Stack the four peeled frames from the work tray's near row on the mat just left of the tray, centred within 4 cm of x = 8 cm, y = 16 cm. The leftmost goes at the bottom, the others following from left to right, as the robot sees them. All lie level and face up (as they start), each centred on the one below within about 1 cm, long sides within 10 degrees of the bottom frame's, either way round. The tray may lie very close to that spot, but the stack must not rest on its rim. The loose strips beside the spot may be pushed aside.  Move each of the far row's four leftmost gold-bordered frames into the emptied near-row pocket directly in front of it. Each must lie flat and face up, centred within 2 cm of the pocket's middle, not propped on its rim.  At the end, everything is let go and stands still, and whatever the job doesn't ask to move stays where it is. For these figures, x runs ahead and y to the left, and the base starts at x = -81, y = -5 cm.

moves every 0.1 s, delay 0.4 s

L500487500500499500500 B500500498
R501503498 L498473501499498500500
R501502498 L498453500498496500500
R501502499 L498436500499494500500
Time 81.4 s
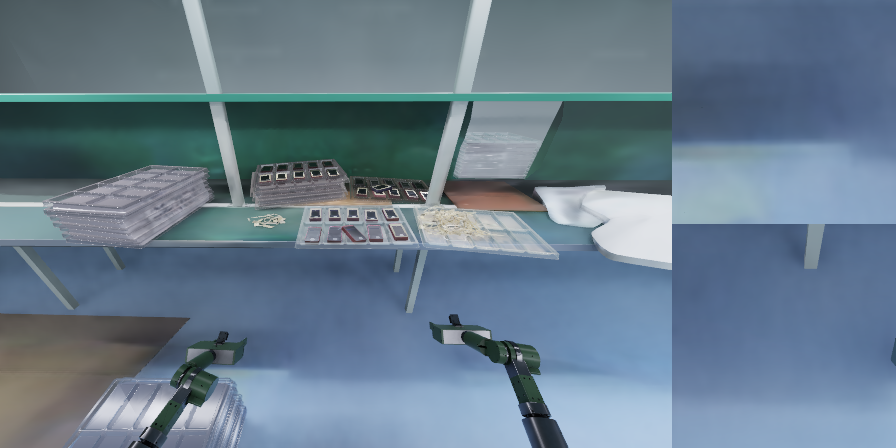C530 R601692394499568574600501500086e605659258 L404706385501567574600502497086e396660248 E500530

L498432500499494500500
L498429501498494499500
L498427501498494499500
L499426501499493500500
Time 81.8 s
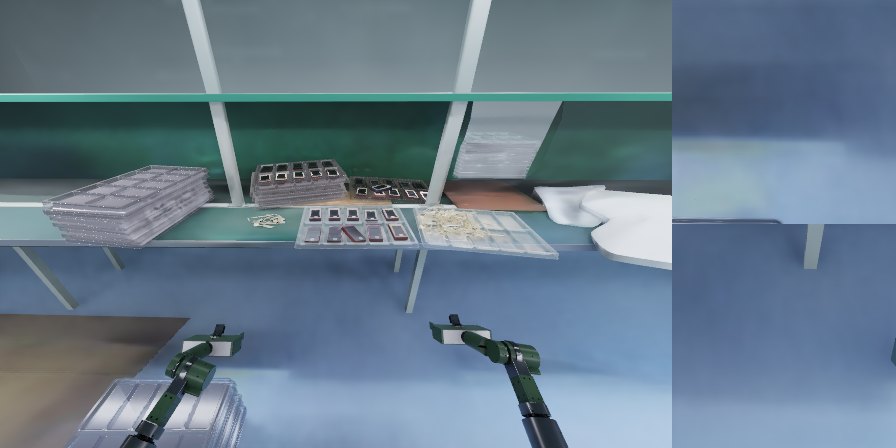C530 R601692394499568574600501500086e605659258 L404692385498569573600501501086e397660251 E500530

L498427502499493500500
L498426501499494499500
L498425501499494499500
L499425501499493499500
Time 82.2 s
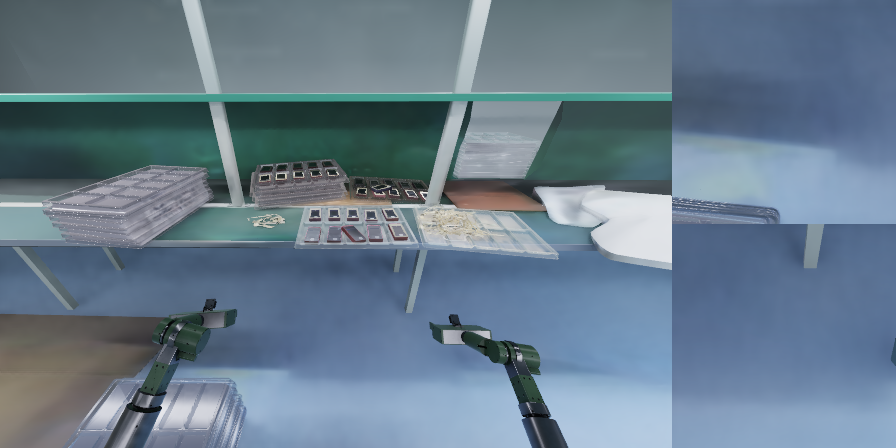C530 R601692394499568574600501500086e605659258 L404663384492571570599501510086e402658266 E500530

L496425501499494500500
L493425501499495500500
L487426501500497500500
L483426502
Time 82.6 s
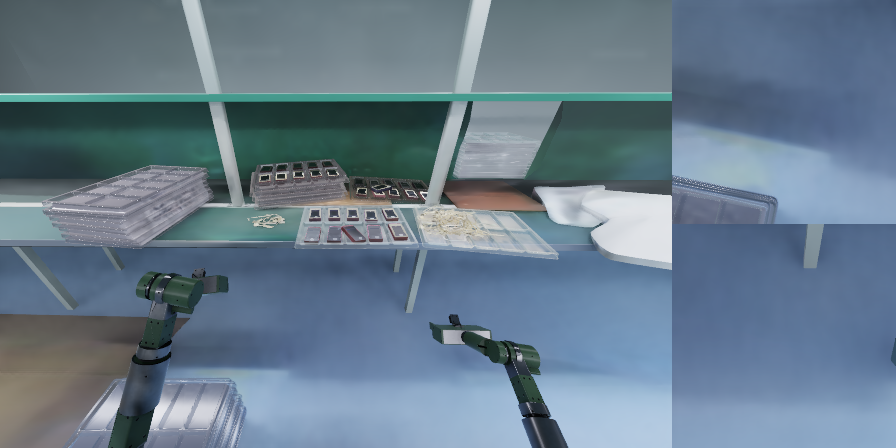C530 R601692394499568574600501500086e605659258 L403633384487574566598500520086e408648291 E500530

L480429501e516439547
L479430502e559429540
L487447501
L494462500
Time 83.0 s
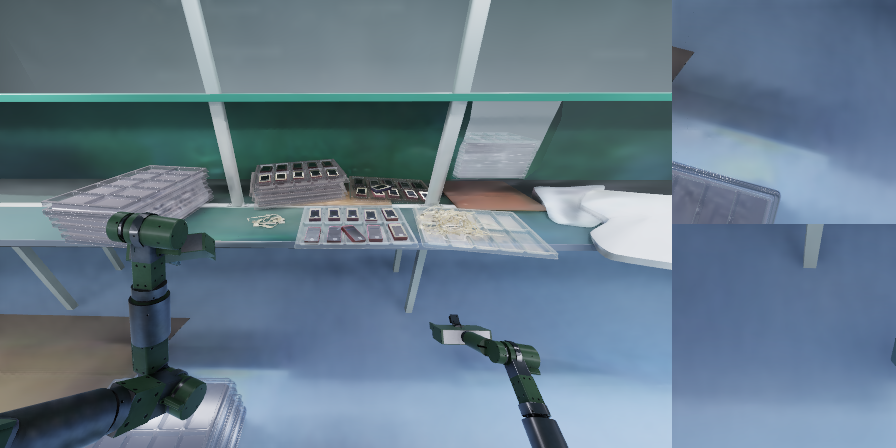C530 R601692394499568574600501500086e605659258 L400602384484575564597500525086e413628317 E500530

L494481500
L498494500
hold
hold
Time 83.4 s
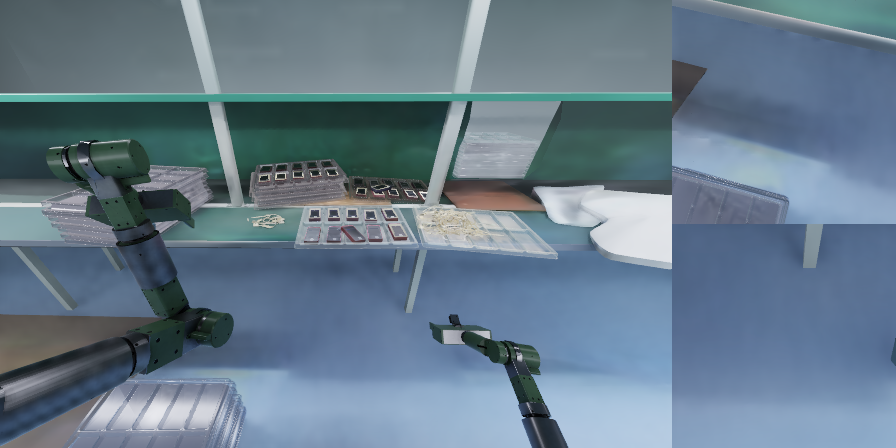C530 R601692394499568574600501500086e605659258 L393578384483574565597500525086e425605331 E500530

hold
B504498494
B508496489
B512494484
B515492482
B516491480
B516491479
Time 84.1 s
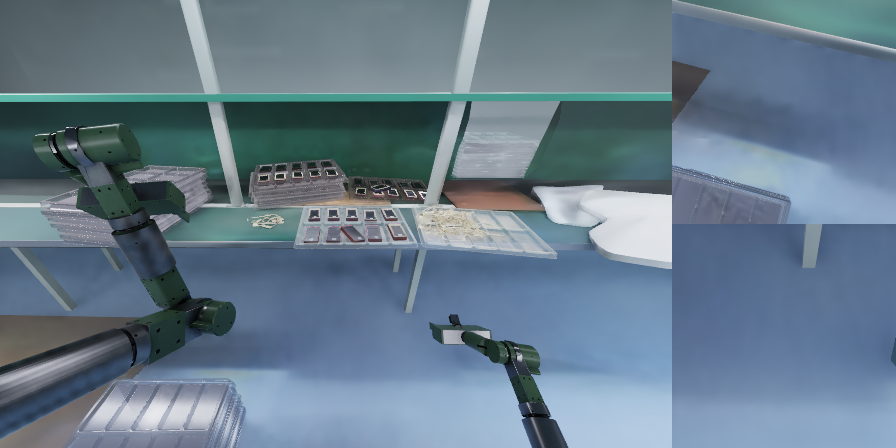C530 R601692394499568574600501500086e605659258 L392575385483574565597500525086e427600334 E500530

B516491479
B516491479
B516491479
B516490479
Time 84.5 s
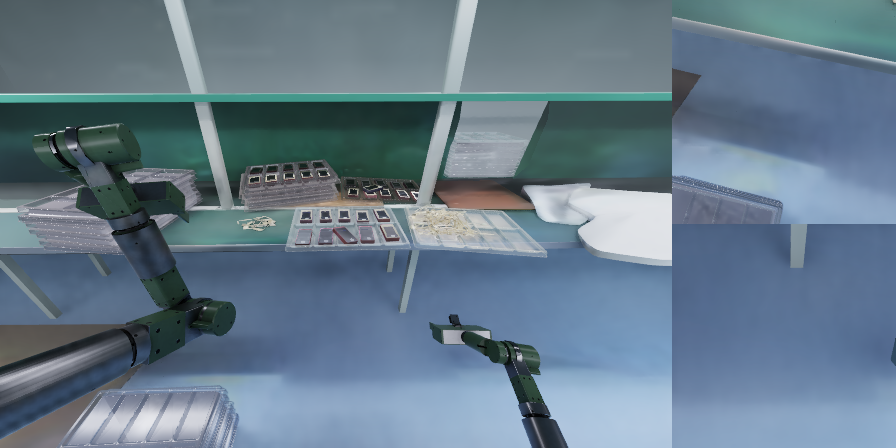C531 R602691390501568574600501497086e602657254 L392573387485574565597500523086e426599334 E500530

B516490479
B516490479
B516491479
B516491479
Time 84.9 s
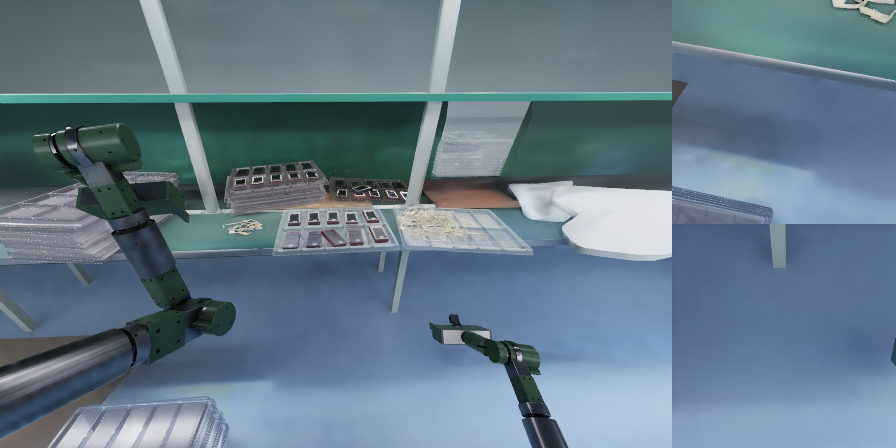C531 R599689386500568574600501498086e601656250 L390572380484574565597500524086e424597327 E500530

B516491479
B516491479
B516491479
B516491479
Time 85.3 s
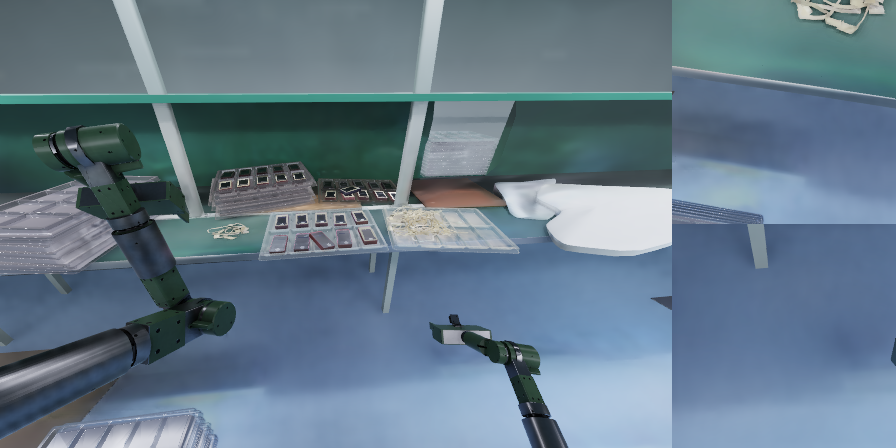C530 R603691387500568574600501499086e605657251 L394573379483574565597500525086e428599327 E500530

B516491479
B516491479
B517491479
B517491479
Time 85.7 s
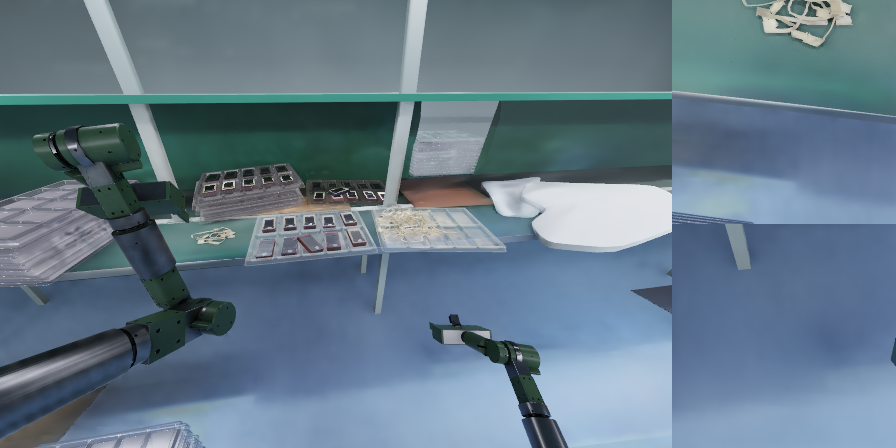C531 R602690386500568574600501498086e604656251 L393572380484574565597500524086e427598328 E500530

B517491479
B516491479
B516491479
B516491479
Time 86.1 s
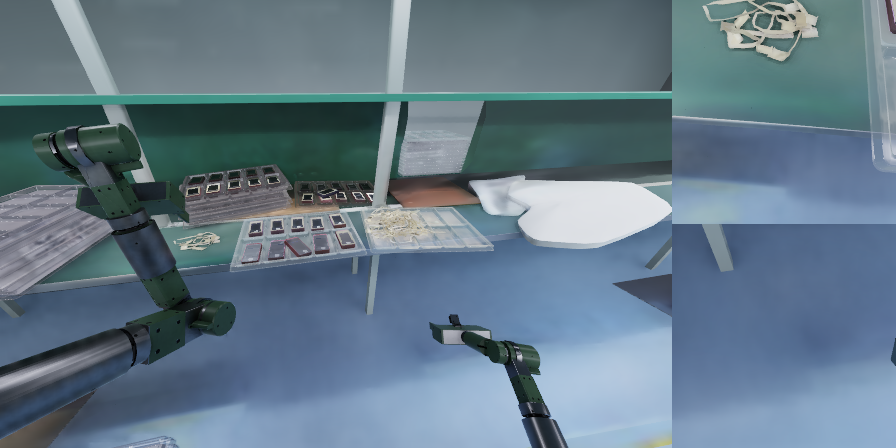C531 R600691387500568574600501498086e602657251 L391573381484574565597500524086e425599329 E500530

B516491479
B516491479
B516491479
B516491479
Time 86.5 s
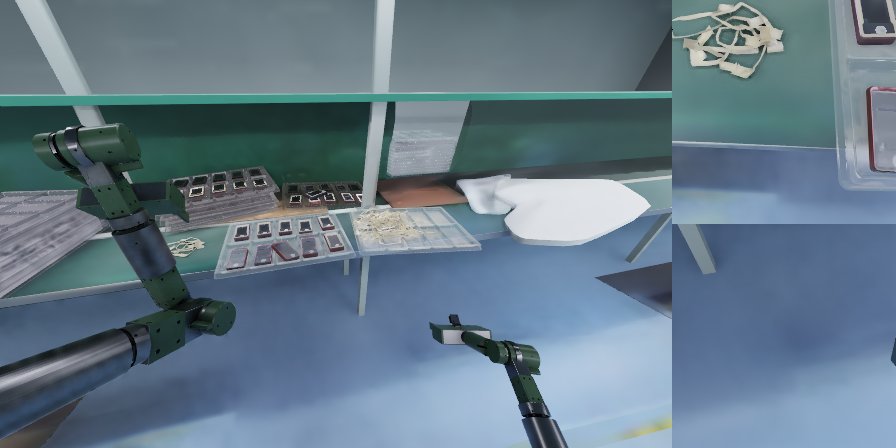C531 R603692383502568574600501497086e603658248 L393575381485574565597500522086e427600328 E500530

B516491479
B517491479
B513493485
B509496491
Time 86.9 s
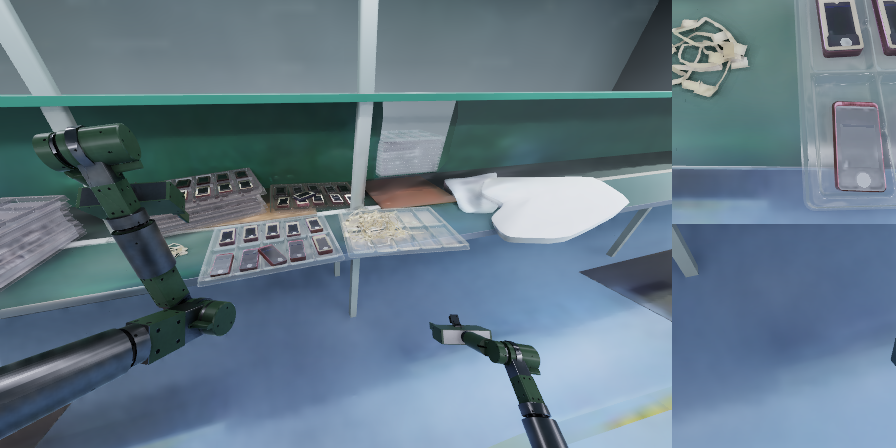C530 R602692386500568574600501499086e604658250 L393574379484574565597500524086e427600327 E500530

B505498495
hold
hold
hold
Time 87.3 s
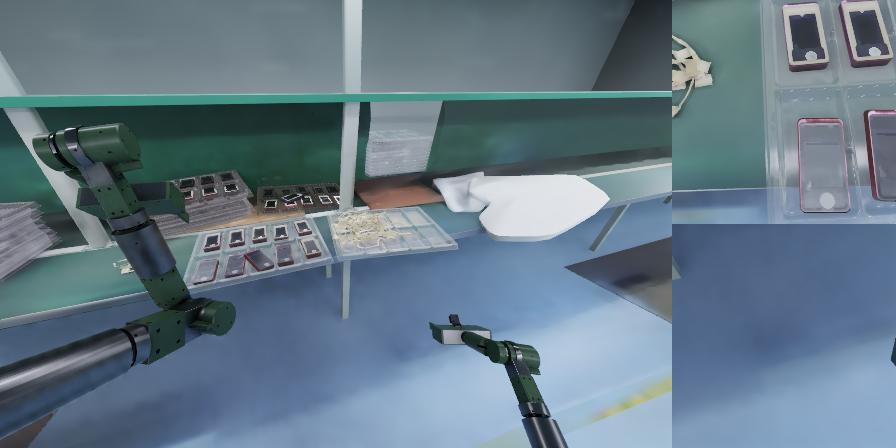C531 R601690383501568574600501498086e602656247 L391573378484574565597500524086e425598325 E500530

hold
L504516499497499499484
L509533497494499498484
L513550495491499498494
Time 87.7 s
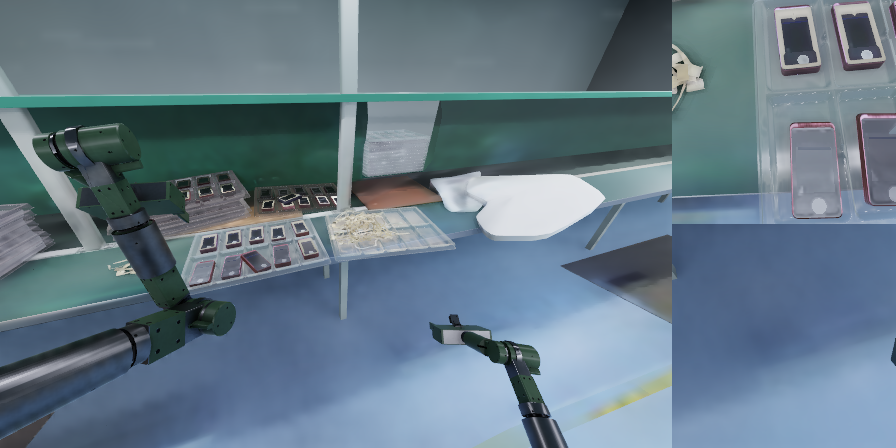C531 R600690383500568574600501498086e602656247 L391573377484574565597500524086e425599325 E500530

L515561494489499497500
L514558494489499497500e523529476
L513549496491499498500e522523478
L508531497495499499500
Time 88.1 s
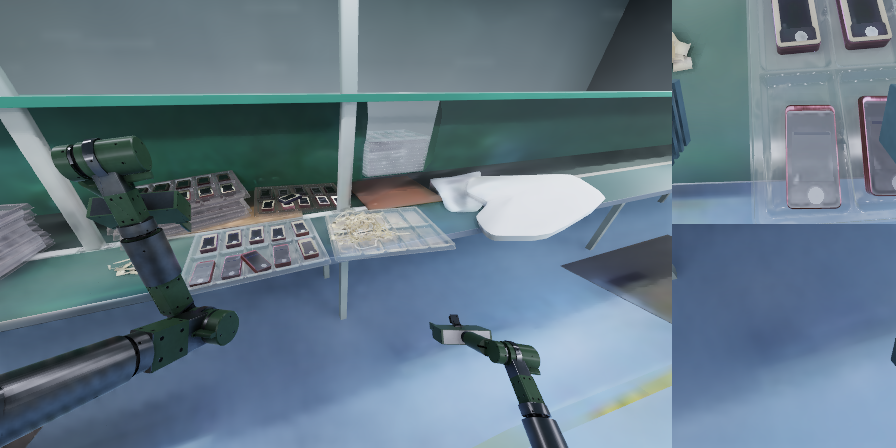C531 R600690383500568574600501498086e602656247 L393582376485578560597500525072e427604322 E500530

L503515499
L501505500
hold
hold
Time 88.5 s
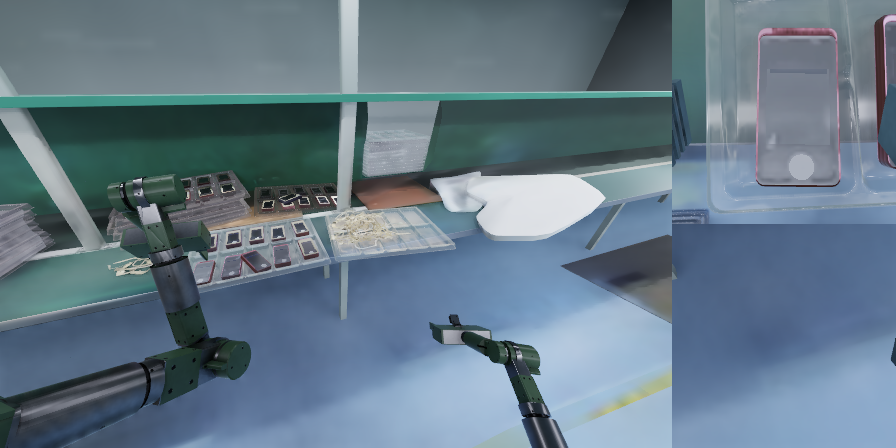C531 R600690383500568574600501498086e602656247 L398604374486586549596501526071e434615313 E500530

hold
L498509504
L497519508
L497521508
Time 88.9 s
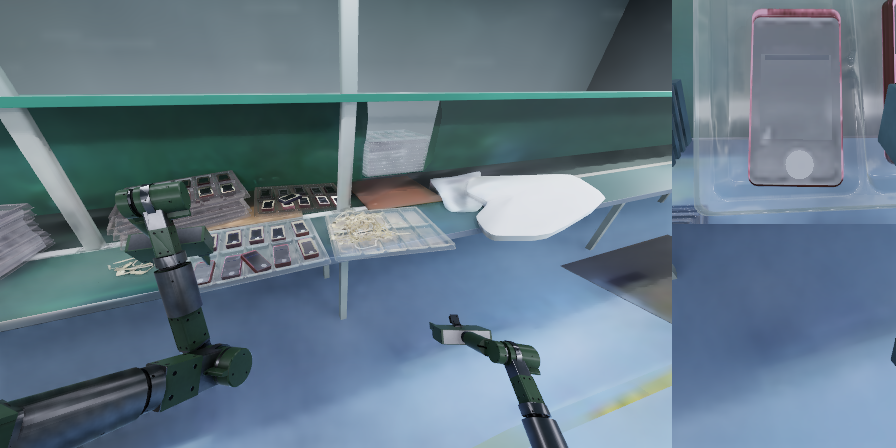C531 R600690383500568574600501498086e602656247 L399606374486587548596501526071e435617311 E500530

L497519508
L498514507
L499509505e491506498
L499505502e489505499
L499504500
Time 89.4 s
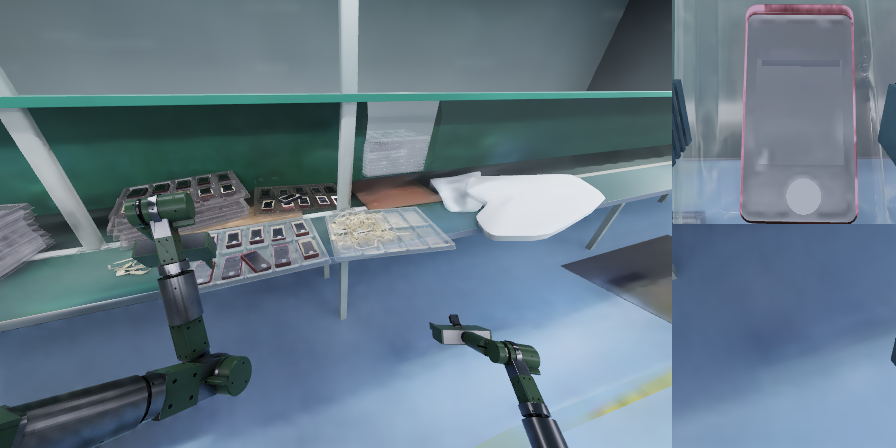C531 R600690383500568574600501498086e602656247 L398613377486586548596501527071e434621308 E500530

hold
hold
hold
hold
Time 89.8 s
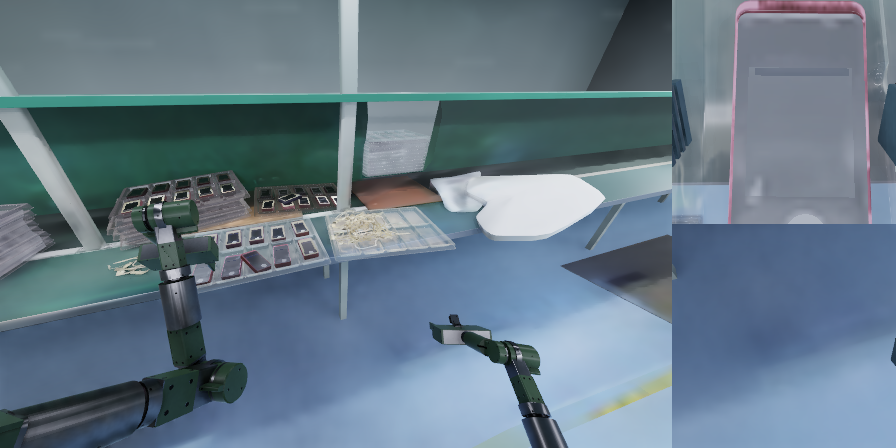C531 R600690383500568574600501498086e602656247 L397616379486586548596501527071e432623307 E500530

L500498500
L500496500
L500497500
hold
L499500500499500500483
L499500500499500500483
L499500501500500500494
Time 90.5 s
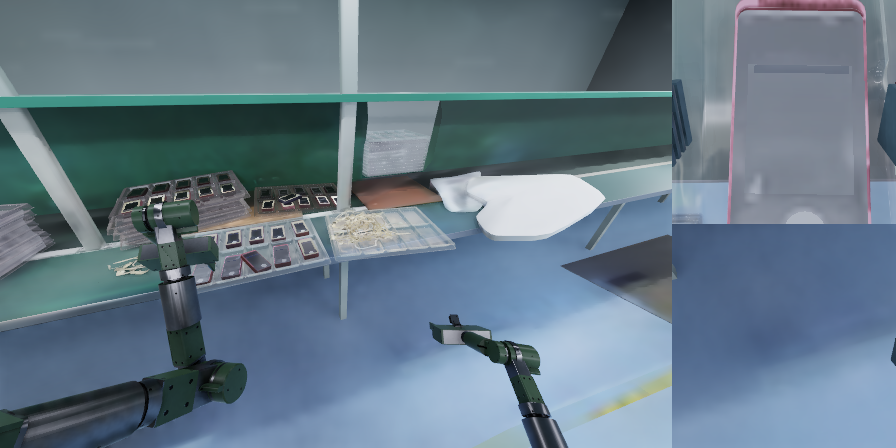C531 R600690383500568574600501498086e602656247 L398616379486587548596501527071e432623307 E500530

Le493503500
L500503500e492505498
L499507499
L500507500
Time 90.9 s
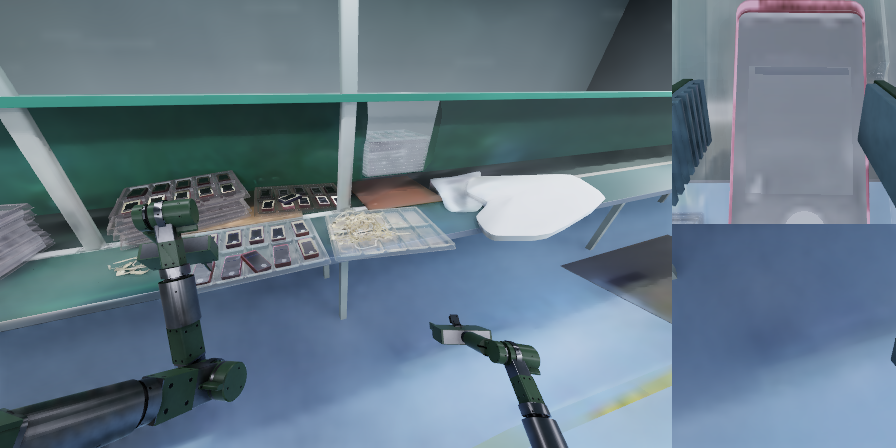C531 R600690383500568574600501498086e602656247 L397616379486587548596501527056e431623307 E500530

L500506500
L500505499499501500483
L500503499499501500483
L499506498497501500493
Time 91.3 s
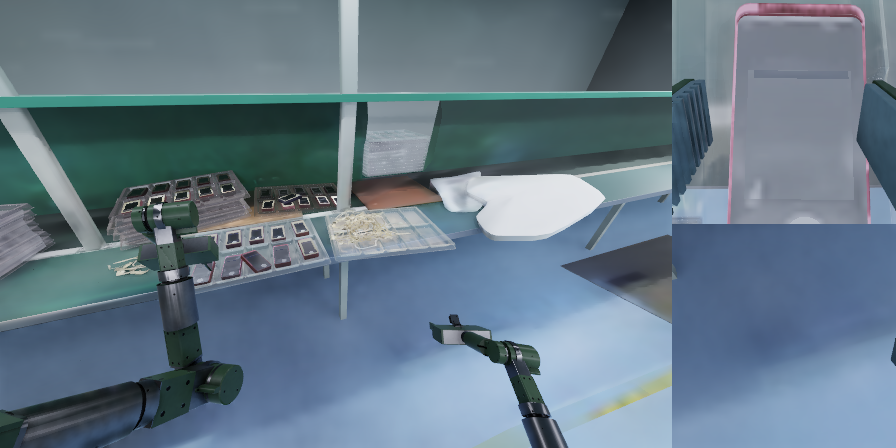C531 R600690383500568574600501498086e602656247 L397616379486586549596500527055e430624307 E500530

L498505497
L499501498
L499502499
L500502498
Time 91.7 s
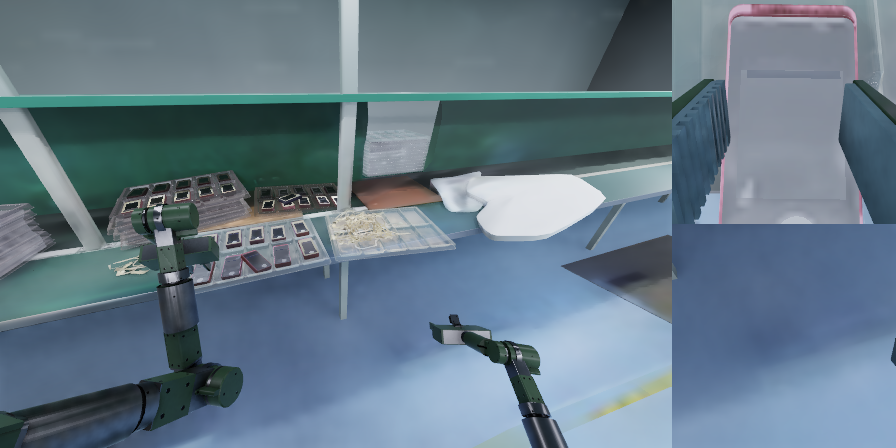C531 R600690383500568574600501498086e602656247 L398616380486585550596500527041e430625306 E500530

L500502498
L500502499
L500502499
L500502498
L500502499
L500502499
L500502498
L500499498
L500495499
L500494499
L499494499
L500495499500500500529
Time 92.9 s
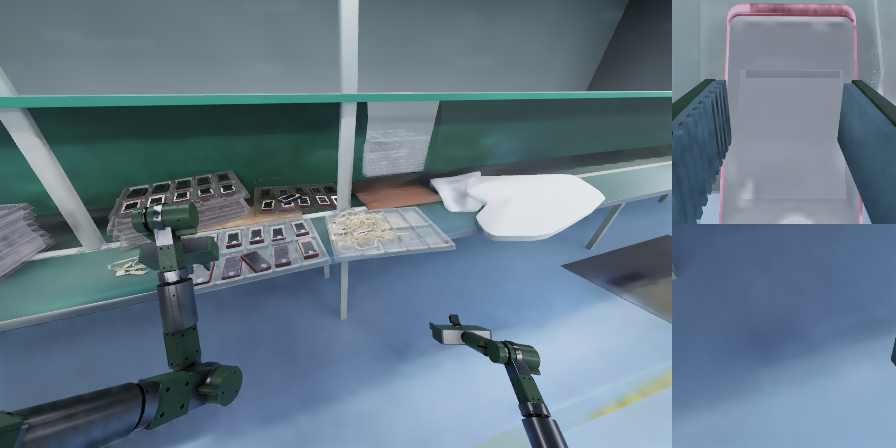C531 R600690383500568574600501498086e602656247 L398616380486586549596500526041e429624307 E500530

L501497499500500500529
L501500499500500500514
hold
hold
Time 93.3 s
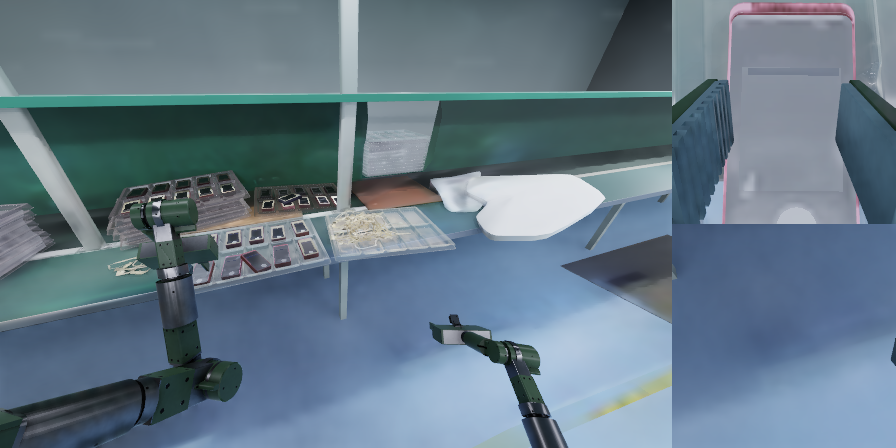C531 R600690383500568574600501498086e602656247 L398615379487587548597500526047e429623308 E500530

hold
hold
hold
L499503500
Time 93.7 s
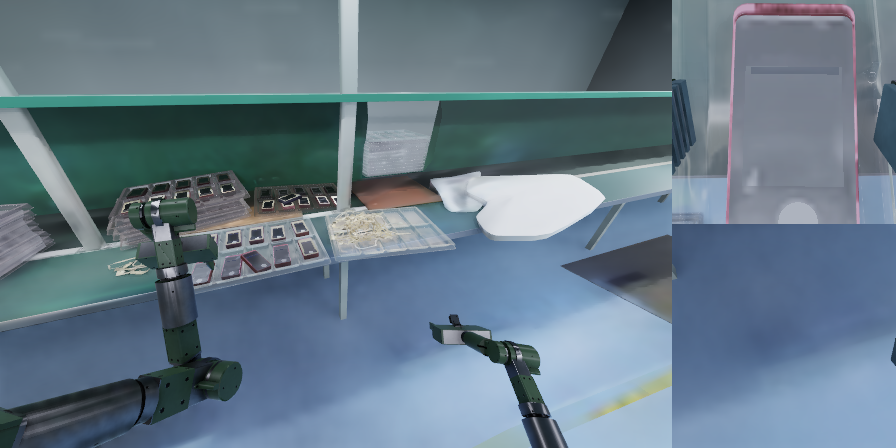C531 R600690383500568574600501498086e602656247 L398615378487587548596500526068e429623308 E500530

L498505500500500501500
L498504501
L499503502
L500502501
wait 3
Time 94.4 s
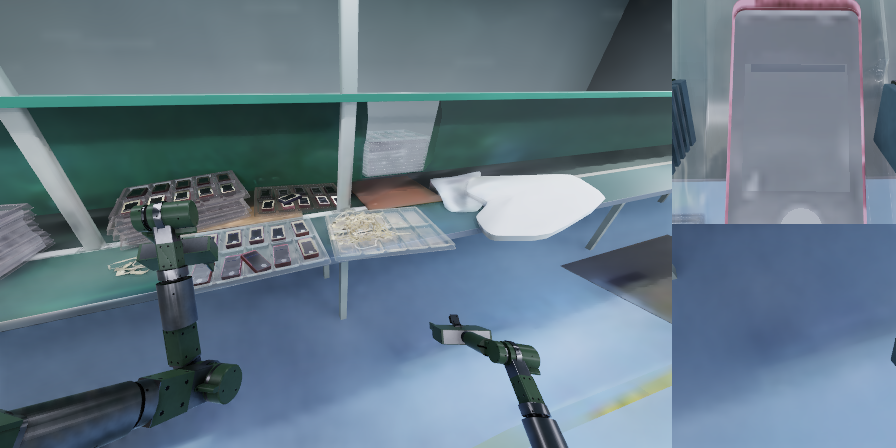C531 R600690383500568574600501498086e602656247 L397616379486587548596501526068e429624307 E500530

L500499500
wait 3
L500500500500500500486
L500499500500500500486
L500499501500500500495
hold
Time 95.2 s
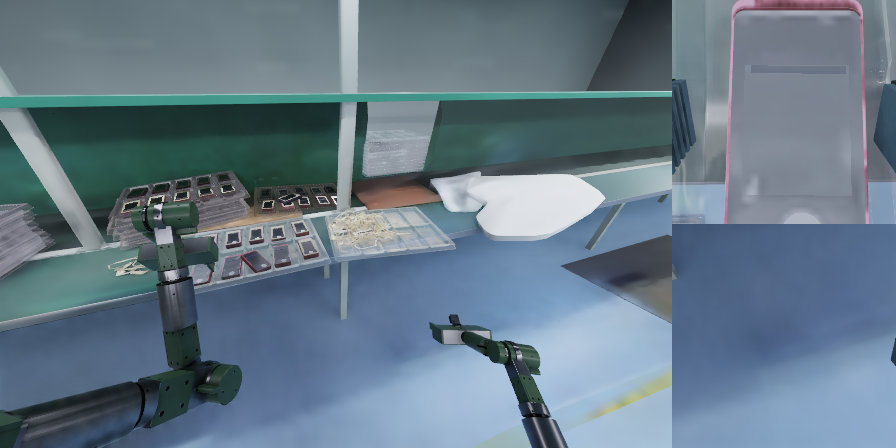C531 R600690383500568574600501498086e602656247 L397617379486587548596501526068e429624307 E500530

L500503500
L500506500
L500506501
L499505501e494505498
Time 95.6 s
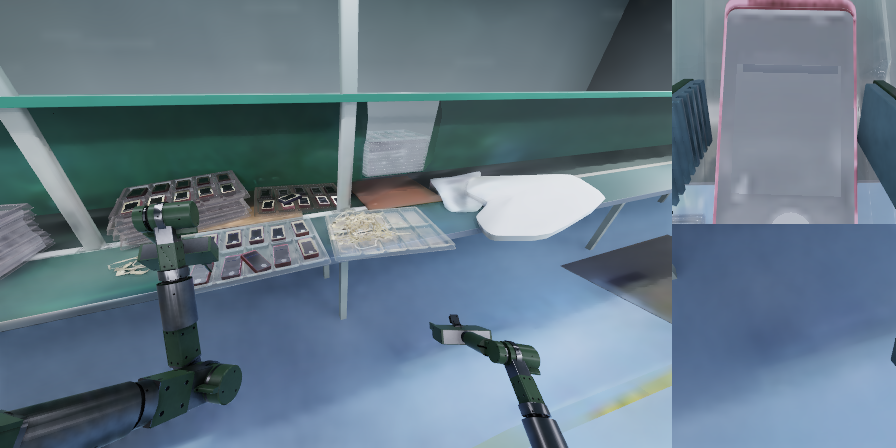C531 R600690383500568574600501498086e602656247 L397617379486587548597501526056e429625307 E500530

L500503500500500500483e494503499
L500501500500500500483
L500500501500500500486
L500500500500500500486
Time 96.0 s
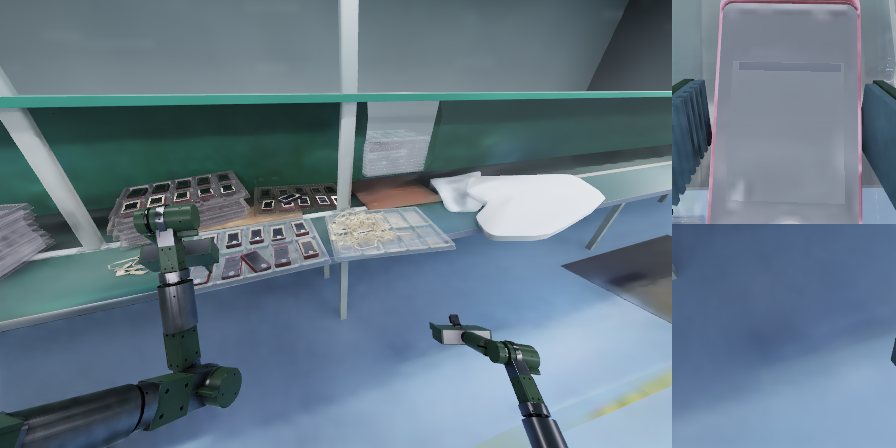C531 R600690383500568574600501498086e602656247 L397618379486587548597501526055e429626306 E500530

L500500500500500500486
hold
hold
hold
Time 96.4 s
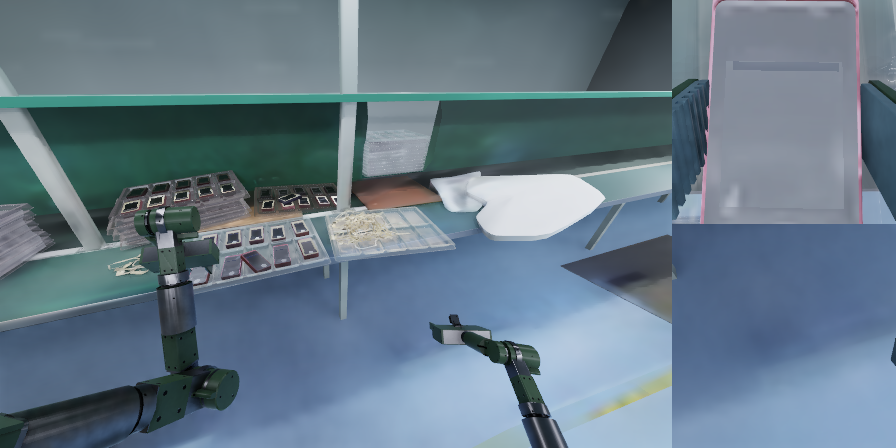C531 R600690383500568574600501498086e602656247 L397619379486587548597501526053e427625307 E500530

hold
L500491500
L500481500
L498475500
L497473500
L475481499
L454489497500498500490
L445497496500496499490
L445502497501496499490e476495506
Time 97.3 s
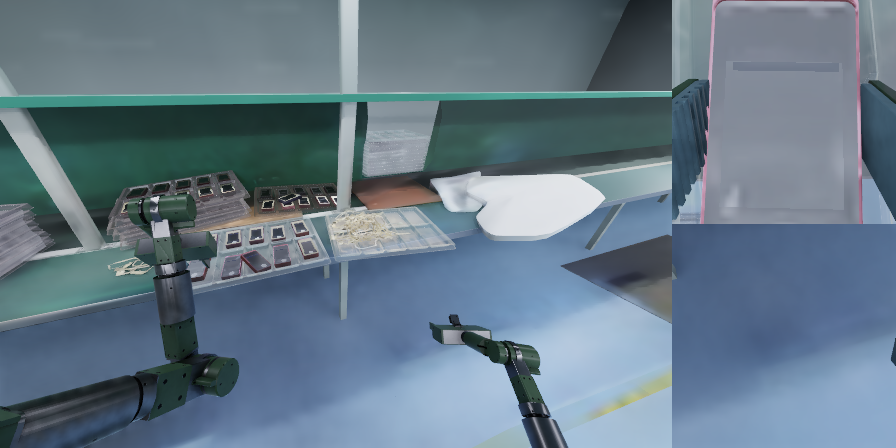C531 R600690383500568574600501498086e602656247 L397611379486587548597501526053e426622310 E500530

L461510498e491500500
L480517498
L493511499
L499503500
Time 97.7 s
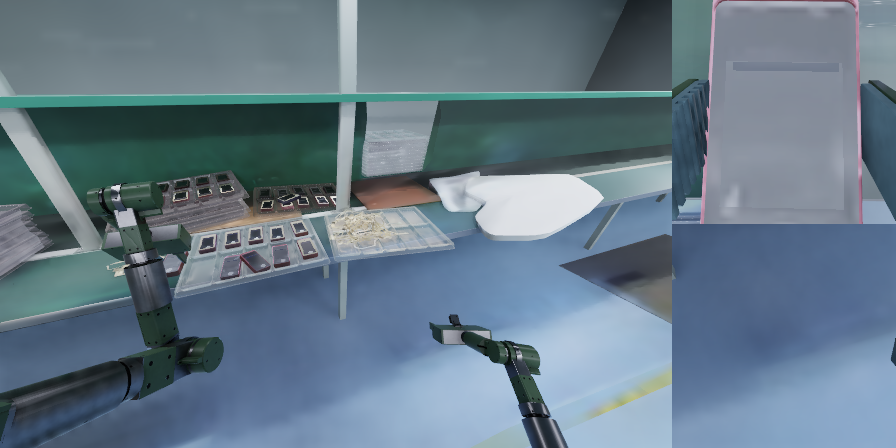C531 R600690383500568574600501498086e602656247 L378608378485587547596501529053e416618315 E500530

hold
hold
L500506500500499500490
L500513500500498499490
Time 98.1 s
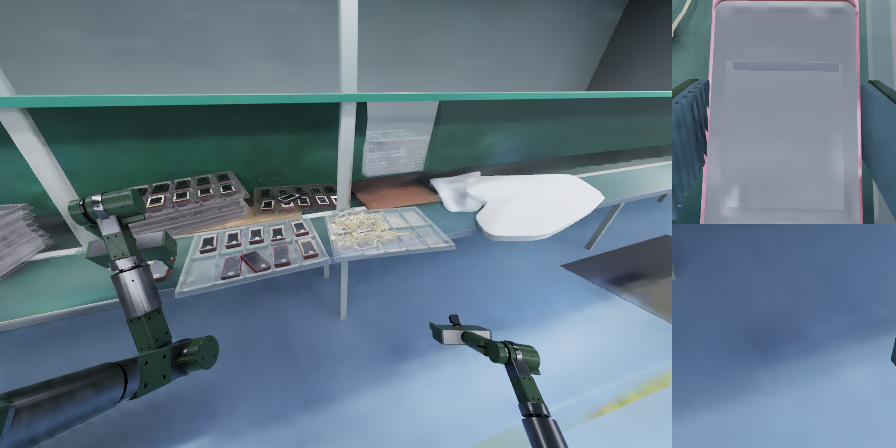C531 R600690383500568574600501498086e602656247 L370613378485587547595500531052e414620314 E500530

L500515500
L500514500e511505495
L500509500e512502497
L501506500
L501503500500500501514
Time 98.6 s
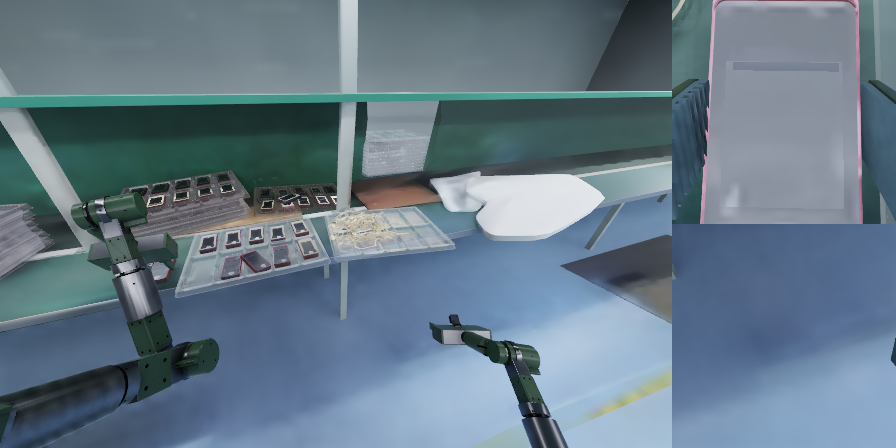C531 R600690383500568574600501498086e602656247 L370616378484587547595500532052e415621312 E500530

L500501500500500501509
hold
Le504497502
Le504497502
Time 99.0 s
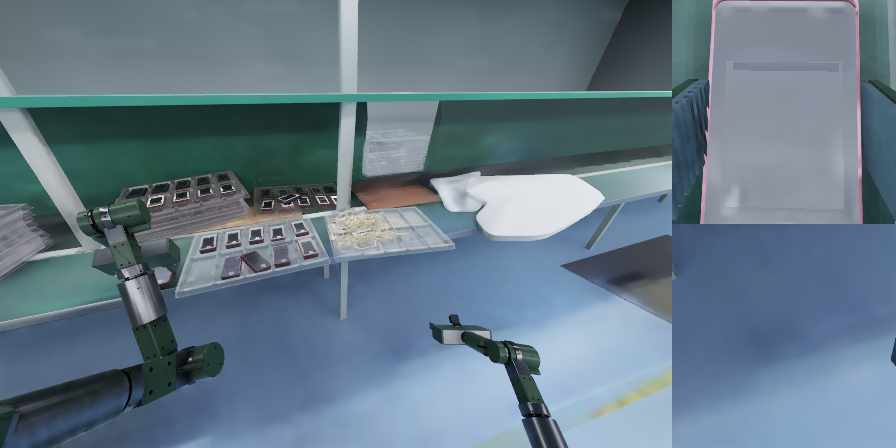C531 R600690383500568574600501498086e602656247 L370619378484587547595500533056e418623311 E500530

hold
hold
hold
L500491500
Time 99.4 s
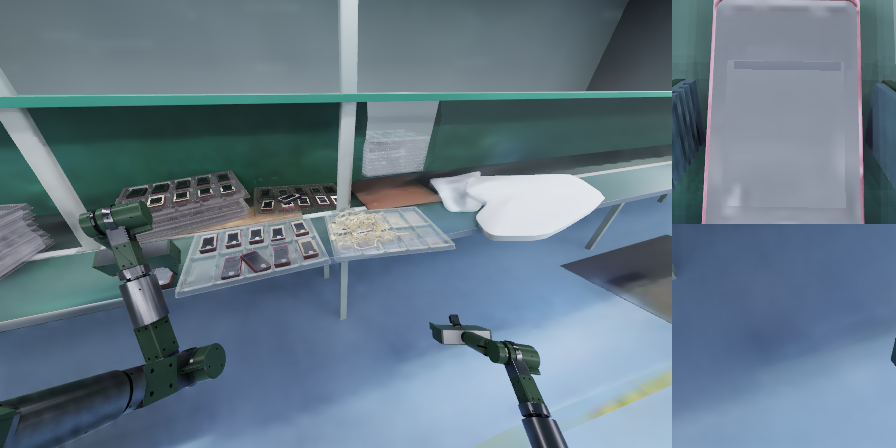C531 R600690383500568574600501498086e602656247 L370619378484587547595500533062e418622311 E500530

L500482500
L501476500
L503472500
L529479501500501500494e524482508
L554487502500501500494e544489499
L569494503500502499500
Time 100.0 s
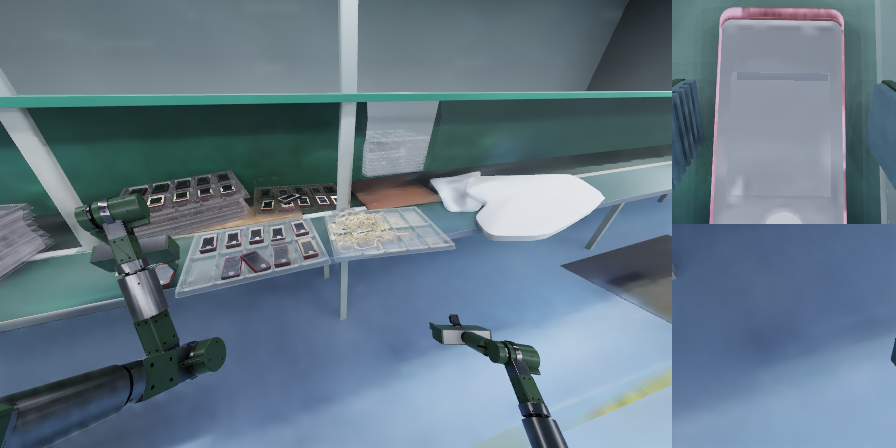C531 R600690383500568574600501498086e602656247 L370615378484587547595500532062e420620313 E500530

L570499503500502499500
L570501503499503500500
L570501502
L550500501500502500500e516505489
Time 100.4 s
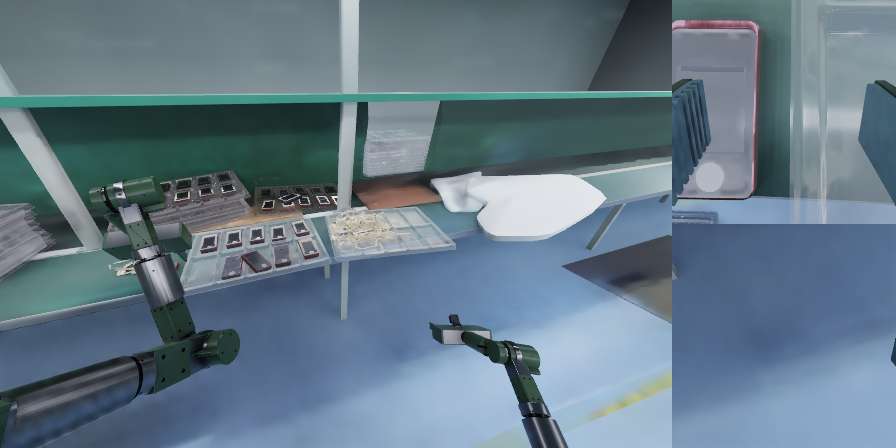C531 R600690383500568574600501498086e602656247 L389606379484586548595500531057e432614314 E500530

L534500501e500507495
L514501500
L504501500
hold
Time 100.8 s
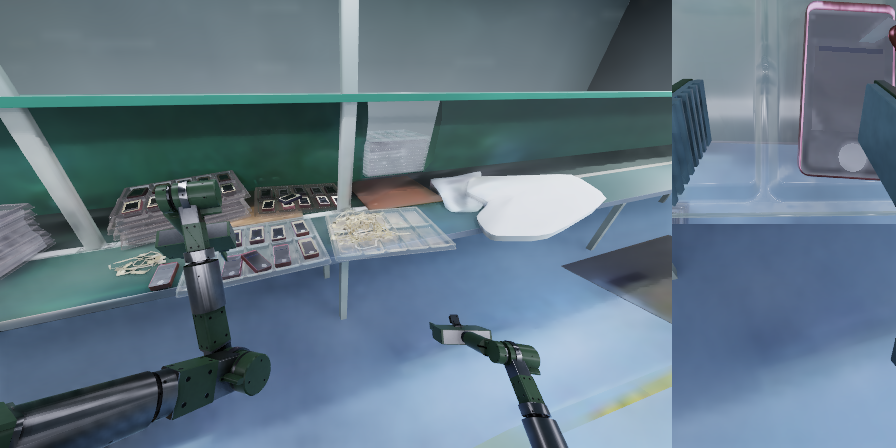C531 R600690383501568574600501498086e602656247 L414606379486587548596500529056e446614308 E500530

hold
hold
L501507497
L503514494
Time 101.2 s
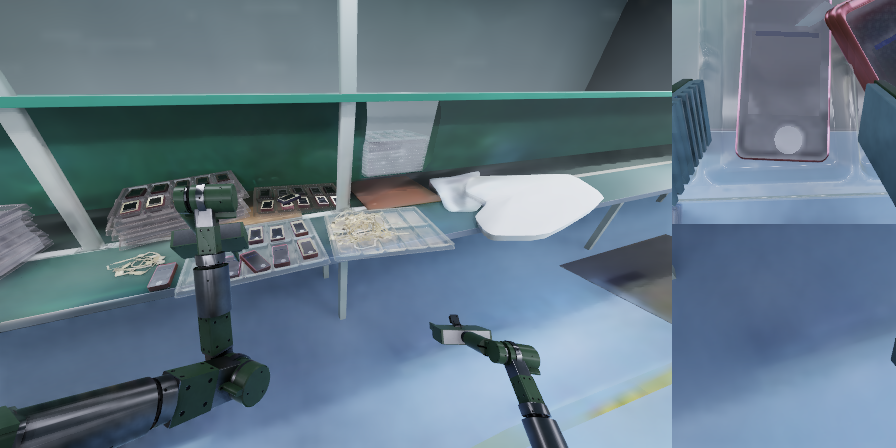C531 R600690383500568574600501498086e602656247 L420607379486587548596500528056e446616306 E500530

L504516493
L503514493e486517493
L500511496e480516497
L497509498
L498506499
L499504500
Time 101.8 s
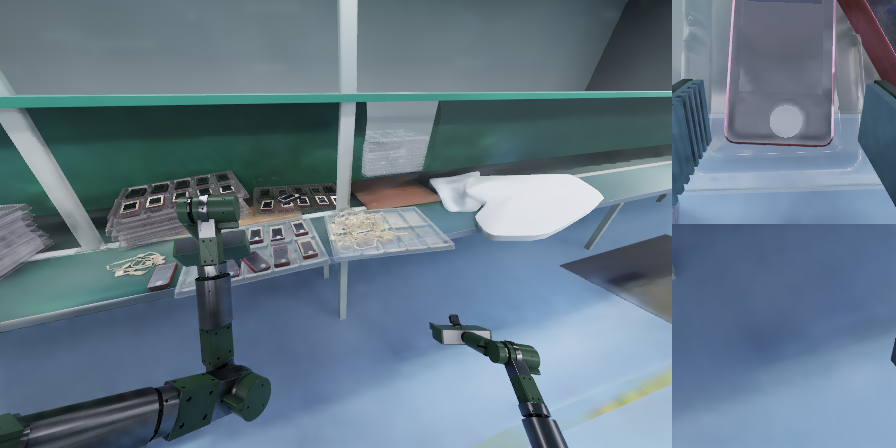C531 R600690383500568574600501498086e602656247 L422612376486587548596499528056e446620303 E500530

L499502500e489504501
Le489503502
hold
hold
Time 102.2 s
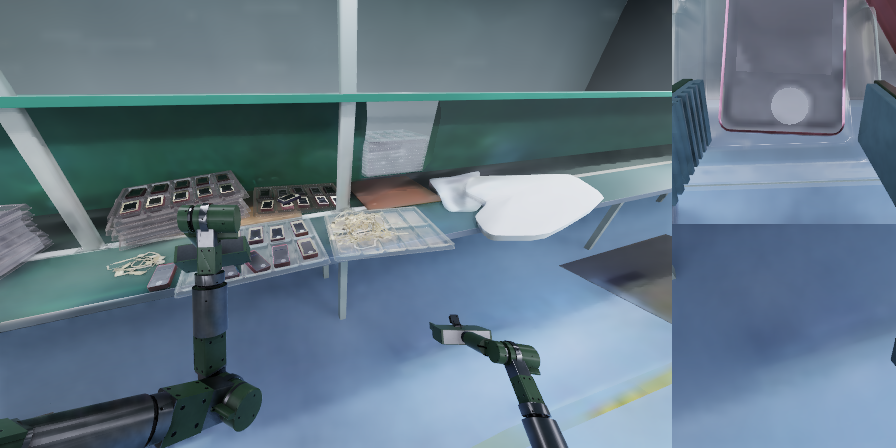C531 R600690383500568574600501498086e602656247 L421615375486587547596500528056e442624302 E500530

hold
hold
hold
L499501501
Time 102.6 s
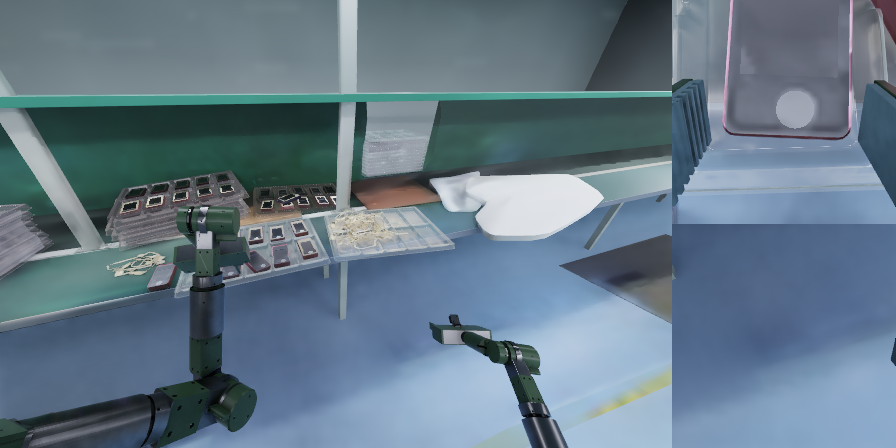C531 R600690383500568574600501498086e602656247 L420616376486587548596500528056e439625302 E500530

L498502502
L499504502
L500504502e489505501
L500504502e486505501
L498504502
L499505502
L500504502
L499503502
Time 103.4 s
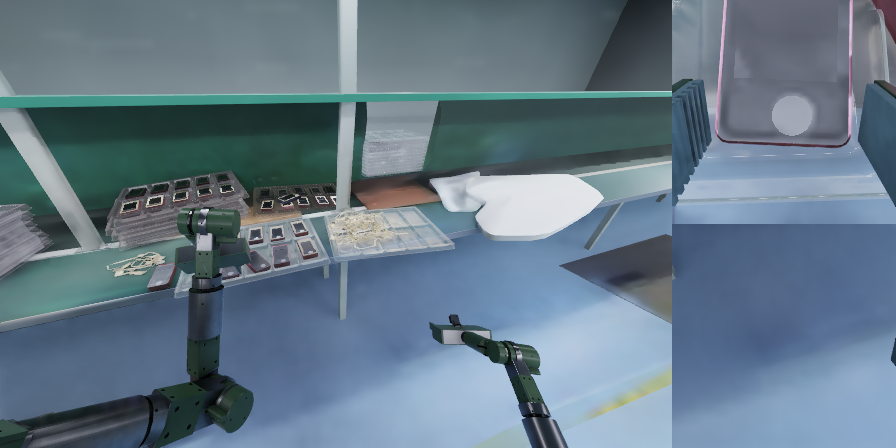C531 R600690383500568574600501498086e602656247 L420617376486587548596500528056e437626302 E500530

L499503502e489504501
L500503501500500500482e489503501
L499501500500500500482
L499500500500500500486
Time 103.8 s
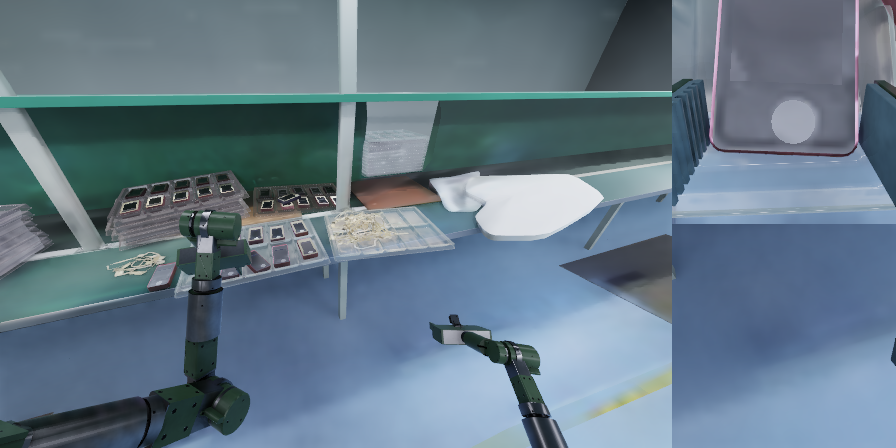C531 R600690383500568574600501498086e602656247 L420619377486587548596500528056e435627302 E500530

L500500500500500500486
L500500500500500500486
hold
hold
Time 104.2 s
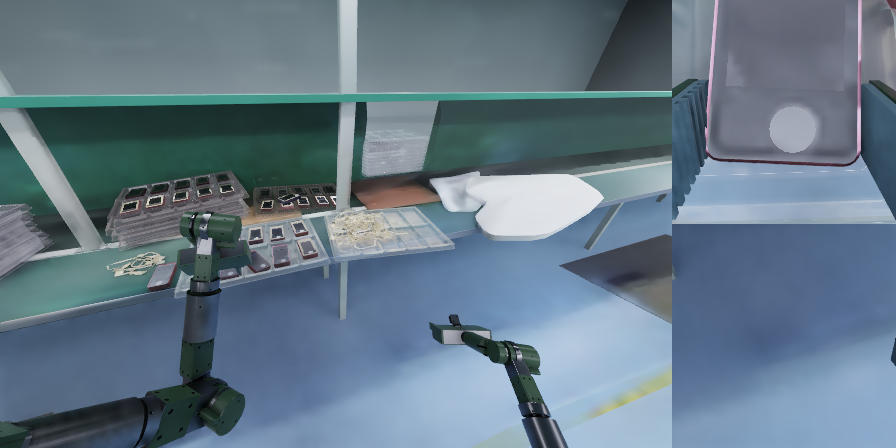C531 R600690383500568574600501498086e602656247 L420619378486587548596500528053e433628303 E500530

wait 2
L500491500
L500482500
L499474500
L497469500
L479478498
L461486495
L451494493500498500490
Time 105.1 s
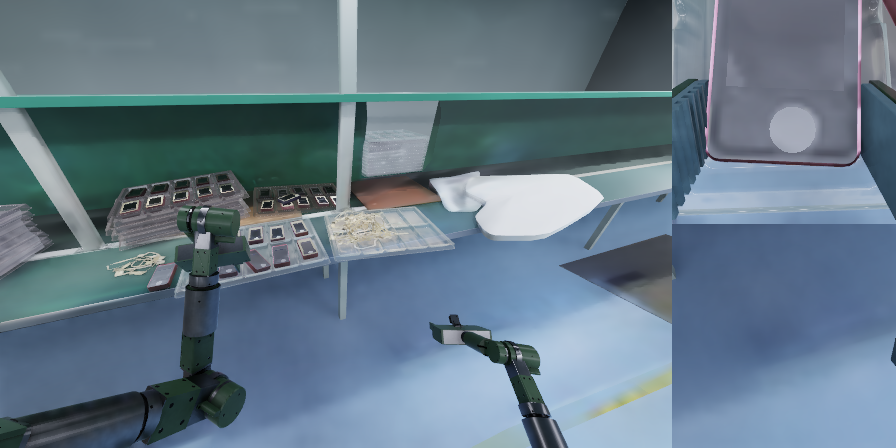C531 R600690383500568574600501498086e602656247 L419615377486587548596500528053e432625305 E500530

L449497494
L449499493500498500490
L451499493
L465500495e492497503
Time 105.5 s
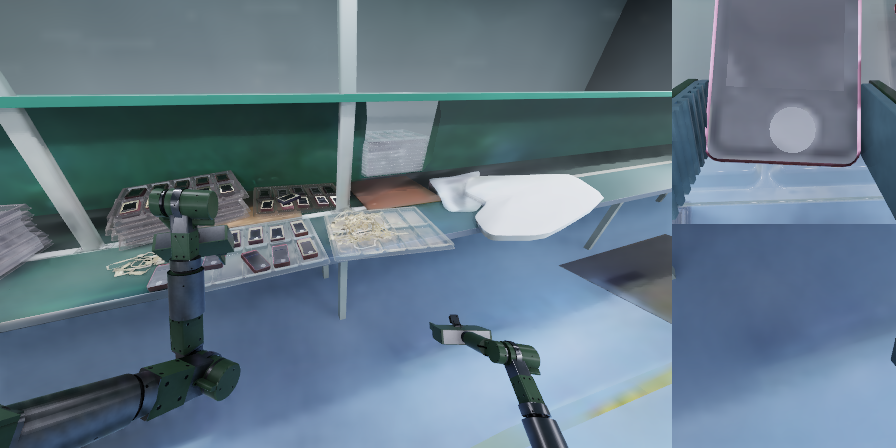C531 R600690383500568574600501498086e602656247 L408607376486587547596500528053e426620311 E500530

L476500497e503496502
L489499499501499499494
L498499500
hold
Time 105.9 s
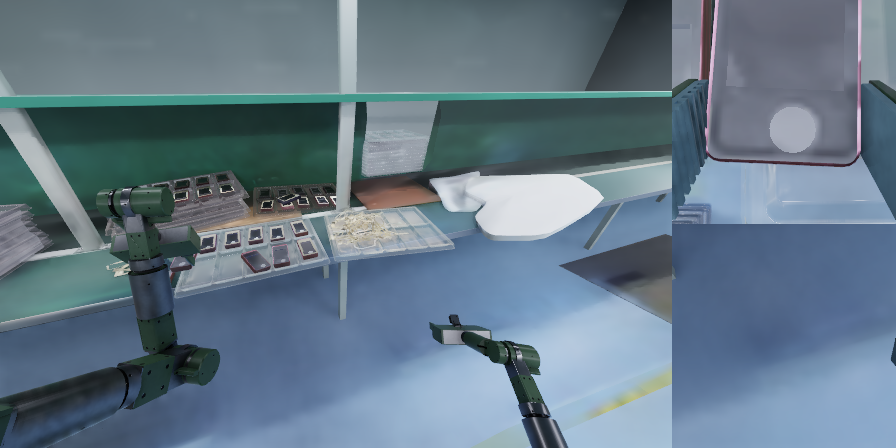C531 R600690383500568574600501498086e602656247 L386607373485587547595500530044e415620314 E500530

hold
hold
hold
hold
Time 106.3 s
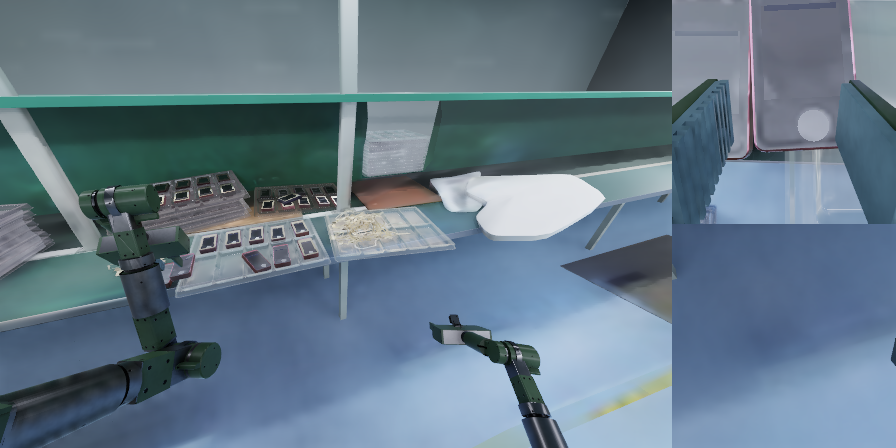C531 R600690383500568574600501498086e602656247 L383607373485587547595499531039e415620314 E500530

L501503509500498500527
L501506518500496500527
L502507519499496500512
L502506517499497500500e515496501
L499506510e514498499
L497507504
L497506502
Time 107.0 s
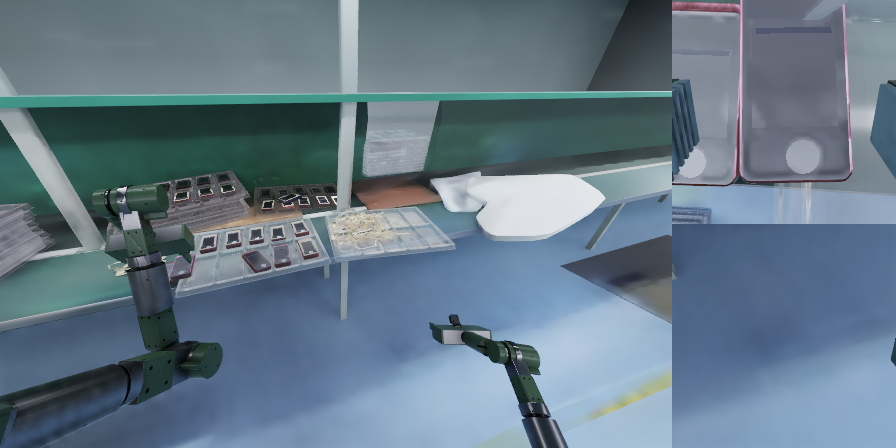C531 R600690383500568574600501498086e602656247 L384608378483587547594499534066e417619314 E500530

L498504501
L499502501
Le505500499
Le505499499
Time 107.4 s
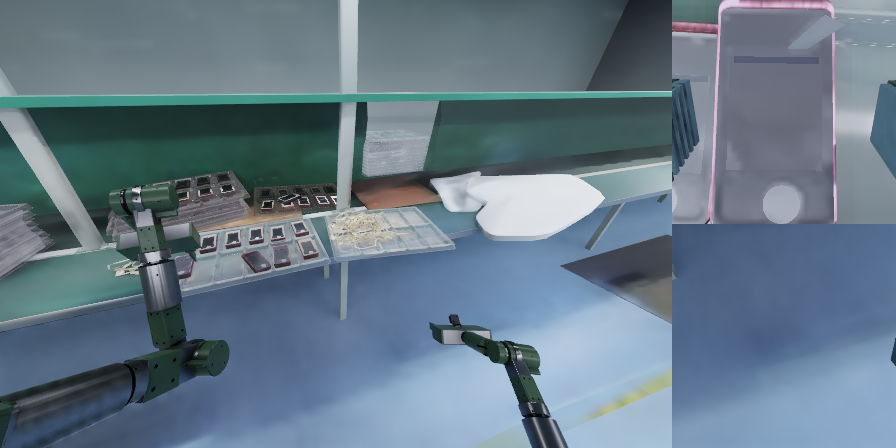C531 R600690383500568574600501498086e602656247 L384611382483587546593499537066e420619314 E500530

hold
hold
hold
L500501500
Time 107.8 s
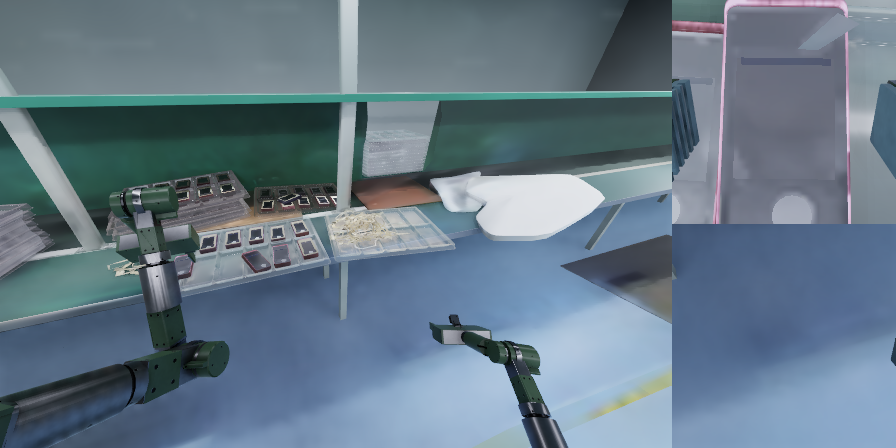C531 R600690383500568574600501498086e602656247 L383612382483587546593499537066e420619314 E500530

L499502501
L499506502
L499509504
L499507503
L499504502
L499503501500499500472e506500498
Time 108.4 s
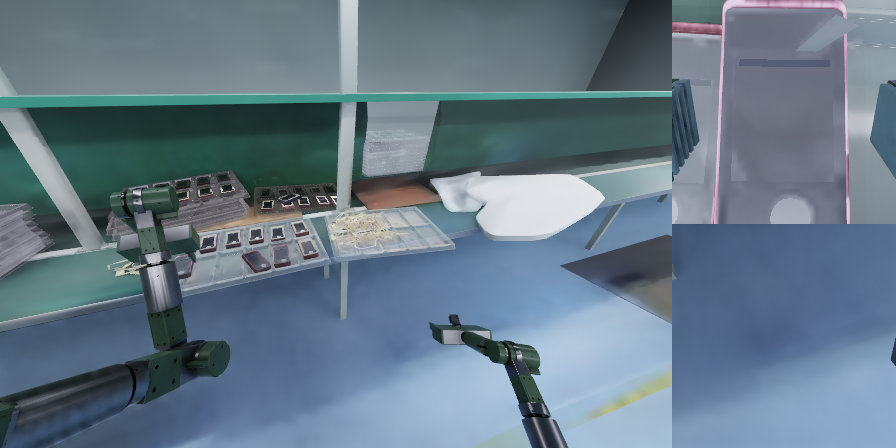C531 R600690383500568574600501498086e602656247 L383612383482587546593500537066e421619314 E500530

L500501500500499500472e507499499
L501500500500500500486
L500501500500500500487
L500501500500500500487
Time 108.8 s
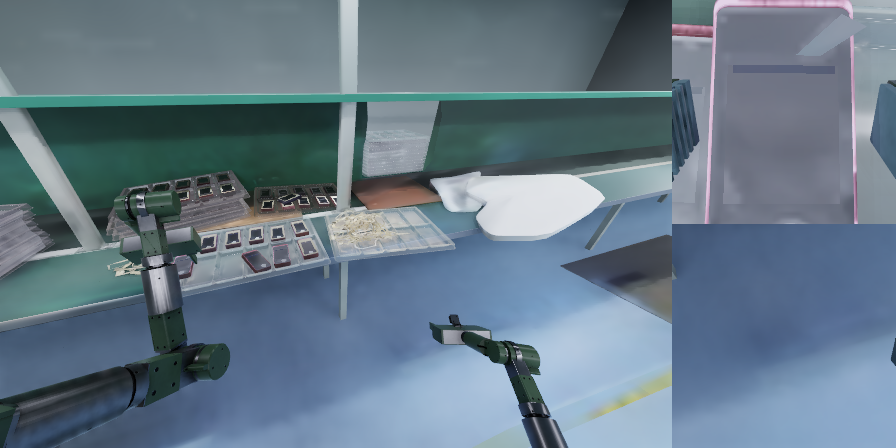C531 R600690383500568574600501498086e602656247 L382615384482587546593500537053e421620313 E500530

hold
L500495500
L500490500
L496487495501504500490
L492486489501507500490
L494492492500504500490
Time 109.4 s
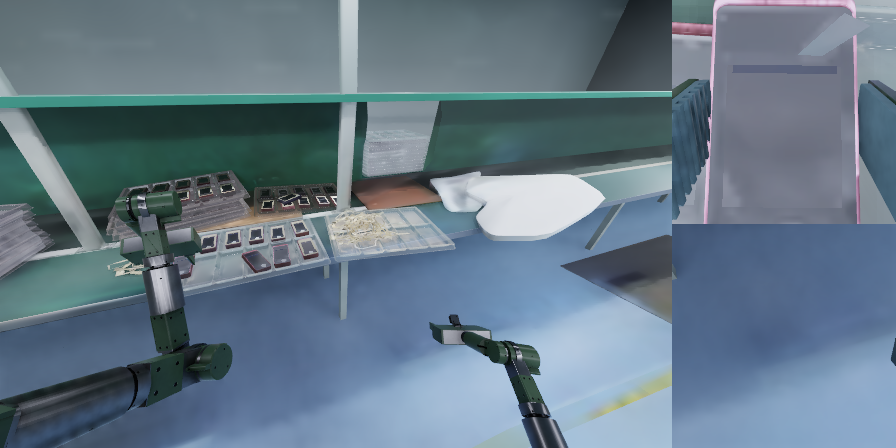C531 R600690383500568574600501498086e602656247 L382615384482587546593500537052e422620313 E500530

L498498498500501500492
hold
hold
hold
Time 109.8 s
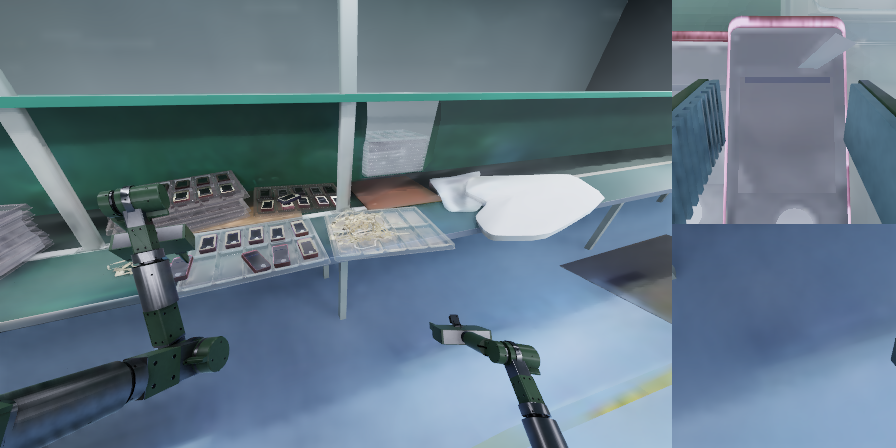C531 R600690383500568574600501498086e602656247 L381610382485587547595499532044e420618315 E500530

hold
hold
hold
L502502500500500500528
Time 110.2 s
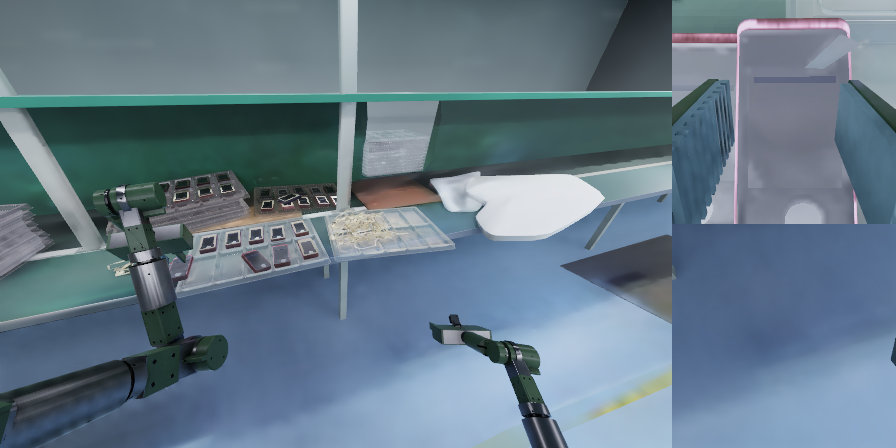C531 R600690383500568574600501498086e602656247 L380609381485587548595499531039e420618315 E500530

L505504499500499500528
L503507499500499500513
L502509500
L501511501e509505494
L500513502e509505494
L499509502
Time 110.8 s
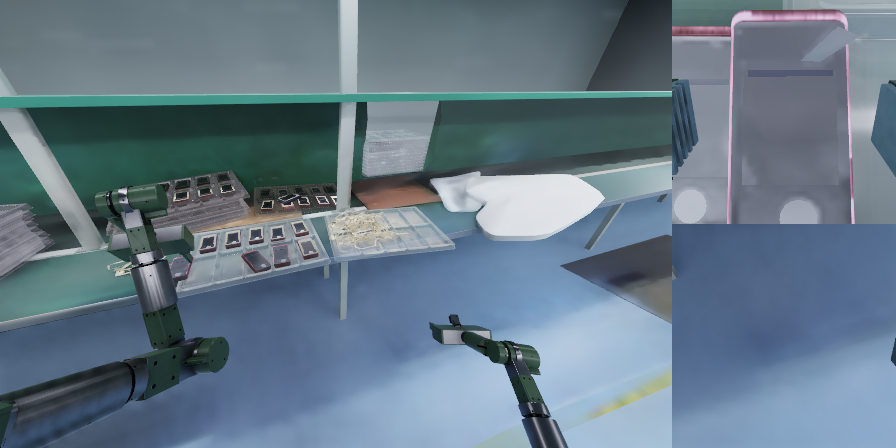C531 R600690383500568574600501498086e602656247 L381611381485587547595499531066e420618314 E500530

L499506502
L500503501500499500472
L500501500500499500472
L500500500500500500487
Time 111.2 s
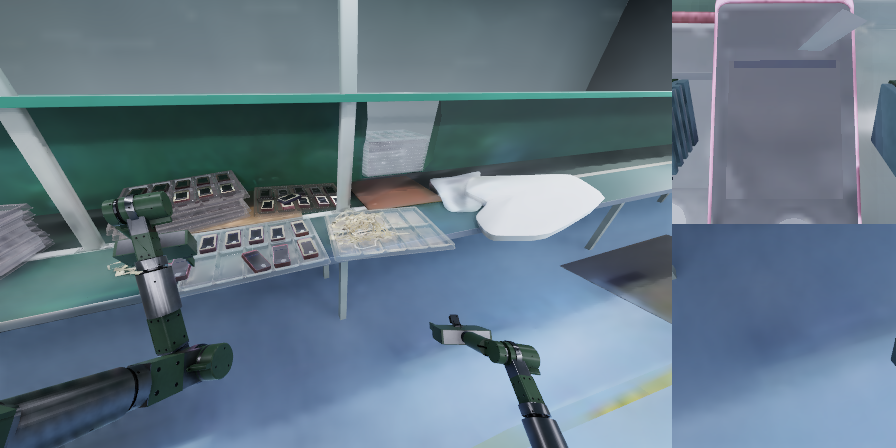C531 R600690383500568574600501498086e602656247 L381615382485587548595499532066e423620312 E500530

L500500500500500500487
L500500500500500500487
hold
hold
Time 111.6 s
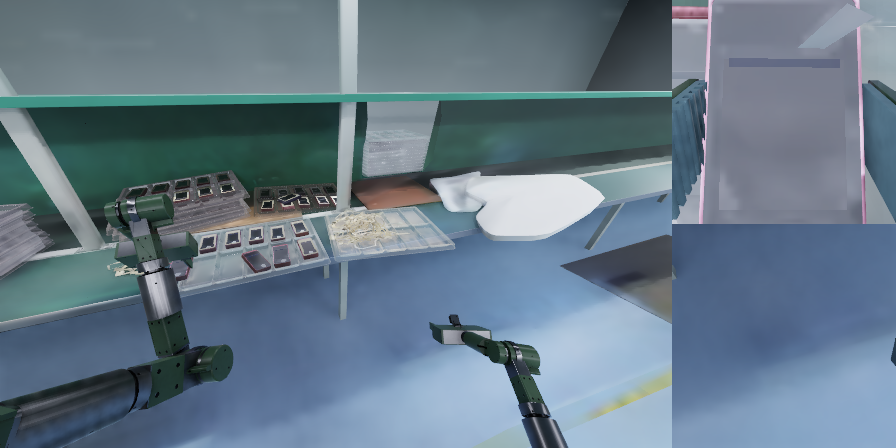C531 R600690383500568574600501498086e602656247 L381616382485587548595499532052e423621312 E500530

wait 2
L500495500
L500491500
L494490498
L488491496
L488494495
L490497496500501501490
L495499498
Le505497501
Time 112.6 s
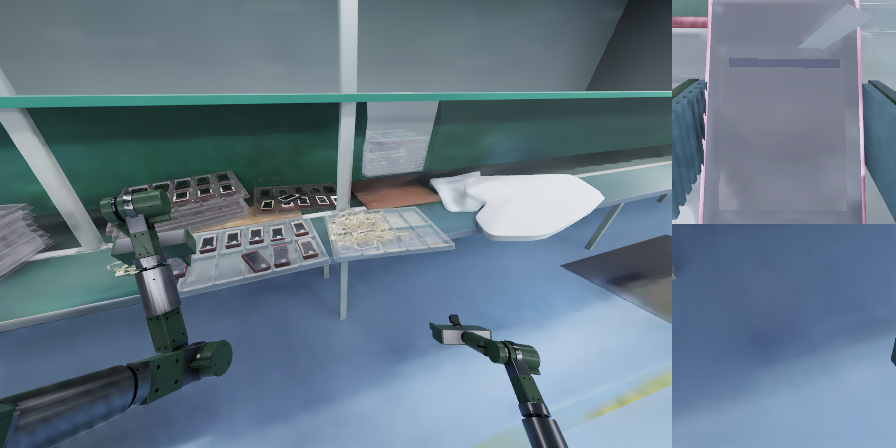C531 R600690383500568574600501498086e602656247 L380613381485587547595499532052e422619313 E500530

Le506497501
hold
hold
hold
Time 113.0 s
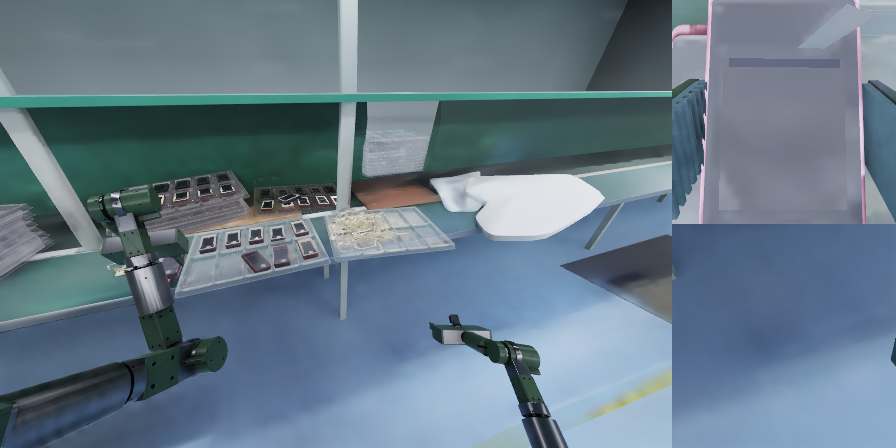C531 R600690383500568574600501498086e602656247 L376612380484587547595500531052e419619314 E500530

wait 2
L491501497
L481503493
L483506494
L490509496
L496508498e508501498
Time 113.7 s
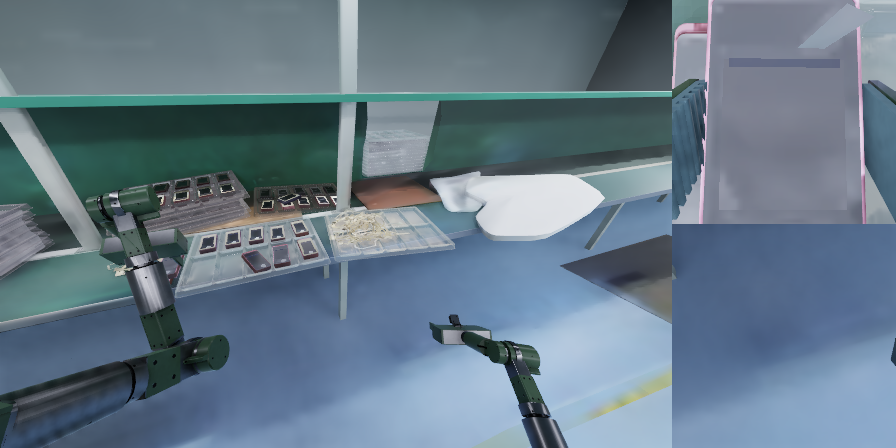C531 R600690383500568574600501498086e602656247 L376612380485587547595500531052e420619314 E500530

L499505500e511498500
L501503500500500499514
L500501500500500499510
hold
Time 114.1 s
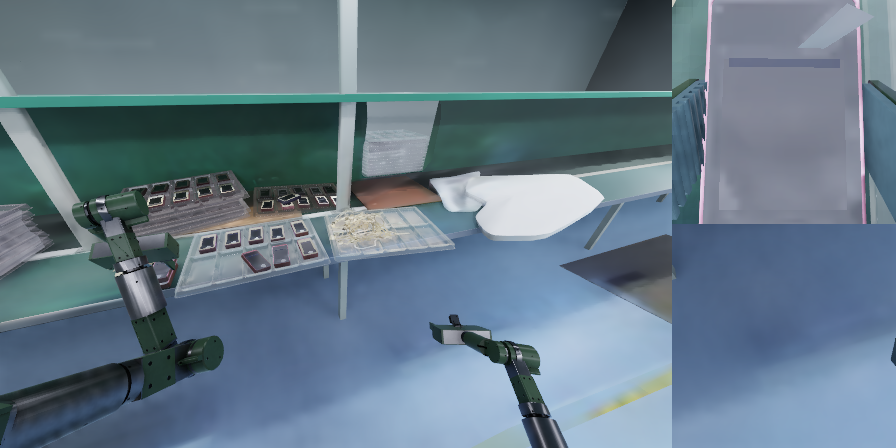C531 R600690383500568574600501498086e602656247 L370615378484587547595500531052e417620313 E500530

hold
hold
hold
L500491500
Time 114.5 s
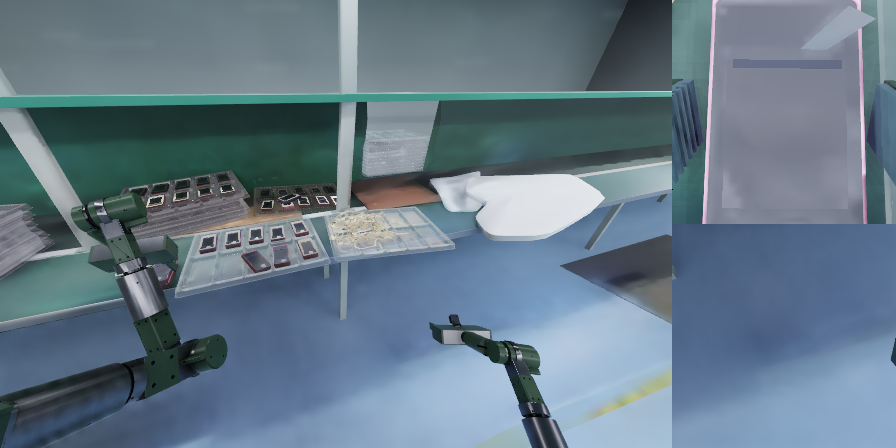C531 R600690383500568574600501498086e602656247 L370616378485587547595500531063e419619313 E500530

L500482500
L502475501
L503472501
L525479505500497500504e526482507
L547488509500493500500e546489498
L561496512500491500500
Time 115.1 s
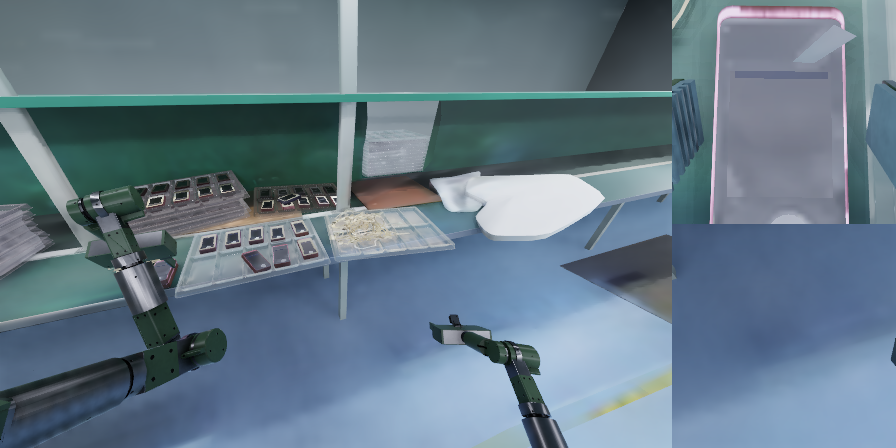C531 R600690383500568574600501498086e602656247 L370611378485587547595499531062e420616315 E500530

L563500512500490501500
L565502512500490500500
L565502512500490500500
L564502511500490500500e523499489
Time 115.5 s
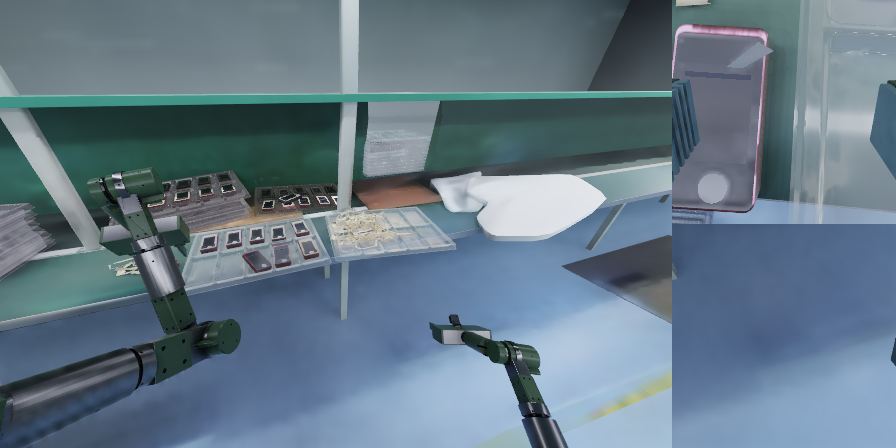C531 R600690383500568574600501498086e602656247 L383603380482587546592499538065e430610317 E500530

L564502511500489500500e510500495
L559501511500490501500
L557502510499491501500
L539501507499494500500e498493506
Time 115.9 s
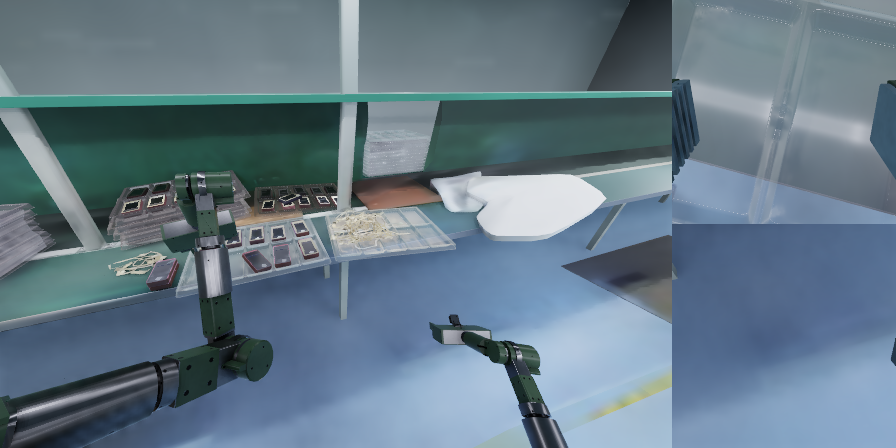C531 R600690383500568574600501498086e602656247 L411604385474587543585499553066e448608311 E500530

L521500504500497500500e496495506
L509500502
L502500500
hold
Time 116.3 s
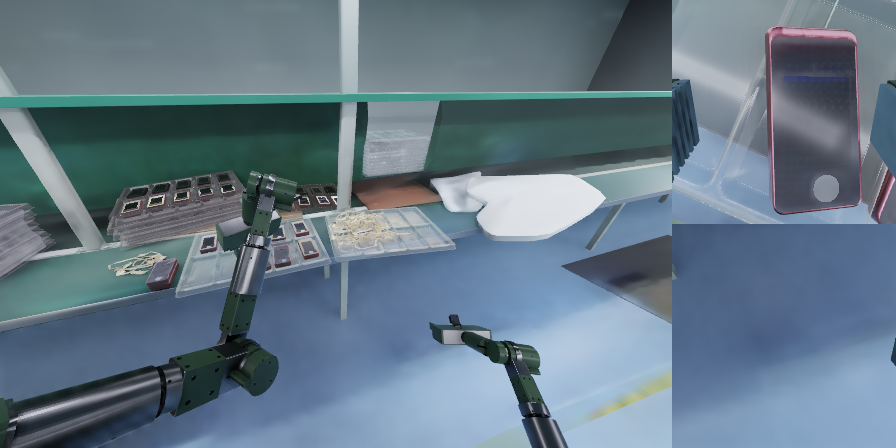C531 R600690383501568574600501498086e602656247 L435605389468587538576500565066e451607310 E500530

hold
L499505502498499504500
L499510503496499509500
L498513504495499510500
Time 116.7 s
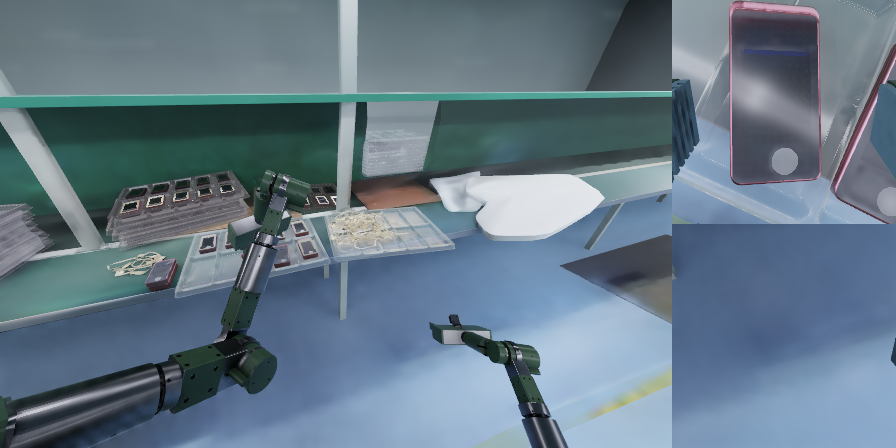C531 R600690383500568574600501498086e602656247 L439605389467587537575500567066e451606311 E500530

L497514504496498510500e485502507
L498511504497499508500e484502508
L497510503497500506500
L496508501498500503500
L494506500
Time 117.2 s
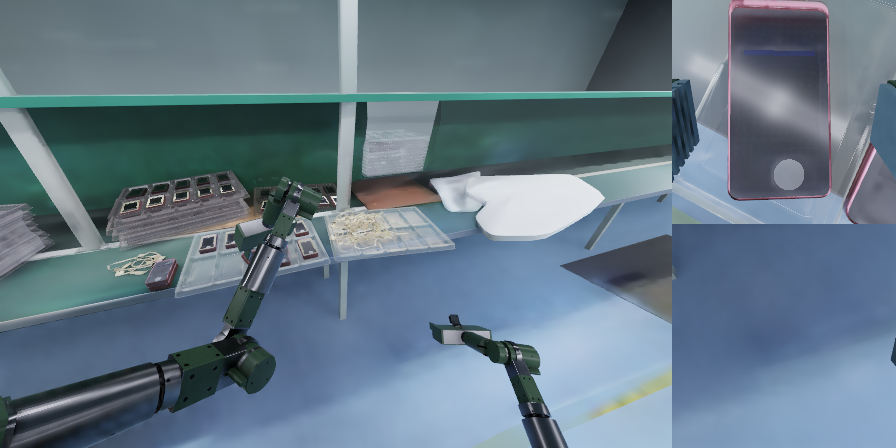C531 R600690383500568574600501498086e602656247 L439610391455583532572513568066e449606312 E500530

L495504501
L497503500e488503504
L498502500e489502504
hold
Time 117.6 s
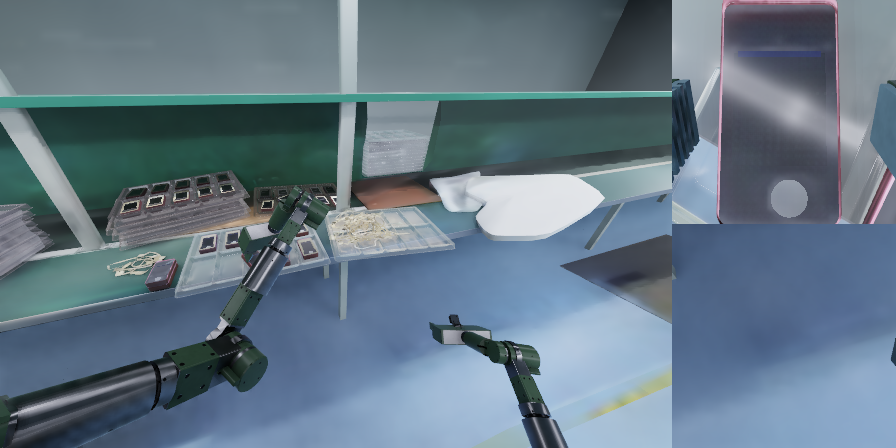C531 R600690383500568574600501498086e602656247 L438613391450582529571519568066e445607313 E500530

hold
hold
L500501501
L500503501
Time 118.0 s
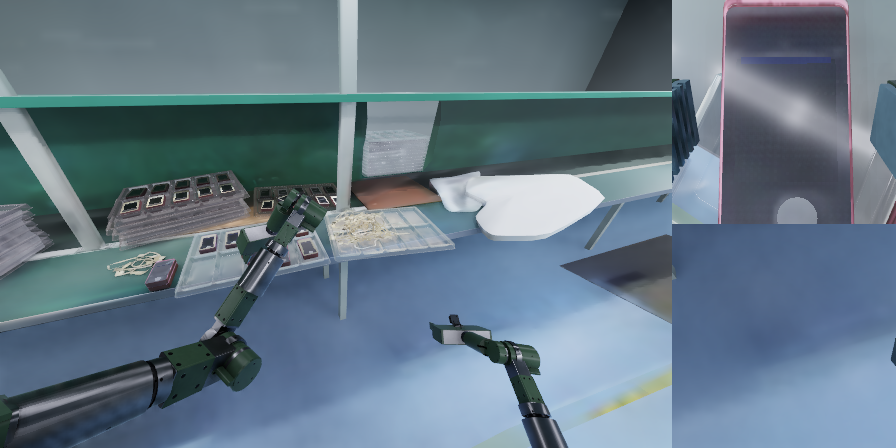C531 R600690383500568574600501498086e602656247 L436615392450581529571520567066e442608314 E500530

L498505502
L496508503
L496507502e489504502
L497505501e489502503
L497503501500499500472
L499500500500499500472
L500500500500500500486
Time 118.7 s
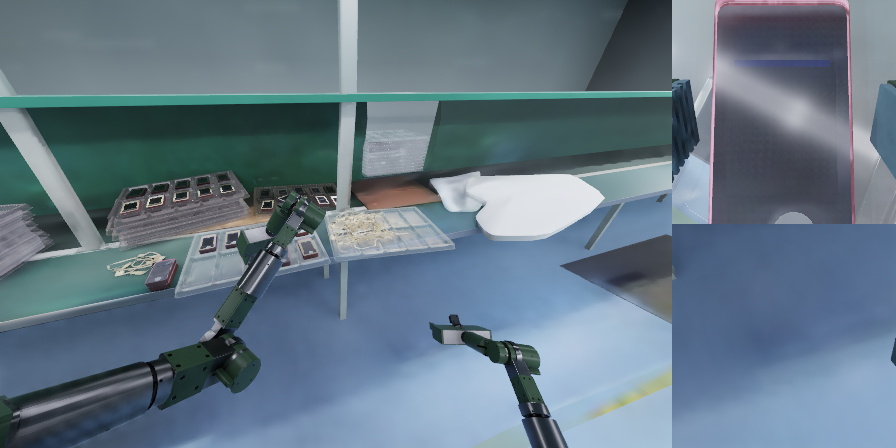C531 R600690383500568574600501498086e602656247 L436617392450581529571519567066e441609314 E500530

L500500500500500500487
L500500500500500500487
hold
hold
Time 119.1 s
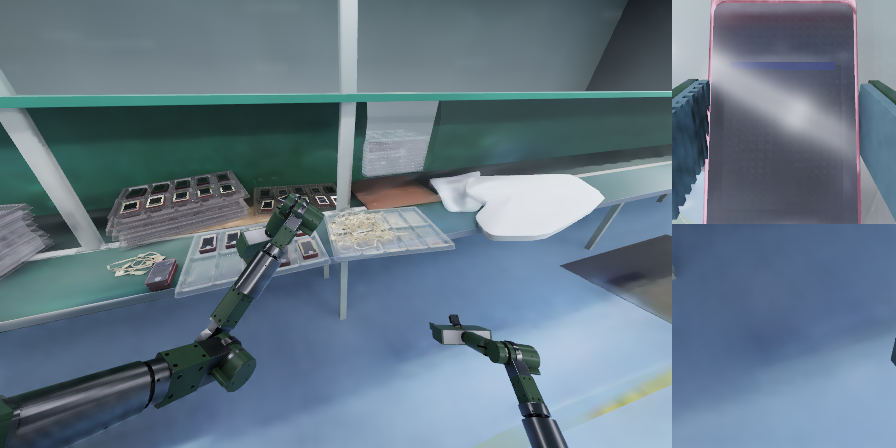C531 R600690383500568574600501498086e602656247 L435618393450581529571519568052e439609315 E500530

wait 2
L500491500
L500482500
L499474500
L497471500
L476478495501504498490
L455487490501508497490
L443497487501511495490
L442500487502513493490
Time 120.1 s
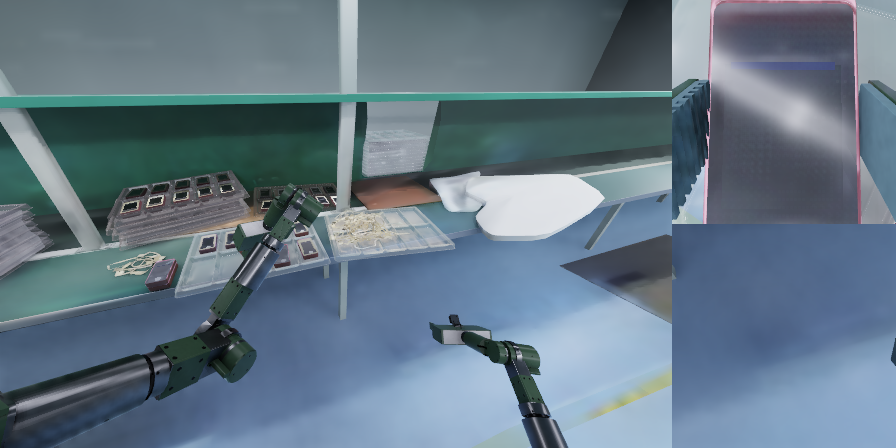C531 R600690383500568574600501498086e602656247 L434608393450581529571520568052e436607318 E500530

L440501486502513493490
L442502486501514494490
L442500486502513494490e467512494
L444500487502513493490e472507495
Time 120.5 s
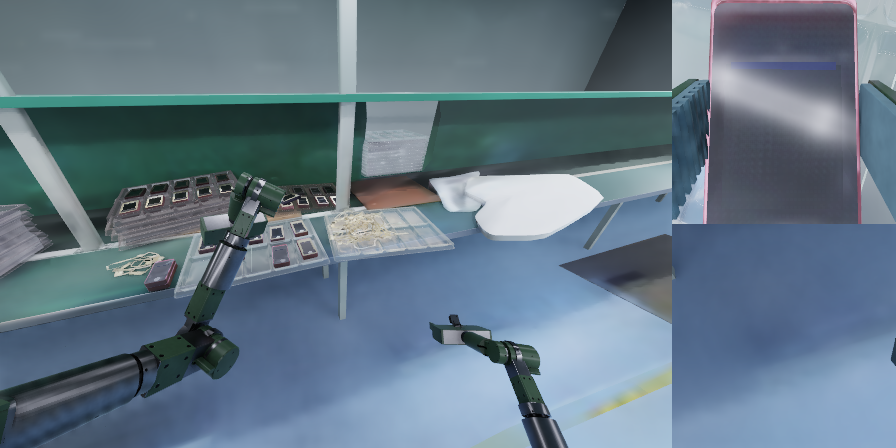C531 R600690383500568574600501498086e602656247 L416604389460584537581513557052e426611319 E500530

L458501490501509495490
L471500493501505497490
L487500497500503498490
L496499499
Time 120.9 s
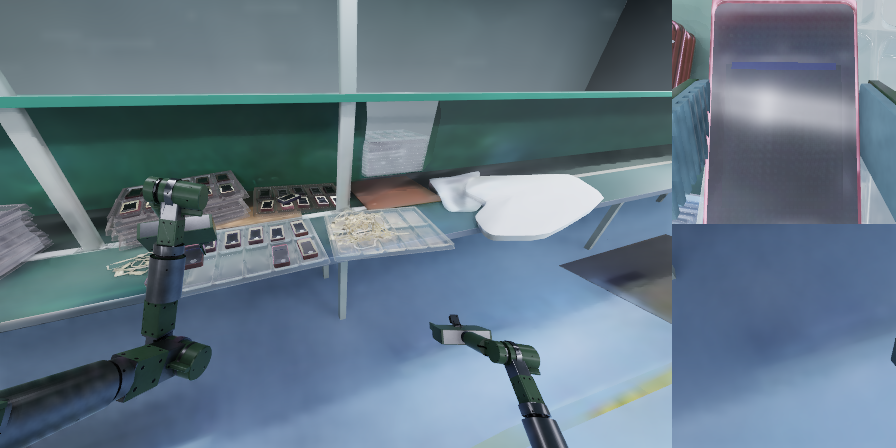C531 R600690383500568574600501498086e602656247 L391605384478586545592504538052e409617317 E500530

hold
hold
hold
L489501496
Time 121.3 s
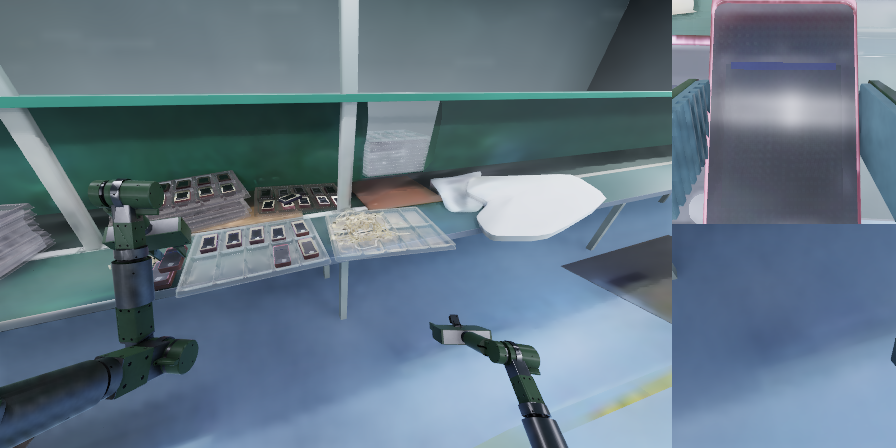C531 R600690383500568574600501498086e602656247 L380605381485587547595499532052e401618316 E500530

L479502492
L477505492
L478508492
L487512495
L496514499e509511492
L499511500e512508495
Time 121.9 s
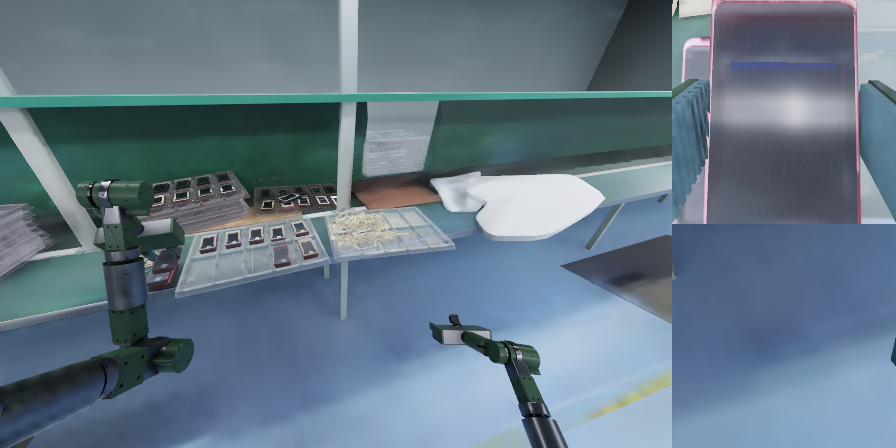C531 R600690383500568574600501498086e602656247 L375605380485587547595499531052e399619316 E500530

L500507500
L500503500501500501514
L500501500500500501509
hold
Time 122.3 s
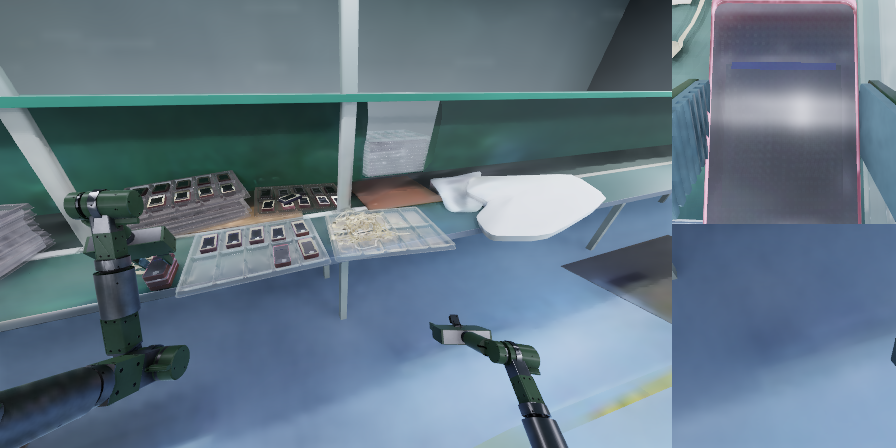C531 R600690383500568574600501498086e602656247 L370610378485587547595500531052e397622313 E500530

Le506499501
Le506500500
hold
hold
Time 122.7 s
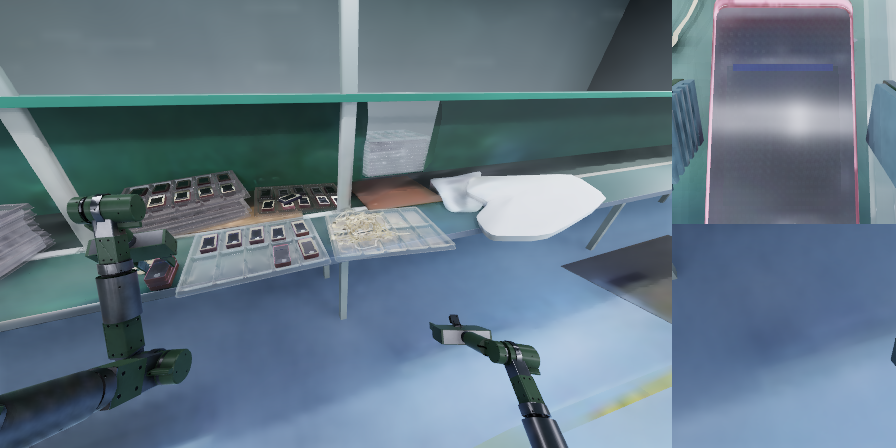C531 R600690383500568574600501498086e602656247 L370612378484587547595500531061e399623312 E500530

hold
hold
L500491500
L500482500
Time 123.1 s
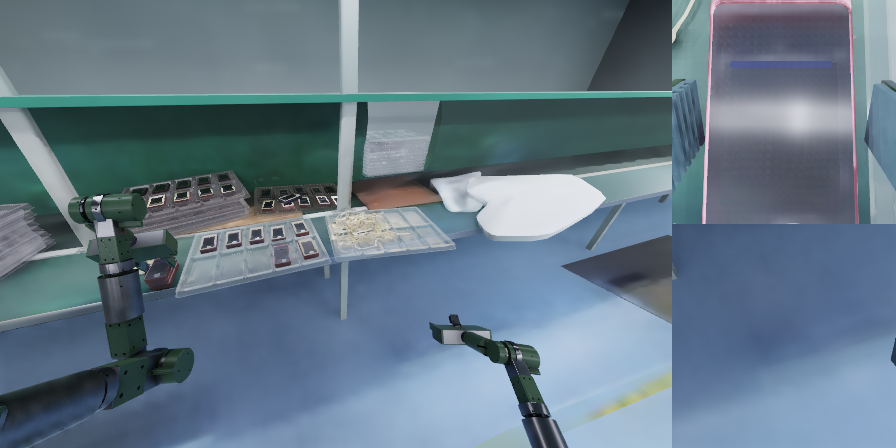C531 R600690383500568574600501498086e602656247 L370612378484587547595500531061e399622312 E500530

L502475500
L503472501
L527481507501500500494e527484513
L551491512501500500494e548491507
L563499514
L566504514
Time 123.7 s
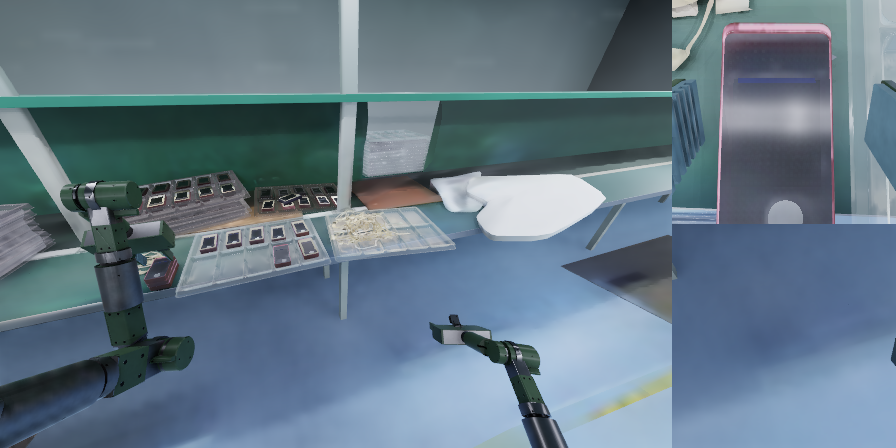C531 R600690383500568574600501498086e602656247 L371604378485587547595500531061e401618316 E500530

L569506514
L569506515e549497491
L568506515e545496491
L568506514
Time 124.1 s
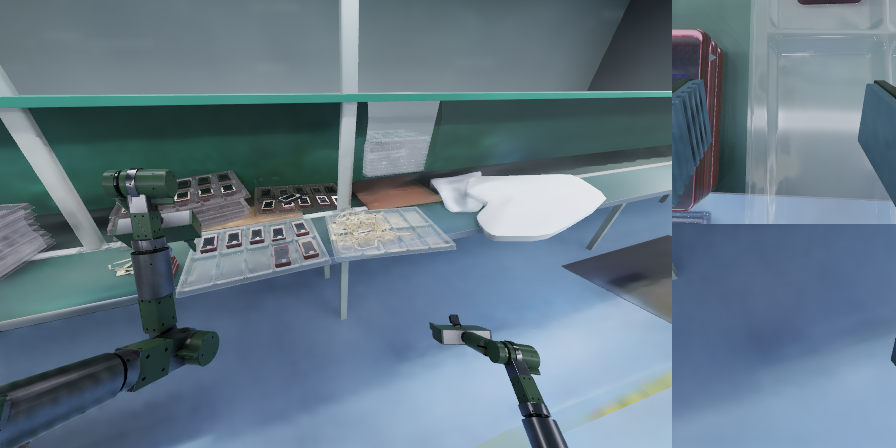C531 R600690383500568574600501498086e602656247 L392600383484586548595500532056e416614318 E500530

L568506514
L567505514
L563505513e517490499
L561505513e510489503
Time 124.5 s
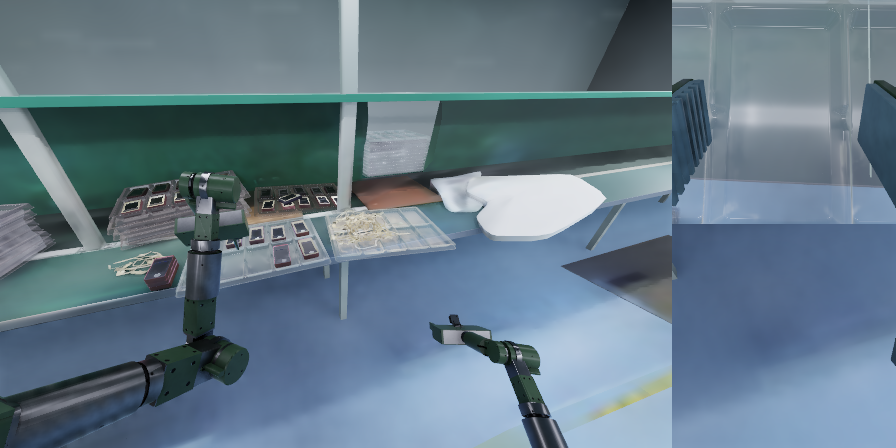C531 R600690383500568574600501498086e602656247 L421603388484586548595500532056e435613314 E500530

L539503509
L521501505
L511500502e495497504
Le491500505
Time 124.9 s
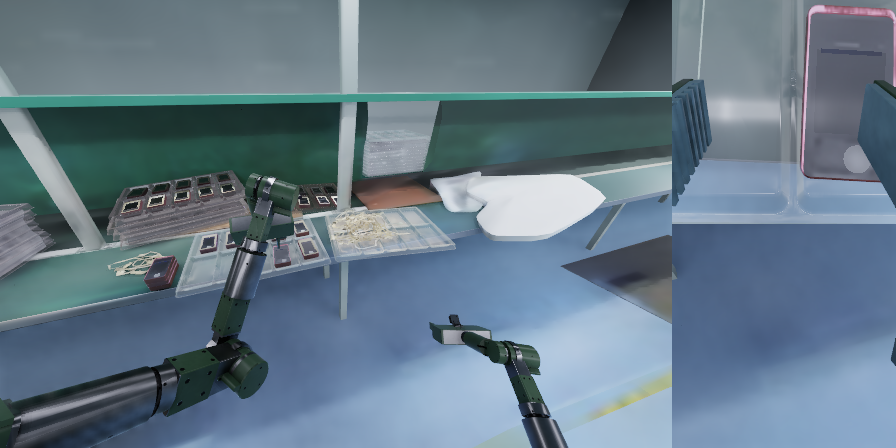C531 R600690383501568574600501498086e602656247 L452607394484587547595500532056e446609312 E500530

hold
hold
hold
hold
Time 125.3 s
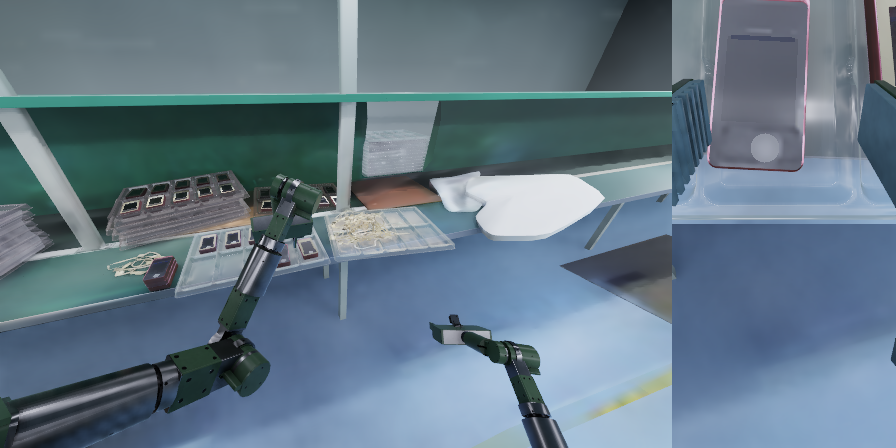C531 R600690383500568574600501498086e602656247 L459607395485587548595500531056e447607312 E500530

hold
L497509506500502499522
L495519512500503498522
L494521513500503499508e475510505
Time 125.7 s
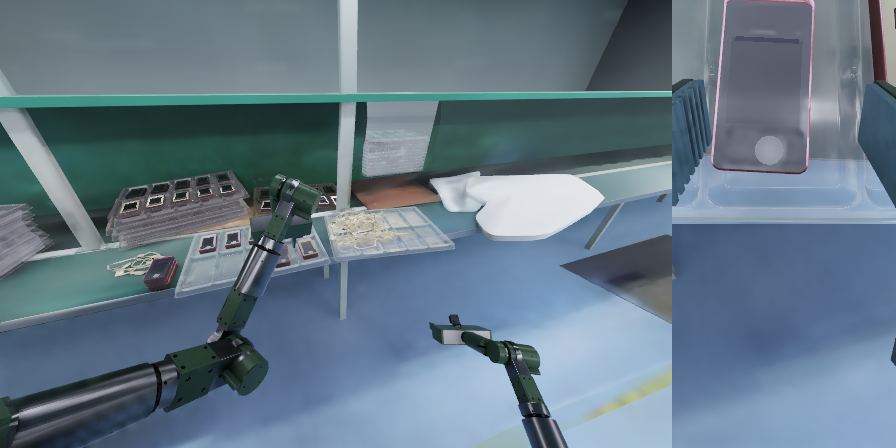C531 R600690383500568574600501498086e602656247 L458607395484587547595500531056e446608313 E500530

L495519512e471509507
L494513509
L496507506
L499505503
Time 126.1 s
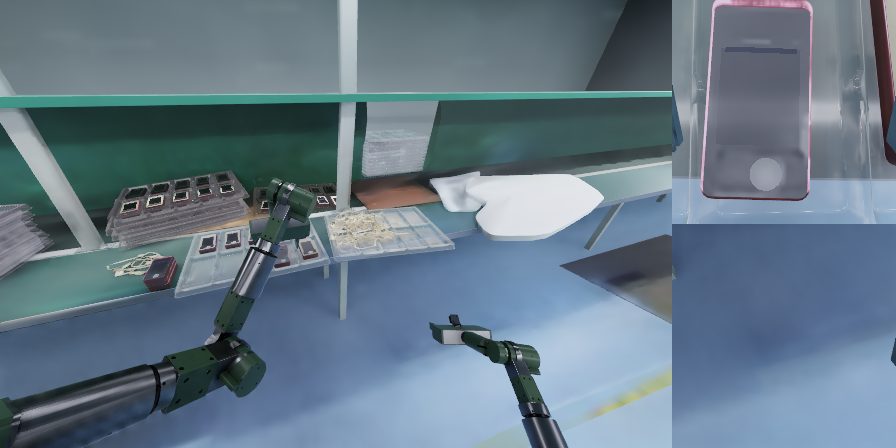C531 R600690383500568574600501498086e602656247 L458611398487587548596498529078e444609313 E500530

L500504500e483502505
L500502500e483501506
hold
hold
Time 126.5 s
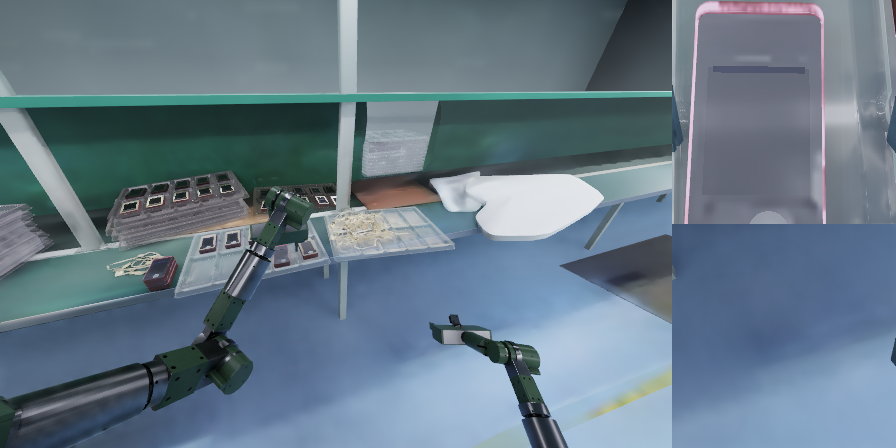C531 R600690383500568574600501498086e602656247 L456616402488587548596498527078e437611315 E500530

hold
L500499500
L500497500
L500498500
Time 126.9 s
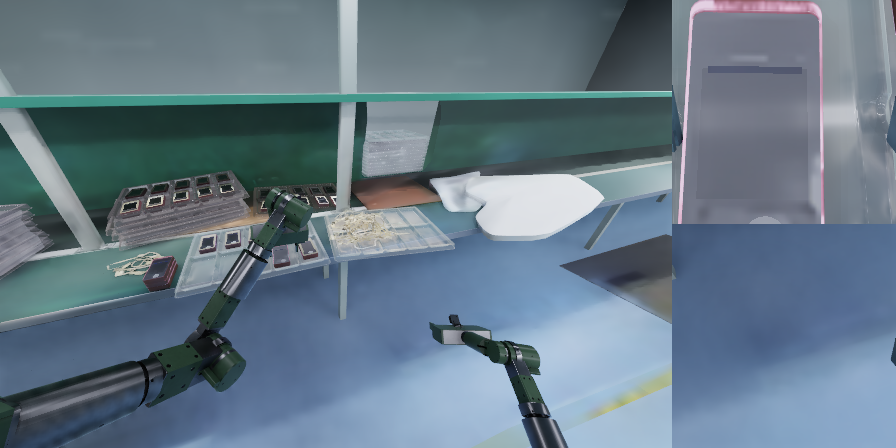C531 R600690383500568574600501498086e602656247 L456616402488587549596498527078e433611316 E500530

Le493499503
Le493500503
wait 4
L501500500500501499477
L501500501500501499477
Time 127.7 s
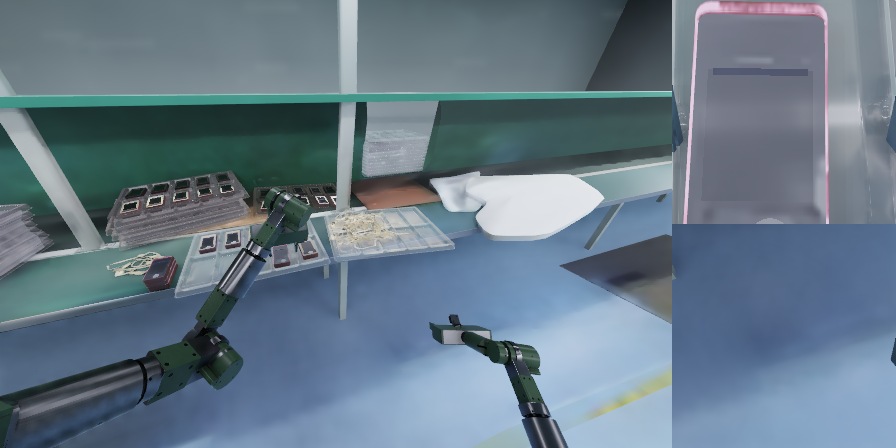C531 R600690383500568574600501498086e602656247 L456616402488587548596498528078e432611317 E500530

L501500501500500500491
Le488497505
L500502500e485499505
L499505500
L500505500
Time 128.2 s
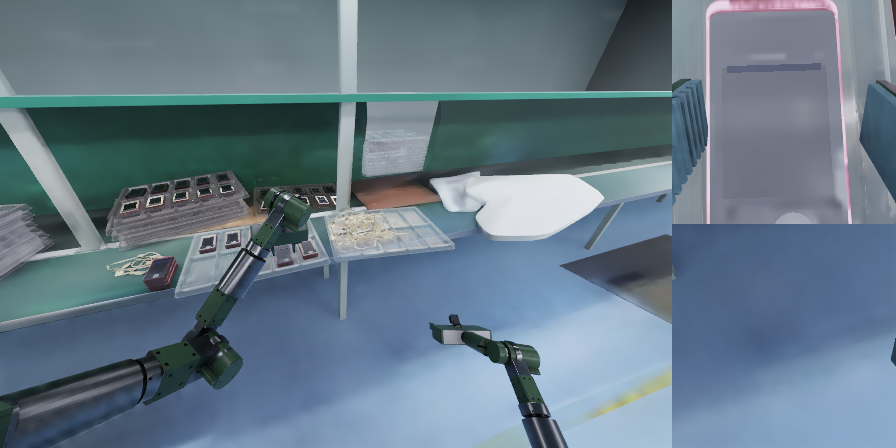C531 R600690383500568574600501498086e602656247 L456617402488587548596498527057e431611317 E500530

L500504501
L500503501500500500482e492500502
L500501500500500500482e493499502
L499500500500500500486
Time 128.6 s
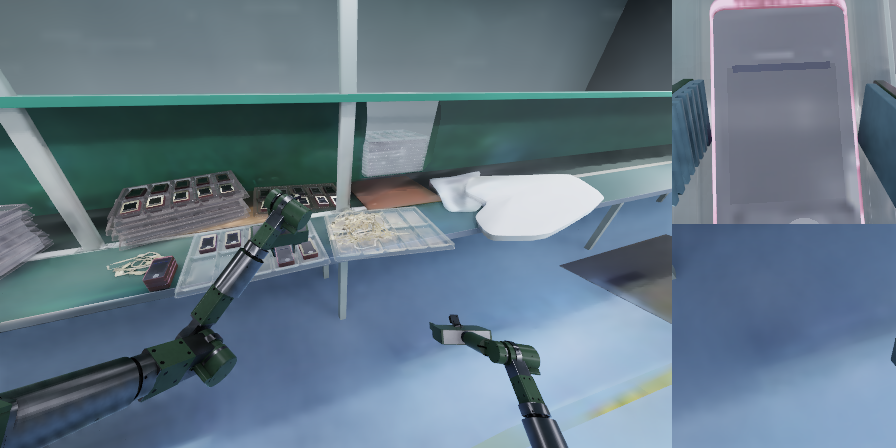C531 R600690383500568574600501498086e602656247 L456618402488587548596498527056e428611319 E500530

L500500500500500499486
L501500500500501499486
hold
hold
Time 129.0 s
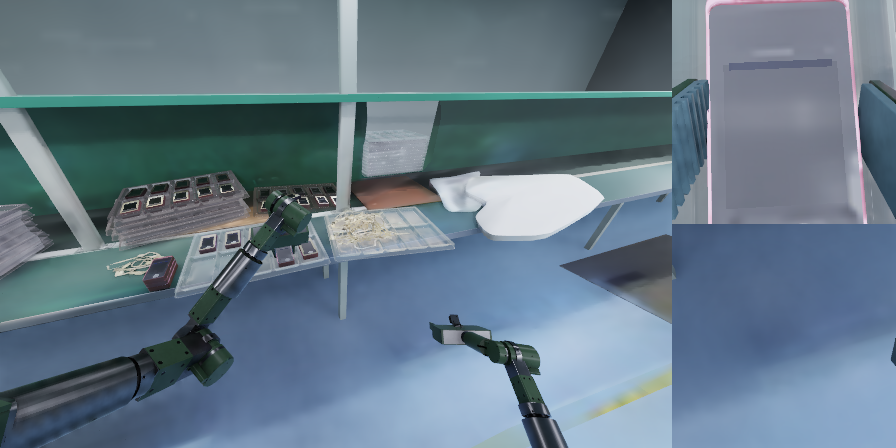C531 R600690383500568574600501498086e602656247 L456618402488587548596498527053e426611319 E500530

hold
hold
L500491500
L500482500
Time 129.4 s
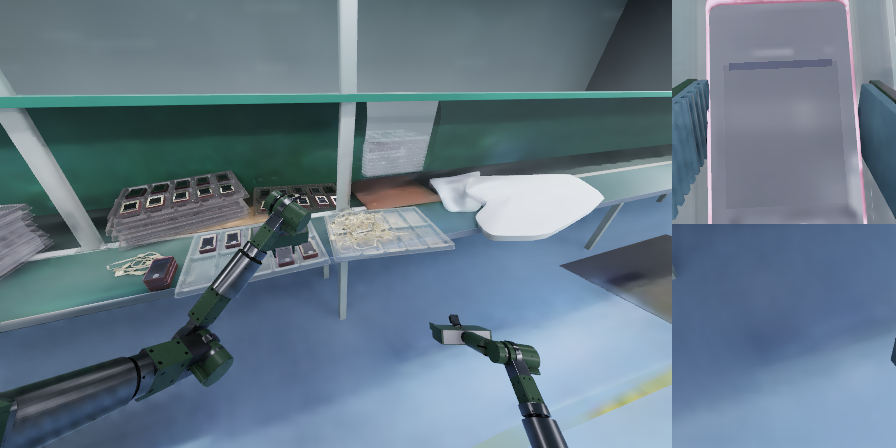C531 R600690383500568574600501498086e602656247 L456618402488587549596498527053e426610319 E500530

L498469500
L497457500
L479464494e484481513
L461474489e471493509
L447488486500498501490
L444497484
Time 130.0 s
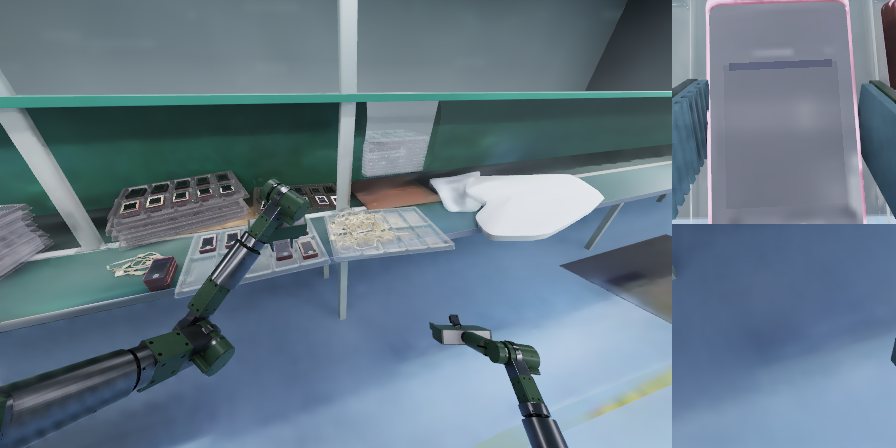C531 R600690383500568574600501498086e602656247 L455609402488587548596498527053e426606322 E500530

L442501483
L442501483500499501490
L442501483
L442500483500498500490
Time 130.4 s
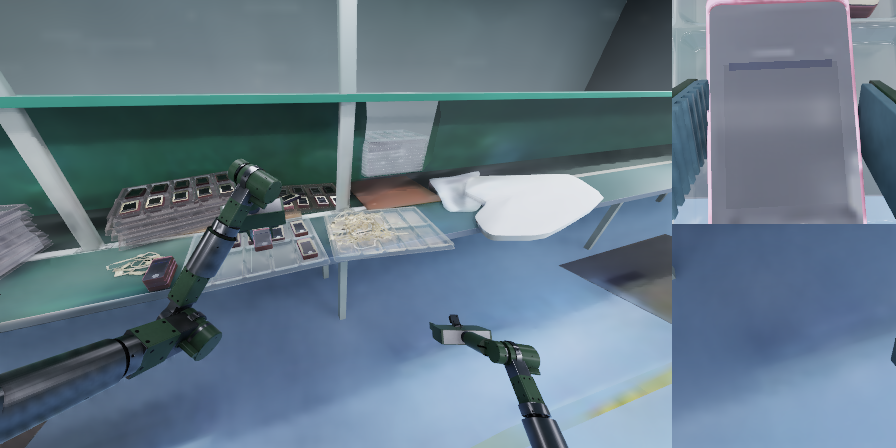C531 R600690383500568574600501498086e602656247 L439600397488587548596498527053e416603325 E500530

L442500483
L442500482
L444500483500499501490
L447500484
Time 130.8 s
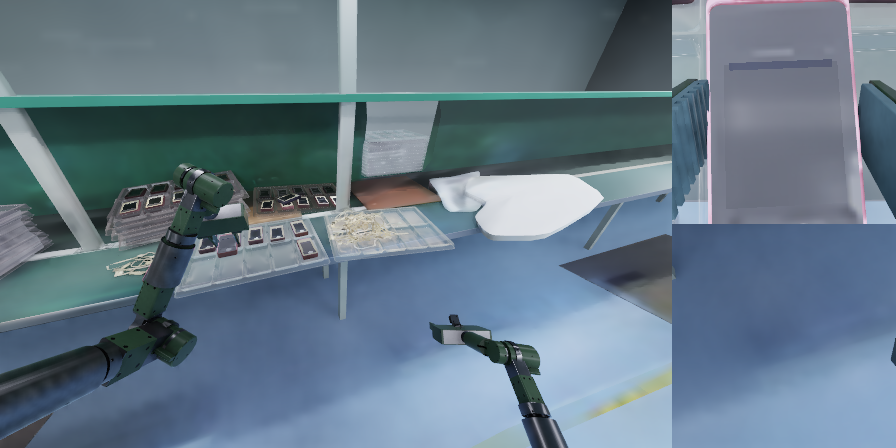C531 R600690383500568574600501498086e602656247 L414600391487587548596499529053e400609322 E500530

L461500488e464500488
L476500493500498500490e471498491
L488500497
L497500499
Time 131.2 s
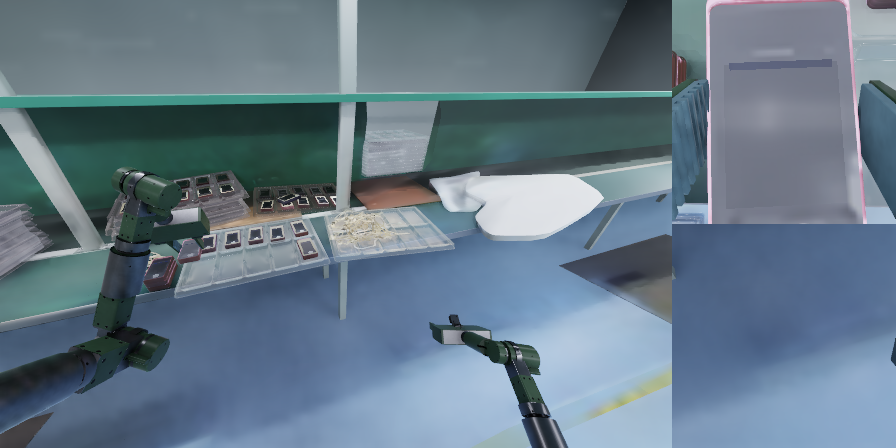C531 R600690383500568574600501498086e602656247 L390600384486587548595499530053e385612319 E500530

hold
hold
hold
L490501496500502500490
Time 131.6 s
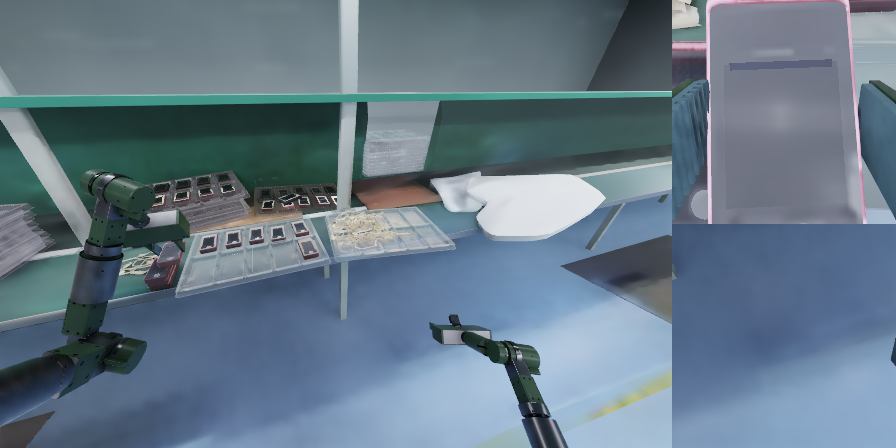C531 R600690383500568574600501498086e602656247 L381600381485587547595500531053e374612315 E500530

L479502492500503500490
L477504491500503500490
L477507491500503501490e469502482
L487511495e472503482
L493514498
L498511499
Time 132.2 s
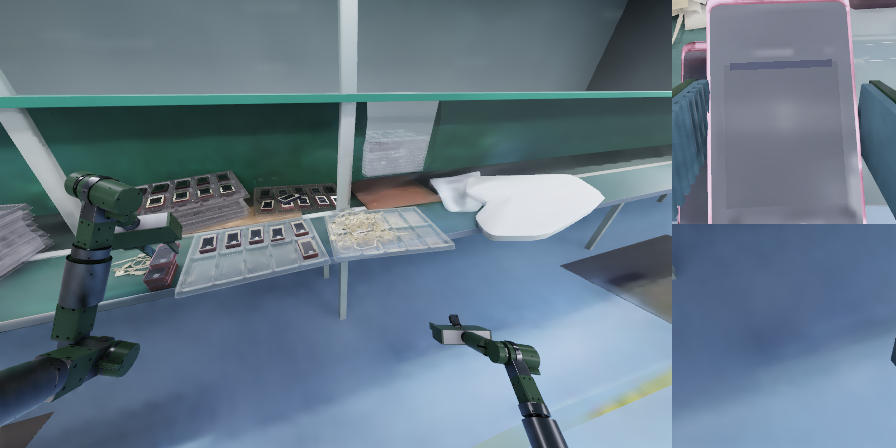C531 R600690383500568574600501498086e602656247 L376601380487587548596499528053e371613313 E500530

L500507500
L500504500500500500514e484496493
L500501500500500500509e480493493
hold
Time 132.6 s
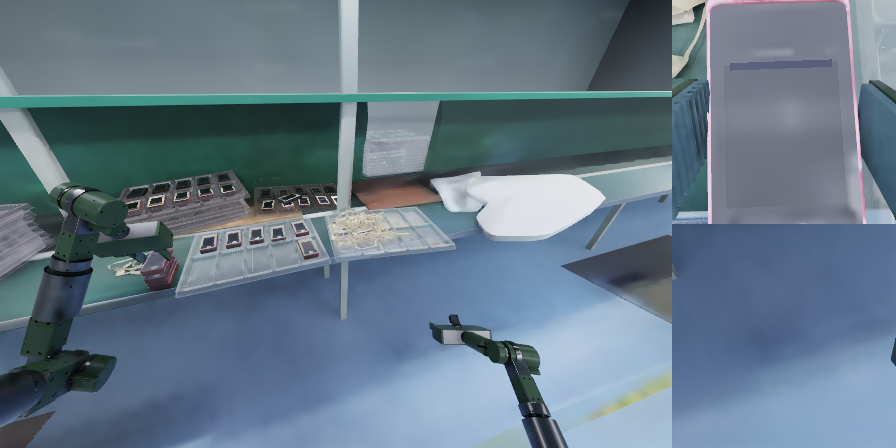C531 R600690383500568574600501498086e602656247 L371606378487587548597500526053e362614307 E500530

hold
hold
hold
L499491500
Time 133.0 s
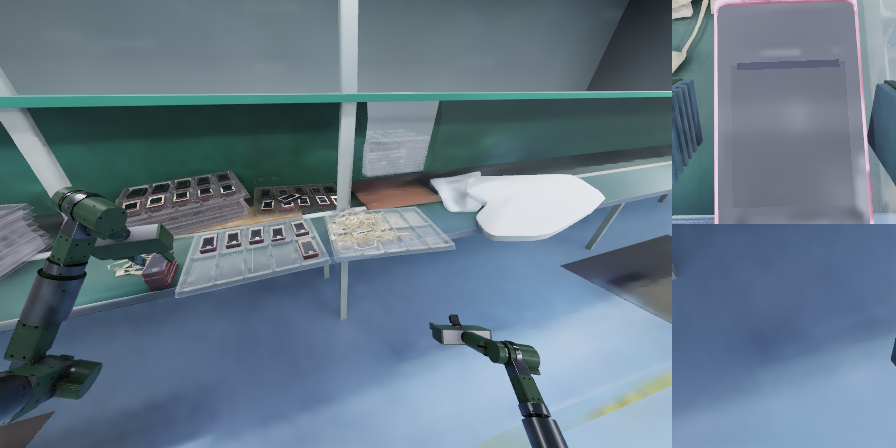C531 R600690383500568574600501498086e602656247 L371607378487587548596500527062e358613305 E500530

L499482500
L501475502
L501472503e484470509
L508482527500499499494e488467513
L512490551500497500494
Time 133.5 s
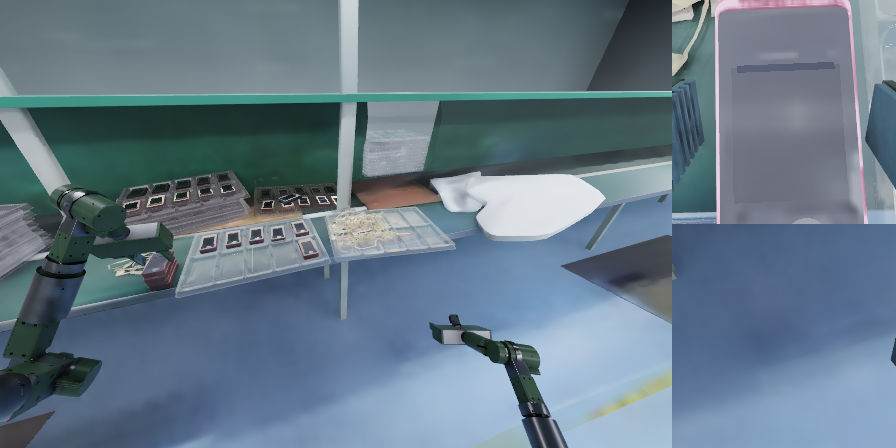C531 R600690383500568574600501498086e602656247 L371603378487587548597500526062e357610307 E500530

L517497560501495500500
L519503563501494500500
L517511556500496500500
L516517550500497500500
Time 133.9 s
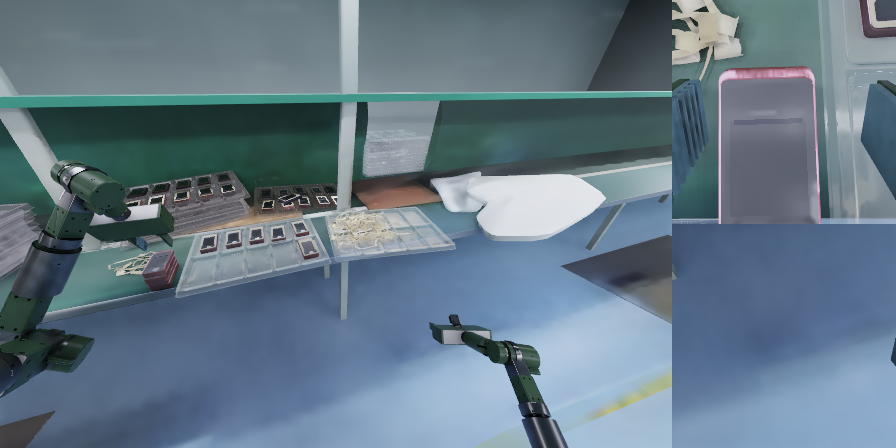C531 R600690383500568574600501498086e602656247 L373596386486587547596500528058e356601312 E500530

L511521534
L507526521
L504515510
L500505502
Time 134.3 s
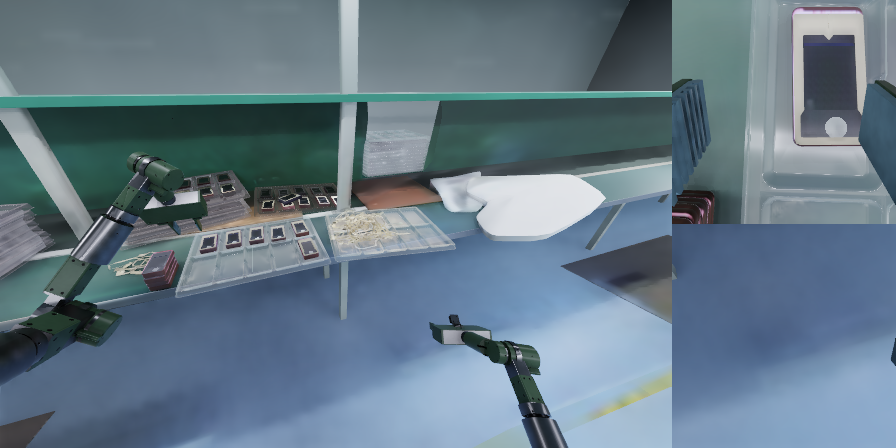C531 R600690383500568574600501498086e602656247 L381600411483587546594500535057e366594322 E500530

hold
hold
L499507507
L497513513
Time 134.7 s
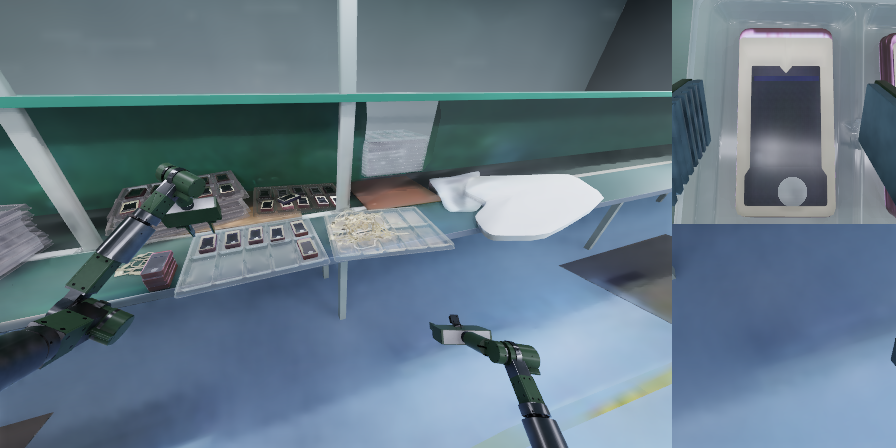C531 R600690383500568574600501498086e602656247 L384608419483587546594500535057e371594323 E500530

L497514513
L498513512
L497510508
L496507503
L496505502
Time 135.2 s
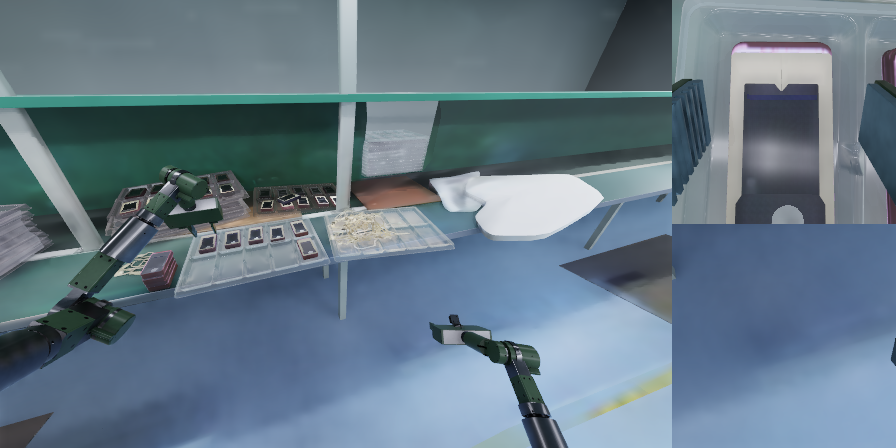C531 R600690383500568574600501498086e602656247 L383611422483587546593499536057e372594324 E500530

L497505501
L499502501e504504500
Le504503500
hold
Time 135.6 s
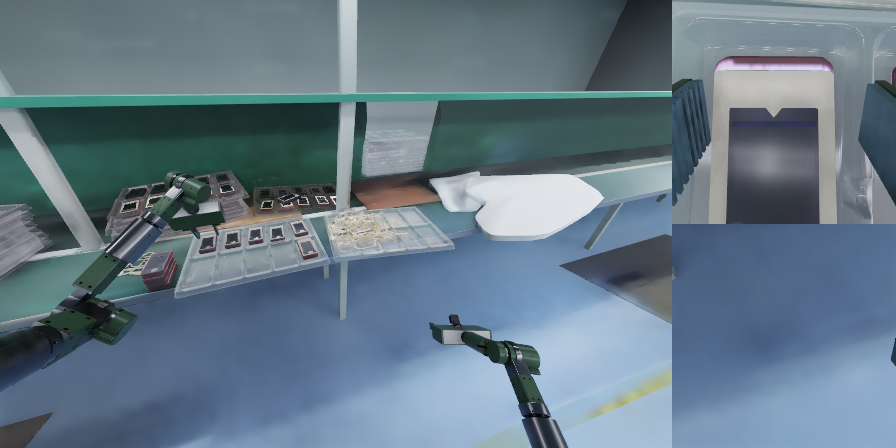C531 R600690383500568574600501498086e602656247 L382615425483587546594499535057e373594324 E500530

hold
hold
L500502499
L500504499
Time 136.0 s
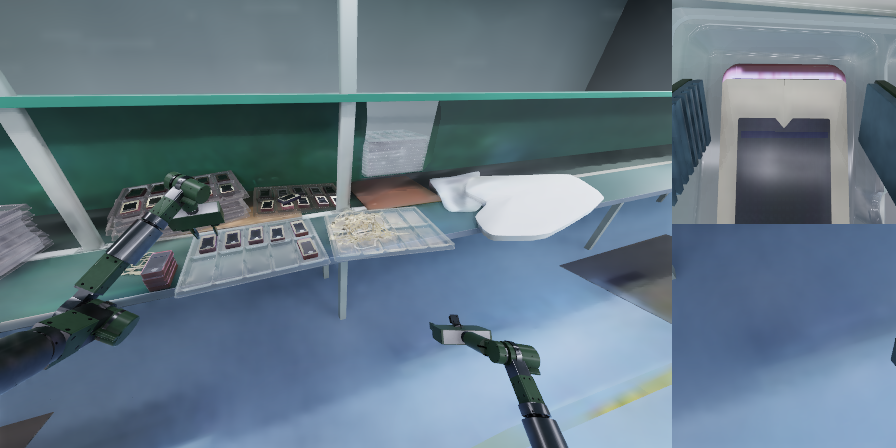C531 R600690383500568574600501498086e602656247 L381615426483587547593499536057e373595324 E500530

L498508502
L498511505
L498508504
L499505502
L499502502500500500482
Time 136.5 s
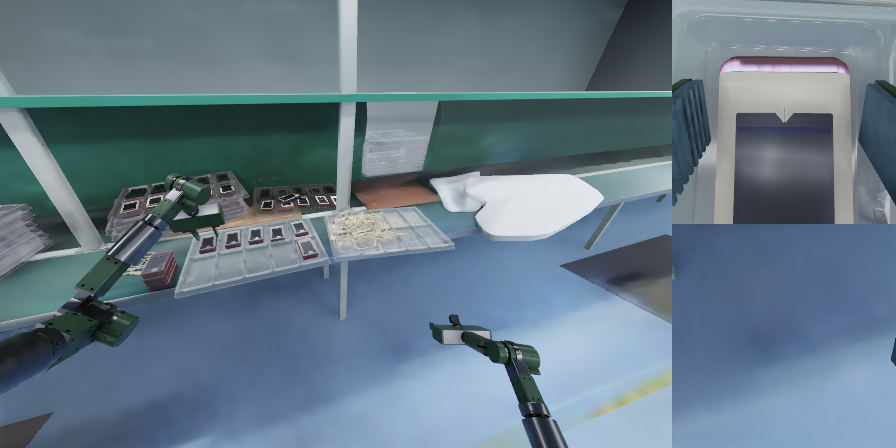C531 R600690383500568574600501498086e602656247 L381617426483587546593499536057e373596323 E500530

L500501501500500500482
L500500500500500500486
L500500500500500500487
L500500500500500500487
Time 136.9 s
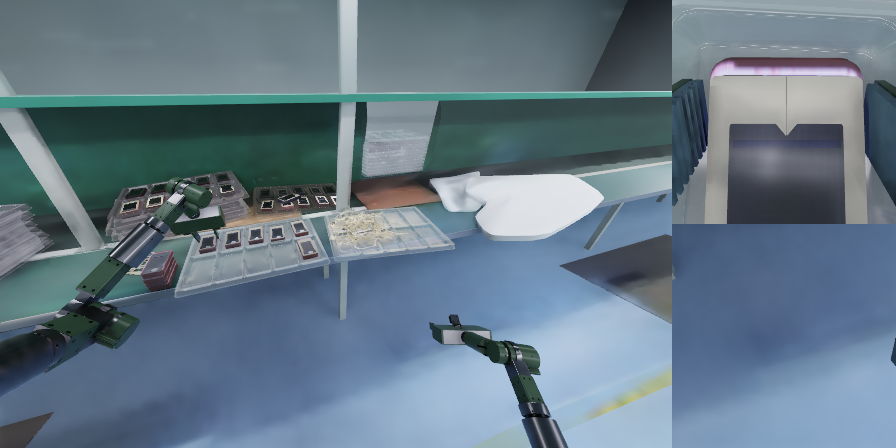C531 R600690383500568574600501498086e602656247 L380620427483587546593499536055e373596323 E500530

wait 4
L500491500
L500482500
L500475499
L501472497
L509481477
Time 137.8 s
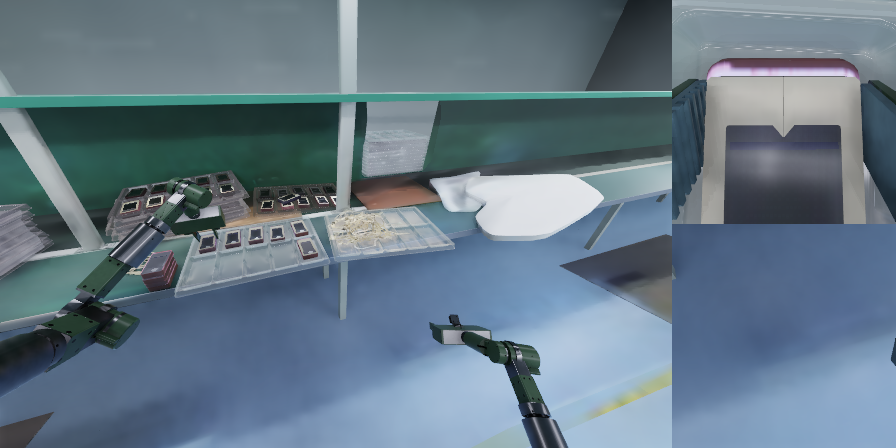C531 R600690383500568574600501498086e602656247 L380620427483587546593500536052e373596323 E500530

L516489457501501500490
L519497449500502500490
L519503446500502500490e500533484
L519504447500503500490e502532484
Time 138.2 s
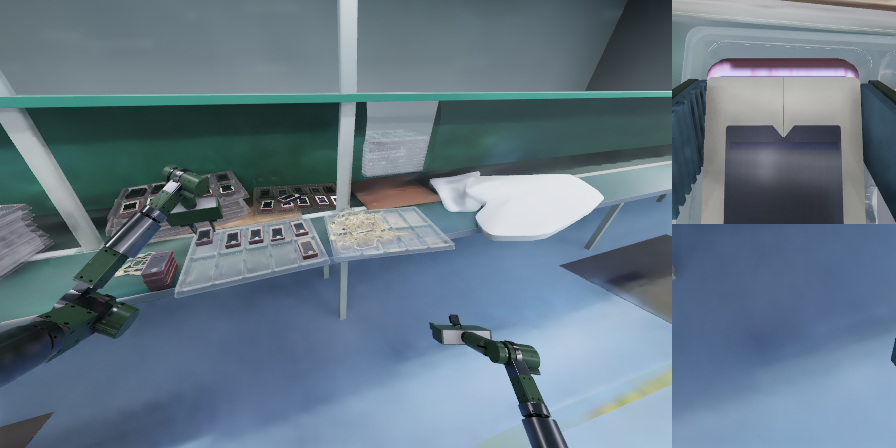C531 R600690383500568574600501498086e602656247 L381610425483587546593500536052e373593324 E500530

L519504446
L513511464500502500490
L506518482
L503511492
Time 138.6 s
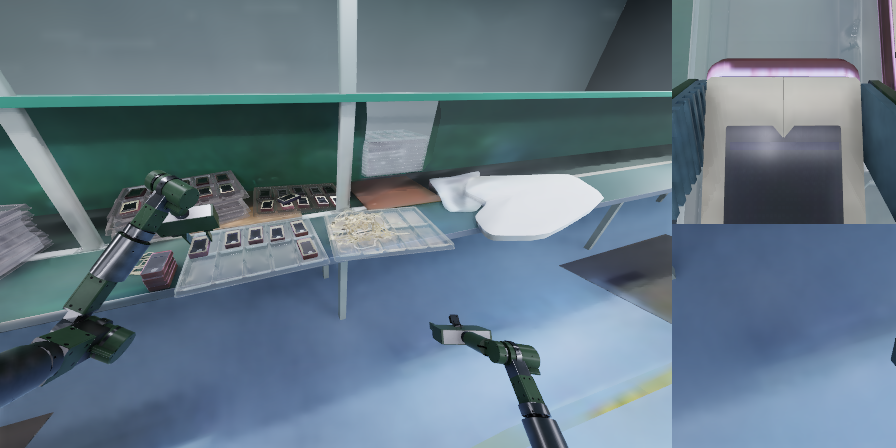C531 R600690383500568574600501498086e602656247 L389608403484587547594500533052e371604319 E500530

L501504498e494499498
Le494496500
hold
hold
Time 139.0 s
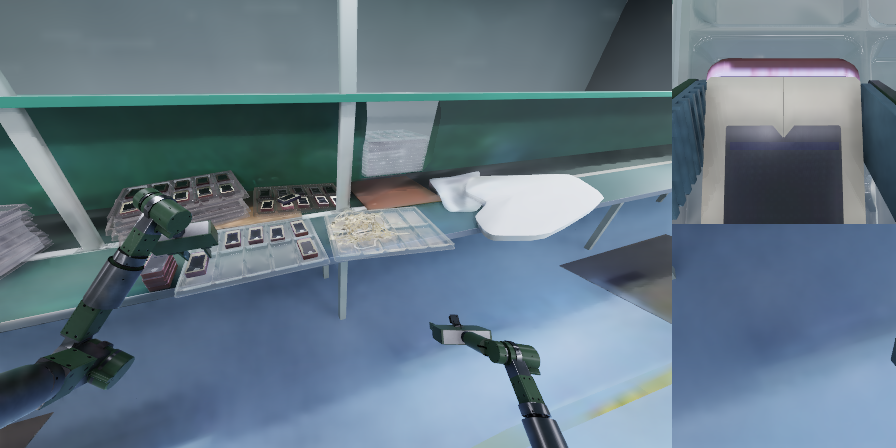C531 R600690383500568574600501498086e602656247 L394613389485587547595499530052e371613313 E500530

hold
L500506499
L500512497
L500515497
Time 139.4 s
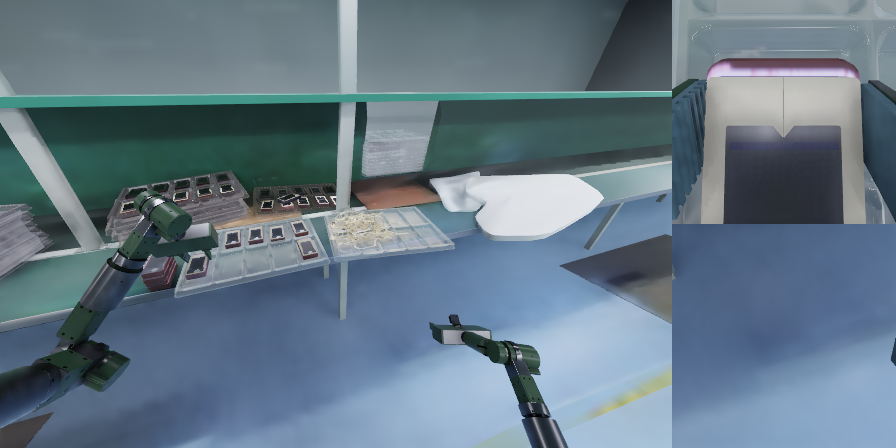C531 R600690383500568574600501498086e602656247 L393613389485587547595500531052e370613313 E500530

L500514499e491503493
L500509500e489499495
L499505500
L500503500500501501514
hold
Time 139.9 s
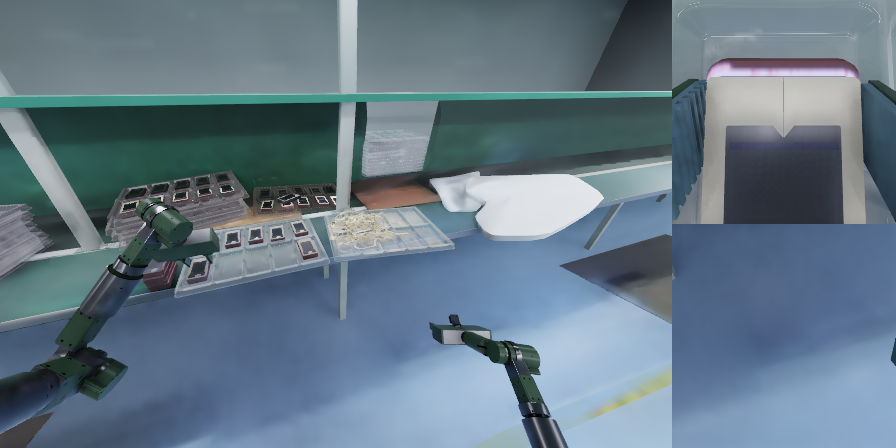C531 R600690383500568574600501498086e602656247 L394618389485587548595499531052e368615310 E500530

L500500500500500500496
L499500500500500500493
hold
hold
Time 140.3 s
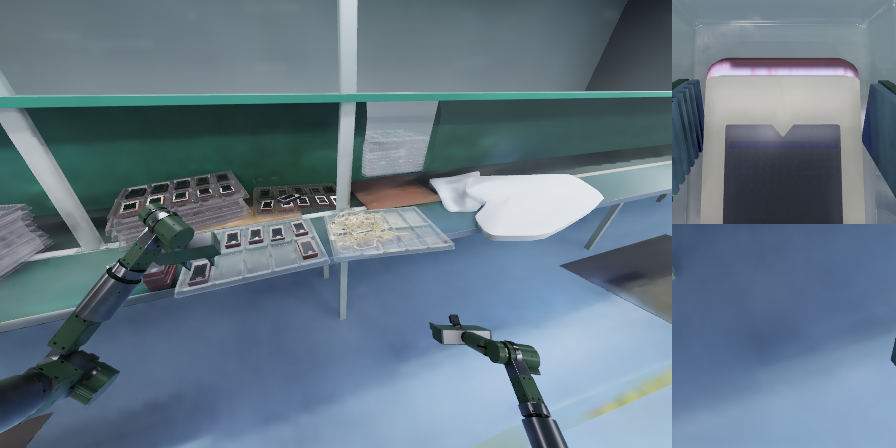C531 R600690383500568574600501498086e602656247 L393620388485587548595500531061e366615309 E500530

hold
L500491500
L500482500
L501475502
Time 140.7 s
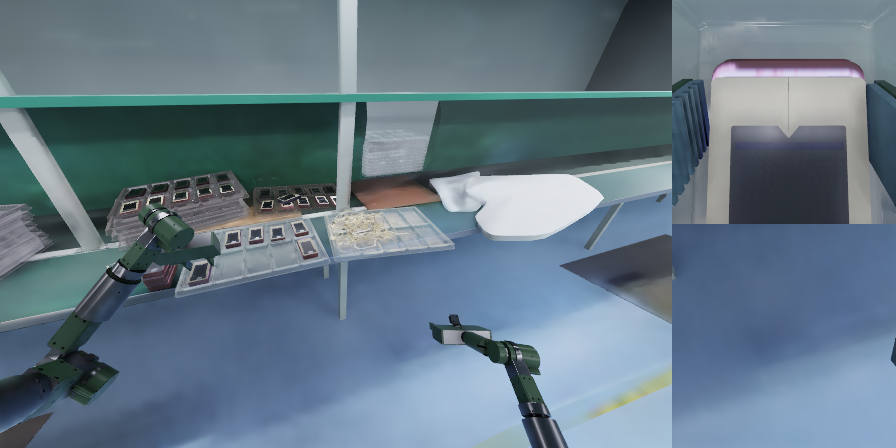C531 R600690383500568574600501498086e602656247 L393620389485587548595500530056e366614310 E500530

L501471503
L508477529500499500500e506470522
L515487554500498500500e516465527
L518493564500497499500
L520496567500497499500
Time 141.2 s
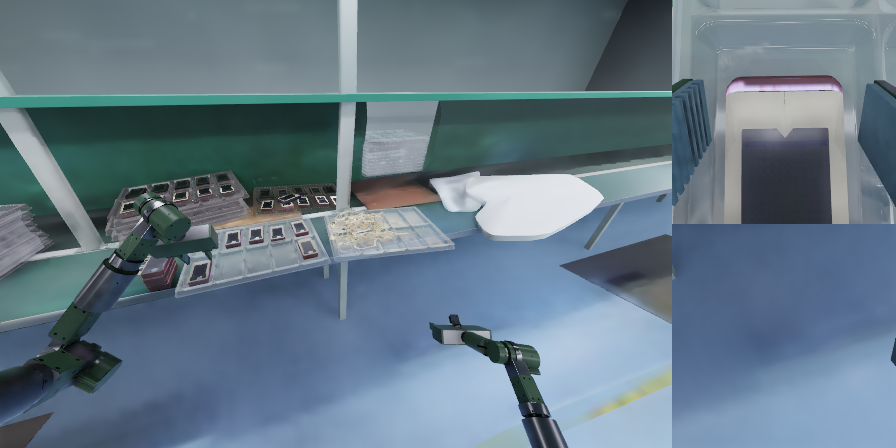C531 R600690383500568574600501498086e602656247 L393612389485587548595500530056e367610313 E500530

L516497550500497500500
L512496535
L506498518
L502499504e507501501
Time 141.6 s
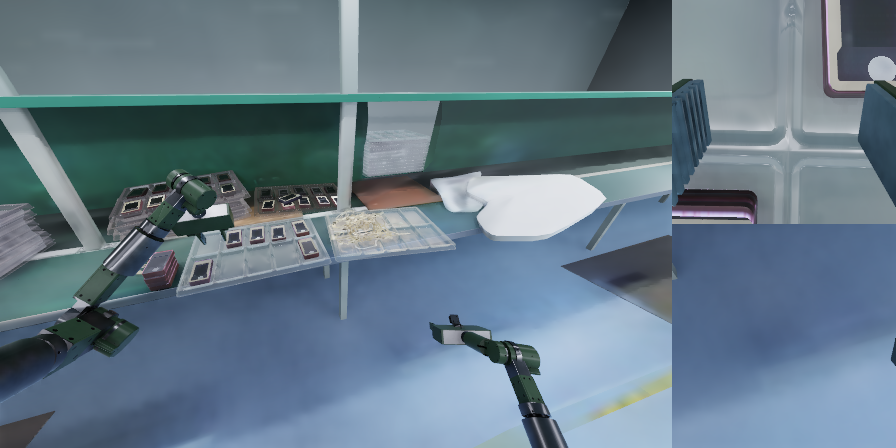C531 R600690383500568574600501498086e602656247 L400608411484587546594500534056e375598323 E500530

Le504504500
hold
hold
hold
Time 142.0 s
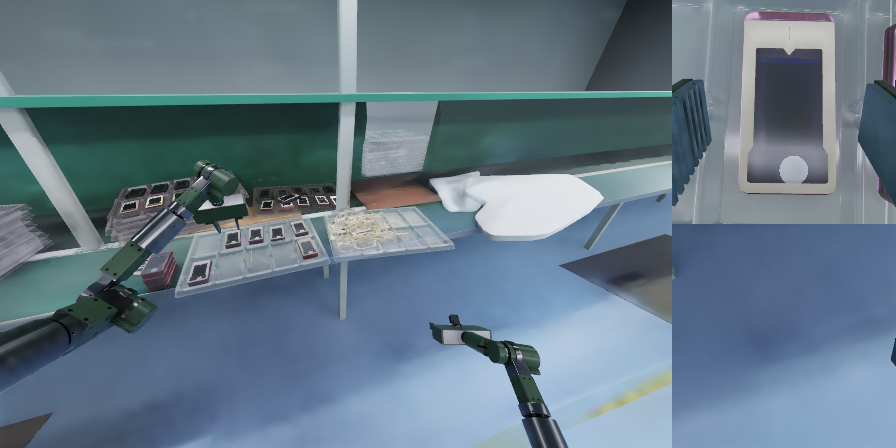C531 R600690383500568574600501498086e602656247 L404607423483587546593500536056e383590329 E500530

L498507509
L496514519
L496515520
L497513518
L496510511
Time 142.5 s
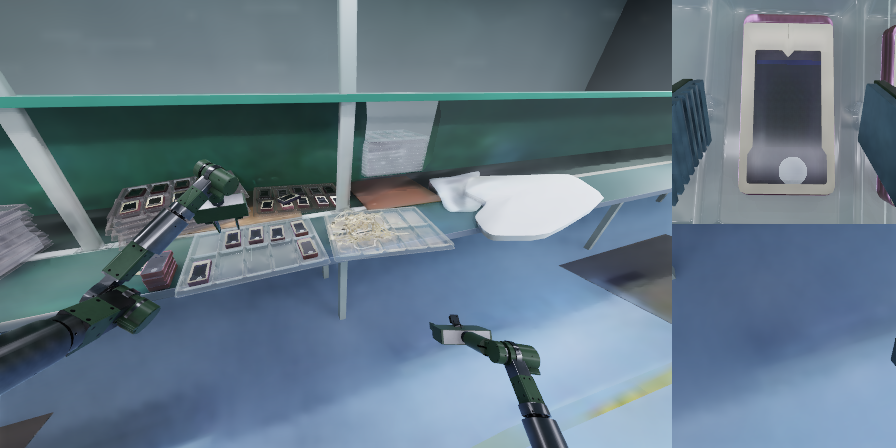C531 R600690383500568574600501498086e602656247 L404608425483587546593500536056e385590329 E500530

L496507504e504507498
L496506502e504508498
L498505502
L499502501
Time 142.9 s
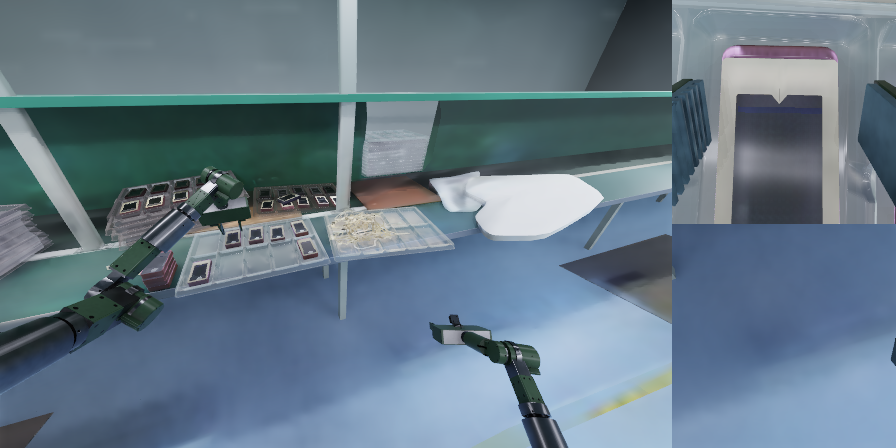C531 R600690383500568574600501498086e602656247 L402614431483587546593500536056e386589330 E500530

hold
hold
hold
L500501501
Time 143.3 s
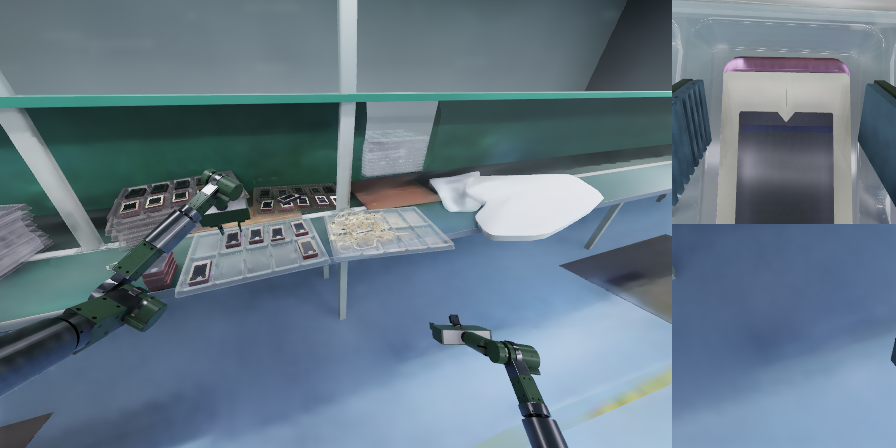C531 R600690383500568574600501498086e602656247 L401616433483587546593500536056e388590330 E500530

L500502502
L499506504
L498510505
L498508504
L499506502
L500502501501501500482e504505499
L500501501501501500482e503504499
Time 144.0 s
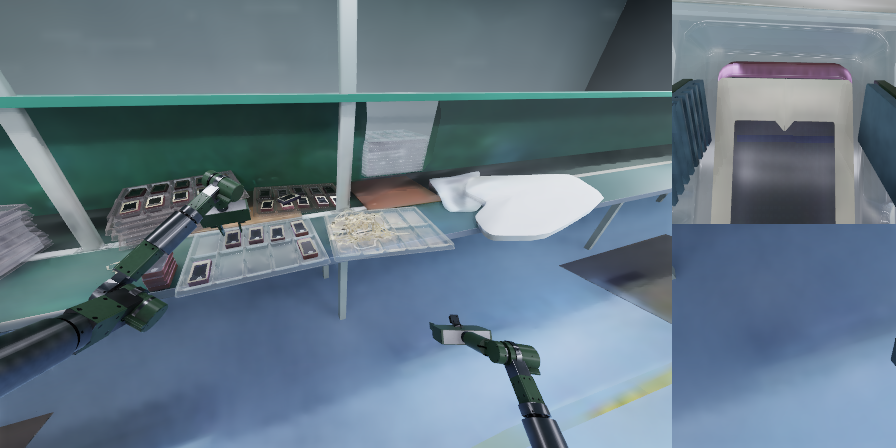C531 R600690383500568574600501498086e602656247 L401618434483587546593500536056e388590330 E500530

L500501500500500500486
L500500500500500500487
L500500500500500500487
hold
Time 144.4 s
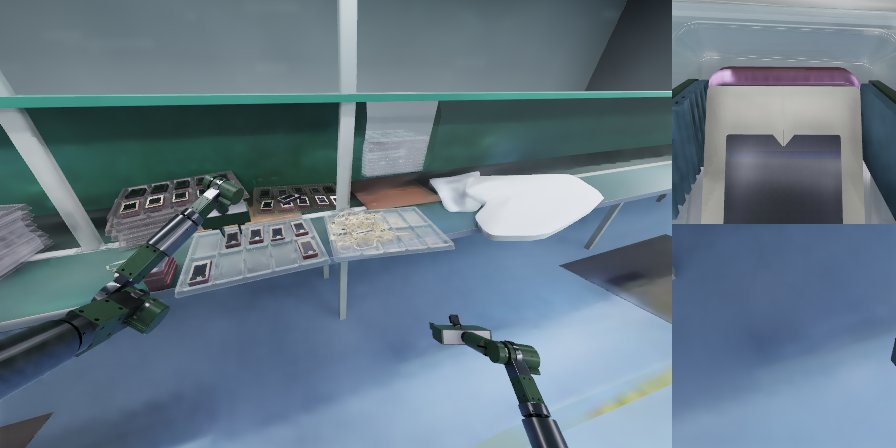C531 R600690383500568574600501498086e602656247 L400619435483587547594499535052e389591329 E500530

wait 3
L500491500
L500482500
L500476499
L501472498
L509479477
L517488456e500530490
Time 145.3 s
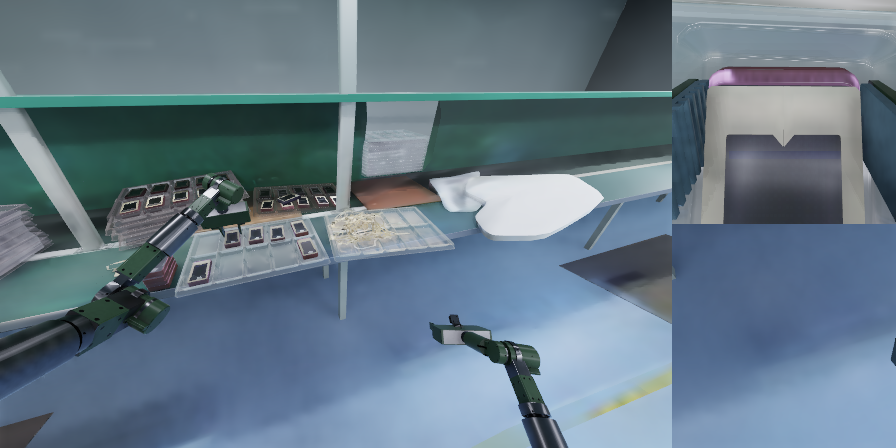C531 R600690383500568574600501498086e602656247 L400618435483587547594500535052e389591329 E500530

L519498448500502500490e502538486
L519505445
L520503445500502500490
L519504446
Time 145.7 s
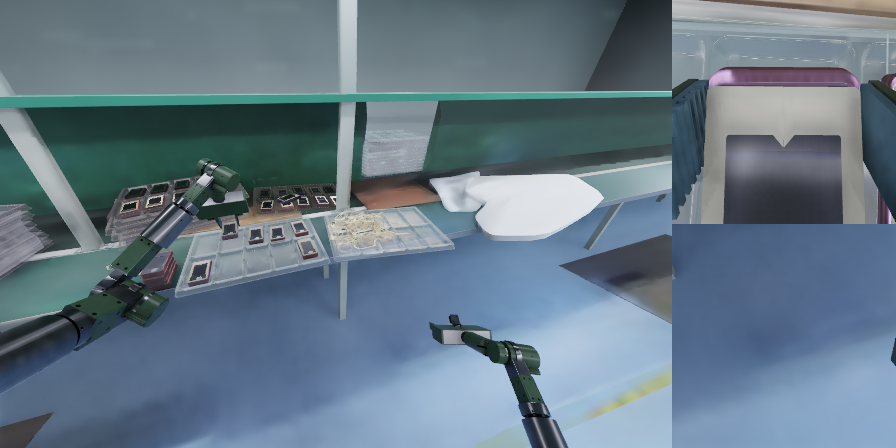C531 R600690383500568574600501498086e602656247 L403607428483586547594500535052e388590330 E500530

L513511465500501500490
L507518482
L503511492
L500504498
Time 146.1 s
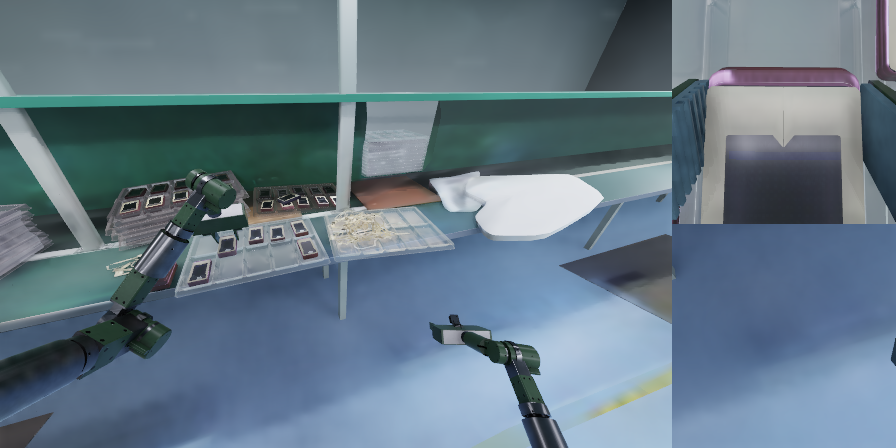C531 R600690383500568574600501498086e602656247 L411608404484587547595500532052e389604324 E500530

hold
hold
hold
hold
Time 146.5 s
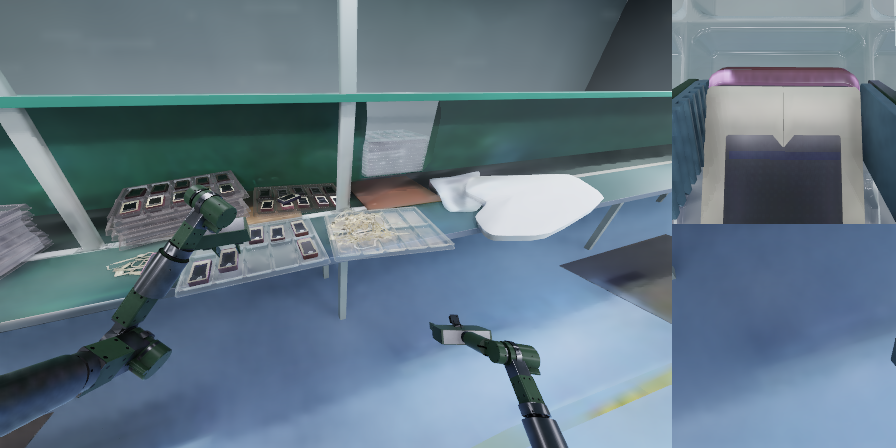C531 R600690383500568574600501498086e602656247 L414613396485587547595500531052e389612320 E500530

L499506499
L499512499499501500490
L499514500
L500513500
L500510499
L500506500
L500503500500500500514e492498499
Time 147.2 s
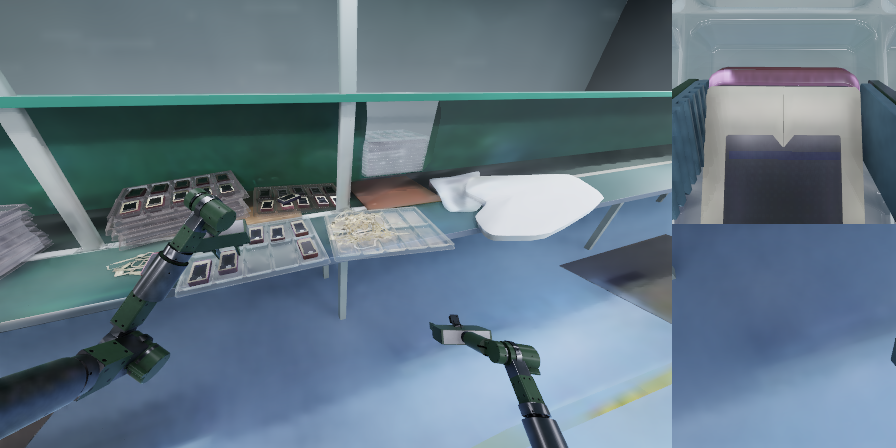C531 R600690383500568574600501498086e602656247 L413616396485587547595499531052e389614318 E500530

Le491497500
L499500500500500500496
L499500500500500500493
hold
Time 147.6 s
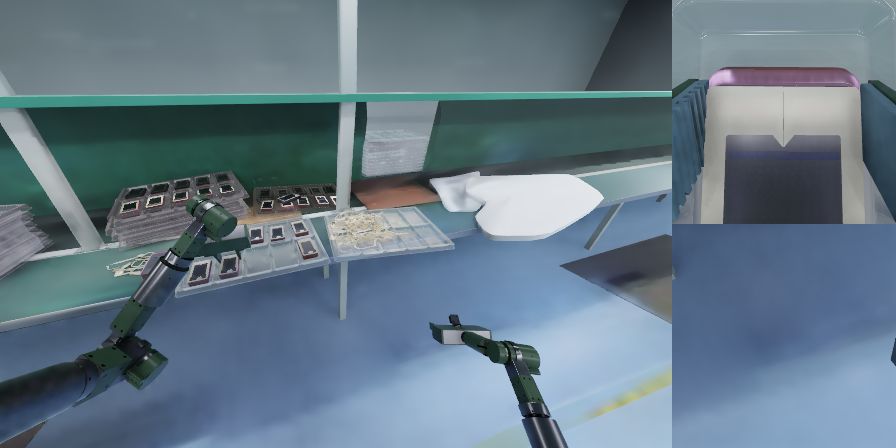C531 R600690383500568574600501498086e602656247 L413619396485587547595500531056e388615317 E500530

hold
hold
L500491500
L500482500
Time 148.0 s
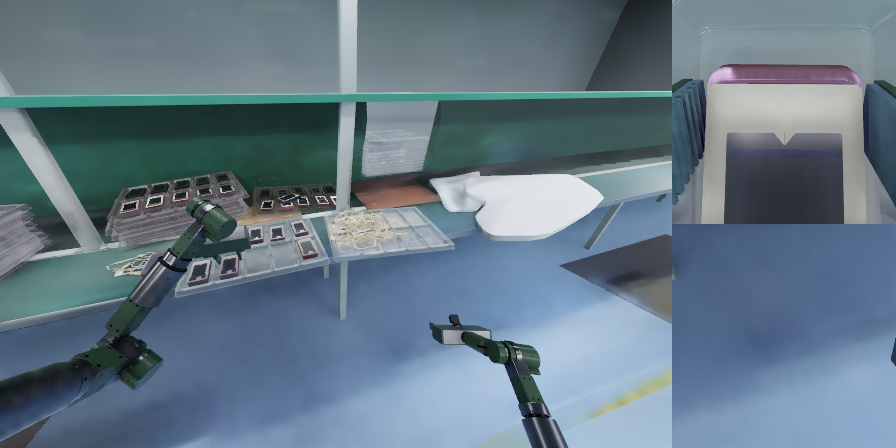C531 R600690383500568574600501498086e602656247 L413620396485587547595500531056e386614317 E500530

L501476502
L501472503
L509479527
L516488551
L520493561e522462521
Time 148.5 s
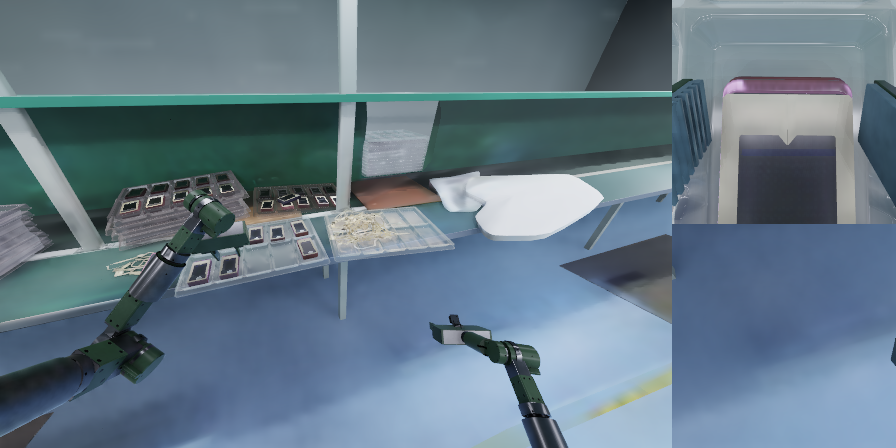C531 R600690383500568574600501498086e602656247 L413615396485587547595500531056e387611319 E500530

L521496564
L515499547
L512496532
L506498516
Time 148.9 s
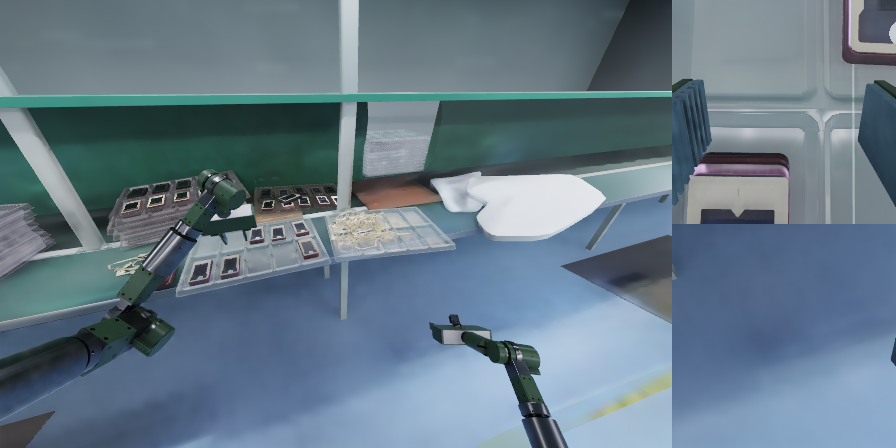C531 R600690383500568574600501498086e602656247 L417608410485587546595500531056e392600326 E500530

L502499504e506500500
Le504503499
hold
hold
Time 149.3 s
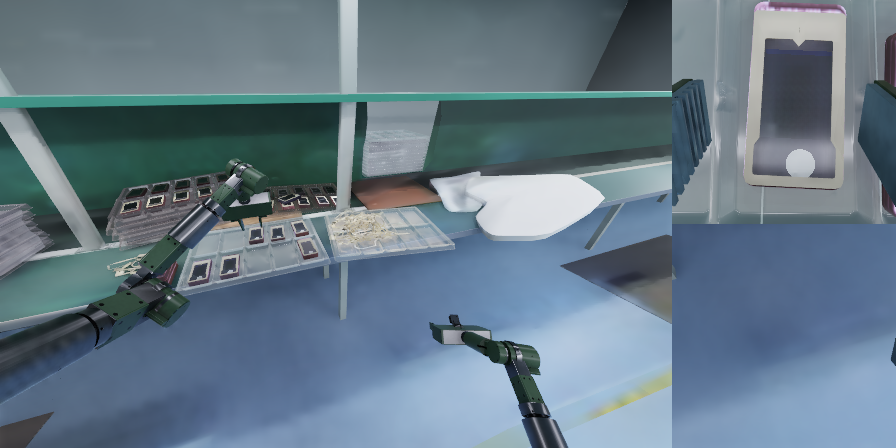C531 R600690383501568574600501498086e602656247 L424607429485587547595500531056e401587332 E500530

hold
L500507502500501500500
L501513504500502500500
L501515505500502500500
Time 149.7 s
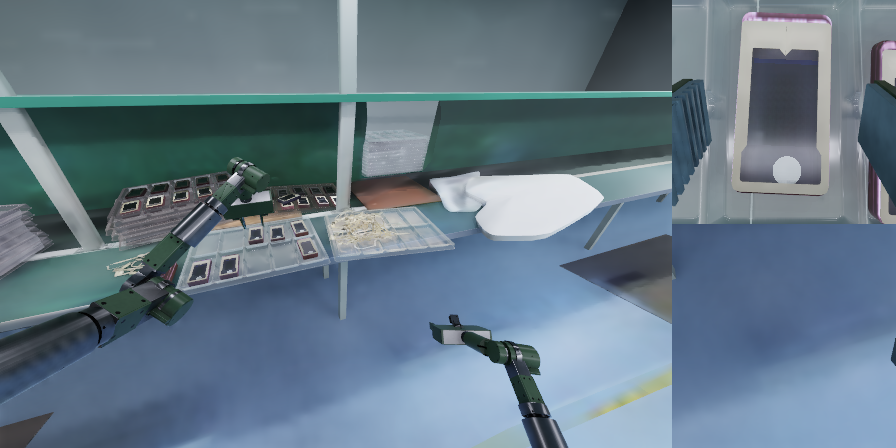C531 R600690383500568574600501498086e602656247 L424607429485587547595499531056e402587332 E500530

L500514505500502500500
L498510503
L497507502e503507498
L497505503e505507498
L498505502
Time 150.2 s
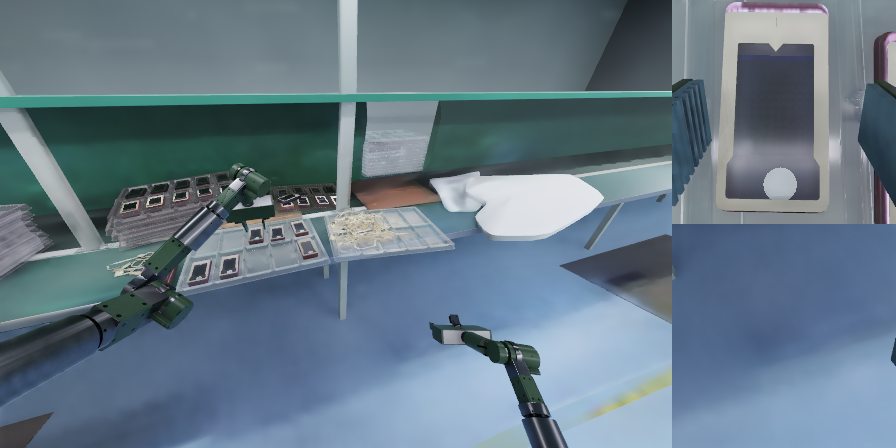C531 R600690383500568574600501498086e602656247 L425612431486587548596499528056e402589331 E500530

L500502501
hold
hold
hold
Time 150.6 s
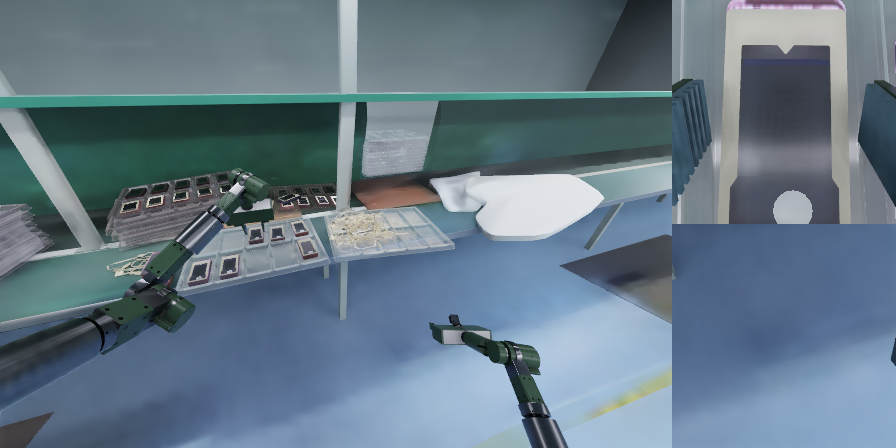C531 R600690383500568574600501498086e602656247 L424615432487587547596500528056e403591331 E500530

L500501501
L499503502
L499507504
L498511505
L498509504
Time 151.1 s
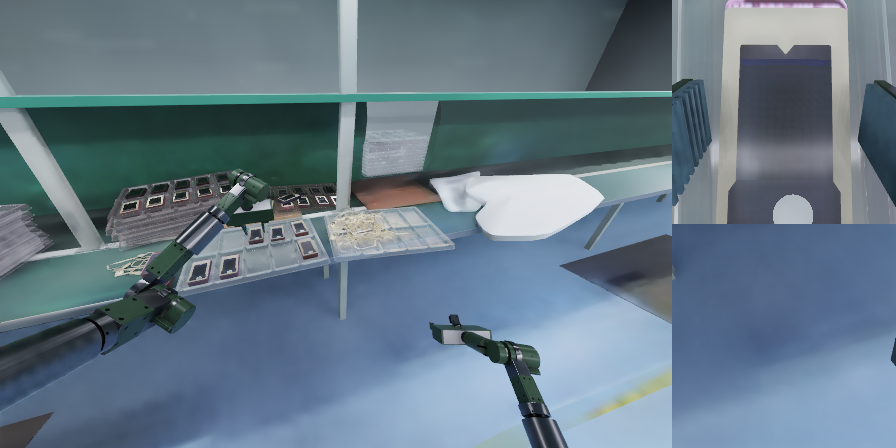C531 R600690383500568574600501498086e602656247 L423615432487587547596500528056e403591331 E500530

L499505503
L500502501501500500482
L500501500501500500482e504504499
L500501500500500500487
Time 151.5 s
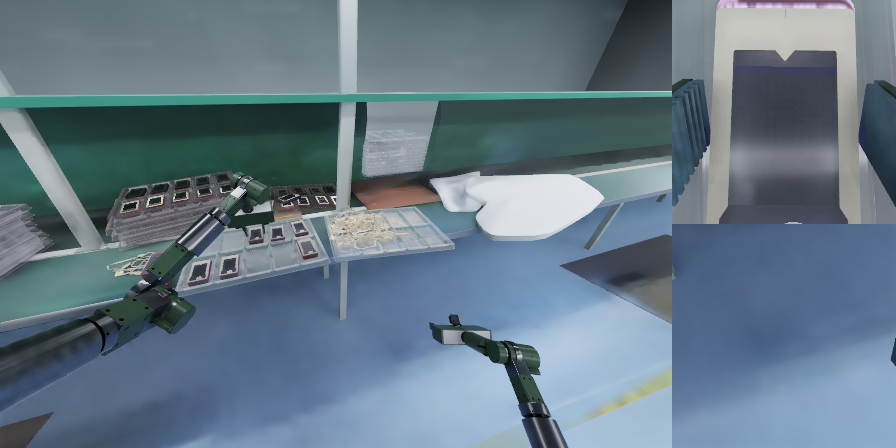C531 R600690383500568574600501498086e602656247 L423618433487587547596499528056e403592330 E500530

L501500500499500500487
L500500501500500500487
hold
hold
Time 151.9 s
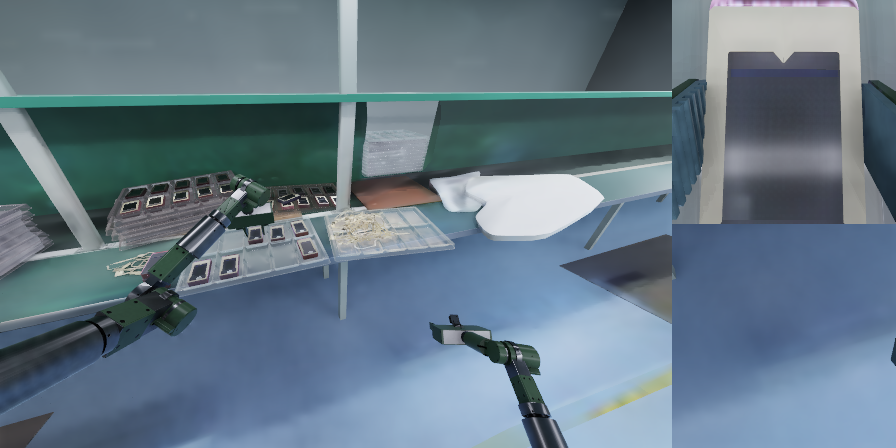C531 R600690383500568574600501498086e602656247 L423619434487587548596499528052e403593330 E500530

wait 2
L500491500
L500482500
L501475498
L501472497
L508480478
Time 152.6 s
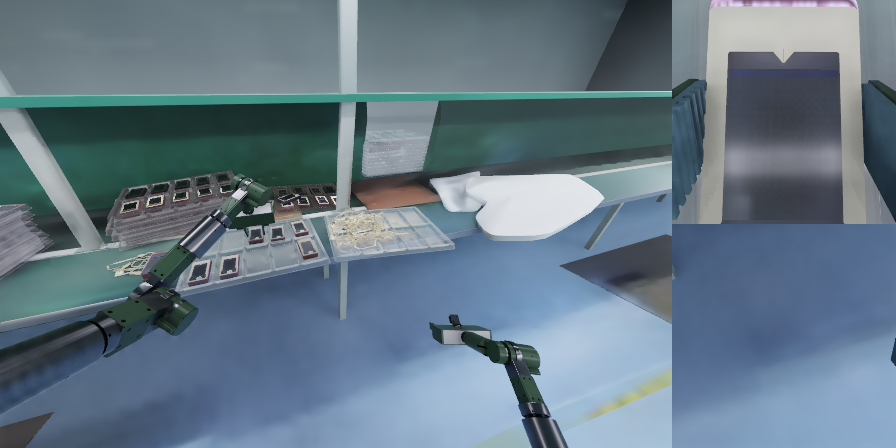C531 R600690383500568574600501498086e602656247 L423619434486587548596500528052e404592330 E500530

L516489458
L519498448500499500490e511537487
L519503445499498500490e515537485
L520505446
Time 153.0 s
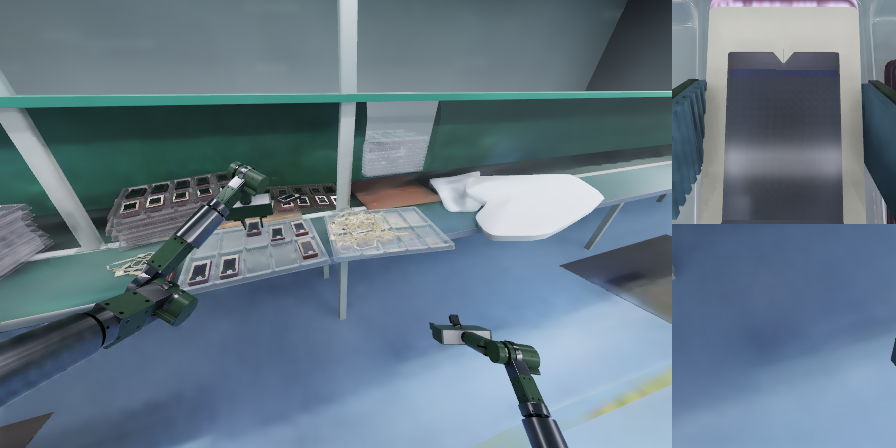C531 R600690383500568574600501498086e602656247 L424609432486587548596499528052e405590331 E500530

L519505447500498500490
L513511465
L507519482
L502512492
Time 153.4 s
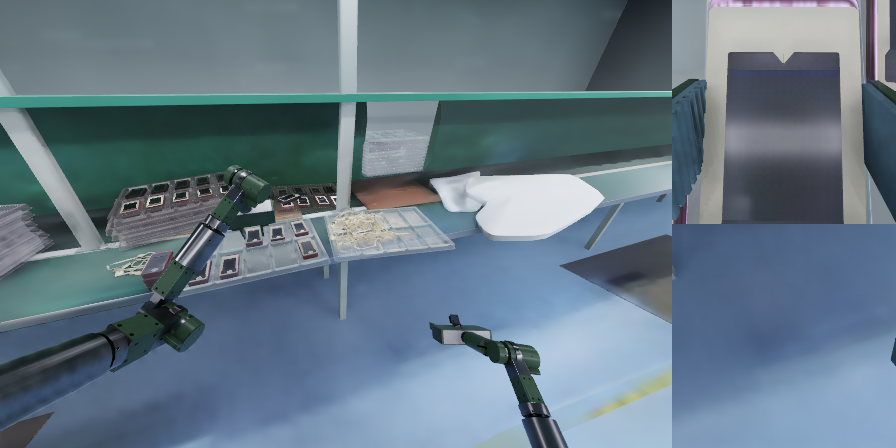C531 R600690383500568574600501498086e602656247 L431607410486587548596500529052e408602326 E500530

L501503498
hold
hold
hold
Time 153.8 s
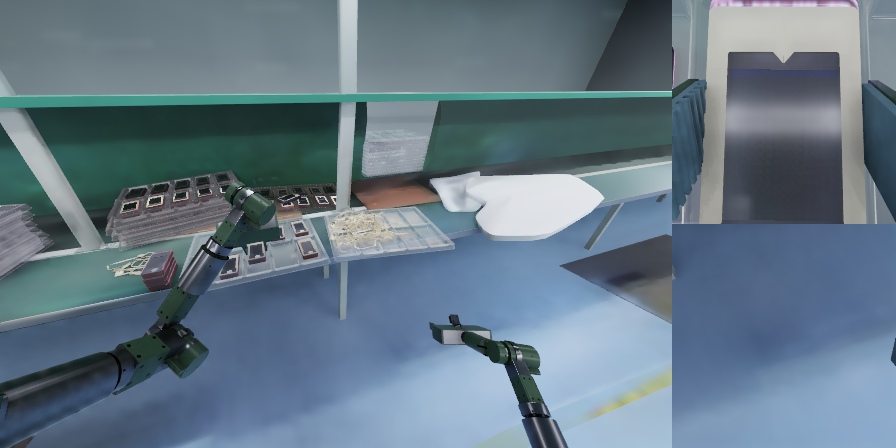C531 R600690383500568574600501498086e602656247 L436612396485587548595499531052e411611321 E500530

L499507499
L499513499
L499514500
L499514500
L500510500
L500505500
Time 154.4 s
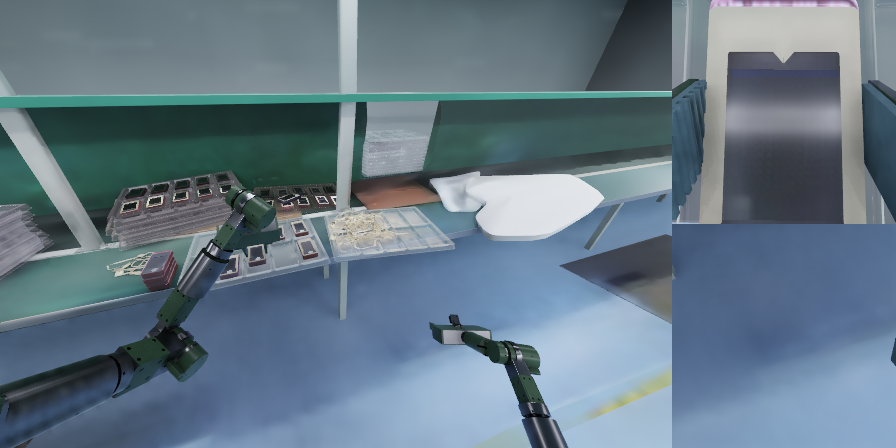C531 R600690383500568574600501498086e602656247 L436615396485587547595499531052e410613320 E500530

L500503500499500500514
hold
L500500500500500500496
L500500500500500500493
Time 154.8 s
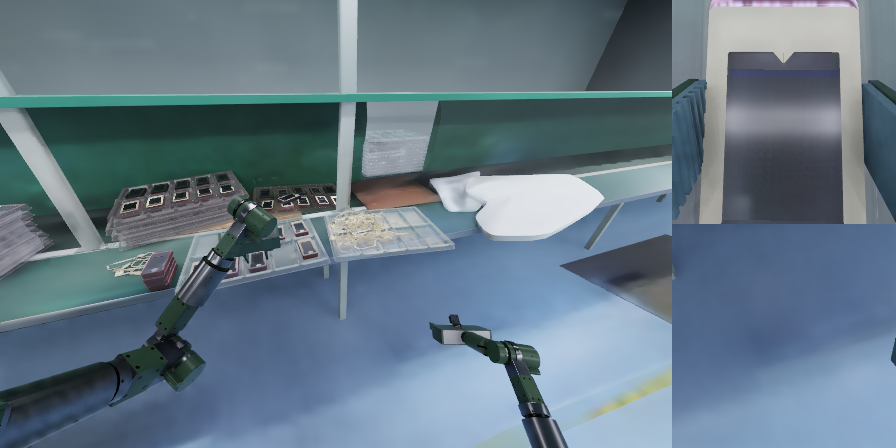C531 R600690383500568574600501498086e602656247 L435619396485587547595500531052e409616318 E500530

hold
hold
hold
L500491500
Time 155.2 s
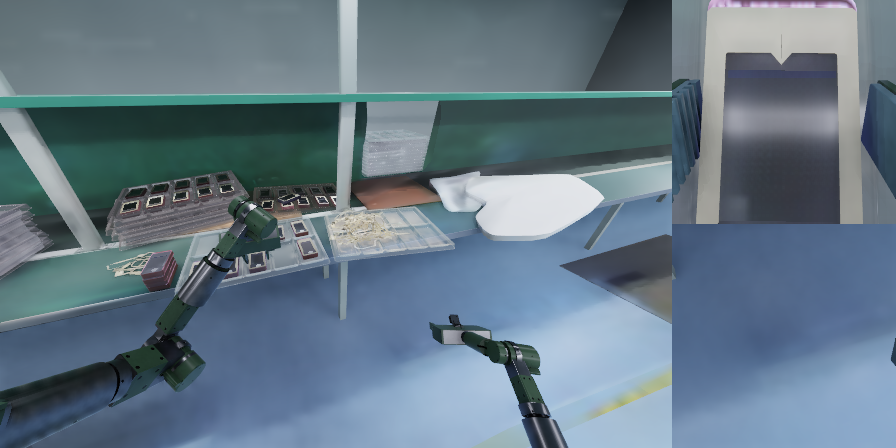C531 R600690383500568574600501498086e602656247 L435619396485587547595500531058e409616318 E500530

L500482500
L500476502
L501473503
L505479523
L509487543
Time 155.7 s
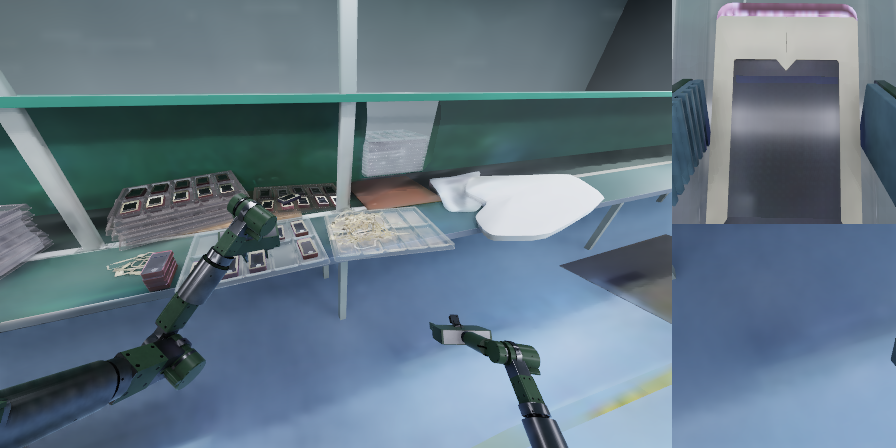C531 R600690383500568574600501498086e602656247 L435616396485587547595500531056e410613320 E500530

L511494552
L512497556
L512498554
L512497552
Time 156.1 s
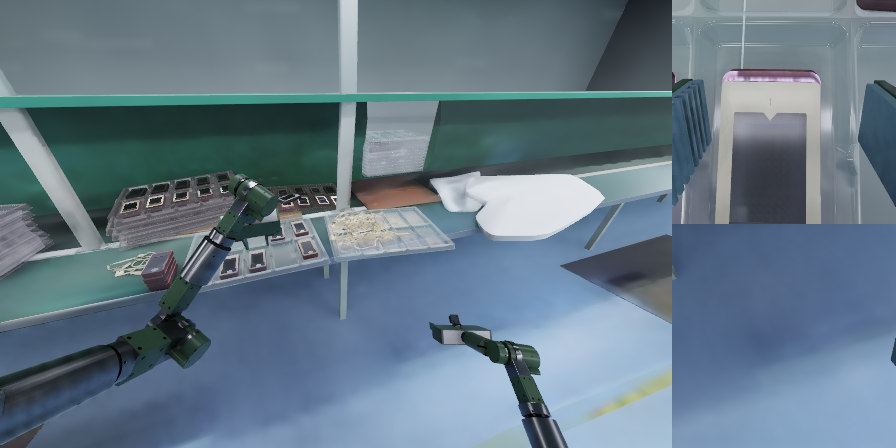C531 R600690383500568574600501498086e602656247 L436608403484587547595500531056e412605324 E500530

L509497538
L506496524
L503498512
L502498503
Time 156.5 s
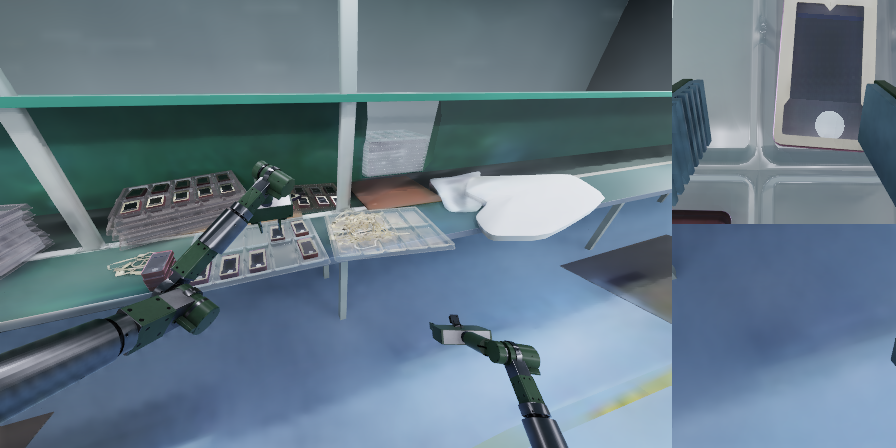C531 R600690383500568574600501498086e602656247 L442608427484587547595500532056e418589330 E500530

hold
hold
hold
L501509499501502500517
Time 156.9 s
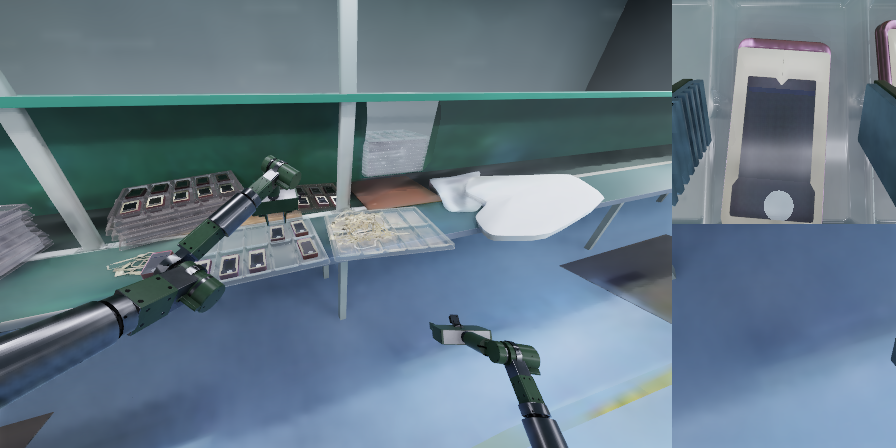C531 R600690383500568574600501498086e602656247 L444607436485587547595500532056e422577333 E500530

L502518499501505499517
L501521499500505499505
L500518499500504499500
L500512501
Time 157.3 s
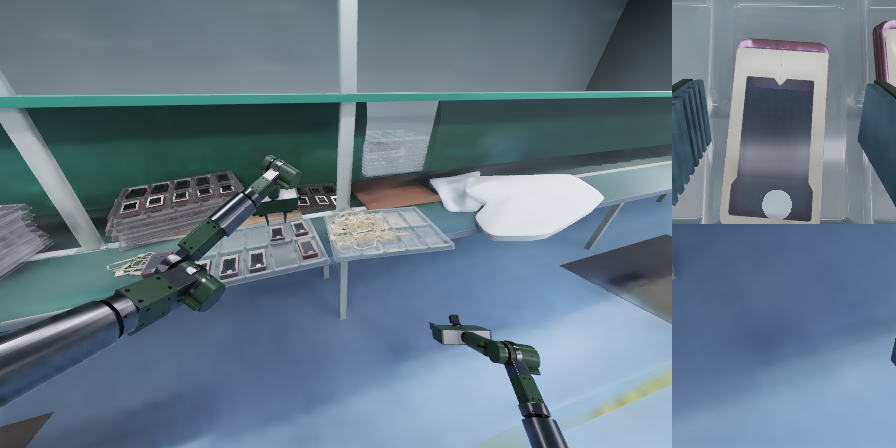C531 R600690383500568574600501498086e602656247 L445607435485587548595499531062e422578332 E500530

L499509504
L500505503
L500503501
L500502500
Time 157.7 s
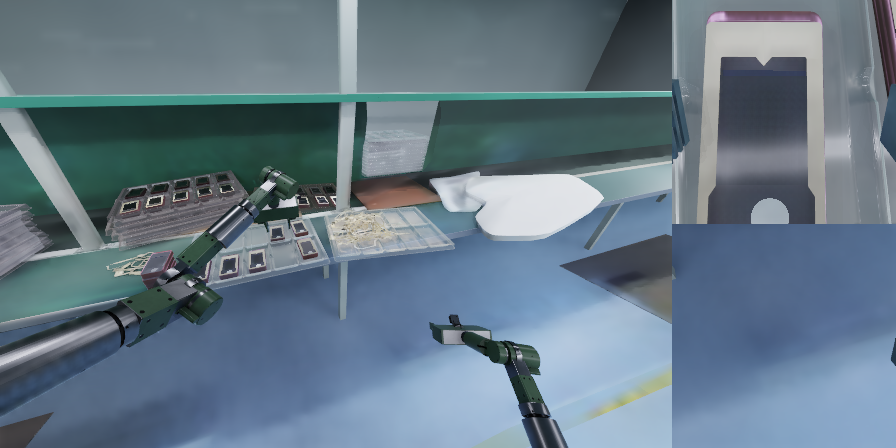C531 R600690383500568574600501498086e602656247 L445615435489587549597498524073e420585331 E500530

hold
hold
hold
L500499500
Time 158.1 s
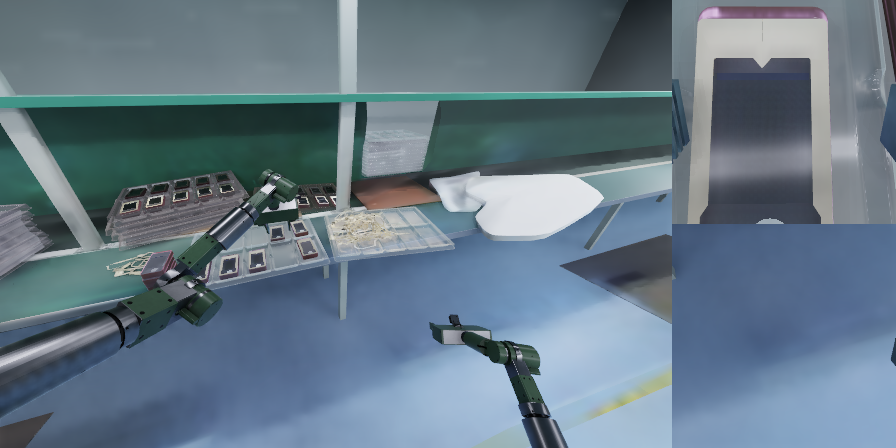C531 R600690383500568574600501498086e602656247 L445616436490587549597498524073e419585331 E500530

L500498500
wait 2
L499500500500500500481
L499500500500500500481
L499500500500500500493
hold
L500503500
L500507500
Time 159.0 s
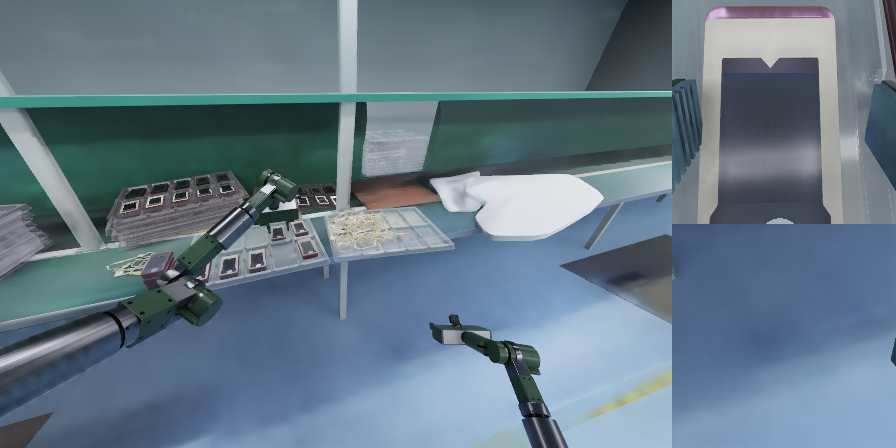C531 R600690383500568574600501498086e602656247 L445616436490587549597498524057e419586331 E500530

L499507501
L499507501
L499503501500500500483
L500501500500500500483
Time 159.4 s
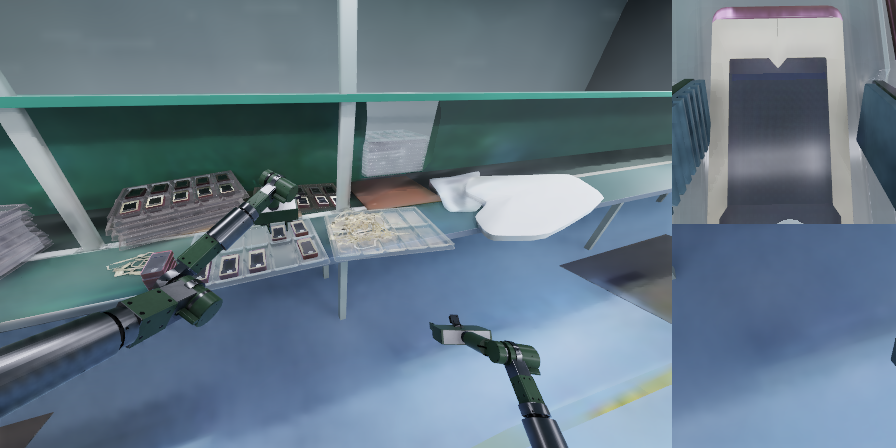C531 R600690383500568574600501498086e602656247 L445617436490587549597498524055e419586331 E500530

L500500500500500500486
L500500500500500500486
L500500500500500500486
hold
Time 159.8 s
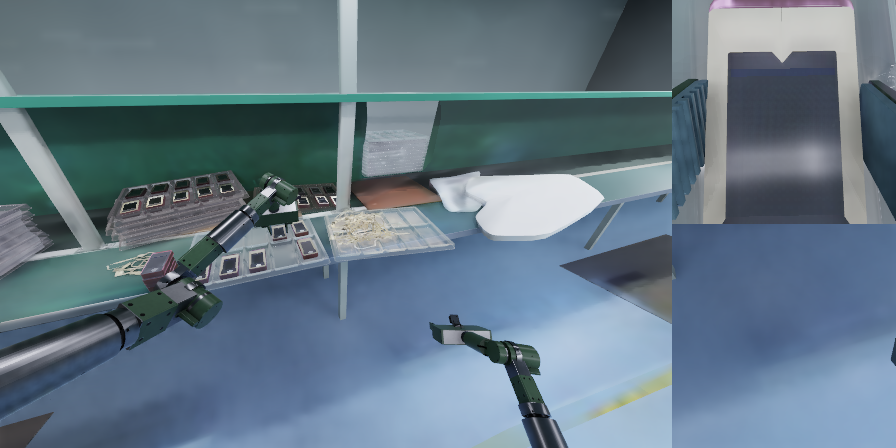C531 R600690383500568574600501498086e602656247 L445619436490587549597498524053e419587331 E500530

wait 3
L500491500
L500482500
L500476498
L501472497
L507480480500499500490
L514488462500498501490
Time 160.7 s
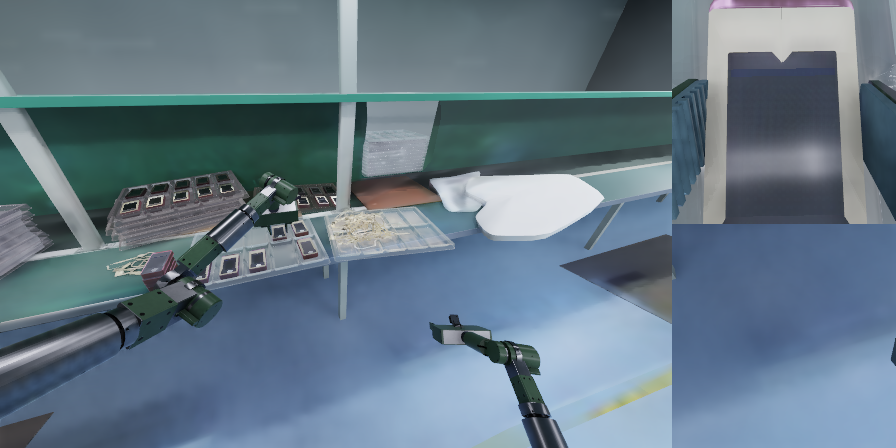C531 R600690383500568574600501498086e602656247 L444617436490587549597498524053e419586331 E500530

L517498452500497501490
L518502450500497501490
L518505451499497501490
L516504454499497500490
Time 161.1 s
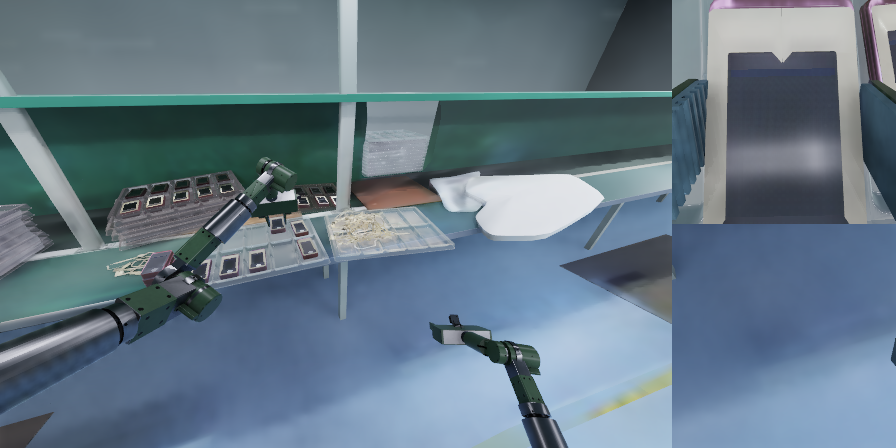C531 R600690383500568574600501498086e602656247 L447607428488587548597498526053e420587331 E500530

L511510470
L506517485
L502511494
L500503499
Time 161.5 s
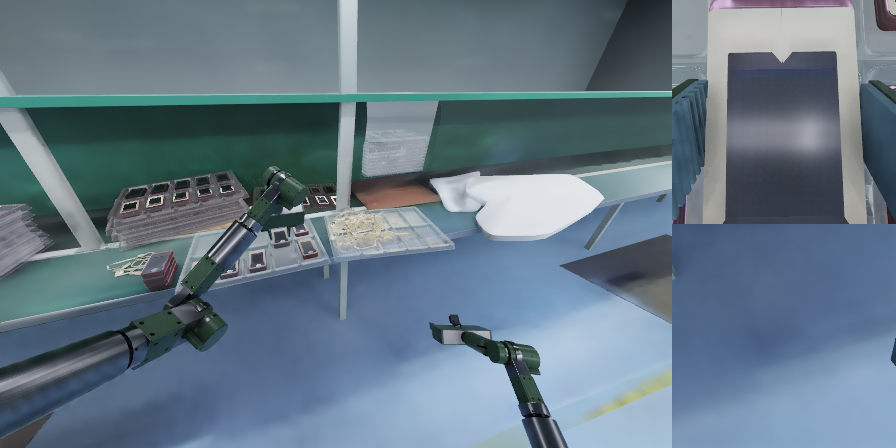C531 R600690383500568574600501498086e602656247 L453607409485587548595500530053e423598326 E500530

hold
hold
L500506499
L500512499500501501490
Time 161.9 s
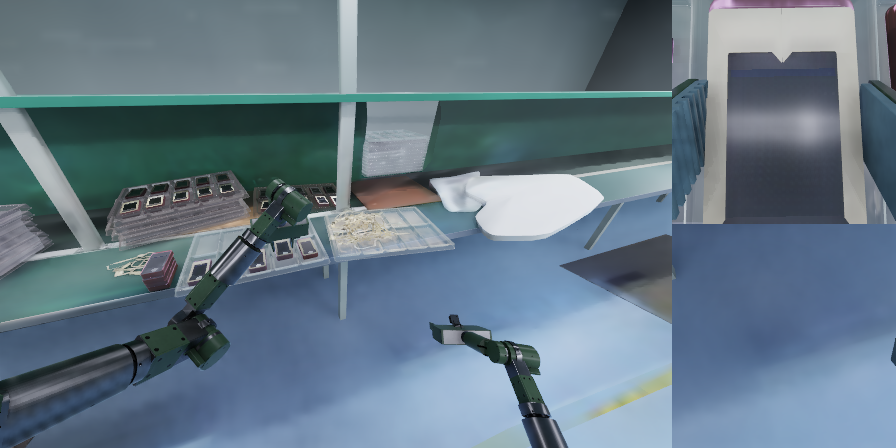C531 R600690383500568574600501498086e602656247 L456612403486587547595500530053e424604323 E500530

L501514499
L500513500
L500509500
L500506500e492501501
L500503500500500500514e491499502
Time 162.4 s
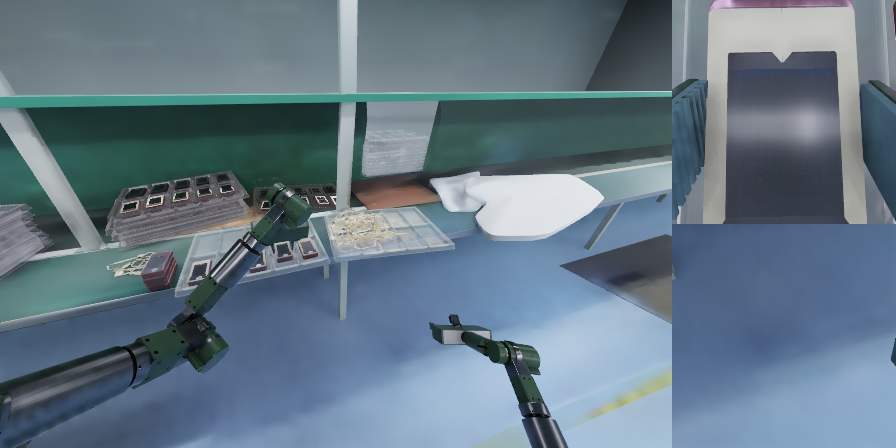C531 R600690383500568574600501498086e602656247 L456616402485587547596500530053e423606322 E500530

hold
L500500500500500500496
L500500500500500500493
hold
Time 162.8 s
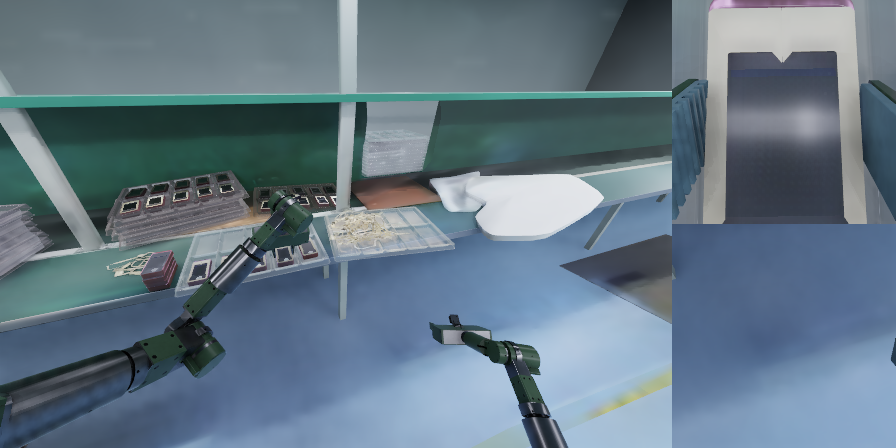C531 R600690383500568574600501498086e602656247 L455619402485587547596500530056e422608322 E500530

hold
hold
L500491500
L500482500
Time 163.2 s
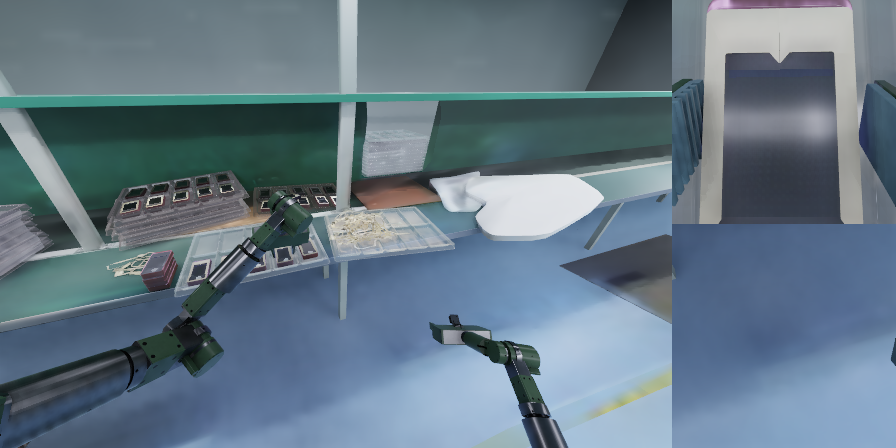C531 R600690383500568574600501498086e602656247 L456619402485587547596500529056e421607322 E500530

L500469499
L499460498
L493456483505500501530
L487457467509500502530
L486454464512499504515
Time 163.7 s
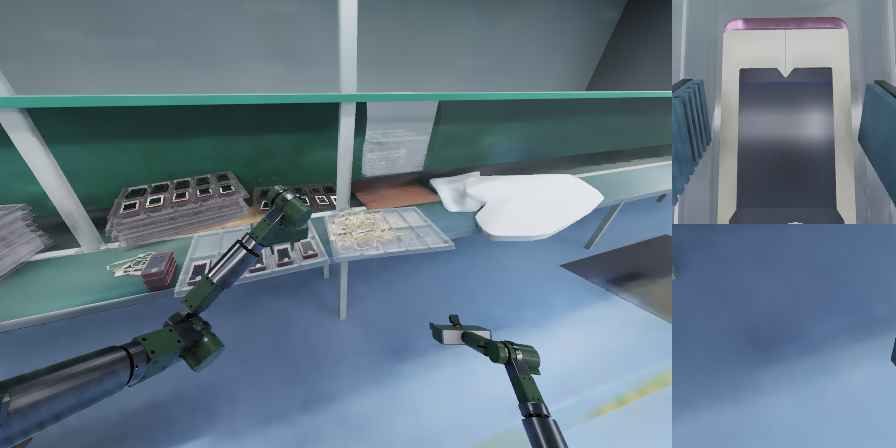C531 R600690383500568574600501498086e602656247 L455614402485587547595501530056e421605323 E500530

L484451465514498505500
L489460473512499504500
L491469480509500503500
L495485490505500502500
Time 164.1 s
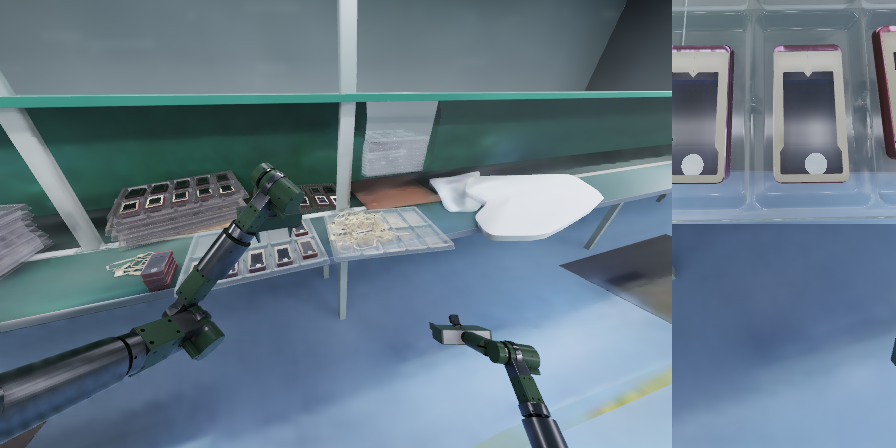C531 R600690383500568574600501498086e602656247 L451593391482580557595500530086e422601325 E500530

L501500494
hold
hold
hold
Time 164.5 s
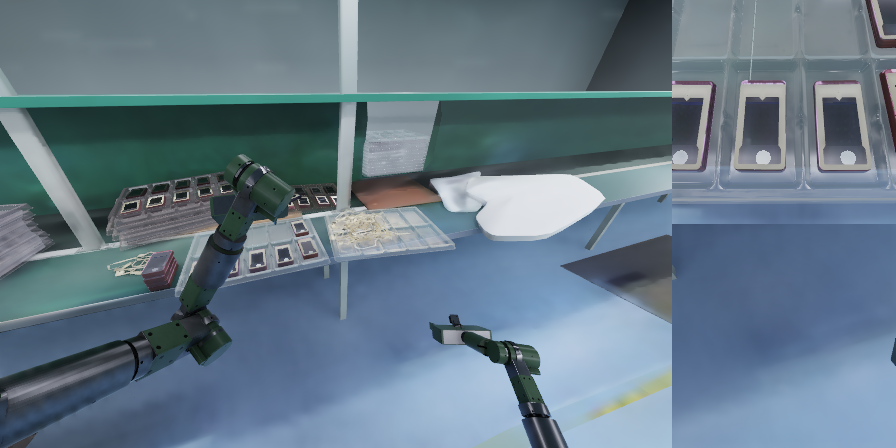C531 R600690383500568574600501498086e602656247 L446579384478571567595500530086e427602324 E500530

hold
hold
hold
hold
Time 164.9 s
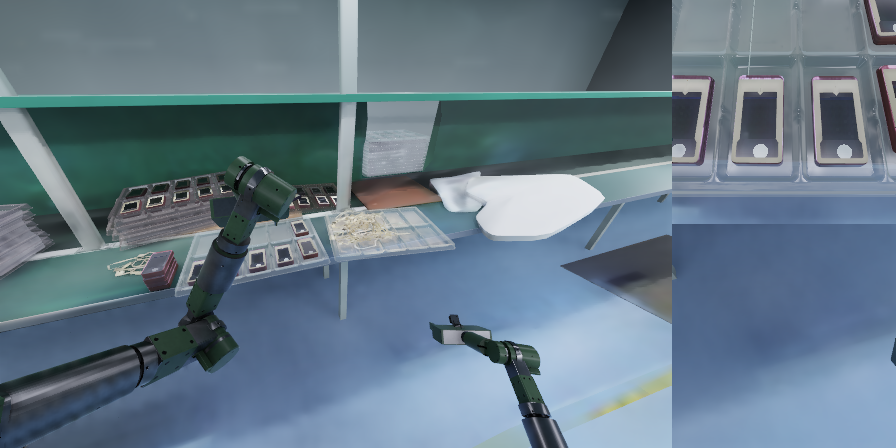C531 R600690383500568574600501498086e602656247 L447579383478571567595500531086e430603322 E500530

hold
hold
hold
hold
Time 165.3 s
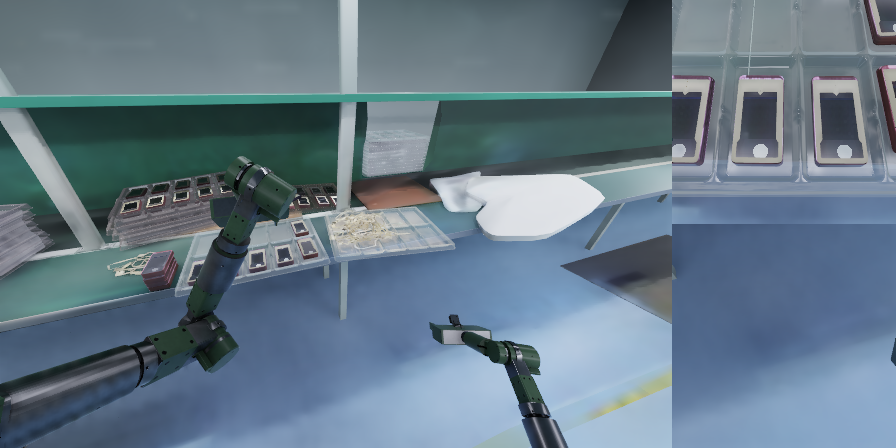C531 R600690383500568574600501498086e602656247 L447579383478571567595500531086e430603322 E500530

hold
hold
hold
hold
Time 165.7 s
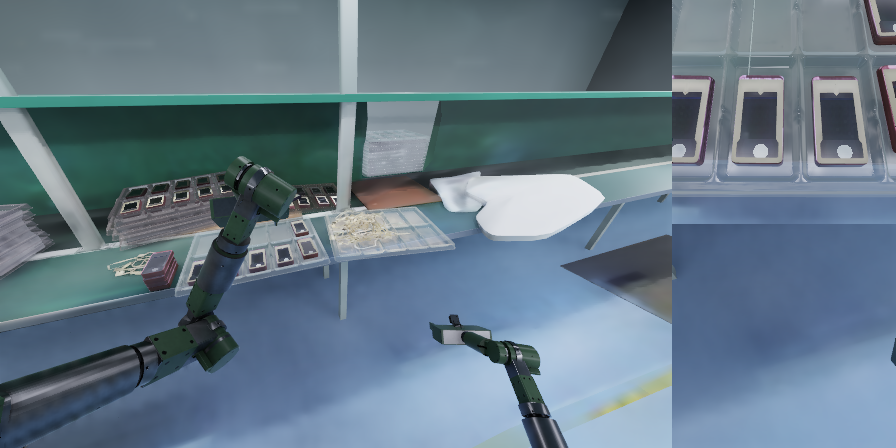C531 R600690383500568574600501498086e602656247 L447579383478571567595500531086e430603322 E500530

done
